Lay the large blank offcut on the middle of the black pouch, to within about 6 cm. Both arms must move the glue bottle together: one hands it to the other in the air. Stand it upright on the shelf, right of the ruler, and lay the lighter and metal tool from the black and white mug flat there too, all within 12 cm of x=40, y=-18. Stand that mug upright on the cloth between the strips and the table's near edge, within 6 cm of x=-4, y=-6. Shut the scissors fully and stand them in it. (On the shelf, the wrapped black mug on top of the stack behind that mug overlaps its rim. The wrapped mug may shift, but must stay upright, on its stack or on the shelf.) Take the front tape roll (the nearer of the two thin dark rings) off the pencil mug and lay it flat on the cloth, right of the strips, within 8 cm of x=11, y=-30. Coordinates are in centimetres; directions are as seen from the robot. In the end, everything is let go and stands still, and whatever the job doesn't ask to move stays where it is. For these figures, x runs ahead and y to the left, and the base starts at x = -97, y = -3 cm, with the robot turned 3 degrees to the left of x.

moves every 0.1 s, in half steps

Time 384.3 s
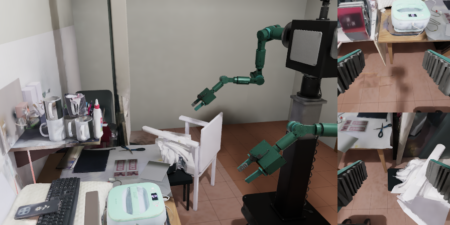C519 R543661734426566489483497599080e668613756 L577660505425565490487500599080e704613520 E500539

B504502498
R504504499 B509505498
R504504499 B513507498
R502502498 B515509498
B516510498
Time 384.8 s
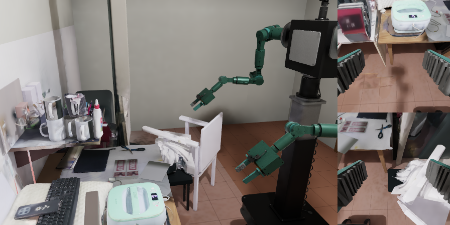C519 R541661733426566490484497599080e666613754 L574661503425565490487500599080e701613519 E500539

B516510498
B517510499
B517509499
B517509498
B516509498
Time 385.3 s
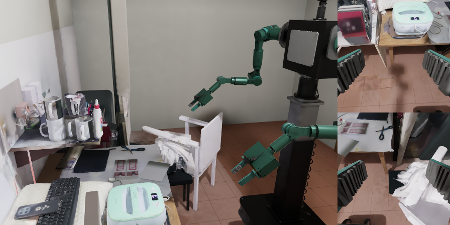C519 R537661730426566490484497599080e662613751 L569661500425565490487500599080e696613515 E500539

B516510498
B516510498
B517510498
B517510498
B517509498
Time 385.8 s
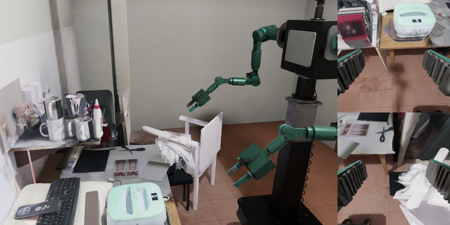C519 R532661726426566490485497599080e658613747 L563661497425565491488500599080e690613511 E500539

B517509498
B516509498
B516510498
B516510498
B517510498
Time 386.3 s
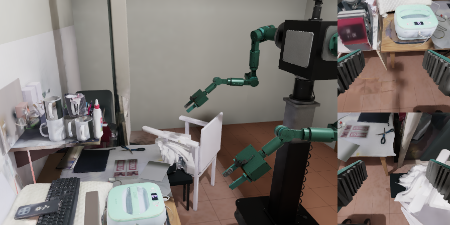C519 R528661723426566491485497599080e653613743 L557661494425565491488500599080e685613507 E500539

B517510498
B517509498
B516509498
B516509498
B516510498
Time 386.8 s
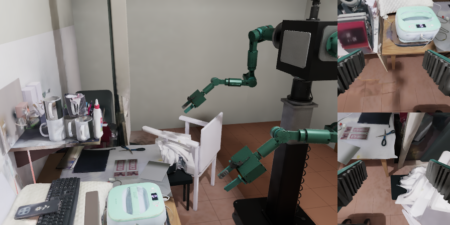C519 R524661721426566491485497599080e649613740 L552661491425565492489500599080e680613504 E500539

B517510498
B517510498
B517510498
B517509498
B516509498
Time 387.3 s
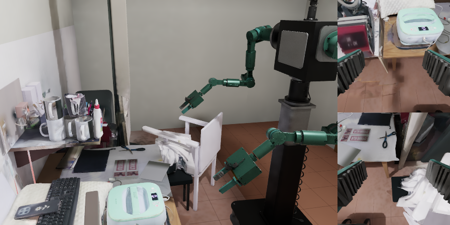C519 R519661717426566491486497599080e645613736 L546661487425565492489500599080e673613499 E500539

B516509498
B516510499
B516510499
B517510498
B517509498
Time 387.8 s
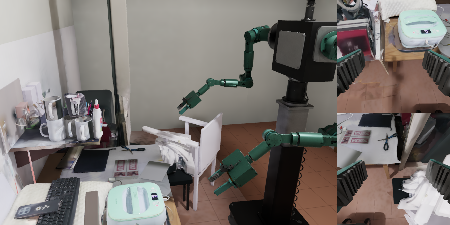C519 R514661714425566492486497599080e640613732 L541661484425565492490500599080e668613496 E500539

B517509498
B516509498
B516510498
B516510498
B517510498
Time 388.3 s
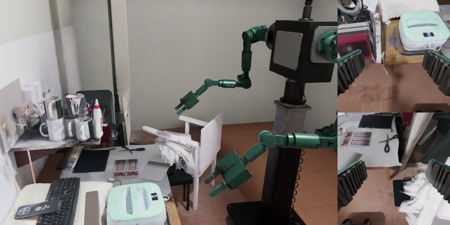C519 R510661711425566492487497599080e636613729 L535661481425565493490500600080e663613492 E500539

B517510498
B517509498
B516509498
B516509498
B516510498
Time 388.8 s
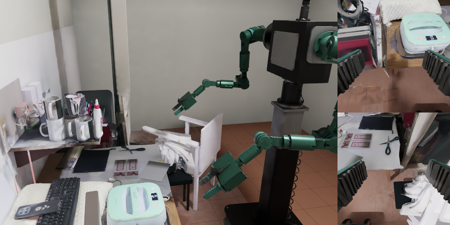C519 R505661708425566492487497599080e631613725 L530661478425565493491500600080e657613489 E500539

B517510498
B517510498
B517510498
B516509498
B516509498
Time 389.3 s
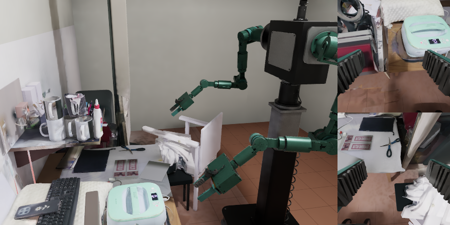C519 R501661705425566493488497599080e627613722 L524661475425565493491500600080e651613485 E500539

B516509498
B516510498
B517510498
B517510498
B517510499
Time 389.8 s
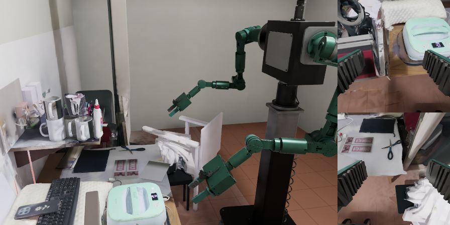C519 R496661702425566493488497599080e622613718 L519661472425565494492500600080e646613481 E500539

B517510498
B516510498
B516509498
B512507499
B508504499
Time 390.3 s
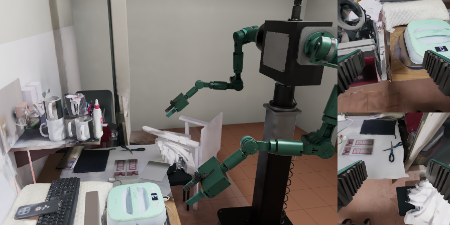C519 R492661699425566493489497599080e618613715 L513661469425565494492500600080e641613478 E500539

hold
hold
hold
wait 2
R498504498e498500498
R496514496498504498500e491500493
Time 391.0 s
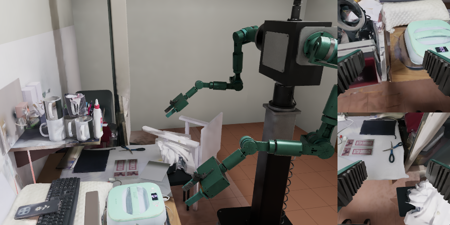C519 R491662699425566494489497599080e618613715 L513661469425565494492500600080e640613478 E500539

R497530492495510493500e483500486
R493540485493512489500e476500477
R492550477493514487500e469500471
R491558469493518487500e465500464
R492562461493518487500e460498460
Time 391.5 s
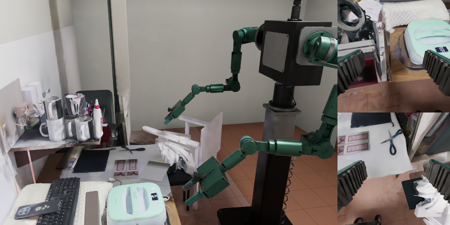C519 R490676694433574499504505600080e610613707 L513661469425565494492500600080e640613478 E500539

R493564453493518487500e456494457
R491560447497518488500e451492453
R492552441499516488500e449488451
R491544435499514492500e449484449
R489534433501514494500e449480449
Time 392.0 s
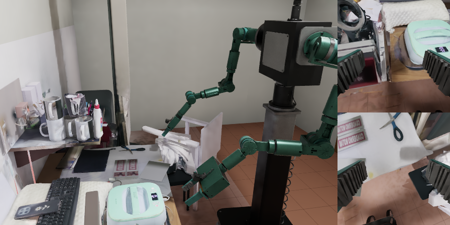C519 R489691679442581508522506597080e597610694 L513661469425565494492500600080e640613478 E500539

R487524432504512496500e447476448
R485514434506508501500e449474449
R480502436506504503500e453472451
R476492437506502505500e455468451
R474484443507502509500e458468456
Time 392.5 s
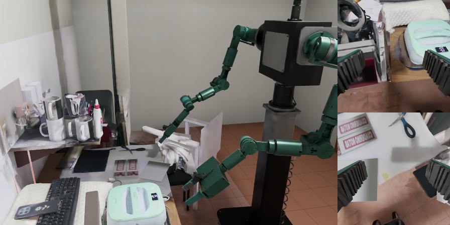C519 R484694662441579516529502596080e584603681 L513661469425565494492500600080e640613478 E500539

R473478447507500511500e462468460
R473474453505498511500e467470465
R474474459505498511500e471472469
R477474466505496511500e477474474
R479474472503496508500e484480480
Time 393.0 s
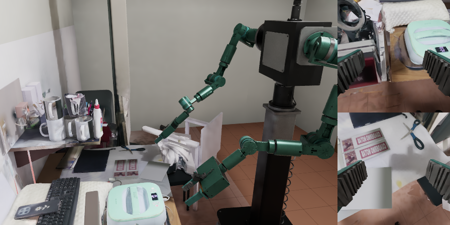C519 R478688652434573519528500596080e576596673 L513661469425565494492500600080e640613478 E500539

R486482480501498506500e487484485
R491488489e493490491
R496496496e496494496
hold
hold
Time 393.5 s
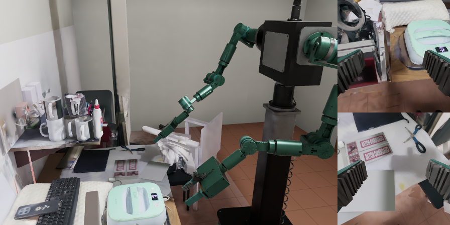C519 R476686649432571519527500596080e574594670 L513661469425565494492500600080e640614477 E500539

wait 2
R500514500502500500495
R498530502502500500495
R496546498502498500488
R500564500496498500489 L500504498
R498544498502500500495
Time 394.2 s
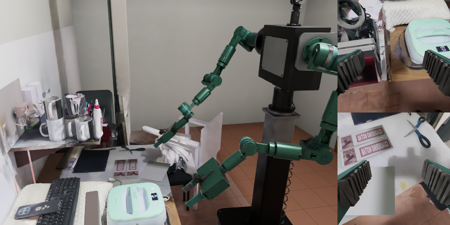C519 R476695650432571518527501596068e569593666 L513662469425566494492500600080e640619477 E500539

R498528500e504532482
R500544500498498500487e507536487 L502490502
R500534500500500500487 L502484500
R504544502500500500494 L500484500
R498534498500500500500 L502486500
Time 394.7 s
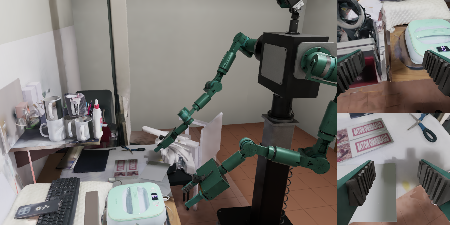C519 R476705649432571518527501596057e571603663 L513663469425566494492500600080e638629475 E500539

R498538500 L502488502
R498546500500500500488 L502484502
R498548500500500500488 L502486500
R500542500502502500495 L502488500
R500534500 L502486500
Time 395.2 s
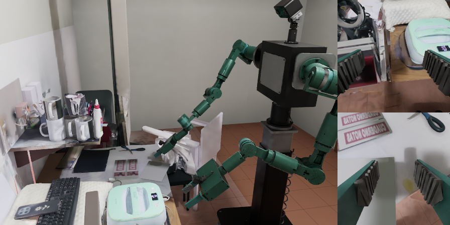C519 R476715649432570520528500596046e570613663 L513663469425566494492500600080e635639474 E500539

R500526500 L502482500
R500516500 L502482500
R500514500500500500494 L502482500
R500514500500500500494 L502484500
R500514500 L500488500
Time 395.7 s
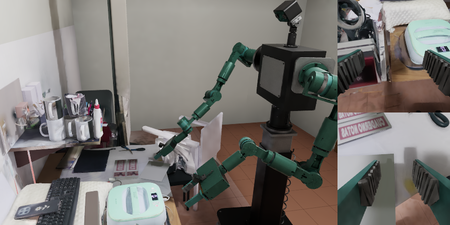C519 R475718650432570520528500596042e570617663 L513662469425565494492500600080e633643473 E500539

R500510500 L500492500
R500512500 L500496500
R498510500 L502494500
R500512500 L500496500
R500508500
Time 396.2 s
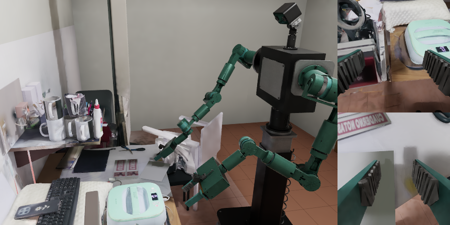C519 R475721650432570520528500596042e570620663 L513661469425566494492500600080e631645472 E500539

hold
L500496500
hold
hold
hold
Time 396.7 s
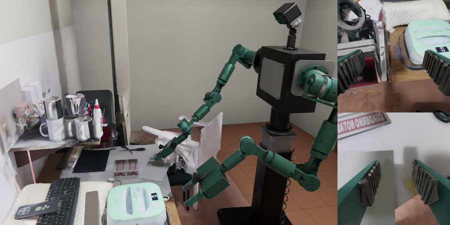C519 R475721650432570520528500596042e570620663 L513661469425566494492500600080e631645472 E500539

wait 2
R500506498
R502508498
R502510496
R502508498
R502510498500498500500
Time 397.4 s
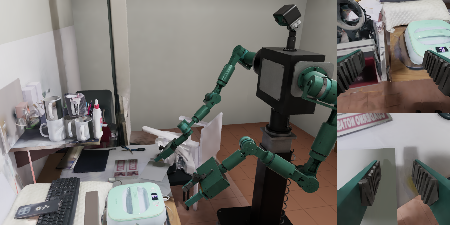C519 R476723649432570520527500596042e570622663 L513661469425566494492500600080e630647472 E500539

R500510496
R500510496
R500508500
R500508500
R500508500
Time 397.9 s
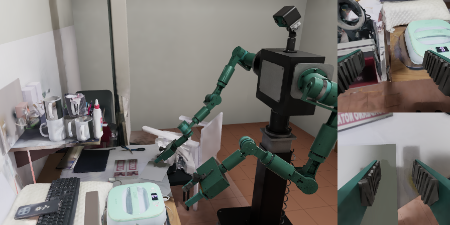C519 R476725649431570519527500596042e570623663 L513661469425566494492500600080e629648472 E500539

R500506500
R500506500
R500508500
R500500500
R500500500
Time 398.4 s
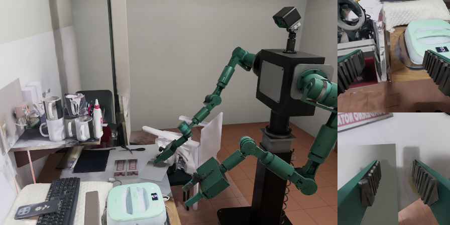C519 R475725649431570519527500596042e570624662 L513661469425566494492500600080e629649472 E500539

hold
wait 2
R500502500500500500460
R500502500500500500460
R500502500500500500468
R500502500500500500480
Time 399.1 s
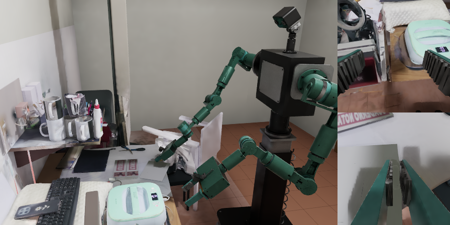C519 R475725649431570520527500596009e570624662 L513661469425566494492500600080e628649472 E500539

R500502500500500500491
R500502500500500500492
R500502500500500500492
R500502500500500500492
hold
hold
hold
hold
R500500500
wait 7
R496494500e502502500
R486476497504500504492e506504497
R477452490509502509492e511506493
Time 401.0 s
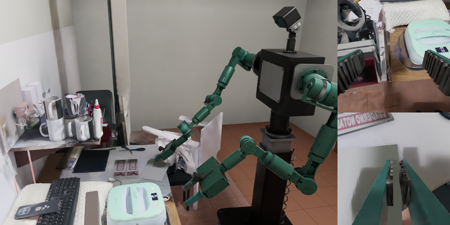C519 R475724649431569520527499596009e571624662 L513661469425566494492500600080e628649472 E500539

R470426477511500513492e519510492
R474412461509500513492e523512492
R488400440509498511492e525510488
R506394418505494507492e531516491
R526394396500490502492e535518491
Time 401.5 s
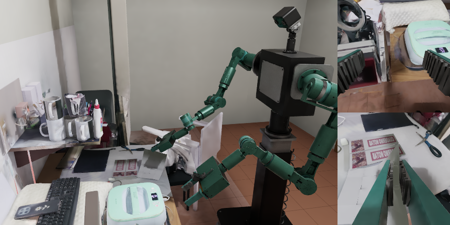C519 R470698636423560524525493596009e577627660 L512660469425565494492500600080e628649472 E500539

R552402379496484498492e535516491
R576408367493478493492e533516493
R596418367491472489492e531514495
R607428374493470487492e527512495
R610438388493470489492e523508494
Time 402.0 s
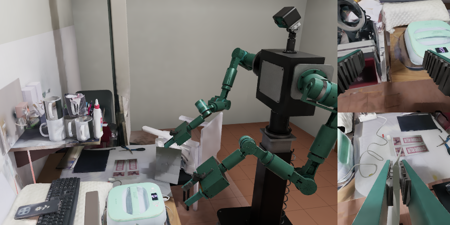C519 R491675602425566505503497600009e585630657 L512660469425565494492500600080e628649472 E500539

R602446410495470489492e520508496
R581460436497476492492e514506497
R548478463498486496492e506504499
R518492486e502502498
R502498498
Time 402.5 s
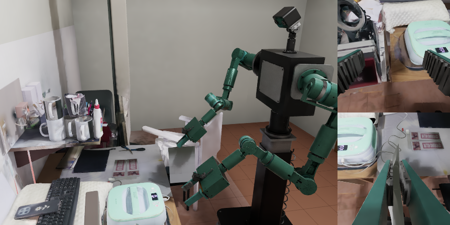C519 R509666586429570489485500599009e589631656 L512660469425565494492500600080e628649472 E500539

hold
hold
hold
hold
hold
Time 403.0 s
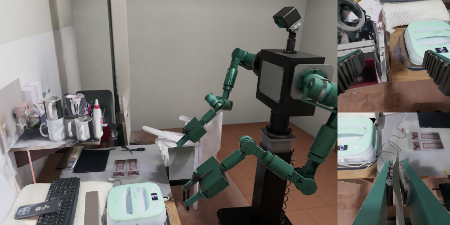C519 R509666586429570489485500599009e589631656 L512660469425565494492500600080e628649472 E500539

hold
hold
hold
hold
hold
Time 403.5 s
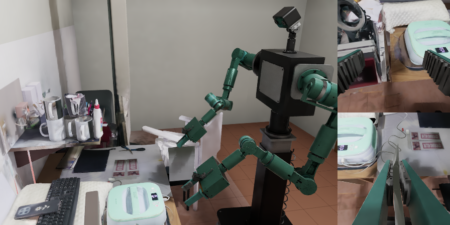C519 R509666586429570489485500599009e588631656 L512660469425565494492500600080e628649472 E500539

hold
B505499500
B510497500
B514495500
B517493500
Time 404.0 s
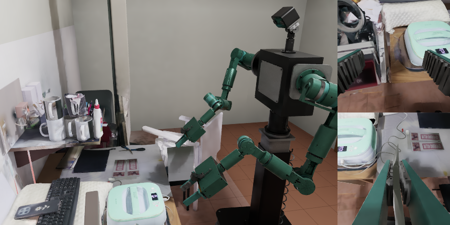C519 R507666586429570489485500599009e586631657 L510660469425565494492500600080e626649472 E500539

B517492500
B518492500
B518492500
B518492500
B518492500
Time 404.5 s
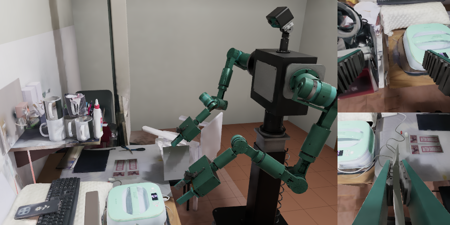C519 R501666588429570489485500599009e581631658 L505660471425565494492500600080e621649474 E500539

B517492500
B517492500
B517492500
B517492500
B518492500
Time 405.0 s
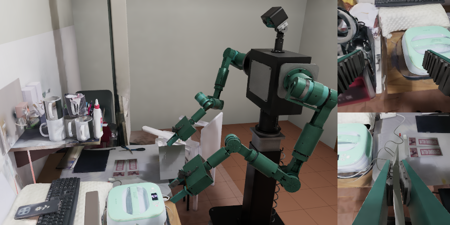C519 R495666590429570489485500599009e575631660 L498660473425565494492500600080e614649476 E500539

B518492500
B518492500
B518492500
B517493500
B517493500
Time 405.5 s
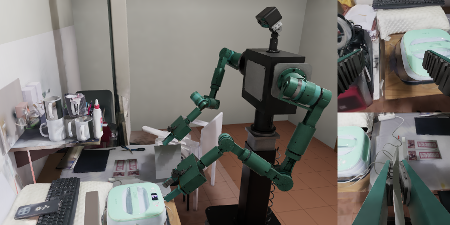C519 R489666592429570489485500599009e569631662 L493660475425565494492500600080e609649478 E500539

B517493500
B517492500
B518492500
B518492500
B518492500
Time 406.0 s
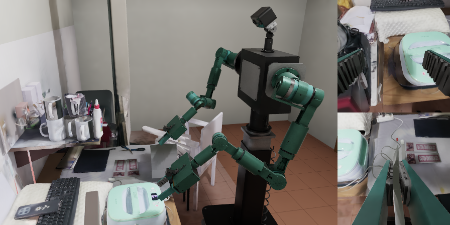C519 R483666594429570489485500599009e563631664 L486660477425565494492500600080e602649479 E500539

B518492500
B518492500
B517492500
B517492500
B517492500
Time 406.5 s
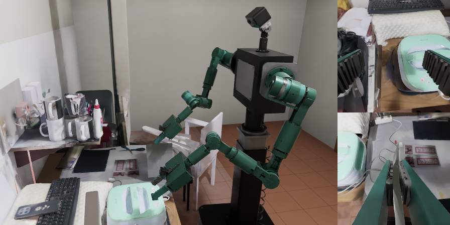C519 R477666596429570489485500599009e557631666 L480660479425565494492500600080e596649481 E500539

B518492500
B518492500
B518492500
B518492500
B518492500
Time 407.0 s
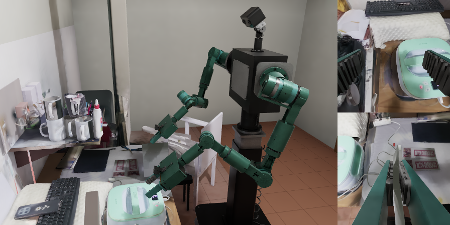C519 R471666598429570489485500599009e551631668 L474660480425565494492500600080e590649483 E500539

B517492500
B517492500
B517492500
B518492500
B518492500
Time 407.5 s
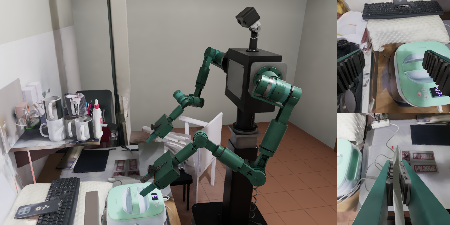C519 R465666600429570489485500599009e545631670 L469660482425565494492500600080e584649485 E500539

B518492500
B518492500
B518492500
B517492500
B517492500
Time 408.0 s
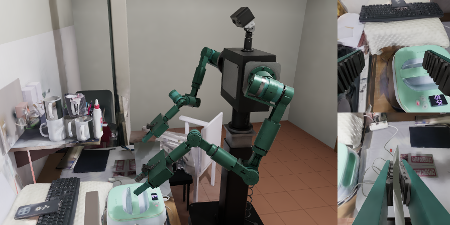C519 R459666601429570489485500599009e539631672 L463660484425565494492500600080e578649487 E500539

B517492500
B518492500
B518492500
B518492500
B518492501
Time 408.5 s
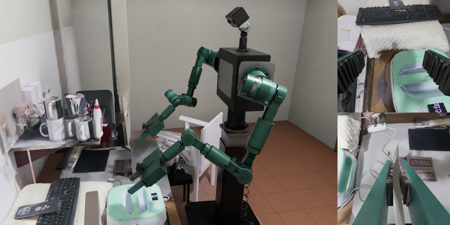C519 R453666603429570489485500599009e533631673 L457660486425565494492500600080e572649489 E500539

B517492500
B517492500
B517492500
B518492500
B518492500
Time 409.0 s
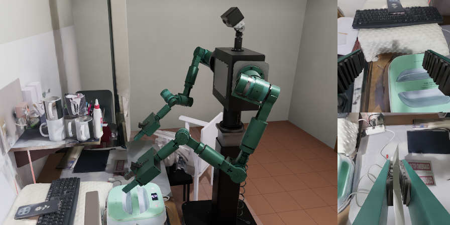C519 R447666605429570489485500599009e527631675 L451660488425565494492500600080e567649491 E500539

B518492500
B518492500
B517492500
B517493500
B517493500
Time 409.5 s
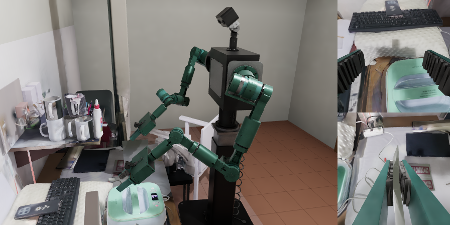C519 R442666607429570489485500599009e522631677 L445660490425565494492500600080e561649493 E500539

B518492500
B518492500
B518492500
B518492500
B518492500
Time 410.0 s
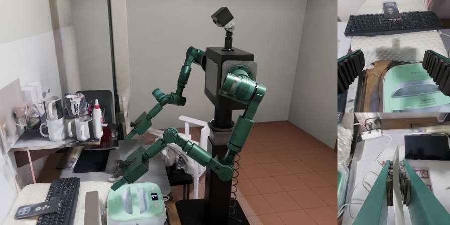C519 R435666609429570489485500599009e515631679 L439660492425565494492500600080e555649495 E500539

B517492500
B517492500
B517492500
B518492500
B518492500
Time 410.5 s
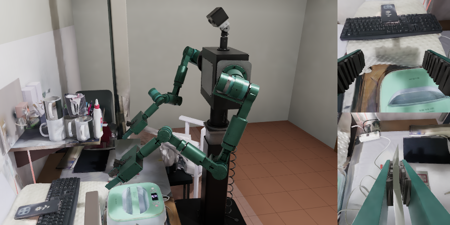C519 R429666611429570489485500599009e509631681 L433660494425565494492500600080e549649497 E500539

B518492500
B518492500
B517492500
B517492500
B517492500
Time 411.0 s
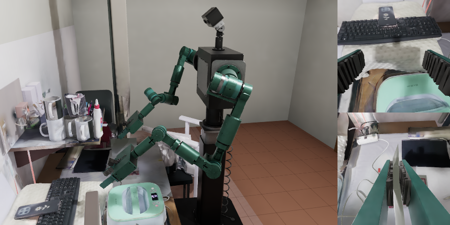C519 R423666613429570489485500599009e503631683 L427660496425565494492500600080e543649498 E500539

B518492500
B518492500
B518492500
B518492500
B517492500
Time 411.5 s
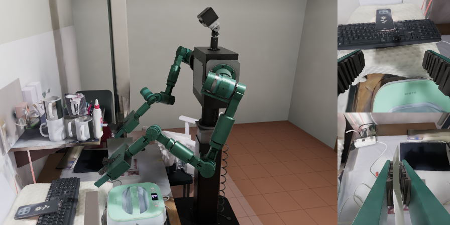C519 R417666615429570489485500599009e497631685 L421660498425565494492500600080e537649500 E500539

B517492500
B513494500
B508496500
hold
hold
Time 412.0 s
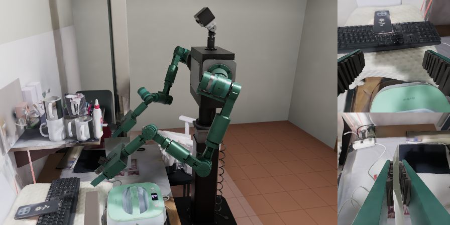C519 R414666616429570489485500599009e493631687 L417660499425565494492500600080e533649502 E500539

hold
hold
R488510503500498500492e491500507
R451536511502492500492e467498525
R409564529504488498492e439494542
R378572552502488500492e424486557
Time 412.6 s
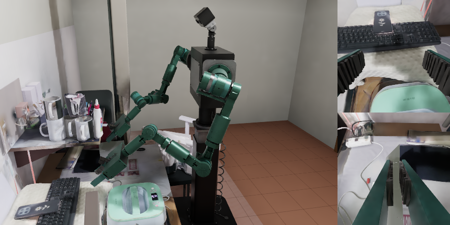C519 R401676620431571486478498598009e485630692 L417660499425565494492500600080e533649502 E500539

R368562569498492500492e421482562
R384544575e434478554
R422518553498502502492e459482532
R470504521e485492513
R496500502
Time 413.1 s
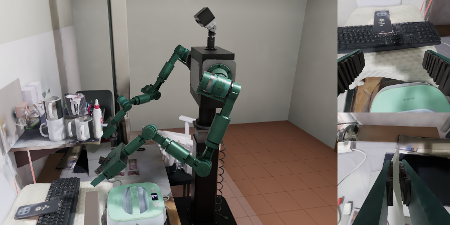C519 R380684633431570484477499597009e473627702 L417660499425565494492500600080e533649502 E500539

hold
hold
hold
hold
R498502502e500500502
R493516507500496496492e500500504
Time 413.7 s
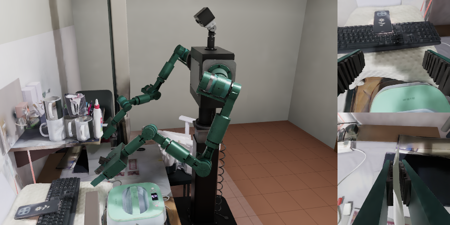C519 R380685633431571483476499597009e473627702 L417660499425565494492500600080e533649502 E500539

R488532517501492494492e497502508
R483546524499492492492e497502510
R476556536499492492492e497502512
R472558543497492494492e497502514
R471560553496494496492e494504516
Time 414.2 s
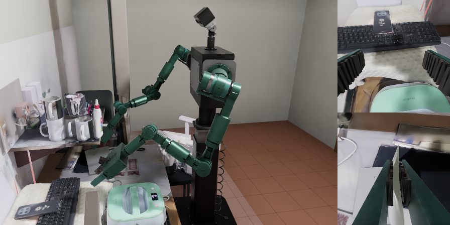C519 R374699641437574477467502594009e472627705 L417660499425565494492500600080e533649502 E500539

R468558561496496498492e494502516
R467556569496500500492e494502516
R466550579496504504492e494504518
R469546585497506506492e496504518
R473542586499510506492e496502516
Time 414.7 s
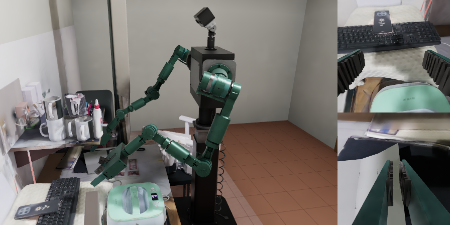C519 R365713661435572476468503595009e471628709 L417660499425565494492500600080e533649502 E500539

R478534580501510506492e495500514
R485528571502510504492e497502514
R492520556504508502492e497500510
R497512532502506502492e499502506
R499504512e500500502
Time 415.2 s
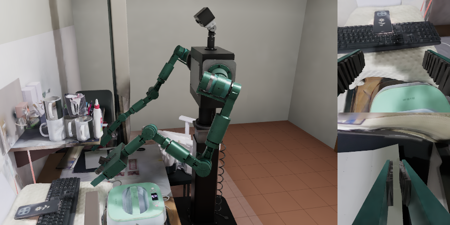C519 R362719675431570482474500597009e470629712 L417660499425565494492500600080e533649502 E500539

hold
hold
hold
hold
R508486503500500500536 L505488509500500502500
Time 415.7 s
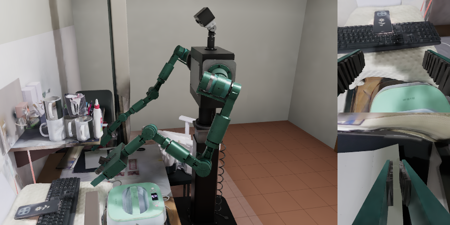C519 R362719675431570482475501597009e470629712 L417660499425565494492500600080e533649502 E500539

R518474506500500500536 L508478517500500504500
R519474508500500500540 L508480517
R526486505500500498537 L507486515500500502500
R522482504500500500526 L505486513500500504500
R522484502500500500514 L507486513
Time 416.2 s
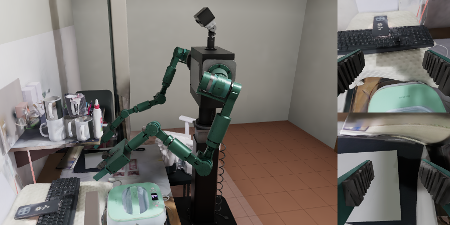C519 R366713677431570482475500597061e482638713 L419656502423563494492500600080e534649504 E500539

R522484504 L507488513500498502500
R522482504 L507486513500498504500
R514490501 L503490508
R540472500500498504500 L512474525500500504492
R570448501497496506500 L522454544499500510492
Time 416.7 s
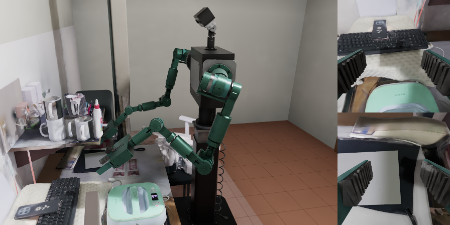C519 R374705678429568481474499596065e494644714 L422650508420559492491500600075e536650509 E500539

R585448499497494506505 L523446551499500512493
R585450499499494506505 L525446551499498510495
R585448499497496506500 L525444553501498510494
R582446501497496506500 L525444553501500512495
R583448499497496506500 L525446551499500512494
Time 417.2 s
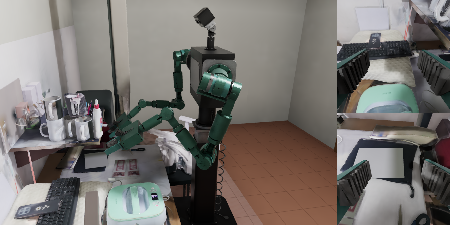C519 R396689678426563476469499595069e518650718 L429635522414550491490500600066e537651519 E500539

R581448498497496506500 L523450549499498510495
R554466500500496504506 L515466532499498506495
R528484499500498502506 L506484517e495498491
R520490500 L505488511500500502500e494498479
R516488500 L505488509
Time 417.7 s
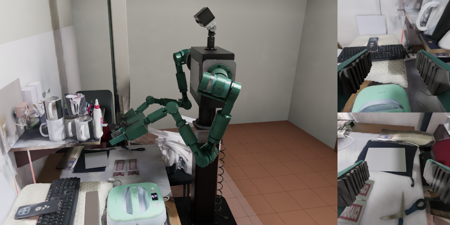C519 R407682678424560474468500595074e529651720 L432629529412547491490500599061e536650523 E500539

R514490499 L503490506500500502500
R514490499e509500515 L503492506
R512492499500498502500e508500517 L503492506500500502500
R510492501 L501492506e497498486
R510494501 L502494504e496498483
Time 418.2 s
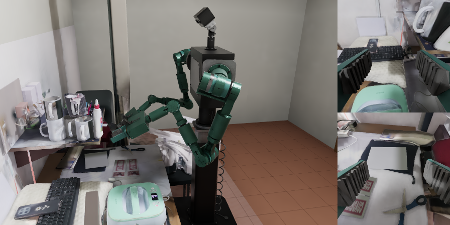C519 R411680677424560473467500594074e532651721 L433627531411545491489500599061e536650523 E500539

R508492499 L502494502
R508494499 L504494504500500502500
R506496501 L502496504
R516488500500500502500 L505488511500500504500
R526480499498498504500 L508478519e494498503
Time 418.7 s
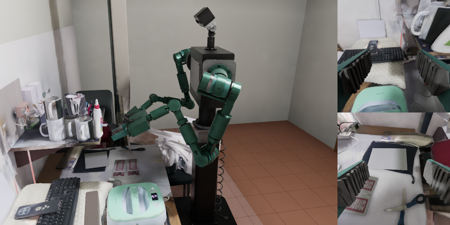C519 R414677677424559473466500594074e535651721 L434625532411544490489500599061e535650523 E500539

R518488500e513498515 L505488511e490498499
R506498501 L502496502
hold
hold
hold
L482482538499502508500e491496511
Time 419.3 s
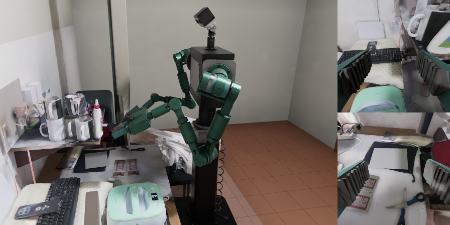C519 R415677677424558472466500594074e537651723 L434623534410543491490500599061e534650524 E500539

L453440632500512524500e462488542
L445400705498520538500e443478565
L466410673496518534500e452478553
L490458573498508516500e482490522
L501488510
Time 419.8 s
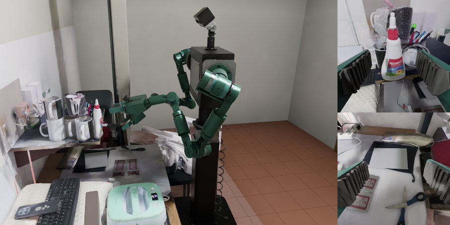C519 R415677677424558472466500594074e537651723 L425606569402521502502500600061e524646535 E500539

hold
hold
hold
L475504506e483496492
L421516510498504500500e446486475
L383524504e426480458
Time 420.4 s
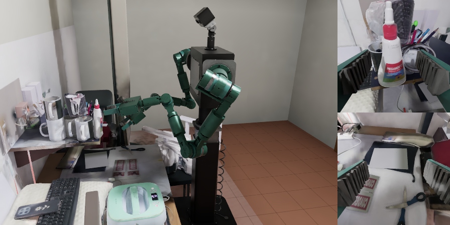C519 R415677677424558472466500594074e537651723 L418609570402521502503501600061e520645532 E500539

L404518492502502500500e439480466
L458504494e475490485
L492498499
hold
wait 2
L500498500500500500494
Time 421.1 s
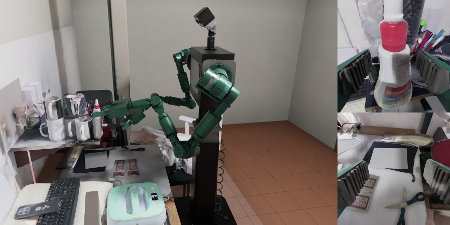C519 R415677677424558472466500594074e537651723 L405611569402521503503500600061e512643528 E500539

L500498500500500500494
L500498500500500500488
L500500498500500500488
L500500500500500500488
L500498500500500500488
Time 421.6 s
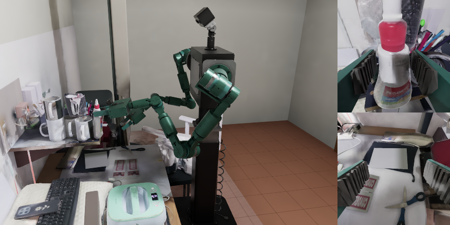C519 R415677677424558472466500594074e537651723 L405611569402521503503500600046e512643528 E500539

L500498500500500500488
L500500500500500500488
L500500500500500500494
L500498500500500500494
L500498500500500500494
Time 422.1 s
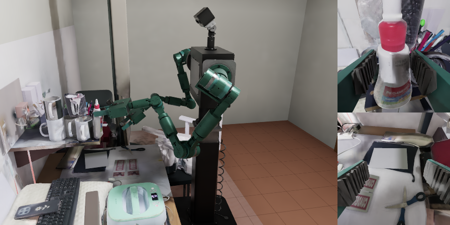C519 R415677677424558472466500594074e537651723 L405611569402521503503500600045e512643528 E500539

L500500500500500500504
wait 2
L510486501
L520474502
L535468510
L549462517
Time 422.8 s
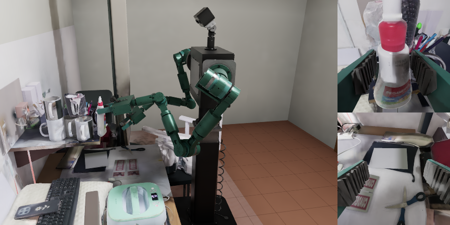C519 R415677677424558472466500594074e537651723 L411607570403522503503500600045e512642531 E500539

L562454522e488488523
L574448525e481484530
L558458520
L539472514
L520486506
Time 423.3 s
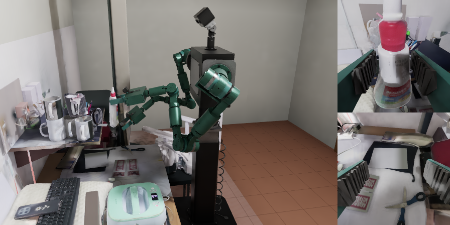C519 R415677677424558472466500594074e537651723 L425597575403522503503500600046e510640539 E500539

L504494502e486494495
Le485494490
hold
hold
hold
L498498520498506500500e496496500
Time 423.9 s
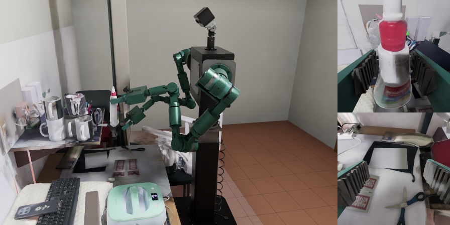C519 R415677677424558472466500594074e537651723 L425597575403522503503500600046e509639538 E500539

L491500575496524500500e490494503
L491500634496544502500e484490502
L504500665500556502500e482488502
L516502664502556498500e480486504
L523502635502546498500e481486506
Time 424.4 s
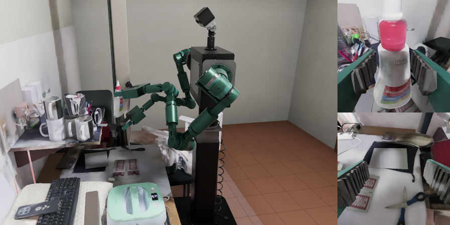C519 R415677677424558472466500594074e537651723 L425598609411522540542501591046e505637539 E500539

L520500582502528498500e488492503
L509498529502510500500e494496499
L502498504
hold
hold
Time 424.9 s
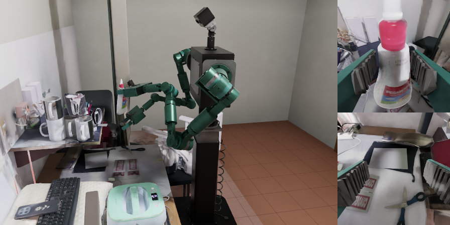C519 R415677677424558472466500594074e537651723 L428598620417522552553500585046e503636539 E500539

hold
R497492494e494500499
R490472477495492506500e483502508
R482444458491482513500e469504525
R482420442486476515500e452504539
R485400428484470519500e439502548
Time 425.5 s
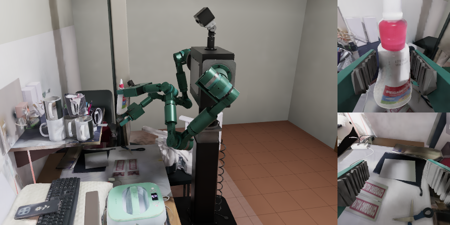C519 R412663667424549457453504588074e528651730 L428598620417522552553500585046e503636539 E500539

R496390421484464523500e430498557
R512384421484460521500e423492563
R527380426484458521500e417486566
R541384434486456519500e415478568
R551396447488458515500e417472566
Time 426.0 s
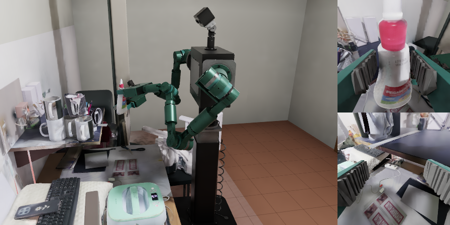C519 R419632647441527424422504562074e508648746 L428598620417522552553500585046e503636539 E500539

R556404459489460513500e421466563
R559420470493464511500e430462557
R556436479495468508500e441462550
R547452489497474506500e452466541
R537464496498482504500e467472531
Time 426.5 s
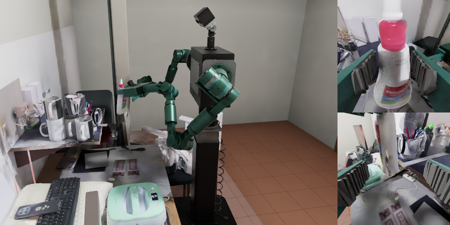C519 R433616640463518409407500538074e492640759 L428598620417522552553500585046e503636539 E500539

R522480498498490502500e482484518
R506492499e493494505
hold
hold
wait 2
R484506478e493506473
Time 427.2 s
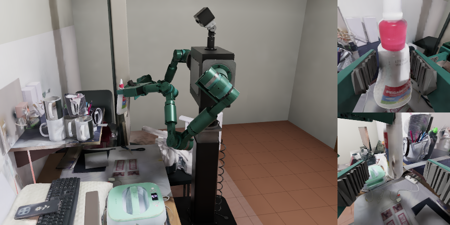C519 R435613639467517407406500533074e489638759 L428598620417522552553500585046e503636539 E500539

R458516421498502500500e483518408
R457522369500500500500e478520359
R481512382e480510379
R495502447e491500449
R501496488
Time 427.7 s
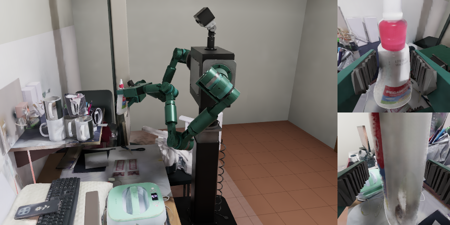C519 R429616617468517407405500532074e485641737 L428598620417522551552500585046e504636539 E500539

hold
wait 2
R500498502500500500493
R500498500500500500493
R500500500500500500486
R500500500500500500486
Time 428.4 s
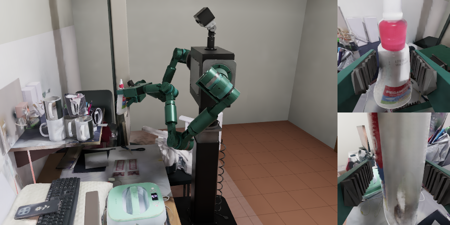C519 R429617617468517407405500533061e485641737 L428598620417522551552500585046e504636539 E500539

R500498500500500500486
R500498500500500500486
R500500500500500500486
R500498500500500500486
R500498502500500500486
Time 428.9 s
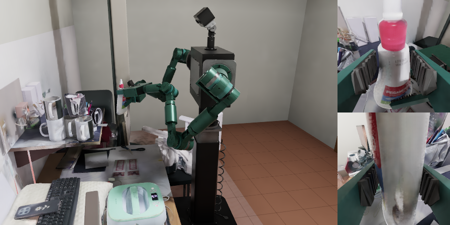C519 R429617617467517407406499533042e485641737 L428598620417522551552500585046e504636539 E500539

R500498502500500500486
R500500500500500500493
R500500500500500498493
R500498500500500500493
hold
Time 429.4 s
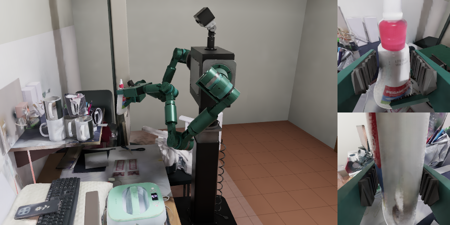C519 R429617617468517407406499533042e485641737 L428598620417522551552500585046e504636539 E500539

hold
hold
L500500500500500500519
L500500500500500500519
L500500500500500498512
hold
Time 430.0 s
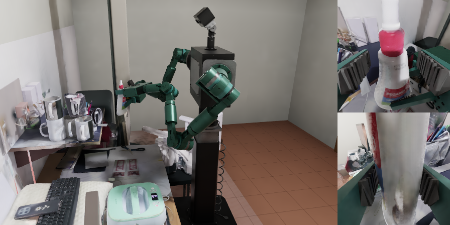C519 R429618617468518407405499533042e485641738 L428597620417521551553500585064e504636539 E500539

hold
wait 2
L513490493
L524480486
L543468474e481488494
L558458462e472482497
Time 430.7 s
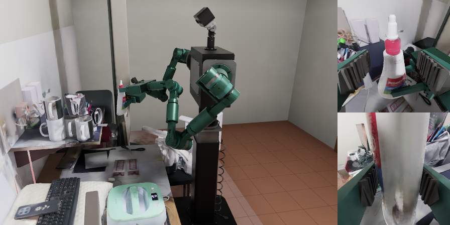C519 R429618617468518407406499533042e485641738 L435592615417521551552499585064e500633540 E500539

L528450447493496491490
L493446433488490479490
L475440431489486475484
L469442432489486475487e401378524
L468446436488488477484e405376500
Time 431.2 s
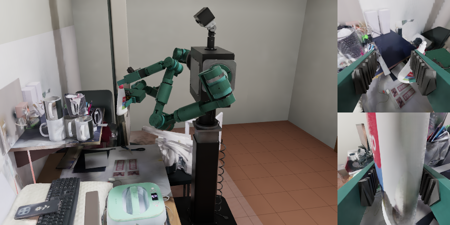C519 R429618617468518407406499533042e485641738 L434580599419541541545499589045e483614549 E500539

L468448436486490476488
L477460453490492483490
L485470470495494489494
L493486485497498494500e480466482
L500494498e486486480
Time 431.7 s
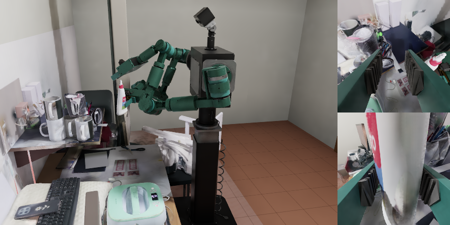C519 R429618617468518407406499533042e485641738 L428571588423556531538500593030e471594548 E500539

hold
hold
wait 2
R488498501e496498498
R458492502498508502490e493496487
R419486506495516506490e488494477
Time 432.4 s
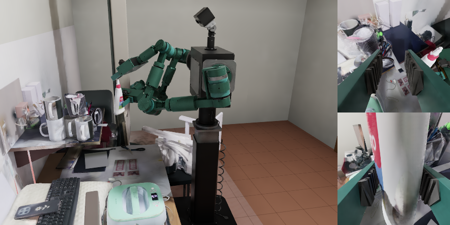C519 R422617617464516408407498537042e484641735 L428571588423556531538500593030e471594547 E500539

R384480510495520508490e482492464
R357476517493526507490e477486453
R341474526493532507490e476484445
R332480535493534507490e472478439
R333486541493534505490e471474435
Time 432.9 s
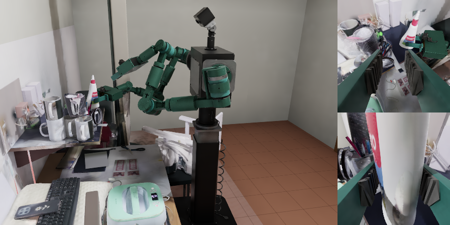C519 R381612625439508421421494561042e478636722 L428571588423556531538500593030e471594547 E500539

R343498544496534502490e471468433
R357508544498534500490e473464431
R375520537498530496490e475462433
R397530528499526494490e476460437
R418540518501522490490e480460444
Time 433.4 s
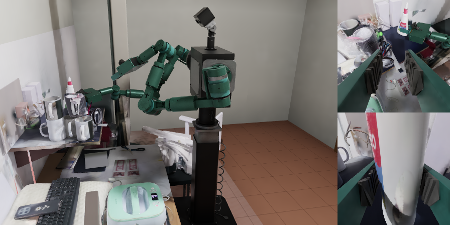C519 R348617635420509440440496580042e471628706 L428571588423556531538500593030e471594547 E500539

R439540506501518490490e483460448
R458536496501514492490e489464455
R475532489501508492490e492470463
R485524488501506492490e493476473
R493512493500504496490e495486485
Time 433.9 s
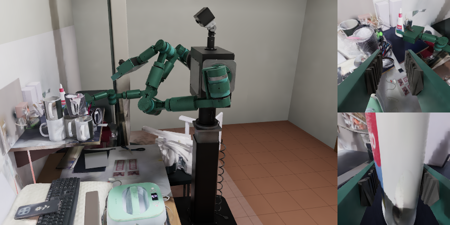C519 R337628634415517450449499586042e468620695 L428571588423556531538500593030e471594547 E500539

R498502496e498494496
hold
hold
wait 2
R500504500
R500508500
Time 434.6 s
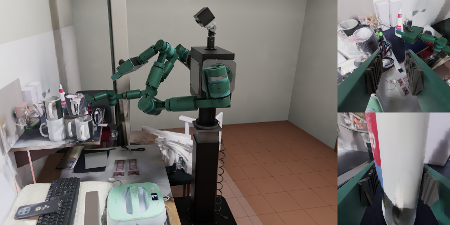C519 R337628633415517450450500586042e468619694 L428571588423556531538500593030e471594547 E500539

R500508500
R498506502
R500506500
R500506502
R500506500
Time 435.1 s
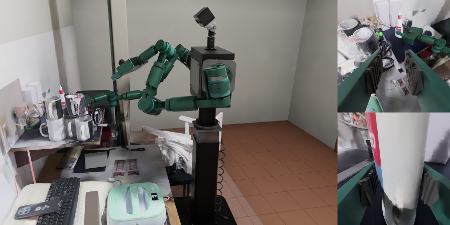C519 R337630633415517450449500586042e467620696 L428571588423556531538500593030e471594547 E500539

R500508500
R500508500
R500506502
R500508500
R500508500
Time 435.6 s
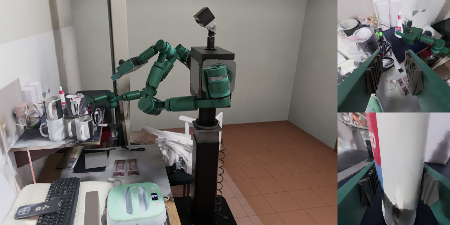C519 R337630633415516450450499586042e467620698 L428571588423556531538500593030e471594547 E500539

R500500500
hold
hold
hold
hold
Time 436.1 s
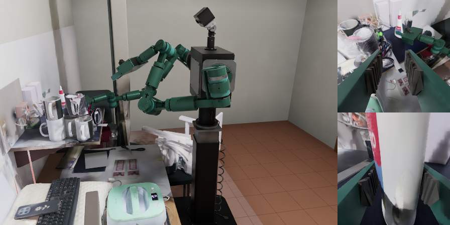C519 R337630633415516450450500586042e466620698 L428571588423556531538500593030e471594547 E500539

R500502500500500500527
R500502500500500500527
R500500500500500500519
R500498500500500500508
hold
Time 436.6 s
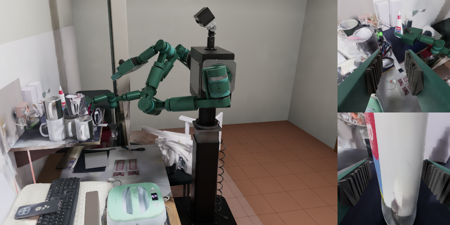C519 R337631633415516450450500586068e466620698 L428571588423556531538500593030e471594547 E500539

hold
hold
R509492507
R519484512
R534478524502500500506
R549470527500500500506
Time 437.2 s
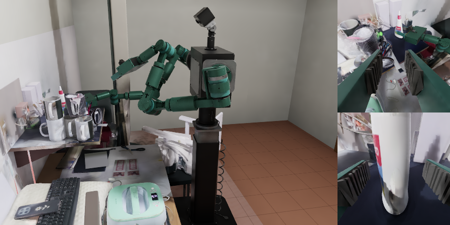C519 R342626637414515451450499587073e473624694 L428571588423556531538500593030e471594547 E500539

R553470532500502500507
R553470530
R540476522e530522503
R526486517e514518518
R513492509
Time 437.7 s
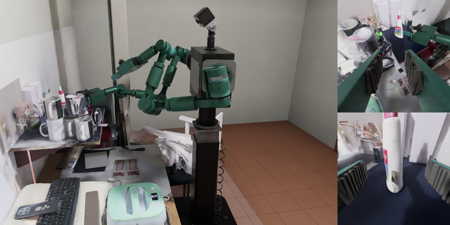C519 R353620643414515451451500587078e484630691 L428571588423556531538500593030e471594547 E500539

R504498502
hold
hold
hold
R503504510e503506506
R517518534500504502500e522524524
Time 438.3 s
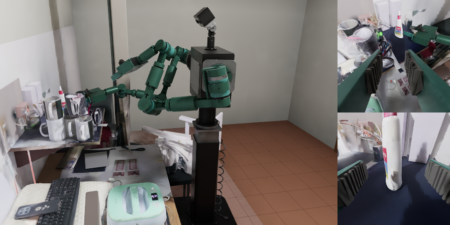C519 R353620644414516451451499587078e484631692 L428571588423556531538500593030e471594547 E500539

R540532560500506504500e548548545
R564542577499506506500e572562564
R588542584499506508500e592566582
R611538574499502508500e609562594
R630528560499496508500e618550599
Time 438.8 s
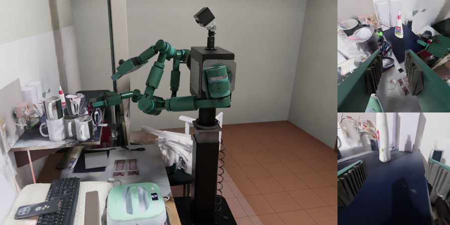C519 R376630664411508454454497589078e508647713 L428571588423556531538500593030e471594547 E500539

R640516545497492506500e622534599
R638506526496488504500e613518592
R625498513494488501500e598504581
R600494506494490499500e576496560
R560496502498494500500e545496535
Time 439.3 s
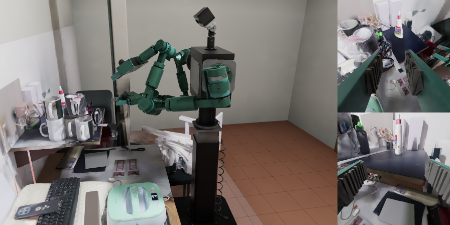C519 R407629669416504446446499584078e533652733 L428571588423556531538500593030e471594547 E500539

R522498500e517498514
hold
hold
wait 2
L492502499498498500500e497498490
L476514498494496497500e485492464
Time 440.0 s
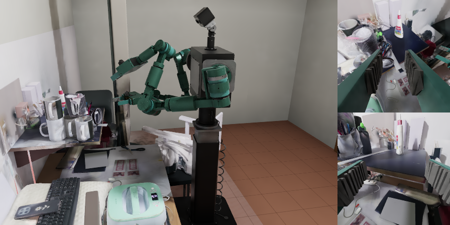C519 R410629670416504446446500584078e535651734 L427572588423556531538500593030e470594547 E500539

L456534494491494493500e476486433
L440562480487490487500e473480409
L430588455486482479500e475472391
L431608431489474469500e479468383
L435616407495468465500e489470386
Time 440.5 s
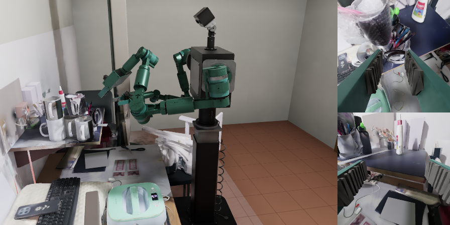C519 R410629670416503446446500584078e535651734 L410595577433573512522504598030e464587521 E500539

L450608401501466468500e498474397
L465586408503470474500e504480418
L482550440502480484500e505488452
L494518477501492494500e502494482
hold
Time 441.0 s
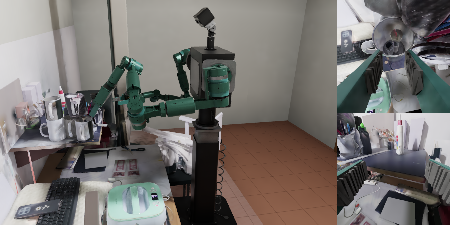C519 R410629670416503446446500584078e535651734 L403610562445583502503500600030e464584505 E500539

hold
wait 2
L500500500500502500500e500500496
L498504502500508498500e503502492
L494510501498516496500e503502486
L492512503499524494500e504504478
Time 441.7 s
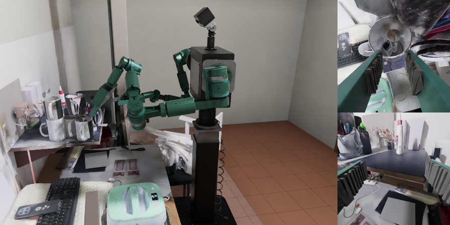C519 R410629670416503446446500584078e535651734 L403611562447584506513501599030e464584503 E500539

L490514503501530494500e507504475
L488514503502534496500e509506469
L488512503502536498500e509506467
L486508503504538500500e509504467
L482502502506538503500e511504467
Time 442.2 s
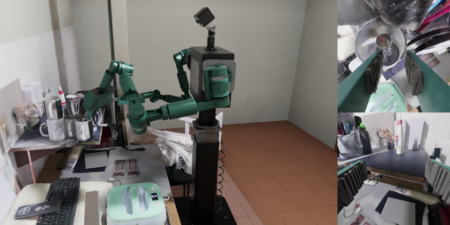C519 R410629670416503446446500584078e535651734 L399614564454585525546499589030e467585495 E500539

L480498500508534505500e511504469
L482494498507532509500e511504469
L482490496507528511500e513504469
L482488494507524511500e511502475
L482488494507520511500e510502479
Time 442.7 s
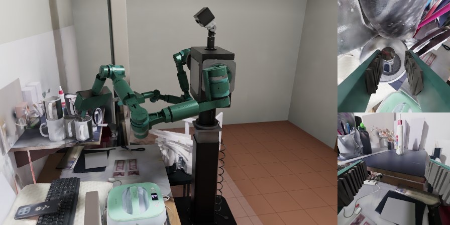C519 R410629670416503446446500584078e535651734 L394613563456580542568499573030e469586488 E500539

L486490495505512509500e508500485
L492494497502506504500e503500492
Le500500498
hold
hold
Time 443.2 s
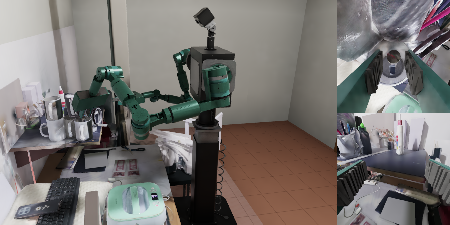C519 R410629670416503446446500584078e535651734 L392612562456577546572500569030e470587486 E500539

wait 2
L500502502
L498506502
L496506504
L498504502
L498502502
L496506504
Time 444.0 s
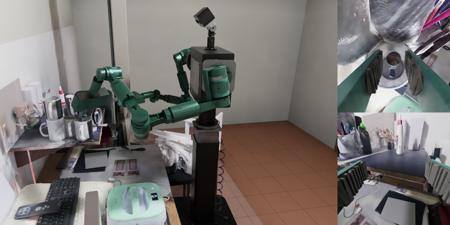C519 R410629670416503446446500584078e535651734 L392613563456577546572500569030e470587486 E500539

L496506504
L498506504
L496506504
L496508504
L498504502
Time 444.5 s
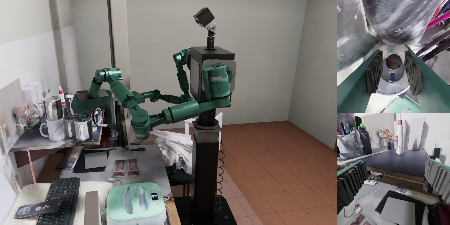C519 R410629670416503446446500584078e535651734 L391615564456577546572500569030e470588487 E500539

L498504502
L496506504
L496506504502502500500
hold
hold
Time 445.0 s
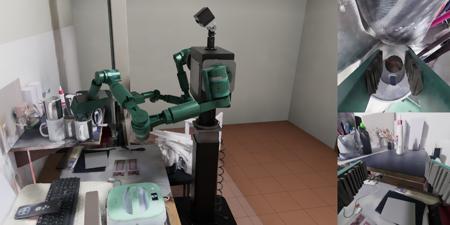C519 R410629670416503446446500584078e535651734 L390616565456577547573500569030e470589488 E500539

hold
hold
L500500500500500500495
L500500500500500500495
L500500500500500500494
L500500500500500500494
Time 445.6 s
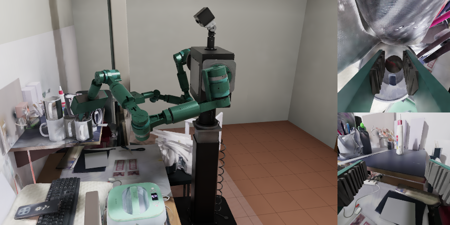C519 R410629670416503446446500584078e535651734 L390616565456577547573500569023e470589488 E500539

L500500500500500500494
L500498500500500500494
L500498500500500500495
L500500500500500500495
L500500500500500500507
hold
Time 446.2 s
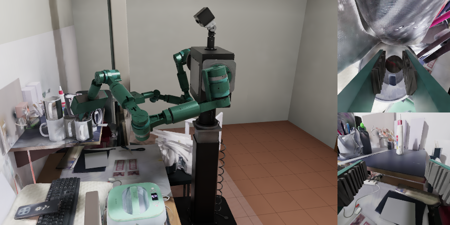C519 R410629670416503446446500584078e535651734 L390616565456577547573500569022e470588488 E500539

hold
hold
L500484500
L500470500
L500456500
L502444500502500502500
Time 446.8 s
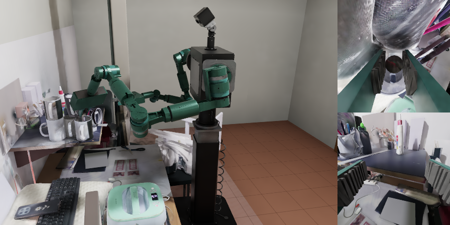C519 R410629670416503446446500584078e535651734 L390610564456577547573500569022e469585488 E500539

L502422498506500505500
L502406498507500507500
L511406511507496511500
L521412526509492513500
L536426546512486517500
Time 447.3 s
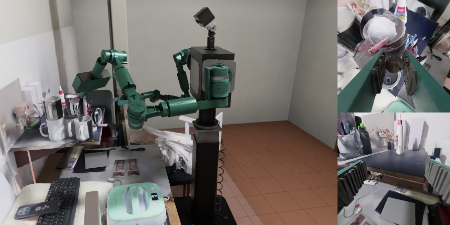C519 R410629670416503446446500584078e535651734 L394587569447568550569501572022e467578488 E500539

L546440561514480520500
L550444565514480520500
L550442567512480521500
L548444567512480521500
L550444567514480521500
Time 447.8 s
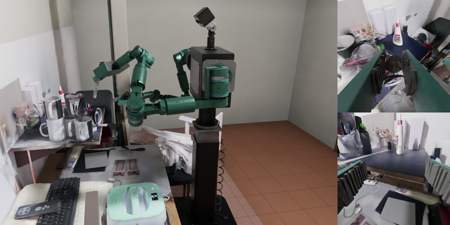C519 R410629669416503446446500584078e535651734 L407571586425549545552501585022e464577498 E500539

L548444563512482521500
L546448561512482519500
L536460546509486513500
L525472533505492511500
L510486517503496506500
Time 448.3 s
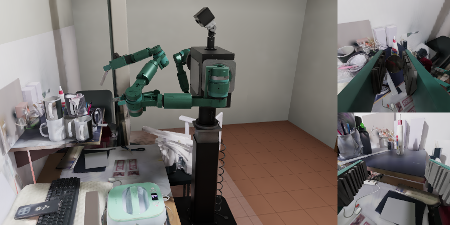C519 R410629670416503446446500584078e535651734 L416561598415535538541500591022e461573515 E500539

L502496504
hold
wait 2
L496500504e500498502
L484506515506496499500e499500508
L467514529512492497500e501504514
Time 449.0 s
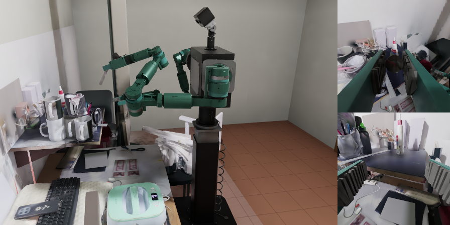C519 R410629670416503446446500584078e535651734 L413561600413534537538496592022e461573517 E500539

L450520541514490499500e502510522
L437526550518490502500e501514526
L428536557520490504500e503516530
L422544560517488508500e504516537
L421548562517490510500e506518541
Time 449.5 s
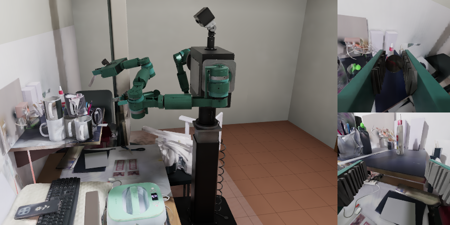C519 R410629669416503446446500584078e535651734 L396569613409525533529482594022e462577524 E500539

L425554567515496514500e508522543
L429560569510500517500e510522543
L441568570504506519500e512524545
L453572570500512518500e514524544
L463578569494514516500e516524544
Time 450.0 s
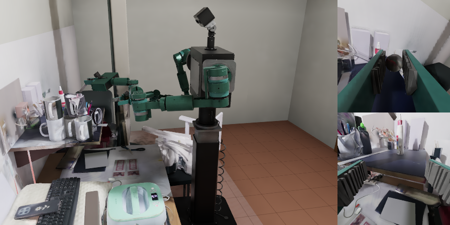C519 R410629669416503446446500584078e535651734 L378586632407508537534478591022e464583536 E500539

L475582566489518513500e516524544
L484584559487520511500e516522538
L489586549483518508500e516522536
L494580540481516504500e515518532
L497570530484514502500e514516525
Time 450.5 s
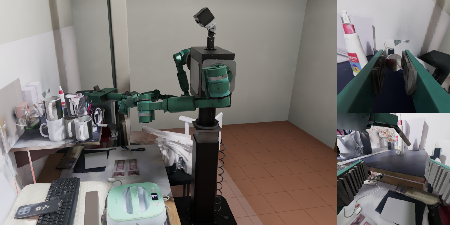C519 R410629669416503446446500584078e535651734 L373609646414506551550493586022e469589546 E500539

L498558520486512501500e512514519
L497544510488508501500e509508513
L499526506494504499500e505504509
L502508502e502502502
hold
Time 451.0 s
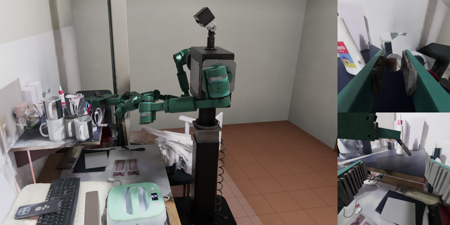C519 R410629669416503446446500584078e535651735 L372618649417510555556499583022e471591549 E500539

hold
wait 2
L498510500498500502508
L498522500
L506524497
L513524493
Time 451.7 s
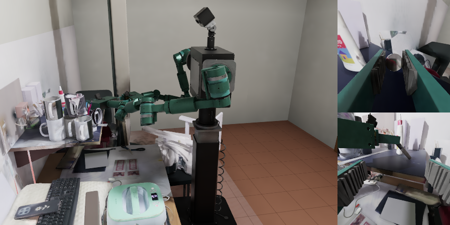C519 R410629669416503446446500584078e535651735 L373622649418510556556501583023e472594550 E500539

L509514495
L507512495
L509514493
L509516493
L509514495
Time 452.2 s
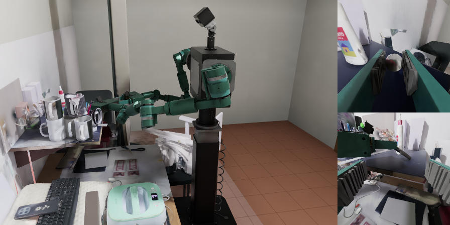C519 R410629669416503446446500584078e535651735 L375626647417510555556501583023e472596548 E500539

L506514497
L504514496
L506512497
L504506498
L502504498
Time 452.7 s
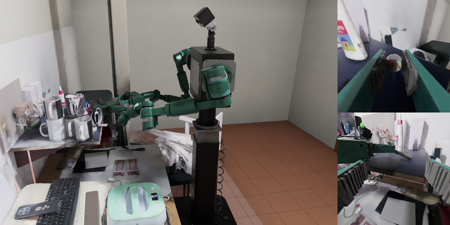C519 R410629669416503446446500584078e535651735 L377629646417510555556501583023e472597547 E500539

L502508496
L502510496
L502508498
L504508498
L504508498
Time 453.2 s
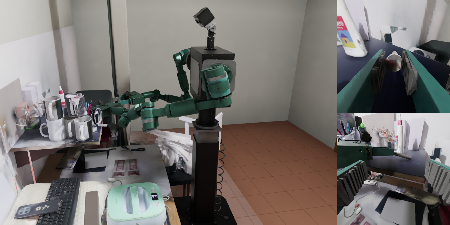C519 R410629669416503446446500584078e535651735 L378631646417510556556501583023e473598547 E500539

L502504498
L500506498
L500508498
L504508500
L504508500
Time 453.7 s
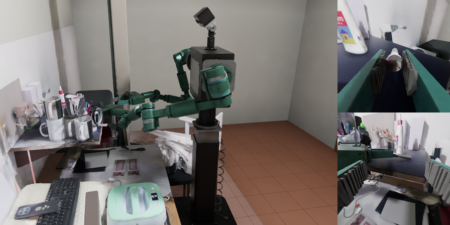C519 R410629669416503446446500584078e535651735 L378633645417510555556501583023e473599546 E500539

L502508498
L502508498
L500504500
hold
hold
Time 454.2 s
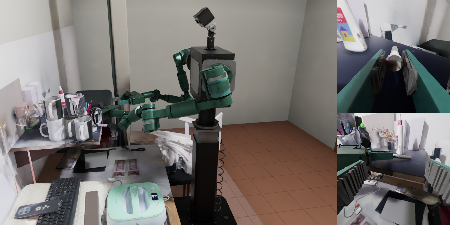C519 R410629669416503446446500584078e535651735 L378635645417510555556501583023e473600547 E500539

hold
L500500500500500500514
L500500500500500500512
L500500500500500500505
hold
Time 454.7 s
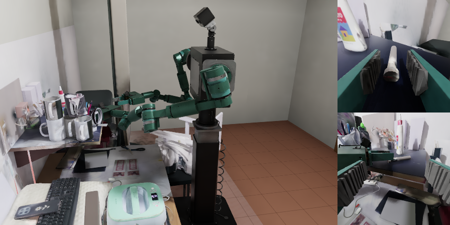C519 R410629669416503446446500584078e535651735 L378635645417510555556501583035e473600546 E500539

hold
hold
L509486495
L517474488
L522468480
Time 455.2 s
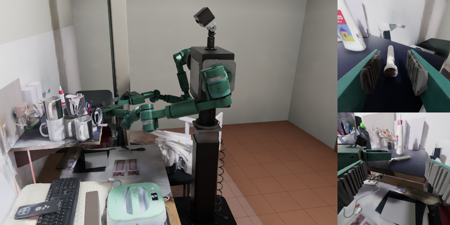C519 R410629669416503446446500584078e535651735 L381634645418511556557501582035e472599543 E500539

L523458476498498496500
L530444465497498492500
L535430455497498490500
L533424449495496489495
L537422449493496489495
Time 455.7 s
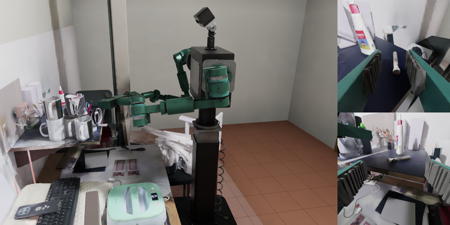C519 R410629670416503446446500584078e535651735 L392617634418520554555501583032e463584526 E500539

L539422448493498489495
L541422450495498489500
L537422449495496489500
L539420452493498489500
L538424445491498485495
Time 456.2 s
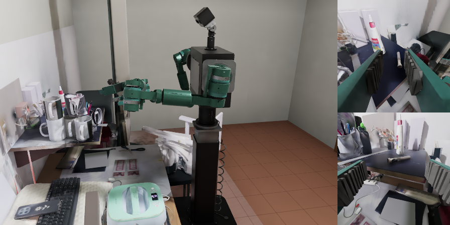C519 R410629670416503446446500584078e535651735 L403597621420533551554500584028e461561513 E500539

L536428439490496483495
L533432431488494481495
L529434427486494479500
L527440428486494477500
L525444432488496477500
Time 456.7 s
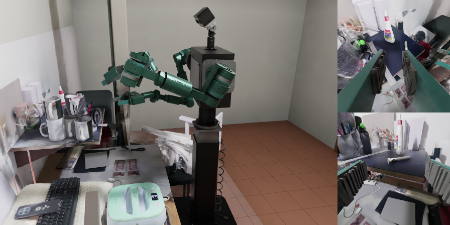C519 R410629670416503446446500584078e535651735 L412581602428555541550500587023e467535502 E500539

L519456448492496483500
L514470465495496487500
L508486485497498494500
L500494496
hold
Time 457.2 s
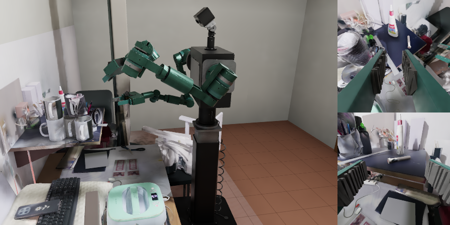C519 R410629669416503446446500584078e535651735 L414576596431562538548500588022e472527497 E500539

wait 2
L498500498e498504496
L491502491498502498500e495514491
L481508484496504498500e491528485
L474518475494504495500e488542481
L469524467493506493500e486554479
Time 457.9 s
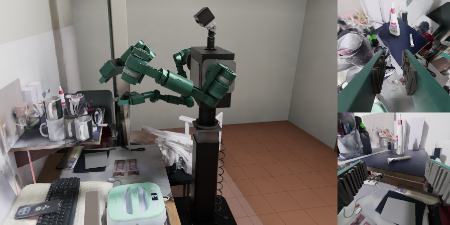C519 R410629669416503446446500584078e535651735 L411577593433564538551502586022e470532495 E500539

L464532456493506491500e486562475
L463542448491506489500e489568471
L464550440491506487500e491574471
L467556432491508485500e497574468
L471562429493508485500e501574466
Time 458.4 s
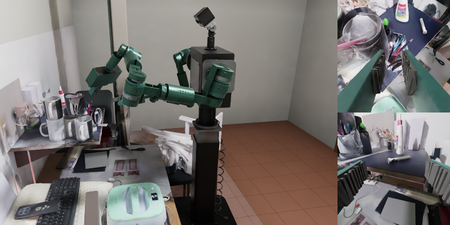C519 R410629669416503446446500584078e535651735 L400590576444574537559504581022e468552486 E500539

L477568427493508485500e505570466
L485566430495510485500e509562469
L490558437497510488500e511554473
L493552445497506490500e510546479
L498540460497504492500e508532485
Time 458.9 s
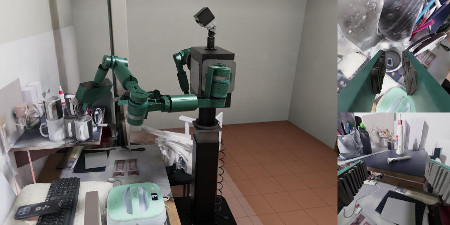C519 R410629670416503446446500584078e535651735 L397604560455581538565501576022e470566479 E500539

L500524476498504496500e505518490
L501508490e502508496
hold
hold
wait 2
L489516507e495510510
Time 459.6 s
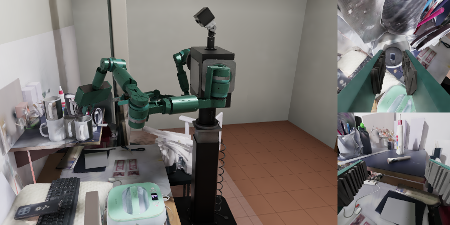C519 R410629669416503446446500584078e535651735 L397607558457582538566500575022e471569479 E500539

L474546519e489530527
L474554521e489534527
L489528511e495518514
L496518500e499510506
L498504502
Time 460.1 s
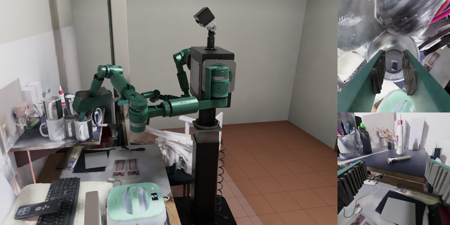C519 R410629669416503446446500584078e535651734 L393614561457582538566500575022e469574482 E500539

hold
hold
L498502502500500498493
L496506504500500498493
L498506504
L498506504
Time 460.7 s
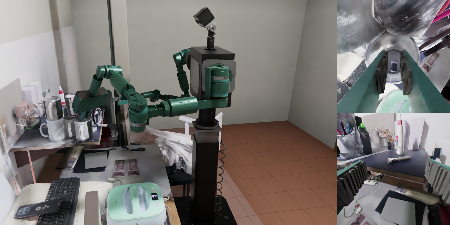C519 R410629669416503446446500584078e535651734 L392615561457582538566499575017e469574483 E500539

L498506504
L498504502
L498504502
L496506504
L498506504
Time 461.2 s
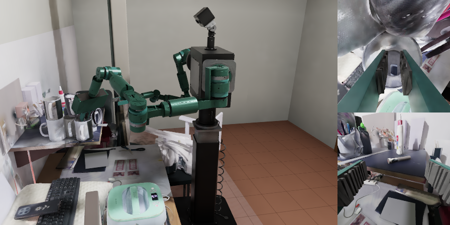C519 R410629669416503446446500584078e535651734 L391617562458582538566499575016e469575484 E500539

L498506504
L496506504
L498504504
L498506504
L496506504
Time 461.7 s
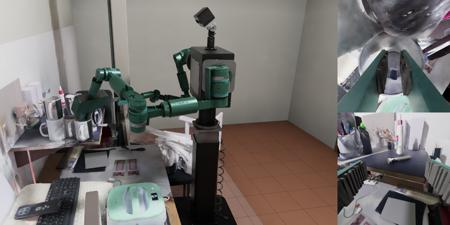C519 R410629669416503446446500584078e535651734 L390619563458582538566499575016e468575485 E500539

L498504504
hold
hold
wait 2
L500500500500498500495
L500500498500498500495
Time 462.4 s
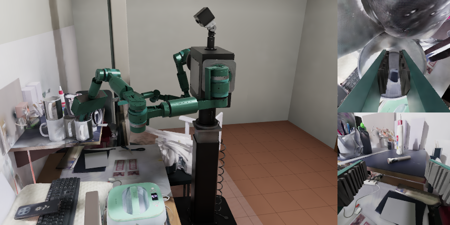C519 R410629669416503446446500584078e535651734 L390619563457582538565500576013e468575485 E500539

L500500500500500500495
L500500500500500500495
L500500500500500500495
L500498500500500500495
L500498498500500500495
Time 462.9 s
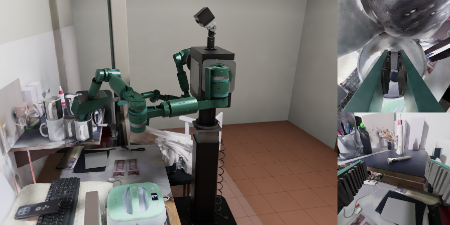C519 R410629669416503446446500584078e535651734 L390619563457582538566500576010e468576485 E500539

L500500500500500500507
hold
hold
hold
hold
L500484500
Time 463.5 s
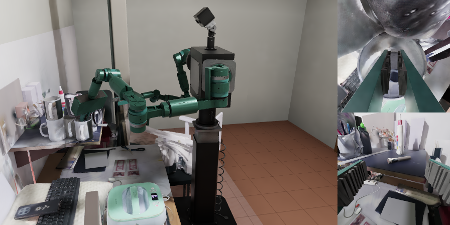C519 R410629669416503446446500584078e535651734 L390619563457582538566500575010e468575486 E500539

L500470500
L500454500502500502500
L500442500
L500422498504500504500
L502404498507500507500
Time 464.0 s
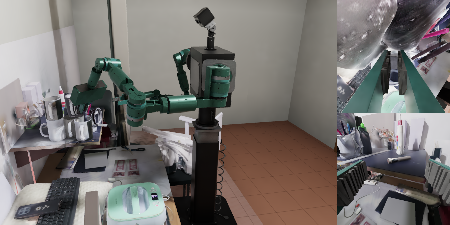C519 R410629669416503446446500584078e535651734 L390607563456581539566499575010e467569486 E500539

L513406513509496513500
L523412528510494517500
L537424548512490521500
L544436563516484524500
L547440567515486526500
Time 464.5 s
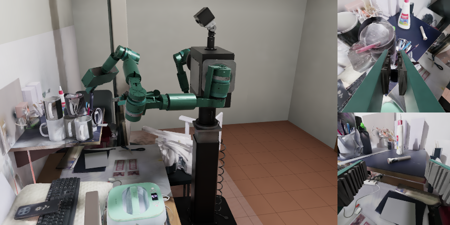C519 R410629669416503446446500584078e535651734 L398584572440568542558501581010e468565484 E500539

L548440565513486525500
L549440569513486525500
L547440569515486528500
L548442565513486525500
L544444563514486524500
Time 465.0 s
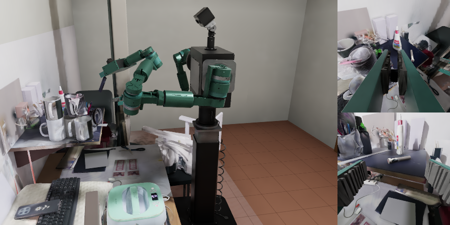C519 R410629669416503446446500584078e535651734 L412567592419542540544500590010e463563498 E500539

L535458550510492517500
L525474533505494511500
L511486515503496506500
L504496504e499508508
hold
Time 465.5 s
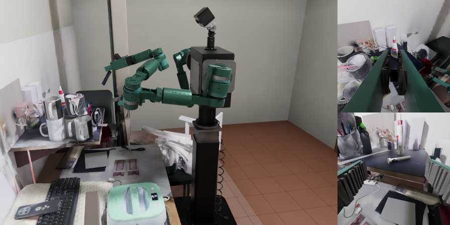C519 R410629669416503446446500584078e535651734 L416562598414534538540500591010e461561508 E500539

hold
hold
hold
L495502506e500500504
L482514518498500498500e499504512
L466530535e498512524
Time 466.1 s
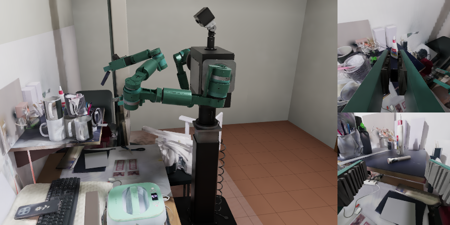C519 R410629669416503446446500584078e535651734 L413564601414535538540500592010e461563511 E500539

L453546549494500499500e496518536
L442562560490500499500e497522546
L435576568490500501500e499528554
L429586569487500505500e502534559
L427596569483502508500e506536563
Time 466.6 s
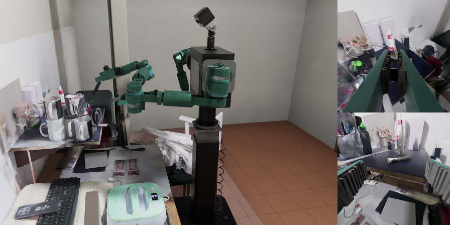C519 R410629669416503446446500584078e535651734 L397580616413536534540508591010e461569522 E500539

L431598569479506512500e509538567
L433598566476508514500e513540568
L445594565474510515500e517540570
L456590562472512517500e521540568
L464580557474512519500e524538565
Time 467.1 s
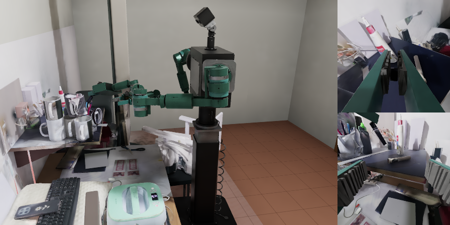C519 R410629669416503446446500584078e535651734 L379608635411531533544537582010e465580541 E500539

L473568551474514519500e526536559
L483556547474516517500e525532551
L490544541476514516500e524526543
L495532534480512514500e522520538
L499522526487508511500e515514526
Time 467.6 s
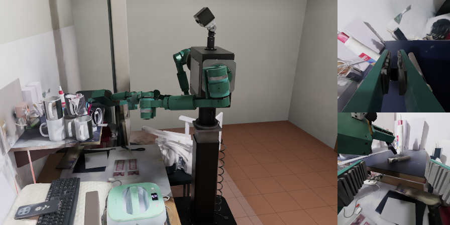C519 R410629669416503446446500584078e535651734 L375621645411525538545560566010e471588553 E500539

L500512516493504505500e510508517
L501504506e504504504
hold
hold
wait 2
L500510500498502500509
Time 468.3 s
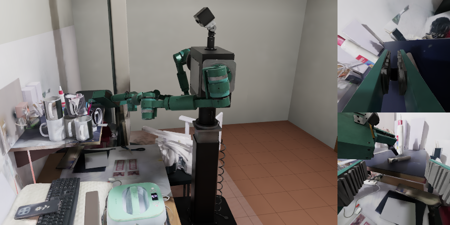C519 R410629669416503446446500584078e535651734 L375622647411524539545562564010e472589555 E500539

L500522498
L505522490494502497500
L508520483490502497500
L503512486494502497500
L501510486490504495500
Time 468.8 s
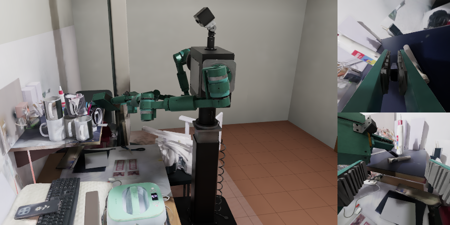C519 R410629669416503446446500584078e535651734 L376626644412527539547565560011e471589552 E500539

L502512478487504493500
L502508484492502495500
L500508484488504495500
L498514478483506492500
L496508483490502495500
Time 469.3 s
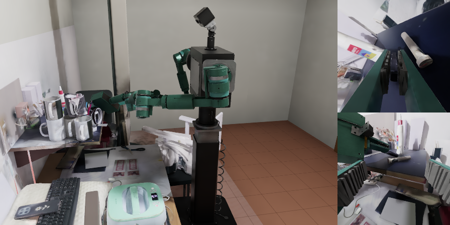C519 R410629669416503446446500584078e535651734 L376630639416538539554570548011e468583547 E500539

L495506485490502495500
L496510483487504493500
L494508483490504495500
L493508485490504495500
L493508487490504495500
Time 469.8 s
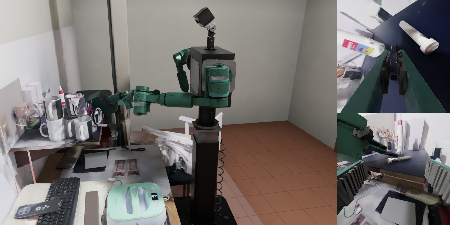C519 R410629669416503446446500584078e535651734 L375632635420546538559571539011e466579546 E500539

L493506489490502495500
L493504489490502497500
L497500494
L496502496496502498500
L494504495494502495500
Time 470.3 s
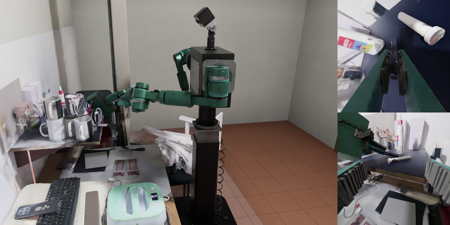C519 R410629669416503446446500584078e535651734 L373633633421550536561572533011e466576547 E500539

L495504493496502498500
L495504493496502498500
L495502493494502497500
L493502493494502497500
L496502498
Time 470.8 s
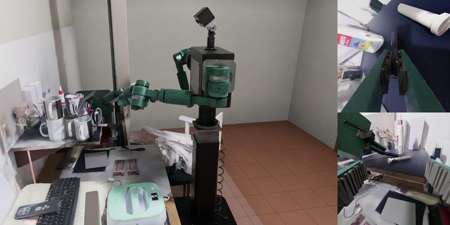C519 R410629669416503446446500584078e535651734 L371634631423554535564572528011e466573548 E500539

L498502496496500498500
L496502496494502497500
L494502495
L495504493496502498500
L495504493494502497500
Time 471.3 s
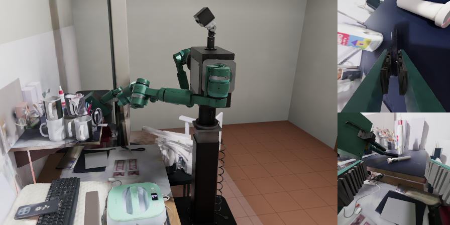C519 R410629669416503446446500584078e535651734 L370635630425557534565572524011e466572549 E500539

L494502495494500497500
hold
hold
hold
hold
hold
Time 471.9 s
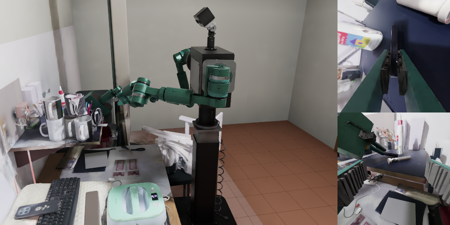C519 R410629669416503446446500584078e535651734 L369636629426559532566571523011e467571551 E500539

L500500500500502500514
L500500500500502500514
L500500500500500500507
hold
hold
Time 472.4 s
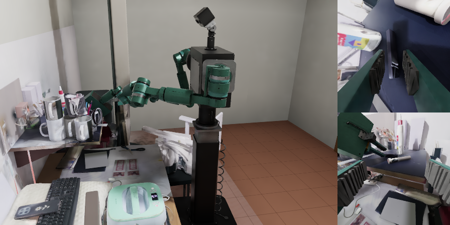C519 R410629669416503446446500584078e535651734 L370636629426559533567571522025e466571550 E500539

hold
L510486497
L519474492
L526462485504498498500
L534460481508496497500
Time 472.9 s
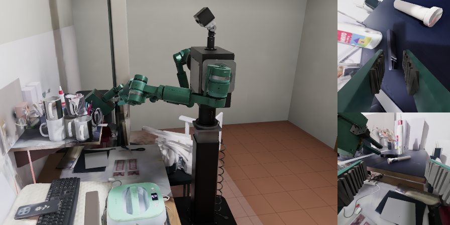C519 R410629669416503446446500584078e535651735 L374633628427560533567570523025e464567545 E500539

L545452474517492492500
L556448467525488488500
L560448466527488487507
L558446464527488487507
L558446464527486487505
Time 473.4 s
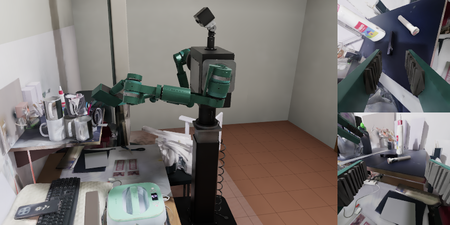C519 R410629669416503446446500584078e535651735 L392619619430559540571552547032e461560522 E500539

L562448464527488487500
L562446464527488487500
L560446464530486485500
L561444458528488485507
L561442452526492484507
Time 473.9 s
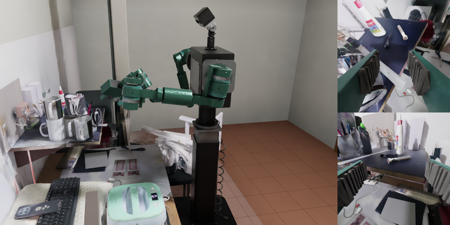C519 R410629669416503446446500584078e535651735 L409604609434558548571527565039e463558503 E500539

L552440439522498486505
L543438430516502485500
L538438425512506485500
L534438421511508487500
L532442423511508487505e552490407
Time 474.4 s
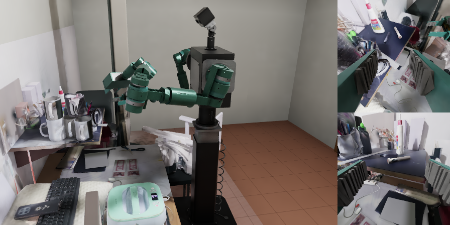C519 R410629670416503446446500584078e535651735 L421589590444559558576508564044e472553478 E500539

L529446427509508487505e553496417
L523458446509506491500
L516470463507502495500
L506486481
L500496496
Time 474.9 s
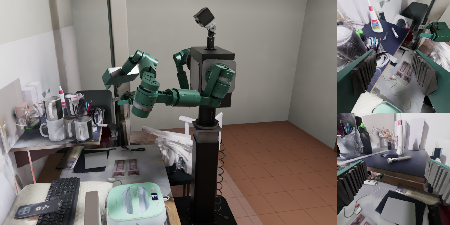C519 R410629669416503446446500584078e534651734 L425581579450559563579500562047e480552466 E500539

hold
hold
R499498492502498500500e492500503
R493498467508492503500e472502499
R486496436515484508500e449502491
R483492410521478510500e423500486
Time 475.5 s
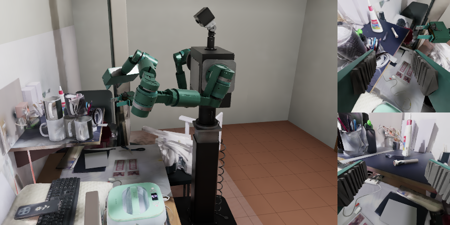C519 R408628660420505440439491579078e526651733 L425581580450559563579500562047e480552466 E500539

R481490390529472513500e401496482
R480490381540470518500e386488479
R477490383546470523500e374476477
R470490393554470527500e366462477
R463492410559474530500e364448476
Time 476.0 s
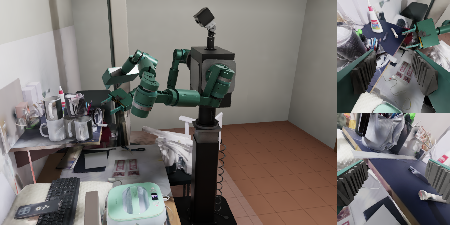C519 R402628629437522425427450547078e495645728 L425581580450559564579500562047e480552466 E500539

R450490435561480532500e367436479
R437486462563486532500e373424479
R427478491565494535500e383416484
R416468514561500534500e397412488
R412460531555504532500e412414491
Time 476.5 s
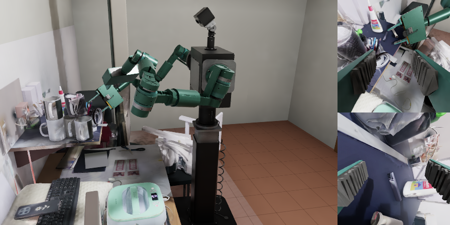C519 R386624623434542438443418504078e466627724 L425581580450559563579500562047e480552466 E500539

R419452542549508529500e430420495
R431450545540508524500e446430497
R446458539528508517500e462448500
R470474523515506510500e480468500
R489488507506502503500e492488499
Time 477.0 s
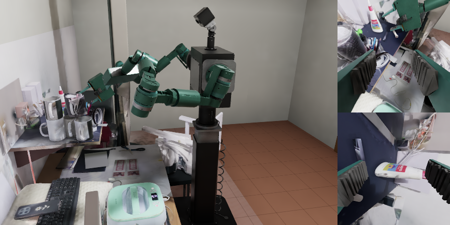C519 R369614633422546458459411479078e453611723 L425581579450559563579500562047e480552466 E500539

hold
hold
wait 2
R489522493498500502500e517524488
R471574487e550562459
R473594491e559564454
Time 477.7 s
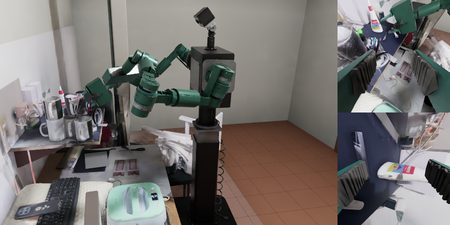C519 R365624633421546459460411478078e458617719 L425581579450559563579500562047e480552466 E500539

R492554497e530530477
R500508498
hold
hold
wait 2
R496500498
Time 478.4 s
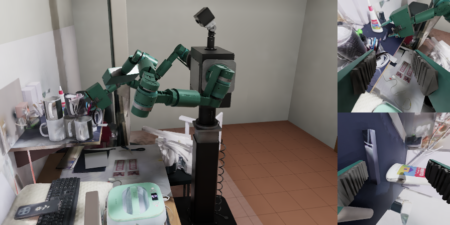C519 R364629632422546459459411479078e461621716 L425581579450559563579500562047e480552466 E500539

R495502493
R495502493
R495500493
R495500493
R495500493
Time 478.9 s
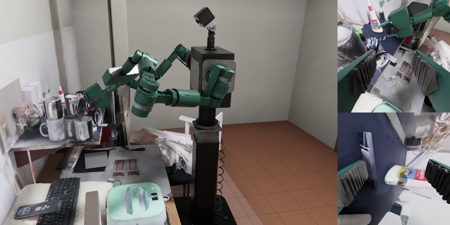C519 R363629630422546458459411479078e461620715 L425581579450559563579500562047e480552466 E500539

R496500496
R494498497
R492498495
R492496495
R496496498
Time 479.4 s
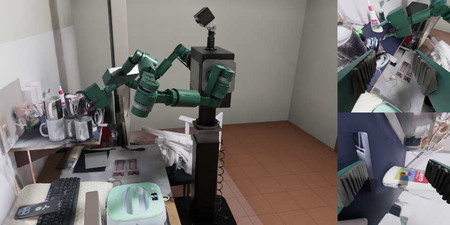C519 R361629630421546459459411479078e460619713 L425581580450559563579500562047e480552466 E500539

R496496498
R492496497
R492496497
R496496498
R494496497
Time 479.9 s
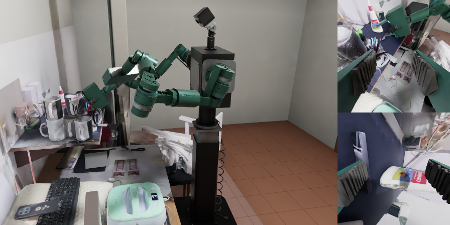C519 R360628629421546459459411479078e460617712 L425581580450559563579500562047e480552466 E500539

R492496497
R492496495
R494498497
R496496498
R494496495
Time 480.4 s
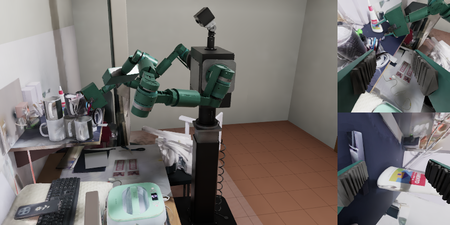C519 R358628628421546459459411479078e459616711 L425581580450559563579500562047e480552466 E500539

R492496495
R494496497
hold
hold
hold
hold
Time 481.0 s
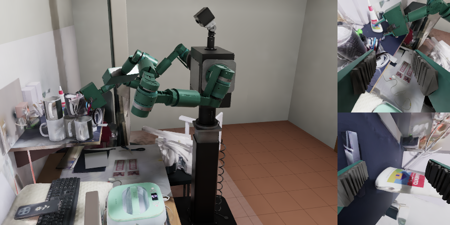C519 R357627628421546459459411479078e458615711 L425581580450559563579500562047e480552466 E500539

R504486502500500498482
R508472505498500496482
R510472505493504489488
R512478505488506481495
R512480505484506476495
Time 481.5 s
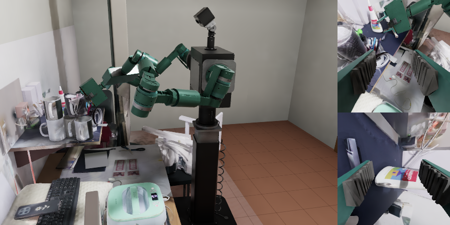C519 R359621629425551458449415486060e456612710 L425581580450559563579500562047e480552466 E500539

R512478505482508474500
R514478505482508474495
R514478505482508474500
R514480505482508474500
R514478503482508476500
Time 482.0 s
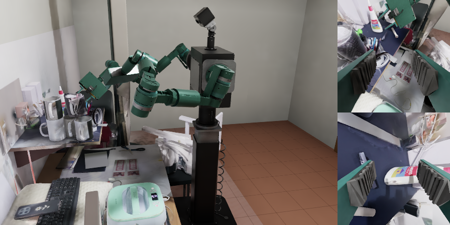C519 R362616630435560454431427502055e454608707 L425581580450559563579500562047e480552466 E500539

R512480503482508476495
R512480505484508476495
R508486505490506483500
R506490503493504489500
R504494500497502494500
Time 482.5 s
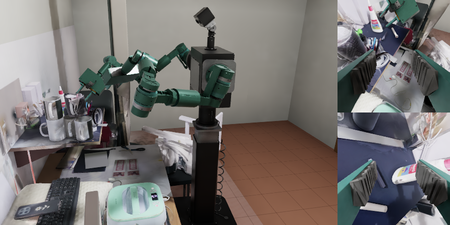C519 R365612631443565450420442515052e452603705 L425581580450559563579500562047e480552466 E500539

hold
hold
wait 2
R496500504498500500500e500500500
R485498513496504496500e501498494
R474498523493510491500e499492486
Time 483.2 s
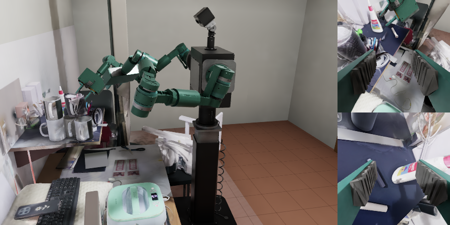C519 R363612633444566449418445519052e452602704 L425581580450559563579500562047e480552466 E500539

R465500531489512489500e502490480
R462506536485514484500e500486476
R466516537484516480500e501482474
R473526533482514476500e501478472
R486536523481510474500e501476470
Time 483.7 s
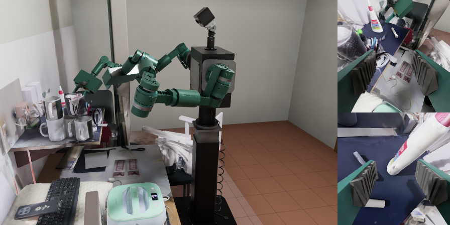C519 R354617642450568446414465536052e452599698 L425581580450559563579500562047e480552466 E500539

R499542512481508472500e501478472
R510546499481504472500e501478474
R517544490480502476500e502482478
R524540482482500476500e502484480
R526532477484498480500e502484484
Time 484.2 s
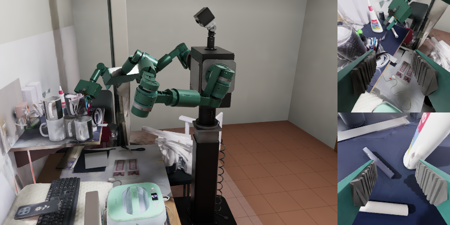C519 R358629641465568436410493542052e453594692 L425581580450559563579500562047e480552466 E500539

R520520480487498487500e503490488
R513512487493498493500e501494494
R505502494e500498498
hold
hold
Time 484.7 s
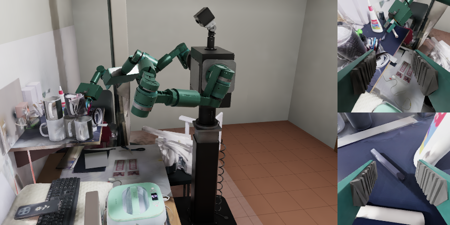C519 R360631639469566432409499541052e453593690 L425581580450559563579500562047e480552466 E500539

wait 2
R500502498
R498506496
R498508496
R498508496
R499506494502500498500
R498506496
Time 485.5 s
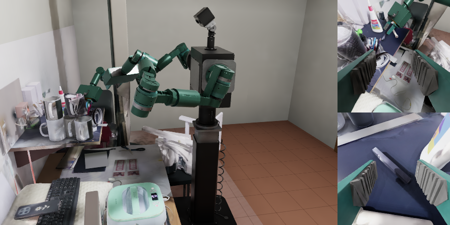C519 R361634636470567432408500540052e453592690 L425581580450559563579500562047e480552466 E500539

R498506496
R498506496
R498506496
R498508496
R498508498
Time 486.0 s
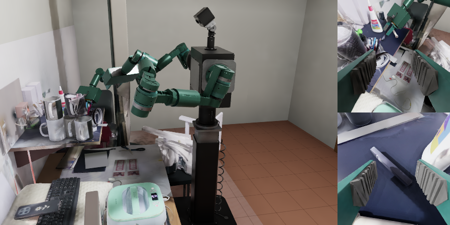C519 R361636635470567432409500540052e453592690 L425581580450559563579500562047e480552466 E500539

R500508498
R500508500
R498508500
R500508498
R500508500e501512506
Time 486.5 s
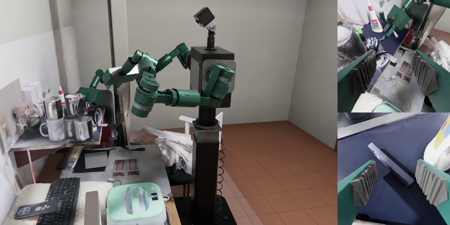C519 R361638635470567432409500540052e453593691 L425581580450559563579500562047e480552466 E500539

R500508500
R498504502
hold
hold
hold
R500500500500500500495
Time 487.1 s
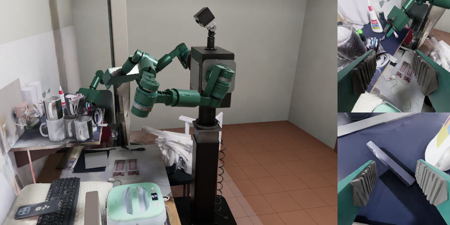C519 R360639635470567432408500540052e452594692 L425581580450559563579500562047e480552466 E500539

R500500500500500500495
R500500500500500500491
R500498500500500500491
R500498500500500500491
R500500500500500500491
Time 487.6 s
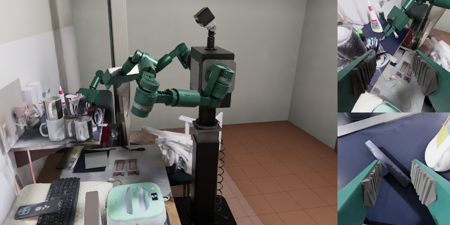C519 R360639635470567432408500540037e452594692 L425581580450559563579500562047e480552466 E500539

R500500500500500500491
R500498500500500500491
R500498500500500500491
R500500500500500500491
R500500500500500500491
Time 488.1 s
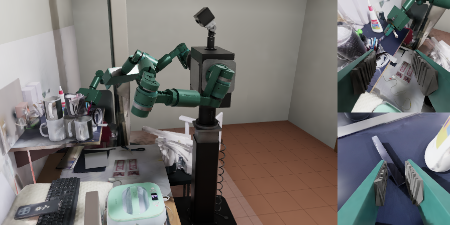C519 R360639635470567432408500540022e452594692 L425581580450559563579500562047e480552466 E500539

R500498500500500500491
R502500500500500500491
R500500500500500500492
R500498500500500500493
R500500500500500500495
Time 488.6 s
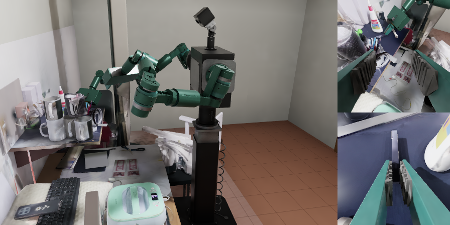C519 R360639635470567432409500540010e452594692 L425581580450559563579500562047e480552466 E500539

R500500498500500500495
R500498500500500500495
R500500500500500500495
R500500500500500500506
hold
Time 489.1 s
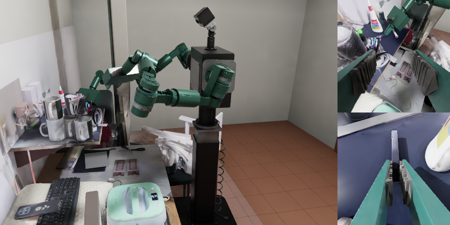C519 R360639635470567432408500540010e452594692 L425581580450559563579500562047e480552466 E500539

hold
hold
R500480500502500502500
R502460500
R504458496513498511500
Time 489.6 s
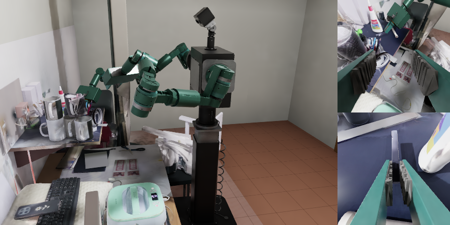C519 R360634636468568434409496541010e453593690 L425581580450559563579500562047e480552466 E500539

R509462493522496518500
R513466489526496519500
R513466489528494521500
R513466489528494523500
R511468491528494523500e517516490
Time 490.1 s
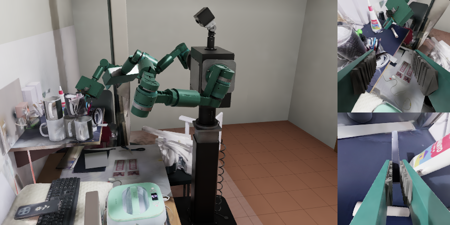C519 R362625634457574449410471534010e459594682 L425581580450559564579500562047e480552466 E500539

R513470491526494521500e510516499
R511470493526496521500
R509476495519496516500
R507484495513496509500
R502494498508500505500e495502512
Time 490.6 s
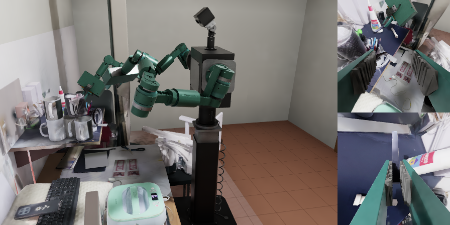C519 R365618632446576463416451522010e462596680 L425581580450559564579500562047e480552466 E500539

Re492506515
hold
hold
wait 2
R500504502504500502500e500502502
R497520508517500510500e504512504
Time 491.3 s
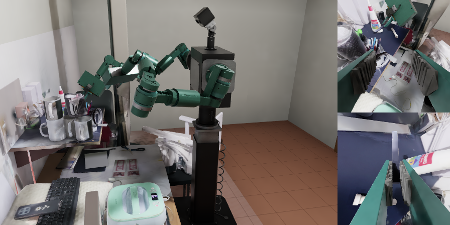C519 R365619632445576466417448520010e462598682 L425581580450559564579500562047e480552466 E500539

R494536516534498518500e509524507
R494542516546496527500e513532511
R495538512551494535500e517540516
R499530506551490537500e518542518
R505520494546488539500e518540518
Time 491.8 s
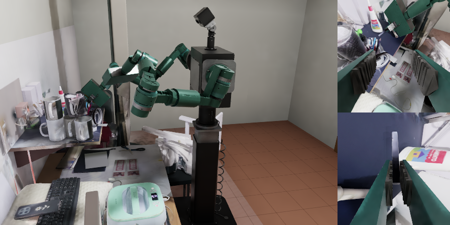C519 R364628635425565494436424488010e465607685 L425581580450559564579500562047e480552466 E500539

R510512485541486536500e518536518
R512508481531486527500e515528514
R510504485518490518500e509516509
R505502494505496507500e504506504
hold
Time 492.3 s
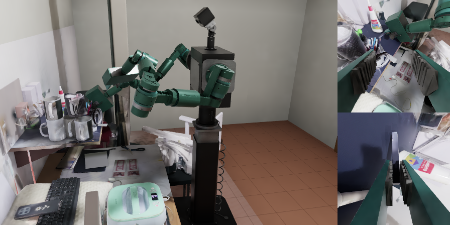C519 R367630631414552498451418468010e468613688 L425581580450559564579500562047e480552466 E500539

hold
hold
hold
R510500503500500500521
R518502506500500500521
R516504504500500500513
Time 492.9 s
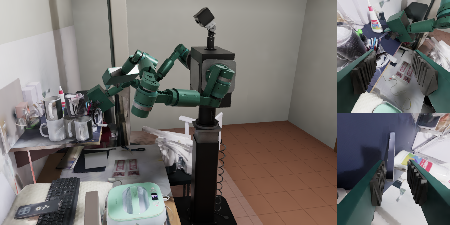C519 R368629632414551498452418469029e469614689 L425581580450559564579500562047e480552466 E500539

R512502503500500500505
R512500503e491500513
R510500503e488498515
R508500503
R510498503
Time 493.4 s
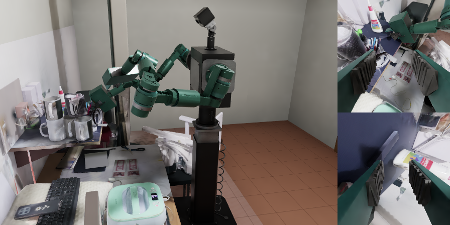C519 R371629633414550498453418469033e468615691 L425581580450559564579500562047e480552466 E500539

R510498503
R506500503
R502500500
Re491494505
Re491494505
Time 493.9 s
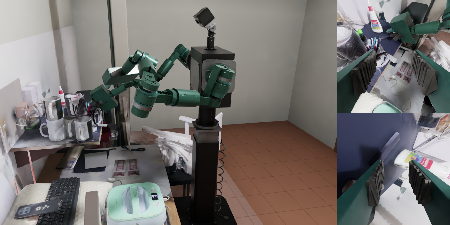C519 R372630633414551498453418469033e468616692 L425581580450559564579500562047e480552466 E500539

hold
hold
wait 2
R512486501
R524472500
R535464508492502497507
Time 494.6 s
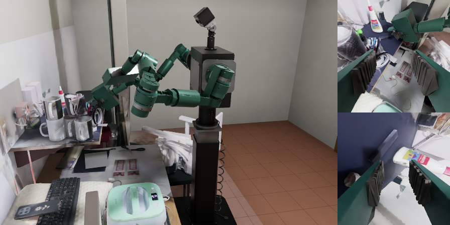C519 R375626634414551498452417470035e468616693 L425581580450559563579500562047e480552466 E500539

R545462515483504492507
R550466521475506489512
R554468523469506487509e500514522
R531484515483502492500e494504520
R529482515482504494510
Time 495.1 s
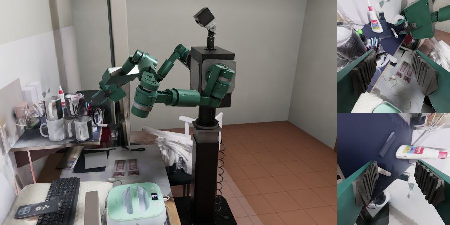C519 R387618638418557490444418490052e469619696 L425581580450559563579500562047e480552466 E500539

R548470523471506489510
R552468525469506487513
R546472519473504489509
R531482513481504492500
R525484513484504494509e493500511
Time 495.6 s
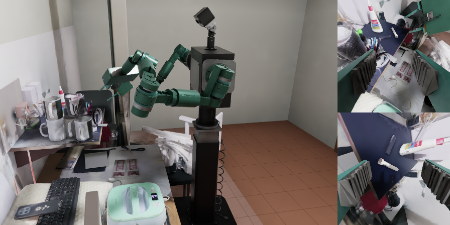C519 R397611644422560480437423510068e471622696 L425581580450559563579500562047e480552466 E500539

R525484511486502495509e490498515
R521486510488502495500
R517490508490502497500
R514492505492502497500
R508494503494500497500
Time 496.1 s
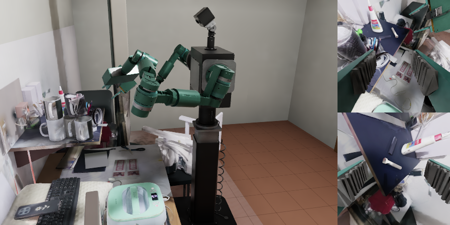C519 R403608646425561476435427520077e471622697 L425581580450559563579500562047e480552466 E500539

R508494503496500498500e486496515
R508496503496502498500e484494517
R506494505496500500500
R508494505496500500500
R508494503494502497500
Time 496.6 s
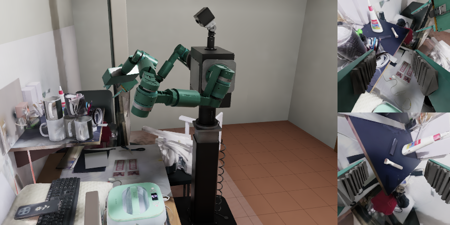C519 R405607647425561473434429523077e469622699 L425581580450559563579500562047e480552466 E500539

R508496503
R504498502e491496511
Re491496511
hold
hold
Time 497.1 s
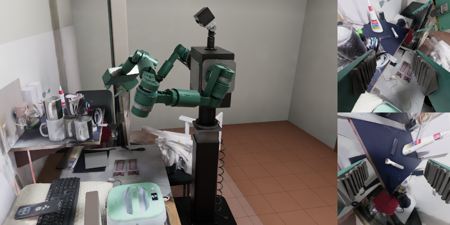C519 R406607647426561472433430525077e468621700 L425581580450559563579500562047e480552466 E500539

hold
L498500498e500500500
L489500493498500500500e500502500
L477502488496500500500e498504502
L468506481494500501500e498508502
L460510474492500501500e496512502
L455514469492500499500e496514504
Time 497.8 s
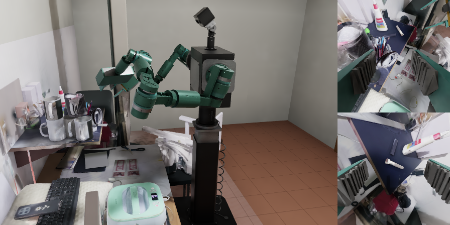C519 R406606647426561472433430525077e468621700 L417582574450562560579505561047e479554466 E500539

L453520465490500497500e496516504
L450524459490502497500e493518505
L450526455490504497500e496522504
L452530453490504495500e493522505
L459536452491508493500e493524505
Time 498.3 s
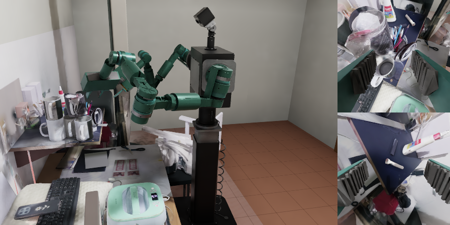C519 R406606647426561472433430525077e468621700 L405588564453568556581508558047e478559467 E500539

L463540450493510493500e495526506
L467542450495510491500e495526506
L473544451495512491500e495526508
L477546451499514492500e495528506
L484546456503516492500e497528506
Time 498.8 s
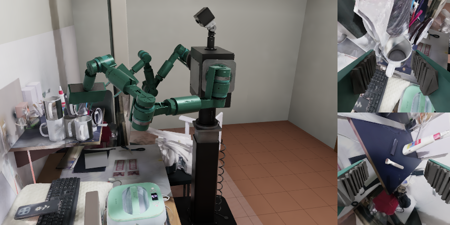C519 R406606647426561472433430525077e468621700 L396601549466574558589505546047e477567469 E500539

L490544459505516494500e498528504
L494542461507516495500e497526506
L498540464507516495500e497526506
L501538468508516497500e499524506
L503534472512514499500e502524504
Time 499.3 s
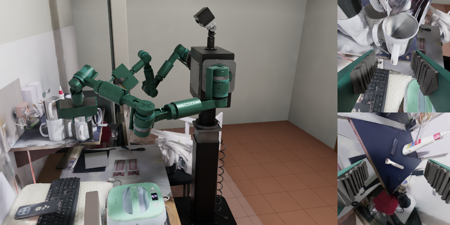C519 R406606647426561472433430525077e468621700 L395611540477572566595501533047e476573470 E500539

L503530474512512501500e502524502
L504526478510512501500e502520504
L504522480510510501500e500516504
L504518482510506503500e502516500
L503514486508506503500e504512498
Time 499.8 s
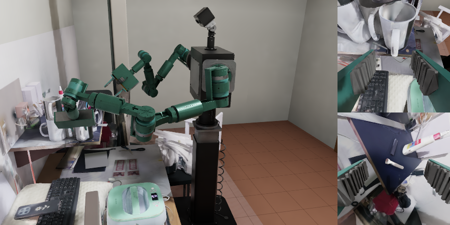C519 R406606647426561472433430525077e468621700 L396618533483564575597500522047e477579471 E500539

L503510490506504503500e500506502
L501504494e502506500
Le500502502
hold
hold
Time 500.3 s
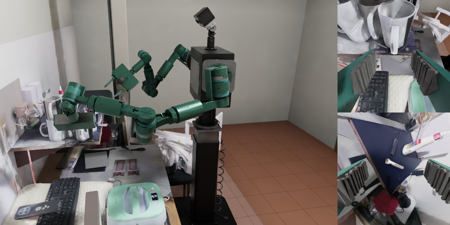C519 R406606647426561472433430525077e468621700 L396619532483562577598500521047e476581472 E500539

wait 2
L493520527500504500500e485510529
L482558581500512500500e460528576
L486566593500514498500e459528586
L497532550500506498500e481514542
L501504512
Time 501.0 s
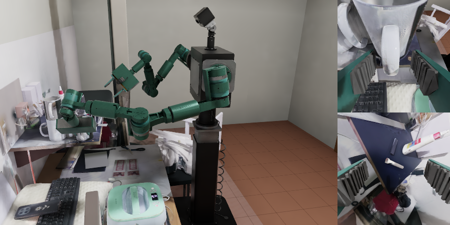C519 R406606648426561473433430525077e468621700 L394629547490562578599500514047e470585484 E500539

hold
hold
hold
hold
L500500500500500500460
L500500500500500500460
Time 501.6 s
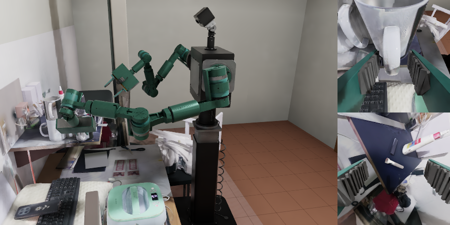C519 R406606648426561472433430525077e468621700 L394629547489562578599500514032e470585484 E500539

L500500500500500500463
L500498500500500500474
L500500498500500500484
L500500498500500500484
L500500500500500500484
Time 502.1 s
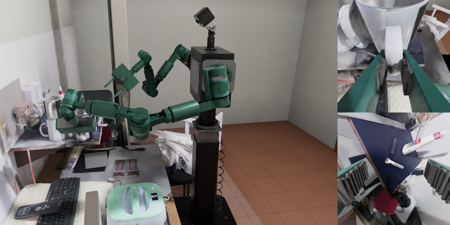C519 R406606648426561472433430525077e468621700 L393629547489562578599500514017e471585484 E500539

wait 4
L507498493
L513498485
L516498483
L514496483
L516490479
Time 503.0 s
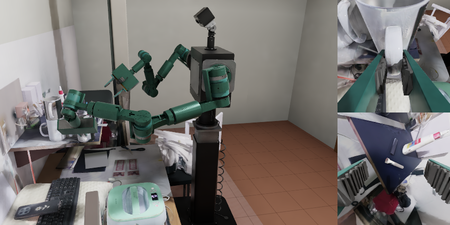C519 R406606648426561473433430525077e468621700 L396629544489562577599500514017e473586479 E500539

L518484480
L522480482
L525474488
L544464504
L563454518502498500490
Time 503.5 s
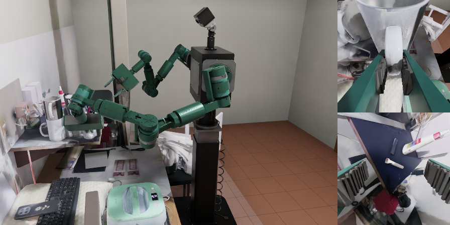C519 R406606648426561472433430525077e468621700 L404623541490563577599499514017e479587470 E500539

L576446524
L580442526500498502490
L582440528500496502490
L582442526
L578444526
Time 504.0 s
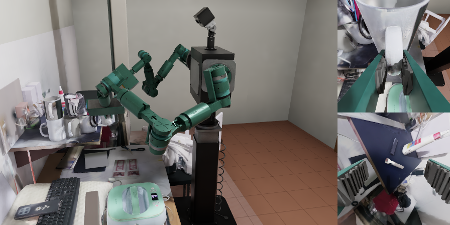C519 R406607647426561472433430525077e468621700 L426608549488563577598498517017e491585456 E500539

L576444528500498502490
L554456519
L537470514
L518484506
L504494502
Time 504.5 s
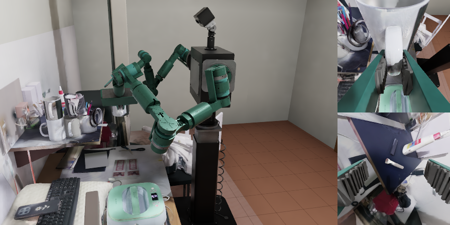C519 R406607647426561472433430525077e468621700 L440599553487563577598499518017e495582452 E500539

hold
hold
hold
L496506504e500504502
L485524513500498500490e493516509
L471550525e486532521
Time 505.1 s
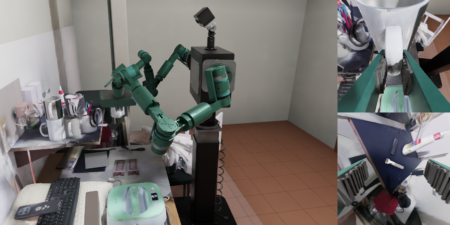C519 R406607647426561472433430525077e468621700 L437602555485563576598500519017e494585454 E500539

L462580540500498500490e483550532
L459606552500496502490e483568545
L466630563e491586553
L477654570500496500490e500600562
L494670578e517612570
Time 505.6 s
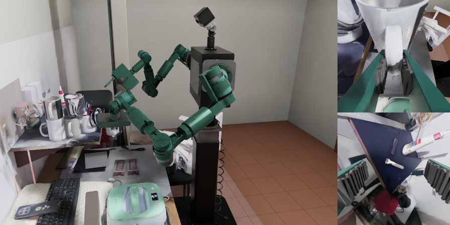C519 R406607647426561472433430525077e468621700 L427636570481563576597501523017e493606468 E500539

L516680584500498498490e535618576
L541688589502496498490e556620580
L566684587e578616580
L588676583500498498490e594606582
L606658583e605592579
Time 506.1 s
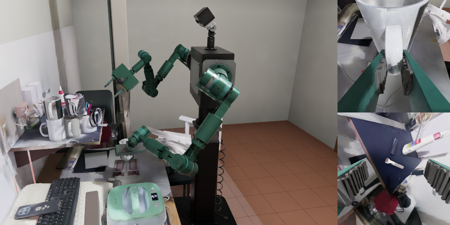C519 R406607647426561472433430525077e468621700 L442685593479563575597501526017e510636489 E500539

L615636578500498498490e609574575
L618614570e610556567
L611590561e601540560
L596566550e586526549
L574544540e563516536
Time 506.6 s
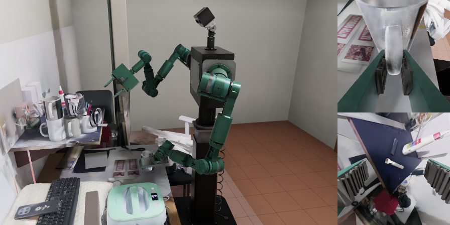C519 R406607647426561472433430525077e468621700 L470711609480563575596500526017e535648504 E500539

L542522522e536506520
L515506508e513502507
hold
hold
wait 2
L500502500
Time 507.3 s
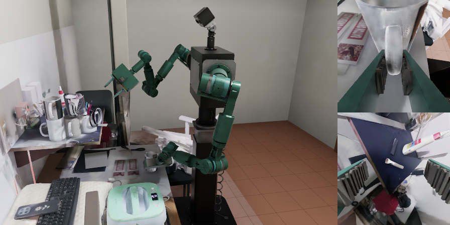C519 R406607647426561472433430525077e468621700 L474713610480563575596500526017e539649506 E500539

L500506500500498498490
L500504502
L500504500
L500508500
L500508500
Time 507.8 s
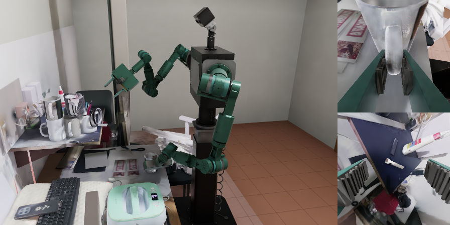C519 R406607647426561472433430525077e468621700 L473715610479563575596499528017e539649507 E500539

L500506500
L500508500
L500508500
L502508500
L500500500
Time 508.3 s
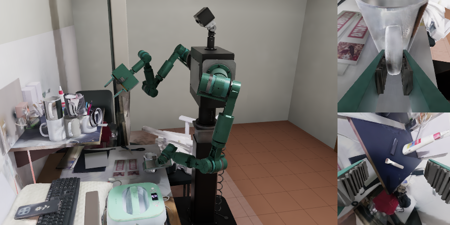C519 R406607647426561472433430525077e468621700 L472715611478562576596500528017e538649507 E500539

L500500500
hold
hold
L502500500500500500524
L502500500500500500524
L500502498500500500518
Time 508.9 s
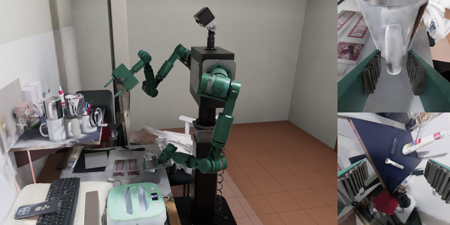C519 R406607647426561472433430525077e468621700 L472715611478562576596500528037e538649507 E500539

L500500500500500500507
hold
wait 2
L503490486
L507480473
L512472461
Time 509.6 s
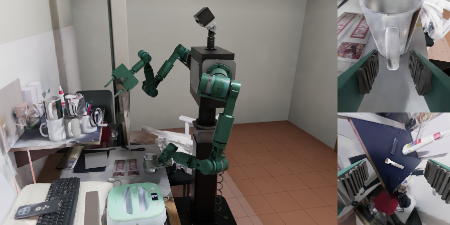C519 R406607647426561472433430525077e468621700 L473712608479561576596500527040e540649503 E500539

L515466453
L515456449
L515446447
L516438441
L518432435
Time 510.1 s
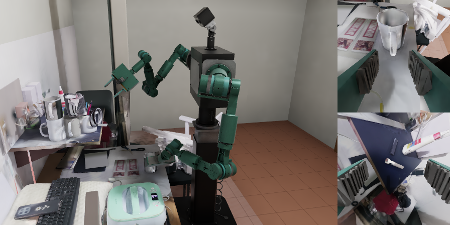C519 R406607647426561472433430525077e468621700 L478698593479561576596500527040e546645489 E500539

L516426435
L518428437
L518426437
L518426435
L516432439
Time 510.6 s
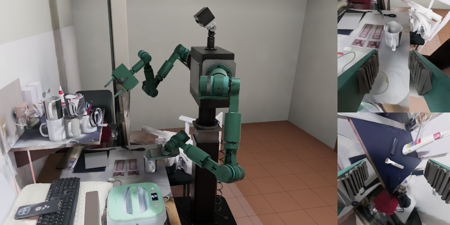C519 R406607647426561472433430525077e468621700 L482677576478561576596500527040e551638473 E500539

L516436443
L512450459
L509466473
L505484486
L500496496
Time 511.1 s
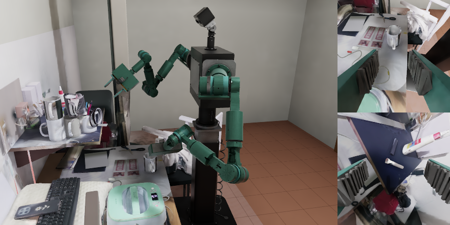C519 R406607647426561472433430525077e469622700 L485668568478562576596500527040e553631464 E500539

hold
hold
R497516506500502496500e513508495
R492560523502506484500e542528480
R495620546505512468500e576546463
R513670568508518455500e601552456
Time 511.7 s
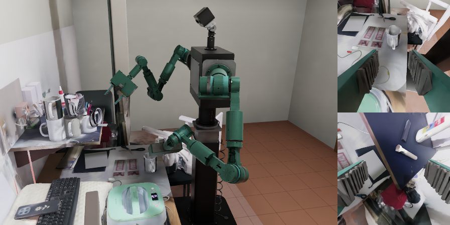C519 R405625655436574479424441527077e478628696 L485668568479561576596500527040e553631464 E500539

R540694580513516449500e607544456
R559680576513512453500e594534467
R549618549507508469500e562518478
R524546518503502488500e525506492
R506508503
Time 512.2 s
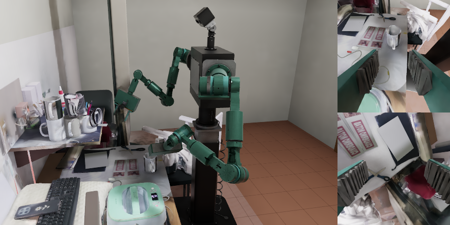C519 R415657669458590490412463530077e496635689 L485668568479561576596500527040e553631464 E500539

hold
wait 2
R500510502500500496500e496500502
R499542510503502488500e491504513
R500580520506504480500e487510527
R503608534509504475500e482512536
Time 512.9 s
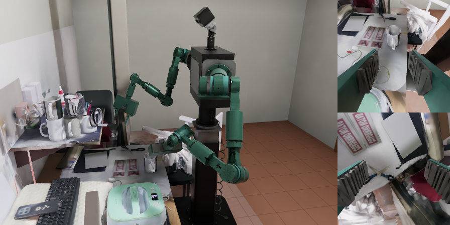C519 R415669671468595493409472530077e494636693 L485668568479561576596500527040e553631464 E500539

R511628547511508469500e480512542
R521632556509512465500e477512546
R528624561507512467500e477510546
R532606559507512471500e484508543
R529580551506510477500e487506533
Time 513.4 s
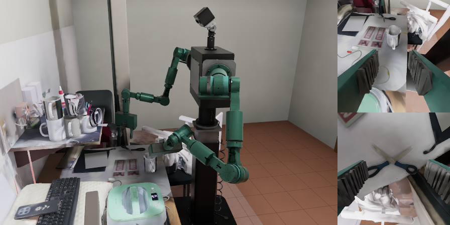C519 R421699684495600502407495537077e489638703 L485668568479561576596500527040e553631464 E500539

R519546532503506486500e492502519
R507516511e499502508
hold
hold
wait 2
R496522500e500500500
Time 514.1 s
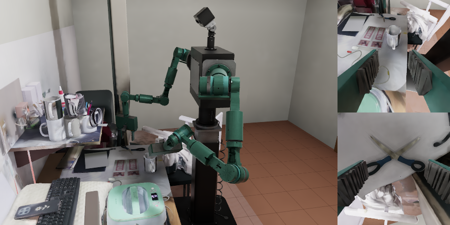C519 R423706688501600503408500540077e488639706 L485668568479561576596500527040e553631464 E500539

R494572501e500500504
R498606502e499502508
R504586502e499502506
R504534500e500500502
R500504500
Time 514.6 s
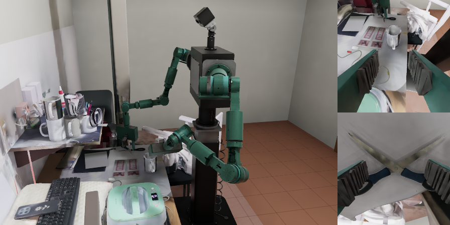C519 R424724688502600503408501540077e488639707 L485668568479561576596500527040e553631464 E500539

hold
hold
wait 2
R500504502
R502508502
R502508502
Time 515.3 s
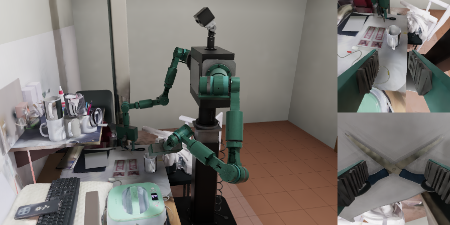C519 R423724688501600503408500540077e488639707 L485668568479561576596500527040e553631464 E500539

R502508502
R500508502
R500508500
R500504500
R500504500
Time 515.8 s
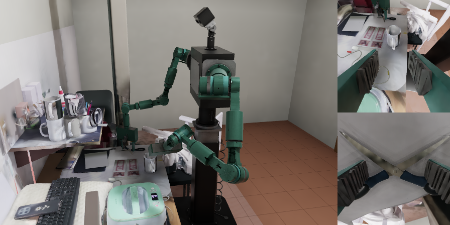C519 R423726689502600503408500539077e488639707 L485668568478561576596500527040e553631464 E500539

R500504500
R500504500
R500504500
R500504502
R500504502
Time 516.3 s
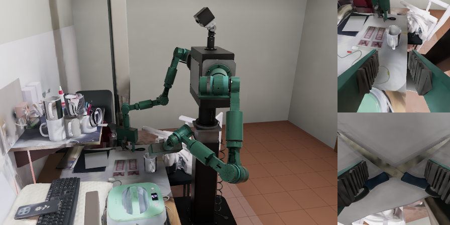C519 R423727688502600503408500540077e487639707 L485668568479561576596500527040e553631464 E500539

R500500500
R500500500
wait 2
R500500500500500500495
R500498500500500500495
R500498500500500500490
R500500500500500500490
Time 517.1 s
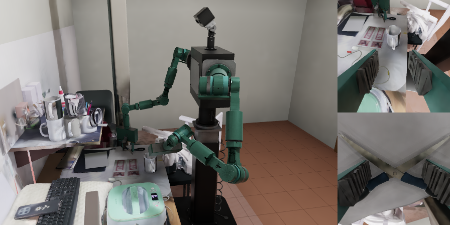C519 R423727688501600503409500540068e487639707 L485668568479561576596500527040e552631464 E500539

R500500500500500500490
R500498500500500500490
R500498500500500500490
R500500500500500500490
R500500500500500500490
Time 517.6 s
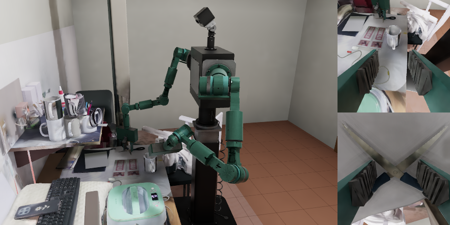C519 R423727688501600502409500540052e487639707 L485668568479561576596500527040e553631464 E500539

R500498500500500500490
R500498500500500500490
R500500500500500500490
R500500500500500500490
R500498500500500500490
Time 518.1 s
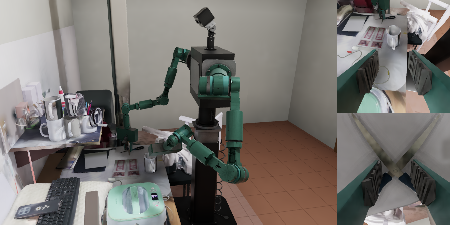C519 R423727688501600502409500540036e487639707 L485668568479561576596500527040e553631464 E500539

R500500500500500500490
R500500500500500500490
R500498500500500500490
R500500500500500500490
R500500500500500500490
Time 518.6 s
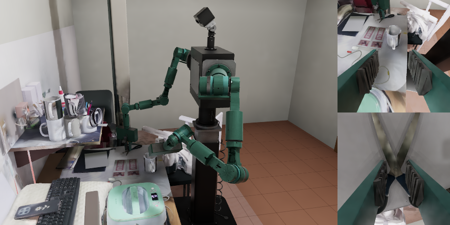C519 R423727688501600502409500541023e487639707 L485668568479561576596500527040e553631464 E500539

R500500502500500500490
R502500502500500500490
R500500500502498500491
R500500500502498500492
R500498502500500500493
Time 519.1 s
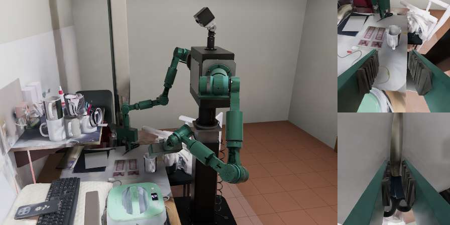C519 R423727688501600502408500540015e487639707 L485668568479561576596500527040e553631464 E500539

R500498502500500500495
R502500500500500500495
R500500500500500500505
hold
R500498500
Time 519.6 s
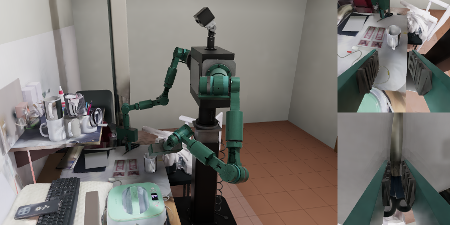C519 R423727688501600502408500540014e487639707 L485668568478561576596500527040e553631464 E500539

R500496502
R500500500
R500500500
R500496502
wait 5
R500480500
R500460500
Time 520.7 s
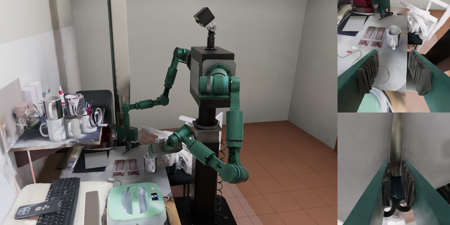C519 R423724689501600503408500540014e488640707 L485668568478561576596500527040e553631464 E500539

R502432500
R504408500
R504400498
R504400498
R504426498
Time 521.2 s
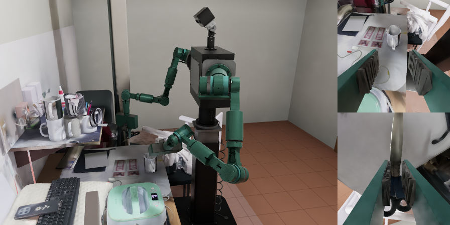C519 R424701689501600503408500540015e488639706 L485668568478561576596500527040e553631464 E500539

R500450498
R500474500
R500492500
hold
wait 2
R496500500502496502500e500500502
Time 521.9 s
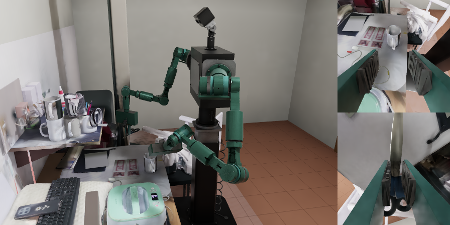C519 R424696689501600503408499540015e488639706 L485668568478561576596500527040e553631464 E500539

R486500501505484509500e503502506
R472500499510466517500e509506511
R462500496518450524500e514510517
R457496486523438530500e520514524
R455488471527426535500e523516528
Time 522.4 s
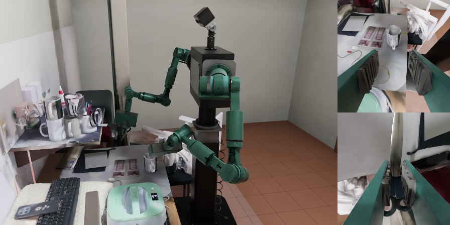C519 R417696687480597512402480502015e490641709 L485668568478561576596500527040e553631464 E500539

R461482450531414535500e525516533
R473478427532406537500e527516537
R492474403534400540500e530516541
R518472381534398540500e530514543
R547470368534396540500e528512545
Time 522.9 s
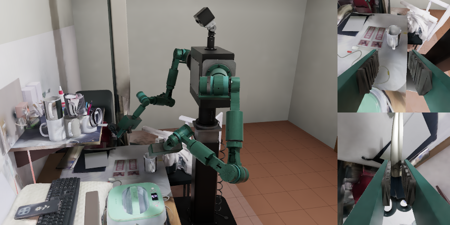C519 R413688661435576497463465414015e499646721 L485668568478561576596500527040e553631464 E500539

R580472361532398539500e528510545
R608474364528404537500e526508543
R627476374523412536500e522506540
R637476391517420534500e520504538
R637480411513430527500e517502532
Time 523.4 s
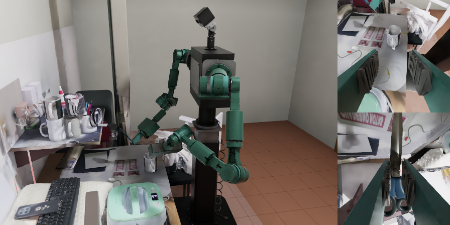C519 R441682630431558457545488412015e504648731 L485668568478561576596500527040e553631464 E500539

R619482433508446523500e514502525
R595486455504460517500e510500519
R555490477503478510500e505500511
R521496492502492504500e502500504
R504498498
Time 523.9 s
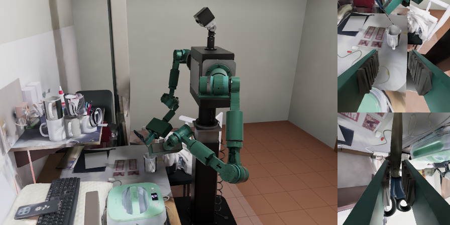C519 R461679619440551439571500430015e507648735 L485668568478561576596500527040e553631464 E500539

hold
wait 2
R496526502498502500500e510502503
R497590508498504502500e529506507
R515638516500500500500e543506508
R527616515e538504506
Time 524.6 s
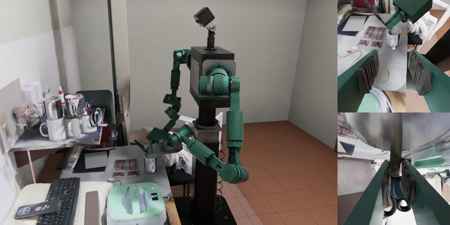C519 R462699622439551439571500429015e512649737 L485668568478561576596500527040e553631464 E500539

R515550508e516502502
R504506500
hold
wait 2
R500502500
R500506500500498500500
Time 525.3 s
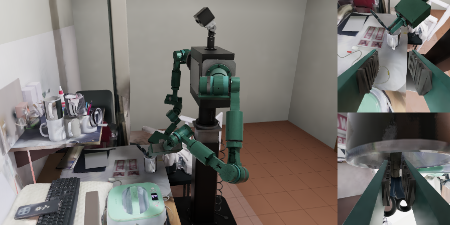C519 R464703622440551439571500430015e514649737 L485668568478561576596500527040e553631464 E500539

R500504500
R498506500
R500508500
R500510500
R500510500
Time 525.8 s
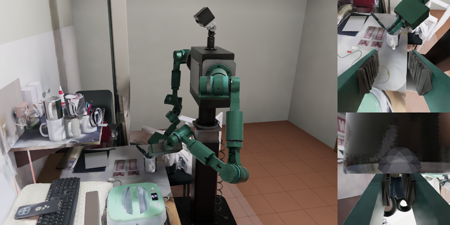C519 R463705622440551438572500430015e514649737 L485668568478561576596500527040e553631464 E500539

R500504500
hold
hold
hold
hold
R500496500502500498514
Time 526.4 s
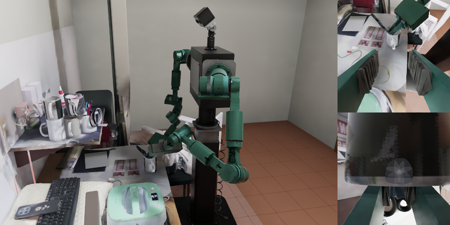C519 R464706622440551438572500430015e514650737 L485668568478561576596500527040e553631464 E500539

R500492500502500500510
R500496500
hold
hold
hold
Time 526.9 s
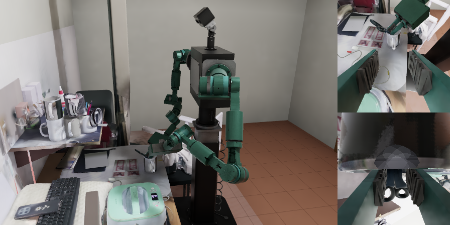C519 R464704622440551438572500431025e514649737 L485668568478561576596500527040e553631464 E500539

R506486505
R509472509
R513466511500500498504
R513466515
R522458522
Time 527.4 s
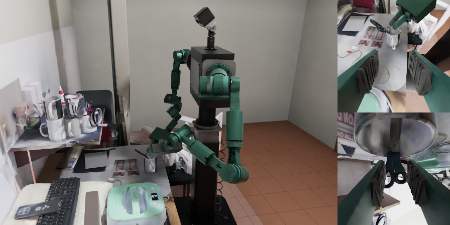C519 R466697624440551438572500431028e513649740 L485668568478561576596500527040e553631464 E500539

R531454531
R536448538500500500495
R540442544500500500495
R533454535
R522468522
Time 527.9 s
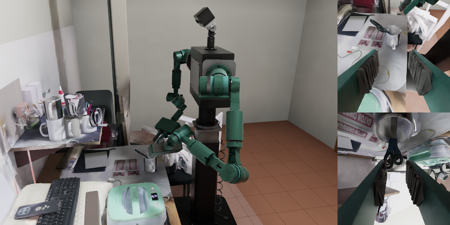C519 R476683633440551438572499431025e516648750 L485668568478561576596500527040e553631464 E500539

R511484511
R504498502
hold
hold
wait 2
R487504489502502496507
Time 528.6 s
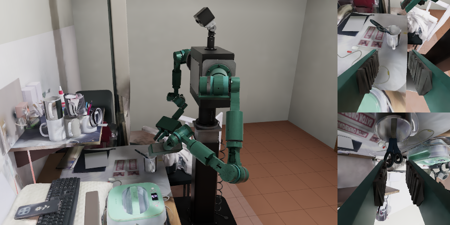C519 R476682634441552439572500430026e516648750 L485668568478561576596500527040e553631464 E500539

R474506475507504493507
R464508462509508491523
R454510453509510487520
R458508456509508489511
R464506460509508491521
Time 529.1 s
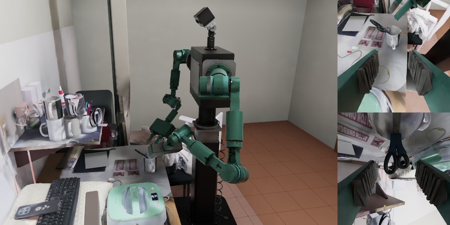C519 R467685626442561447567500426051e510649735 L485668568479561576596500527040e553631464 E500539

R467506465507506491520
R471504469505506492512e473492449
R476502476505506494500
R482502480505504494500
R489500489
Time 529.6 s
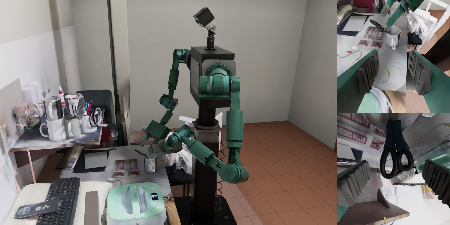C519 R460687618444569454563500422071e505647722 L485668568478561576596500527040e553631464 E500539

R491500491502500498509
R491502491504502496509
R491500491
R493500491
R493502491502500498500
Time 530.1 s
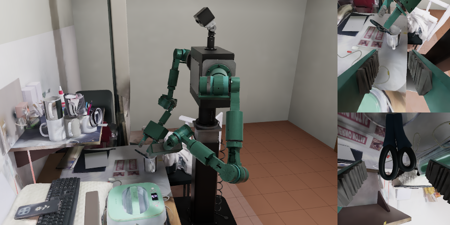C519 R458688617445571456562500422080e503646719 L485668568478561576596500527040e553631464 E500539

R493502493
R493498493500502498500
R497500494
R498500496
hold
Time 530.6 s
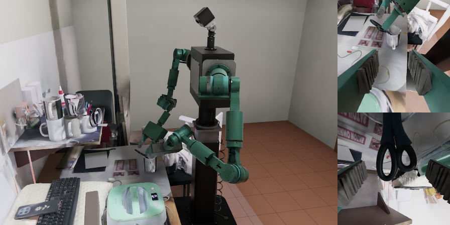C519 R457688615445572457562500421080e503646716 L485668568478561576596500527040e553631464 E500539

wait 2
R494506497
R491512493
R489512491
R491512491
R493510493
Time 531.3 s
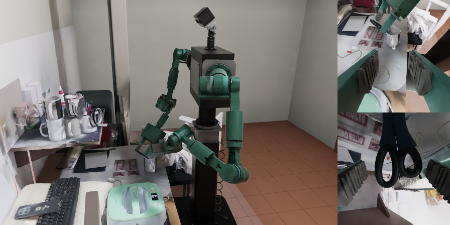C519 R454692614445572458562501421080e502645715 L485668568478561576596500527040e553631464 E500539

R496504498
R496502498
R494506495
R494506495
R494506495
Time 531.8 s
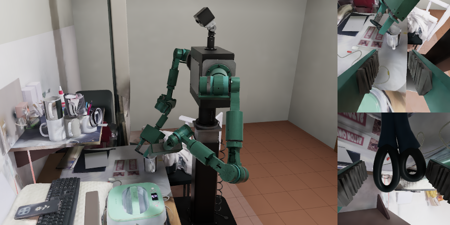C519 R453693613445572458562501421080e502645714 L485668568478561576596500527040e553631464 E500539

R496504496
hold
hold
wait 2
R500500500500500500495
R500500500500500500495
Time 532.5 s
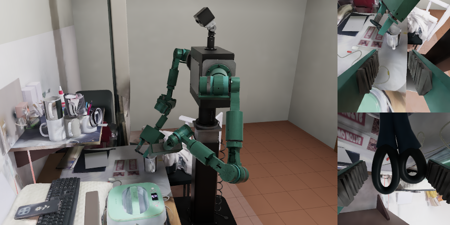C519 R453694613445572458561501421078e501645714 L485668568478561576596500527040e553631464 E500539

R500500500500500500494
R500500500500500500494
R500500500500500500494
R500500500500500500494
R500500500500500500494
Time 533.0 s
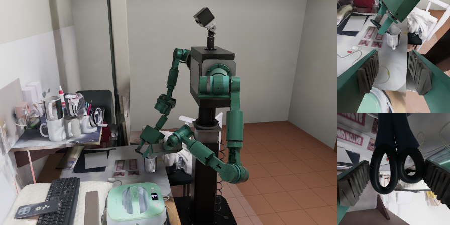C519 R453694612445572458561500421069e501645714 L485668568478561576596500527040e553631464 E500539

R500498500500500500494
R500498500500500500495
R500500500500500500495
R500500500500500500507
hold
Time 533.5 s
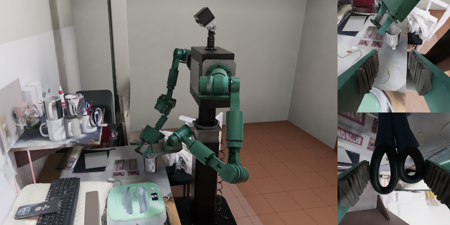C519 R453694612445572458561500421069e501645714 L485668568478561576596500527040e553631464 E500539

hold
hold
R502498502498500504500
R506496505495500508500
R508496505493500509500
R506496503495500506500
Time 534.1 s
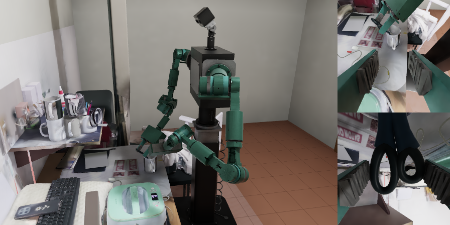C519 R454693613442568455561500421069e504646716 L485668568478561576596500527040e553631464 E500539

R506498505495500506500
R506498505493500509500
R507502507495500510500
R506500505495500506500
R506502503495500506500
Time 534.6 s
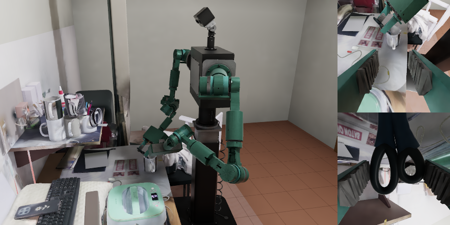C519 R455693614438562452561500421069e508648720 L485668568478561576596500527040e553631464 E500539

R506504505495500508500
R508504505495500508500
R504504502
R504504502498498504500
R506506505495498506500
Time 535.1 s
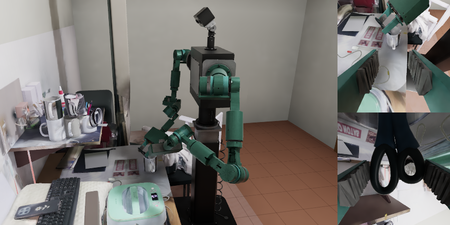C519 R456693614435557450561500421069e511649722 L485668568478561576596500527040e553631464 E500539

R508508505495500508500
R504504502495500506500
hold
hold
hold
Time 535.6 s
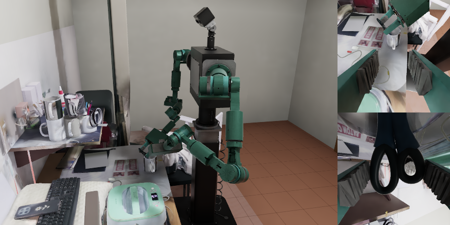C519 R457695615433553448561500421069e514649724 L485668568478561576596500527040e553631464 E500539

hold
R500498500500500500514
R500498500500500500512
R500500500500500500506
hold
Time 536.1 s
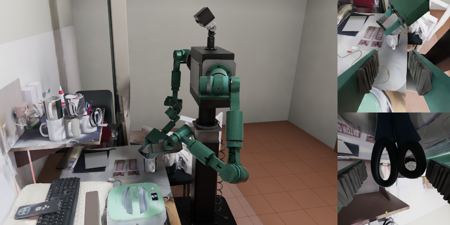C519 R457695615433553448561500421080e514649724 L485668568478561576596500527040e553631464 E500539

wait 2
R509490507
R519480514
R524476516
R524476518
R524466520502500500492
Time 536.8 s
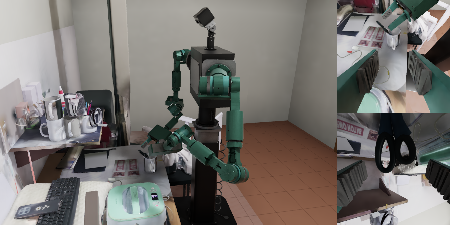C519 R462688619433552448561500421078e516650728 L485668568478561576596500527040e553631464 E500539

R524456520502500500492
R528442521500500498479
R532430523498500498482
R526444519498500500483
R517462512500500500489
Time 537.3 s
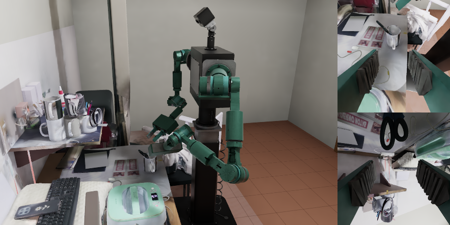C519 R469674624433552447561499421054e519650732 L485668568478562576596500527040e553631464 E500539

R507480507502500500495
R502496502
hold
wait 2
R496494496494502497500
R491488491488504497500
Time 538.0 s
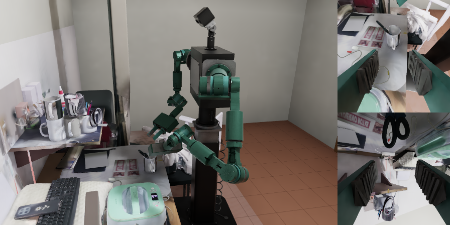C519 R469671625432552448560498420050e519650732 L485668568478562576596500527040e553631464 E500539

R481480488480508494493
R474472483473510491493
R470468481471510491493
R470468481471510491495e484498498
R470468479469510489493e486498497
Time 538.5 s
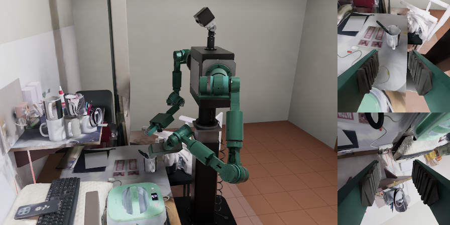C519 R463664620432544442552474419041e518650731 L485668568478562576596500527040e553631464 E500539

R468466479469510489495
R468466479469512491494
R468466479469512491495
R468466479469510489493
R466468479471510489494
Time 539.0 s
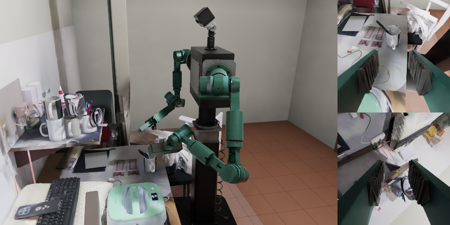C519 R453654614429532437539443427031e519650728 L485668568478562576596500527040e553631464 E500539

R466468479471510491493
R464468476469512491494
R462470476469512491495
R462470476469510491500e505496466
R460470474469510489500e504494462
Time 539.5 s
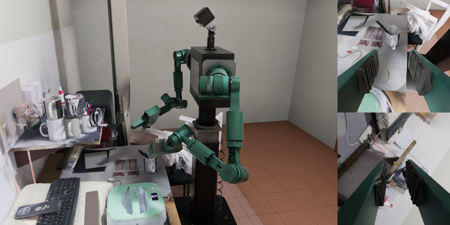C519 R443647608425520437525421445024e522650720 L485668568478562576596500527040e553631464 E500539

R459470472469512489500
R459472472469512491500
R459472472469510491500
R455472471469510489500e506486444
R453474471469512489500e504482440
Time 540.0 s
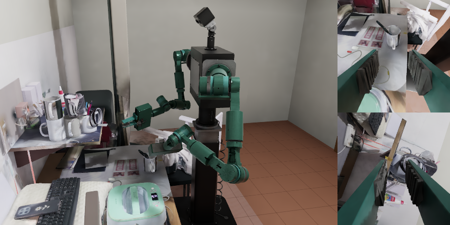C519 R431639600420509441511405470024e526647705 L485668568478561576596500527040e553631464 E500539

R455474471471512491500
R462476474475510493500
R474482481482506494500
R479488486486504495500e486488477
R477488486486504495500e484490478
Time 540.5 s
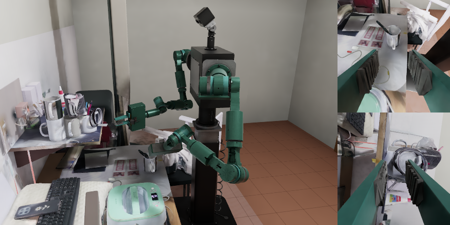C519 R423634595416503445504401488024e528641692 L485668568478561576596500527040e553631464 E500539

R481486488488504497500
R485490490490504497500
R489492491492504499500e476498496
R492496495e469504509
R492494497498500500500
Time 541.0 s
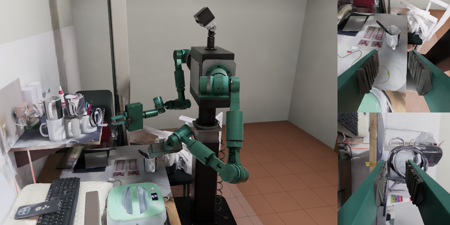C519 R419632592415500448502400496024e525640689 L485668568478561576596500527040e553631464 E500539

R492494495496502498500
R494496495496502500500
R492496495494502499500e460504514
R492496495e448506521
R494494497500500500500
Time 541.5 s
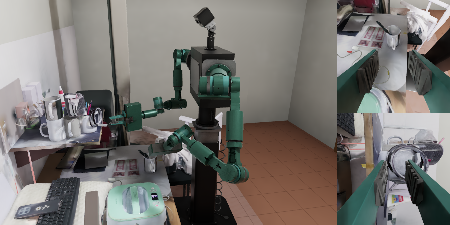C519 R417631591414499449501400500024e518640690 L485668568478561576596500527040e553631464 E500539

R498496500
Re489500505
Re489500505
hold
hold
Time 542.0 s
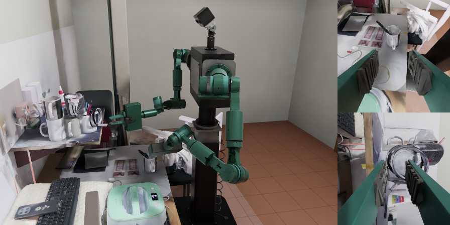C519 R417631591414499449501400500024e515639690 L485668568478561576596500527040e553631464 E500539

hold
R489504485e476494496
R468510461498498500500e431478485
R444506456e399464482
R444500474504502502500e417466486
R471494493e463482492
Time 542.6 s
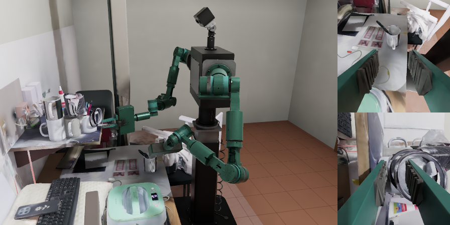C519 R408633584414499449501400500024e500634687 L485668568478561576596500527040e553631464 E500539

R494496499
hold
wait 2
R496500498
R494500495
R494498495
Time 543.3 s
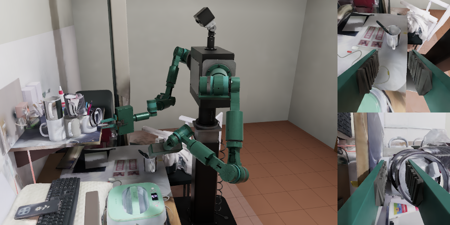C519 R407633583414500449500400500024e498633687 L485668568478561576596500527040e553631464 E500539

R492498495e469490507
R490498495e463488506
R492496495
R492498497
R492498495
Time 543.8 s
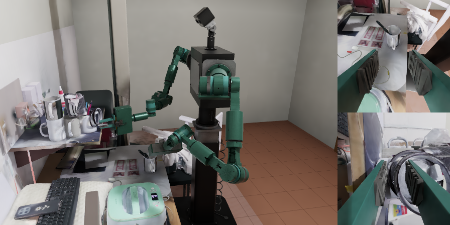C519 R405633582414500449500400500024e494631687 L485668568478561576596500527040e553631464 E500539

R492498495e476488502
R496498498e477492506
hold
hold
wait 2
R500500500498500500495
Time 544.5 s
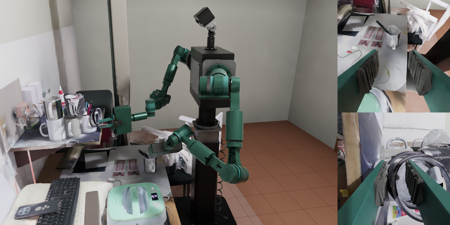C519 R404632581414499449500400501023e491629687 L485668568478561576596500527040e553631464 E500539

R500500500498500500495
R500500500500500500492
R500500500500500500492
R500500500500500500493
R500498500500500500494
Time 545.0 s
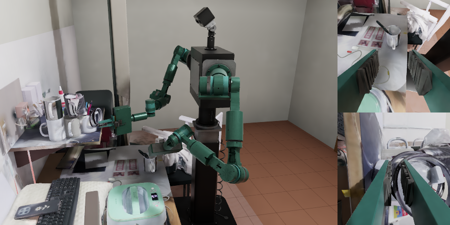C519 R404632581414499449500400501011e491629687 L485668568478561576596500527040e553631464 E500539

R500498500500498500495
R500500500500500500495
R500500500500500500495
R500500500500500500495
R500500500500500500495
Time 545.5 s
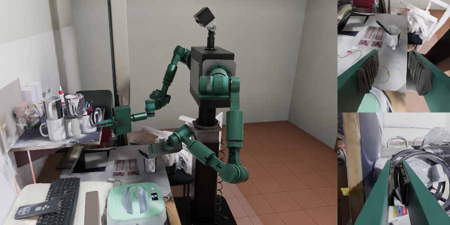C519 R404632582414499449501400501008e491629687 L485668568478561576596500527040e553631464 E500539

R500498500500500500495
R500500500500500500506
hold
hold
hold
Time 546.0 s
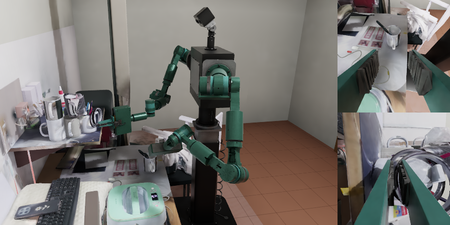C519 R404632582414499449501400501008e491629687 L485668568478561576596500527040e553631464 E500539

R502492500
R506486499
R517488496
R525492494
R528492497e493500507
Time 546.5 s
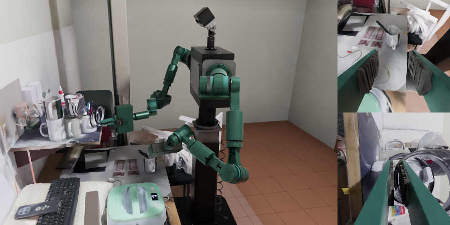C519 R408630581414499449500400501008e492630687 L485668568478562576596500527040e553631464 E500539

R530488499e489500511
R537478508
R545472516
R537478514
R527484511
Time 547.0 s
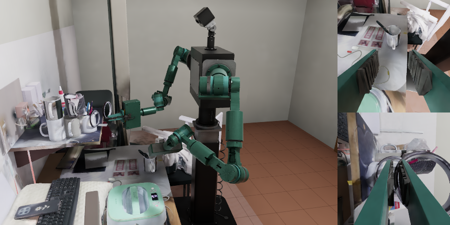C519 R418624583414499449501400501008e493633691 L485668568478562576596500527040e553631464 E500539

R513492507e489498509
Re485494505
hold
hold
hold
R497506514496502498500e495502510
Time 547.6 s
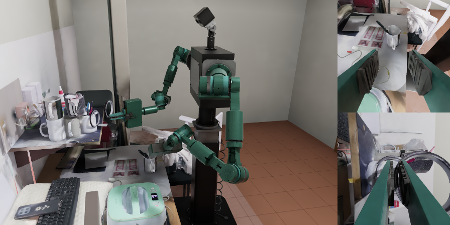C519 R419623584414499449500400502008e491633694 L485668568478562576596500527040e553631464 E500539

R487522549489506489500e485510535
R481544595480514478500e473518566
R483564631473518467500e467520593
R491578652472520463500e463518613
R504588663472522461500e464510621
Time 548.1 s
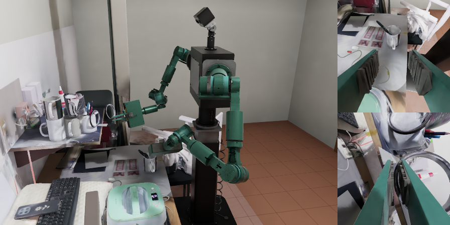C519 R416638615409512461476407527008e484637713 L485668568478562576596500527040e553631464 E500539

R516586662476520459500e468502621
R524576645483518464500e475494608
R522560621489516473500e482490585
R517536574494510483500e491492551
R505514529499504494500e496496518
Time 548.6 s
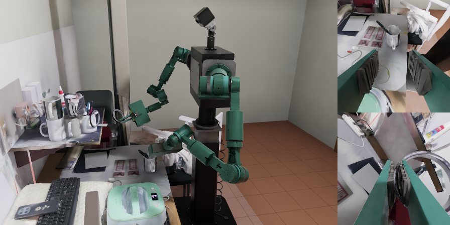C519 R420654645410531471459420543008e479637736 L485668568478562576596500527040e553631464 E500539

R502504504
hold
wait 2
R500518502498502496500e504502502
R497566510494504481500e515508512
R496624524486508460500e527514527
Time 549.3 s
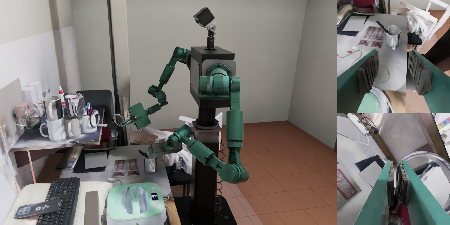C519 R420660645412536470454424546008e480637737 L485668568478562576596500527040e553631464 E500539

R502666538475518445500e537518536
R515686556468528439500e544518539
R521682568462536438500e548518545
R523664575458542442500e546514545
R523632573459544450500e542510540
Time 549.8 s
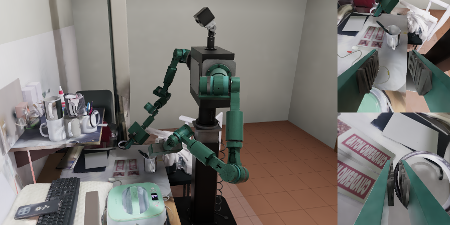C519 R424711662436572473445482582008e492642748 L485668568478562576596500527040e553631464 E500539

R518592562470538463500e531506531
R510552539482524478500e518502518
R502518516493508493500e507500507
R500504502
hold
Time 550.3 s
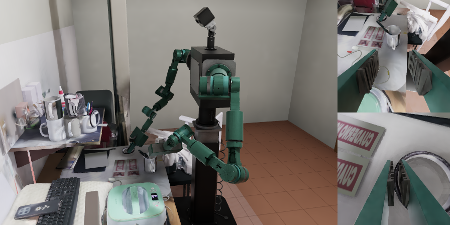C519 R425721669443577473456499590008e496643752 L485668568478562576596500527040e553631464 E500539

hold
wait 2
R500504500
R500508500
R500506500
R500506500
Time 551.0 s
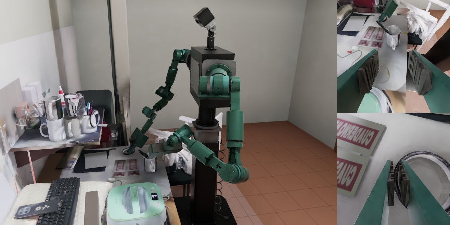C519 R426722669443577472456500590008e497643752 L485668568478562576596500527040e553631464 E500539

R500508500
R500508500
hold
hold
hold
hold
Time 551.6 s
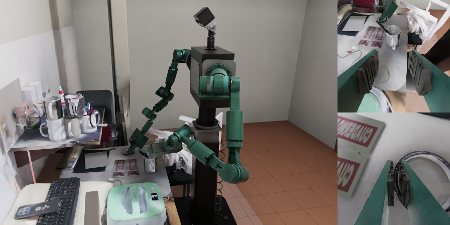C519 R426724669443577472456500590008e497643751 L485668568478562576596500527040e553631464 E500539

R500500500502500500522
R500498500502500500522
R500498500500500500514
hold
hold
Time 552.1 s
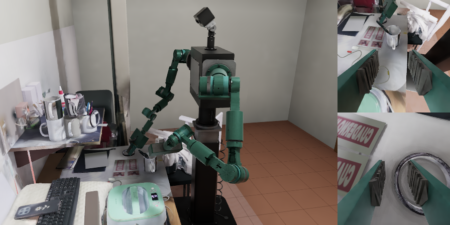C519 R426724669443577472456500590029e497644751 L485668568478562576596500527040e553631464 E500539

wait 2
R502484502
R504468502
R509452509
R513440513
R520428522
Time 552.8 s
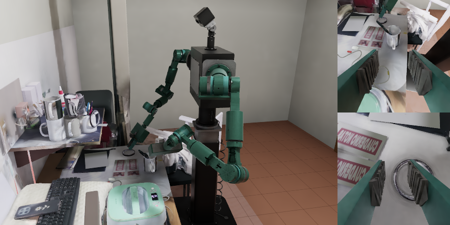C519 R428711670442577472456500590029e496642756 L485668568478562576596500527040e553631464 E500539

R525418529
R525420531
R523424528
R516442520
R511460511
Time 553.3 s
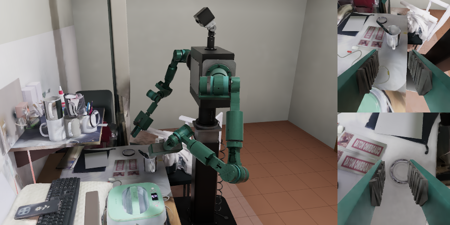C519 R434692677443577472456500590029e494637766 L485668568478562576596500527040e553631464 E500539

R505482507
R502496502
hold
hold
hold
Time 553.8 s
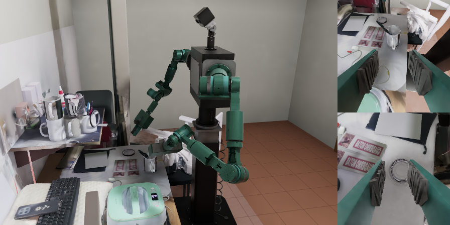C519 R434691677443577472456500590029e494637766 L485668568478562576596500527040e553631464 E500539

hold
hold
hold
hold
hold
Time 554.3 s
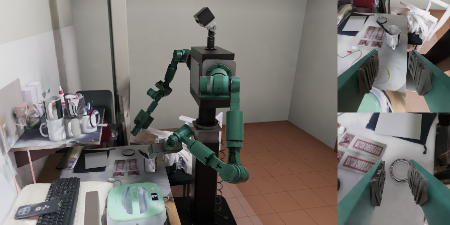C519 R434691677443577472456500590029e494637766 L485668568478562576596500527040e553631464 E500539

hold
hold
hold
hold
hold
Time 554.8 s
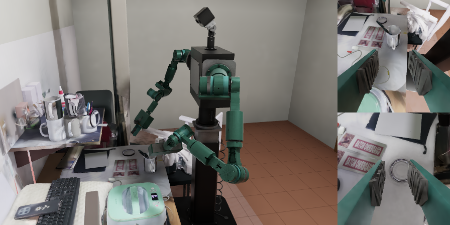C519 R434691677443577472456500590029e494637766 L485668568478562576596500527040e553631464 E500539

done
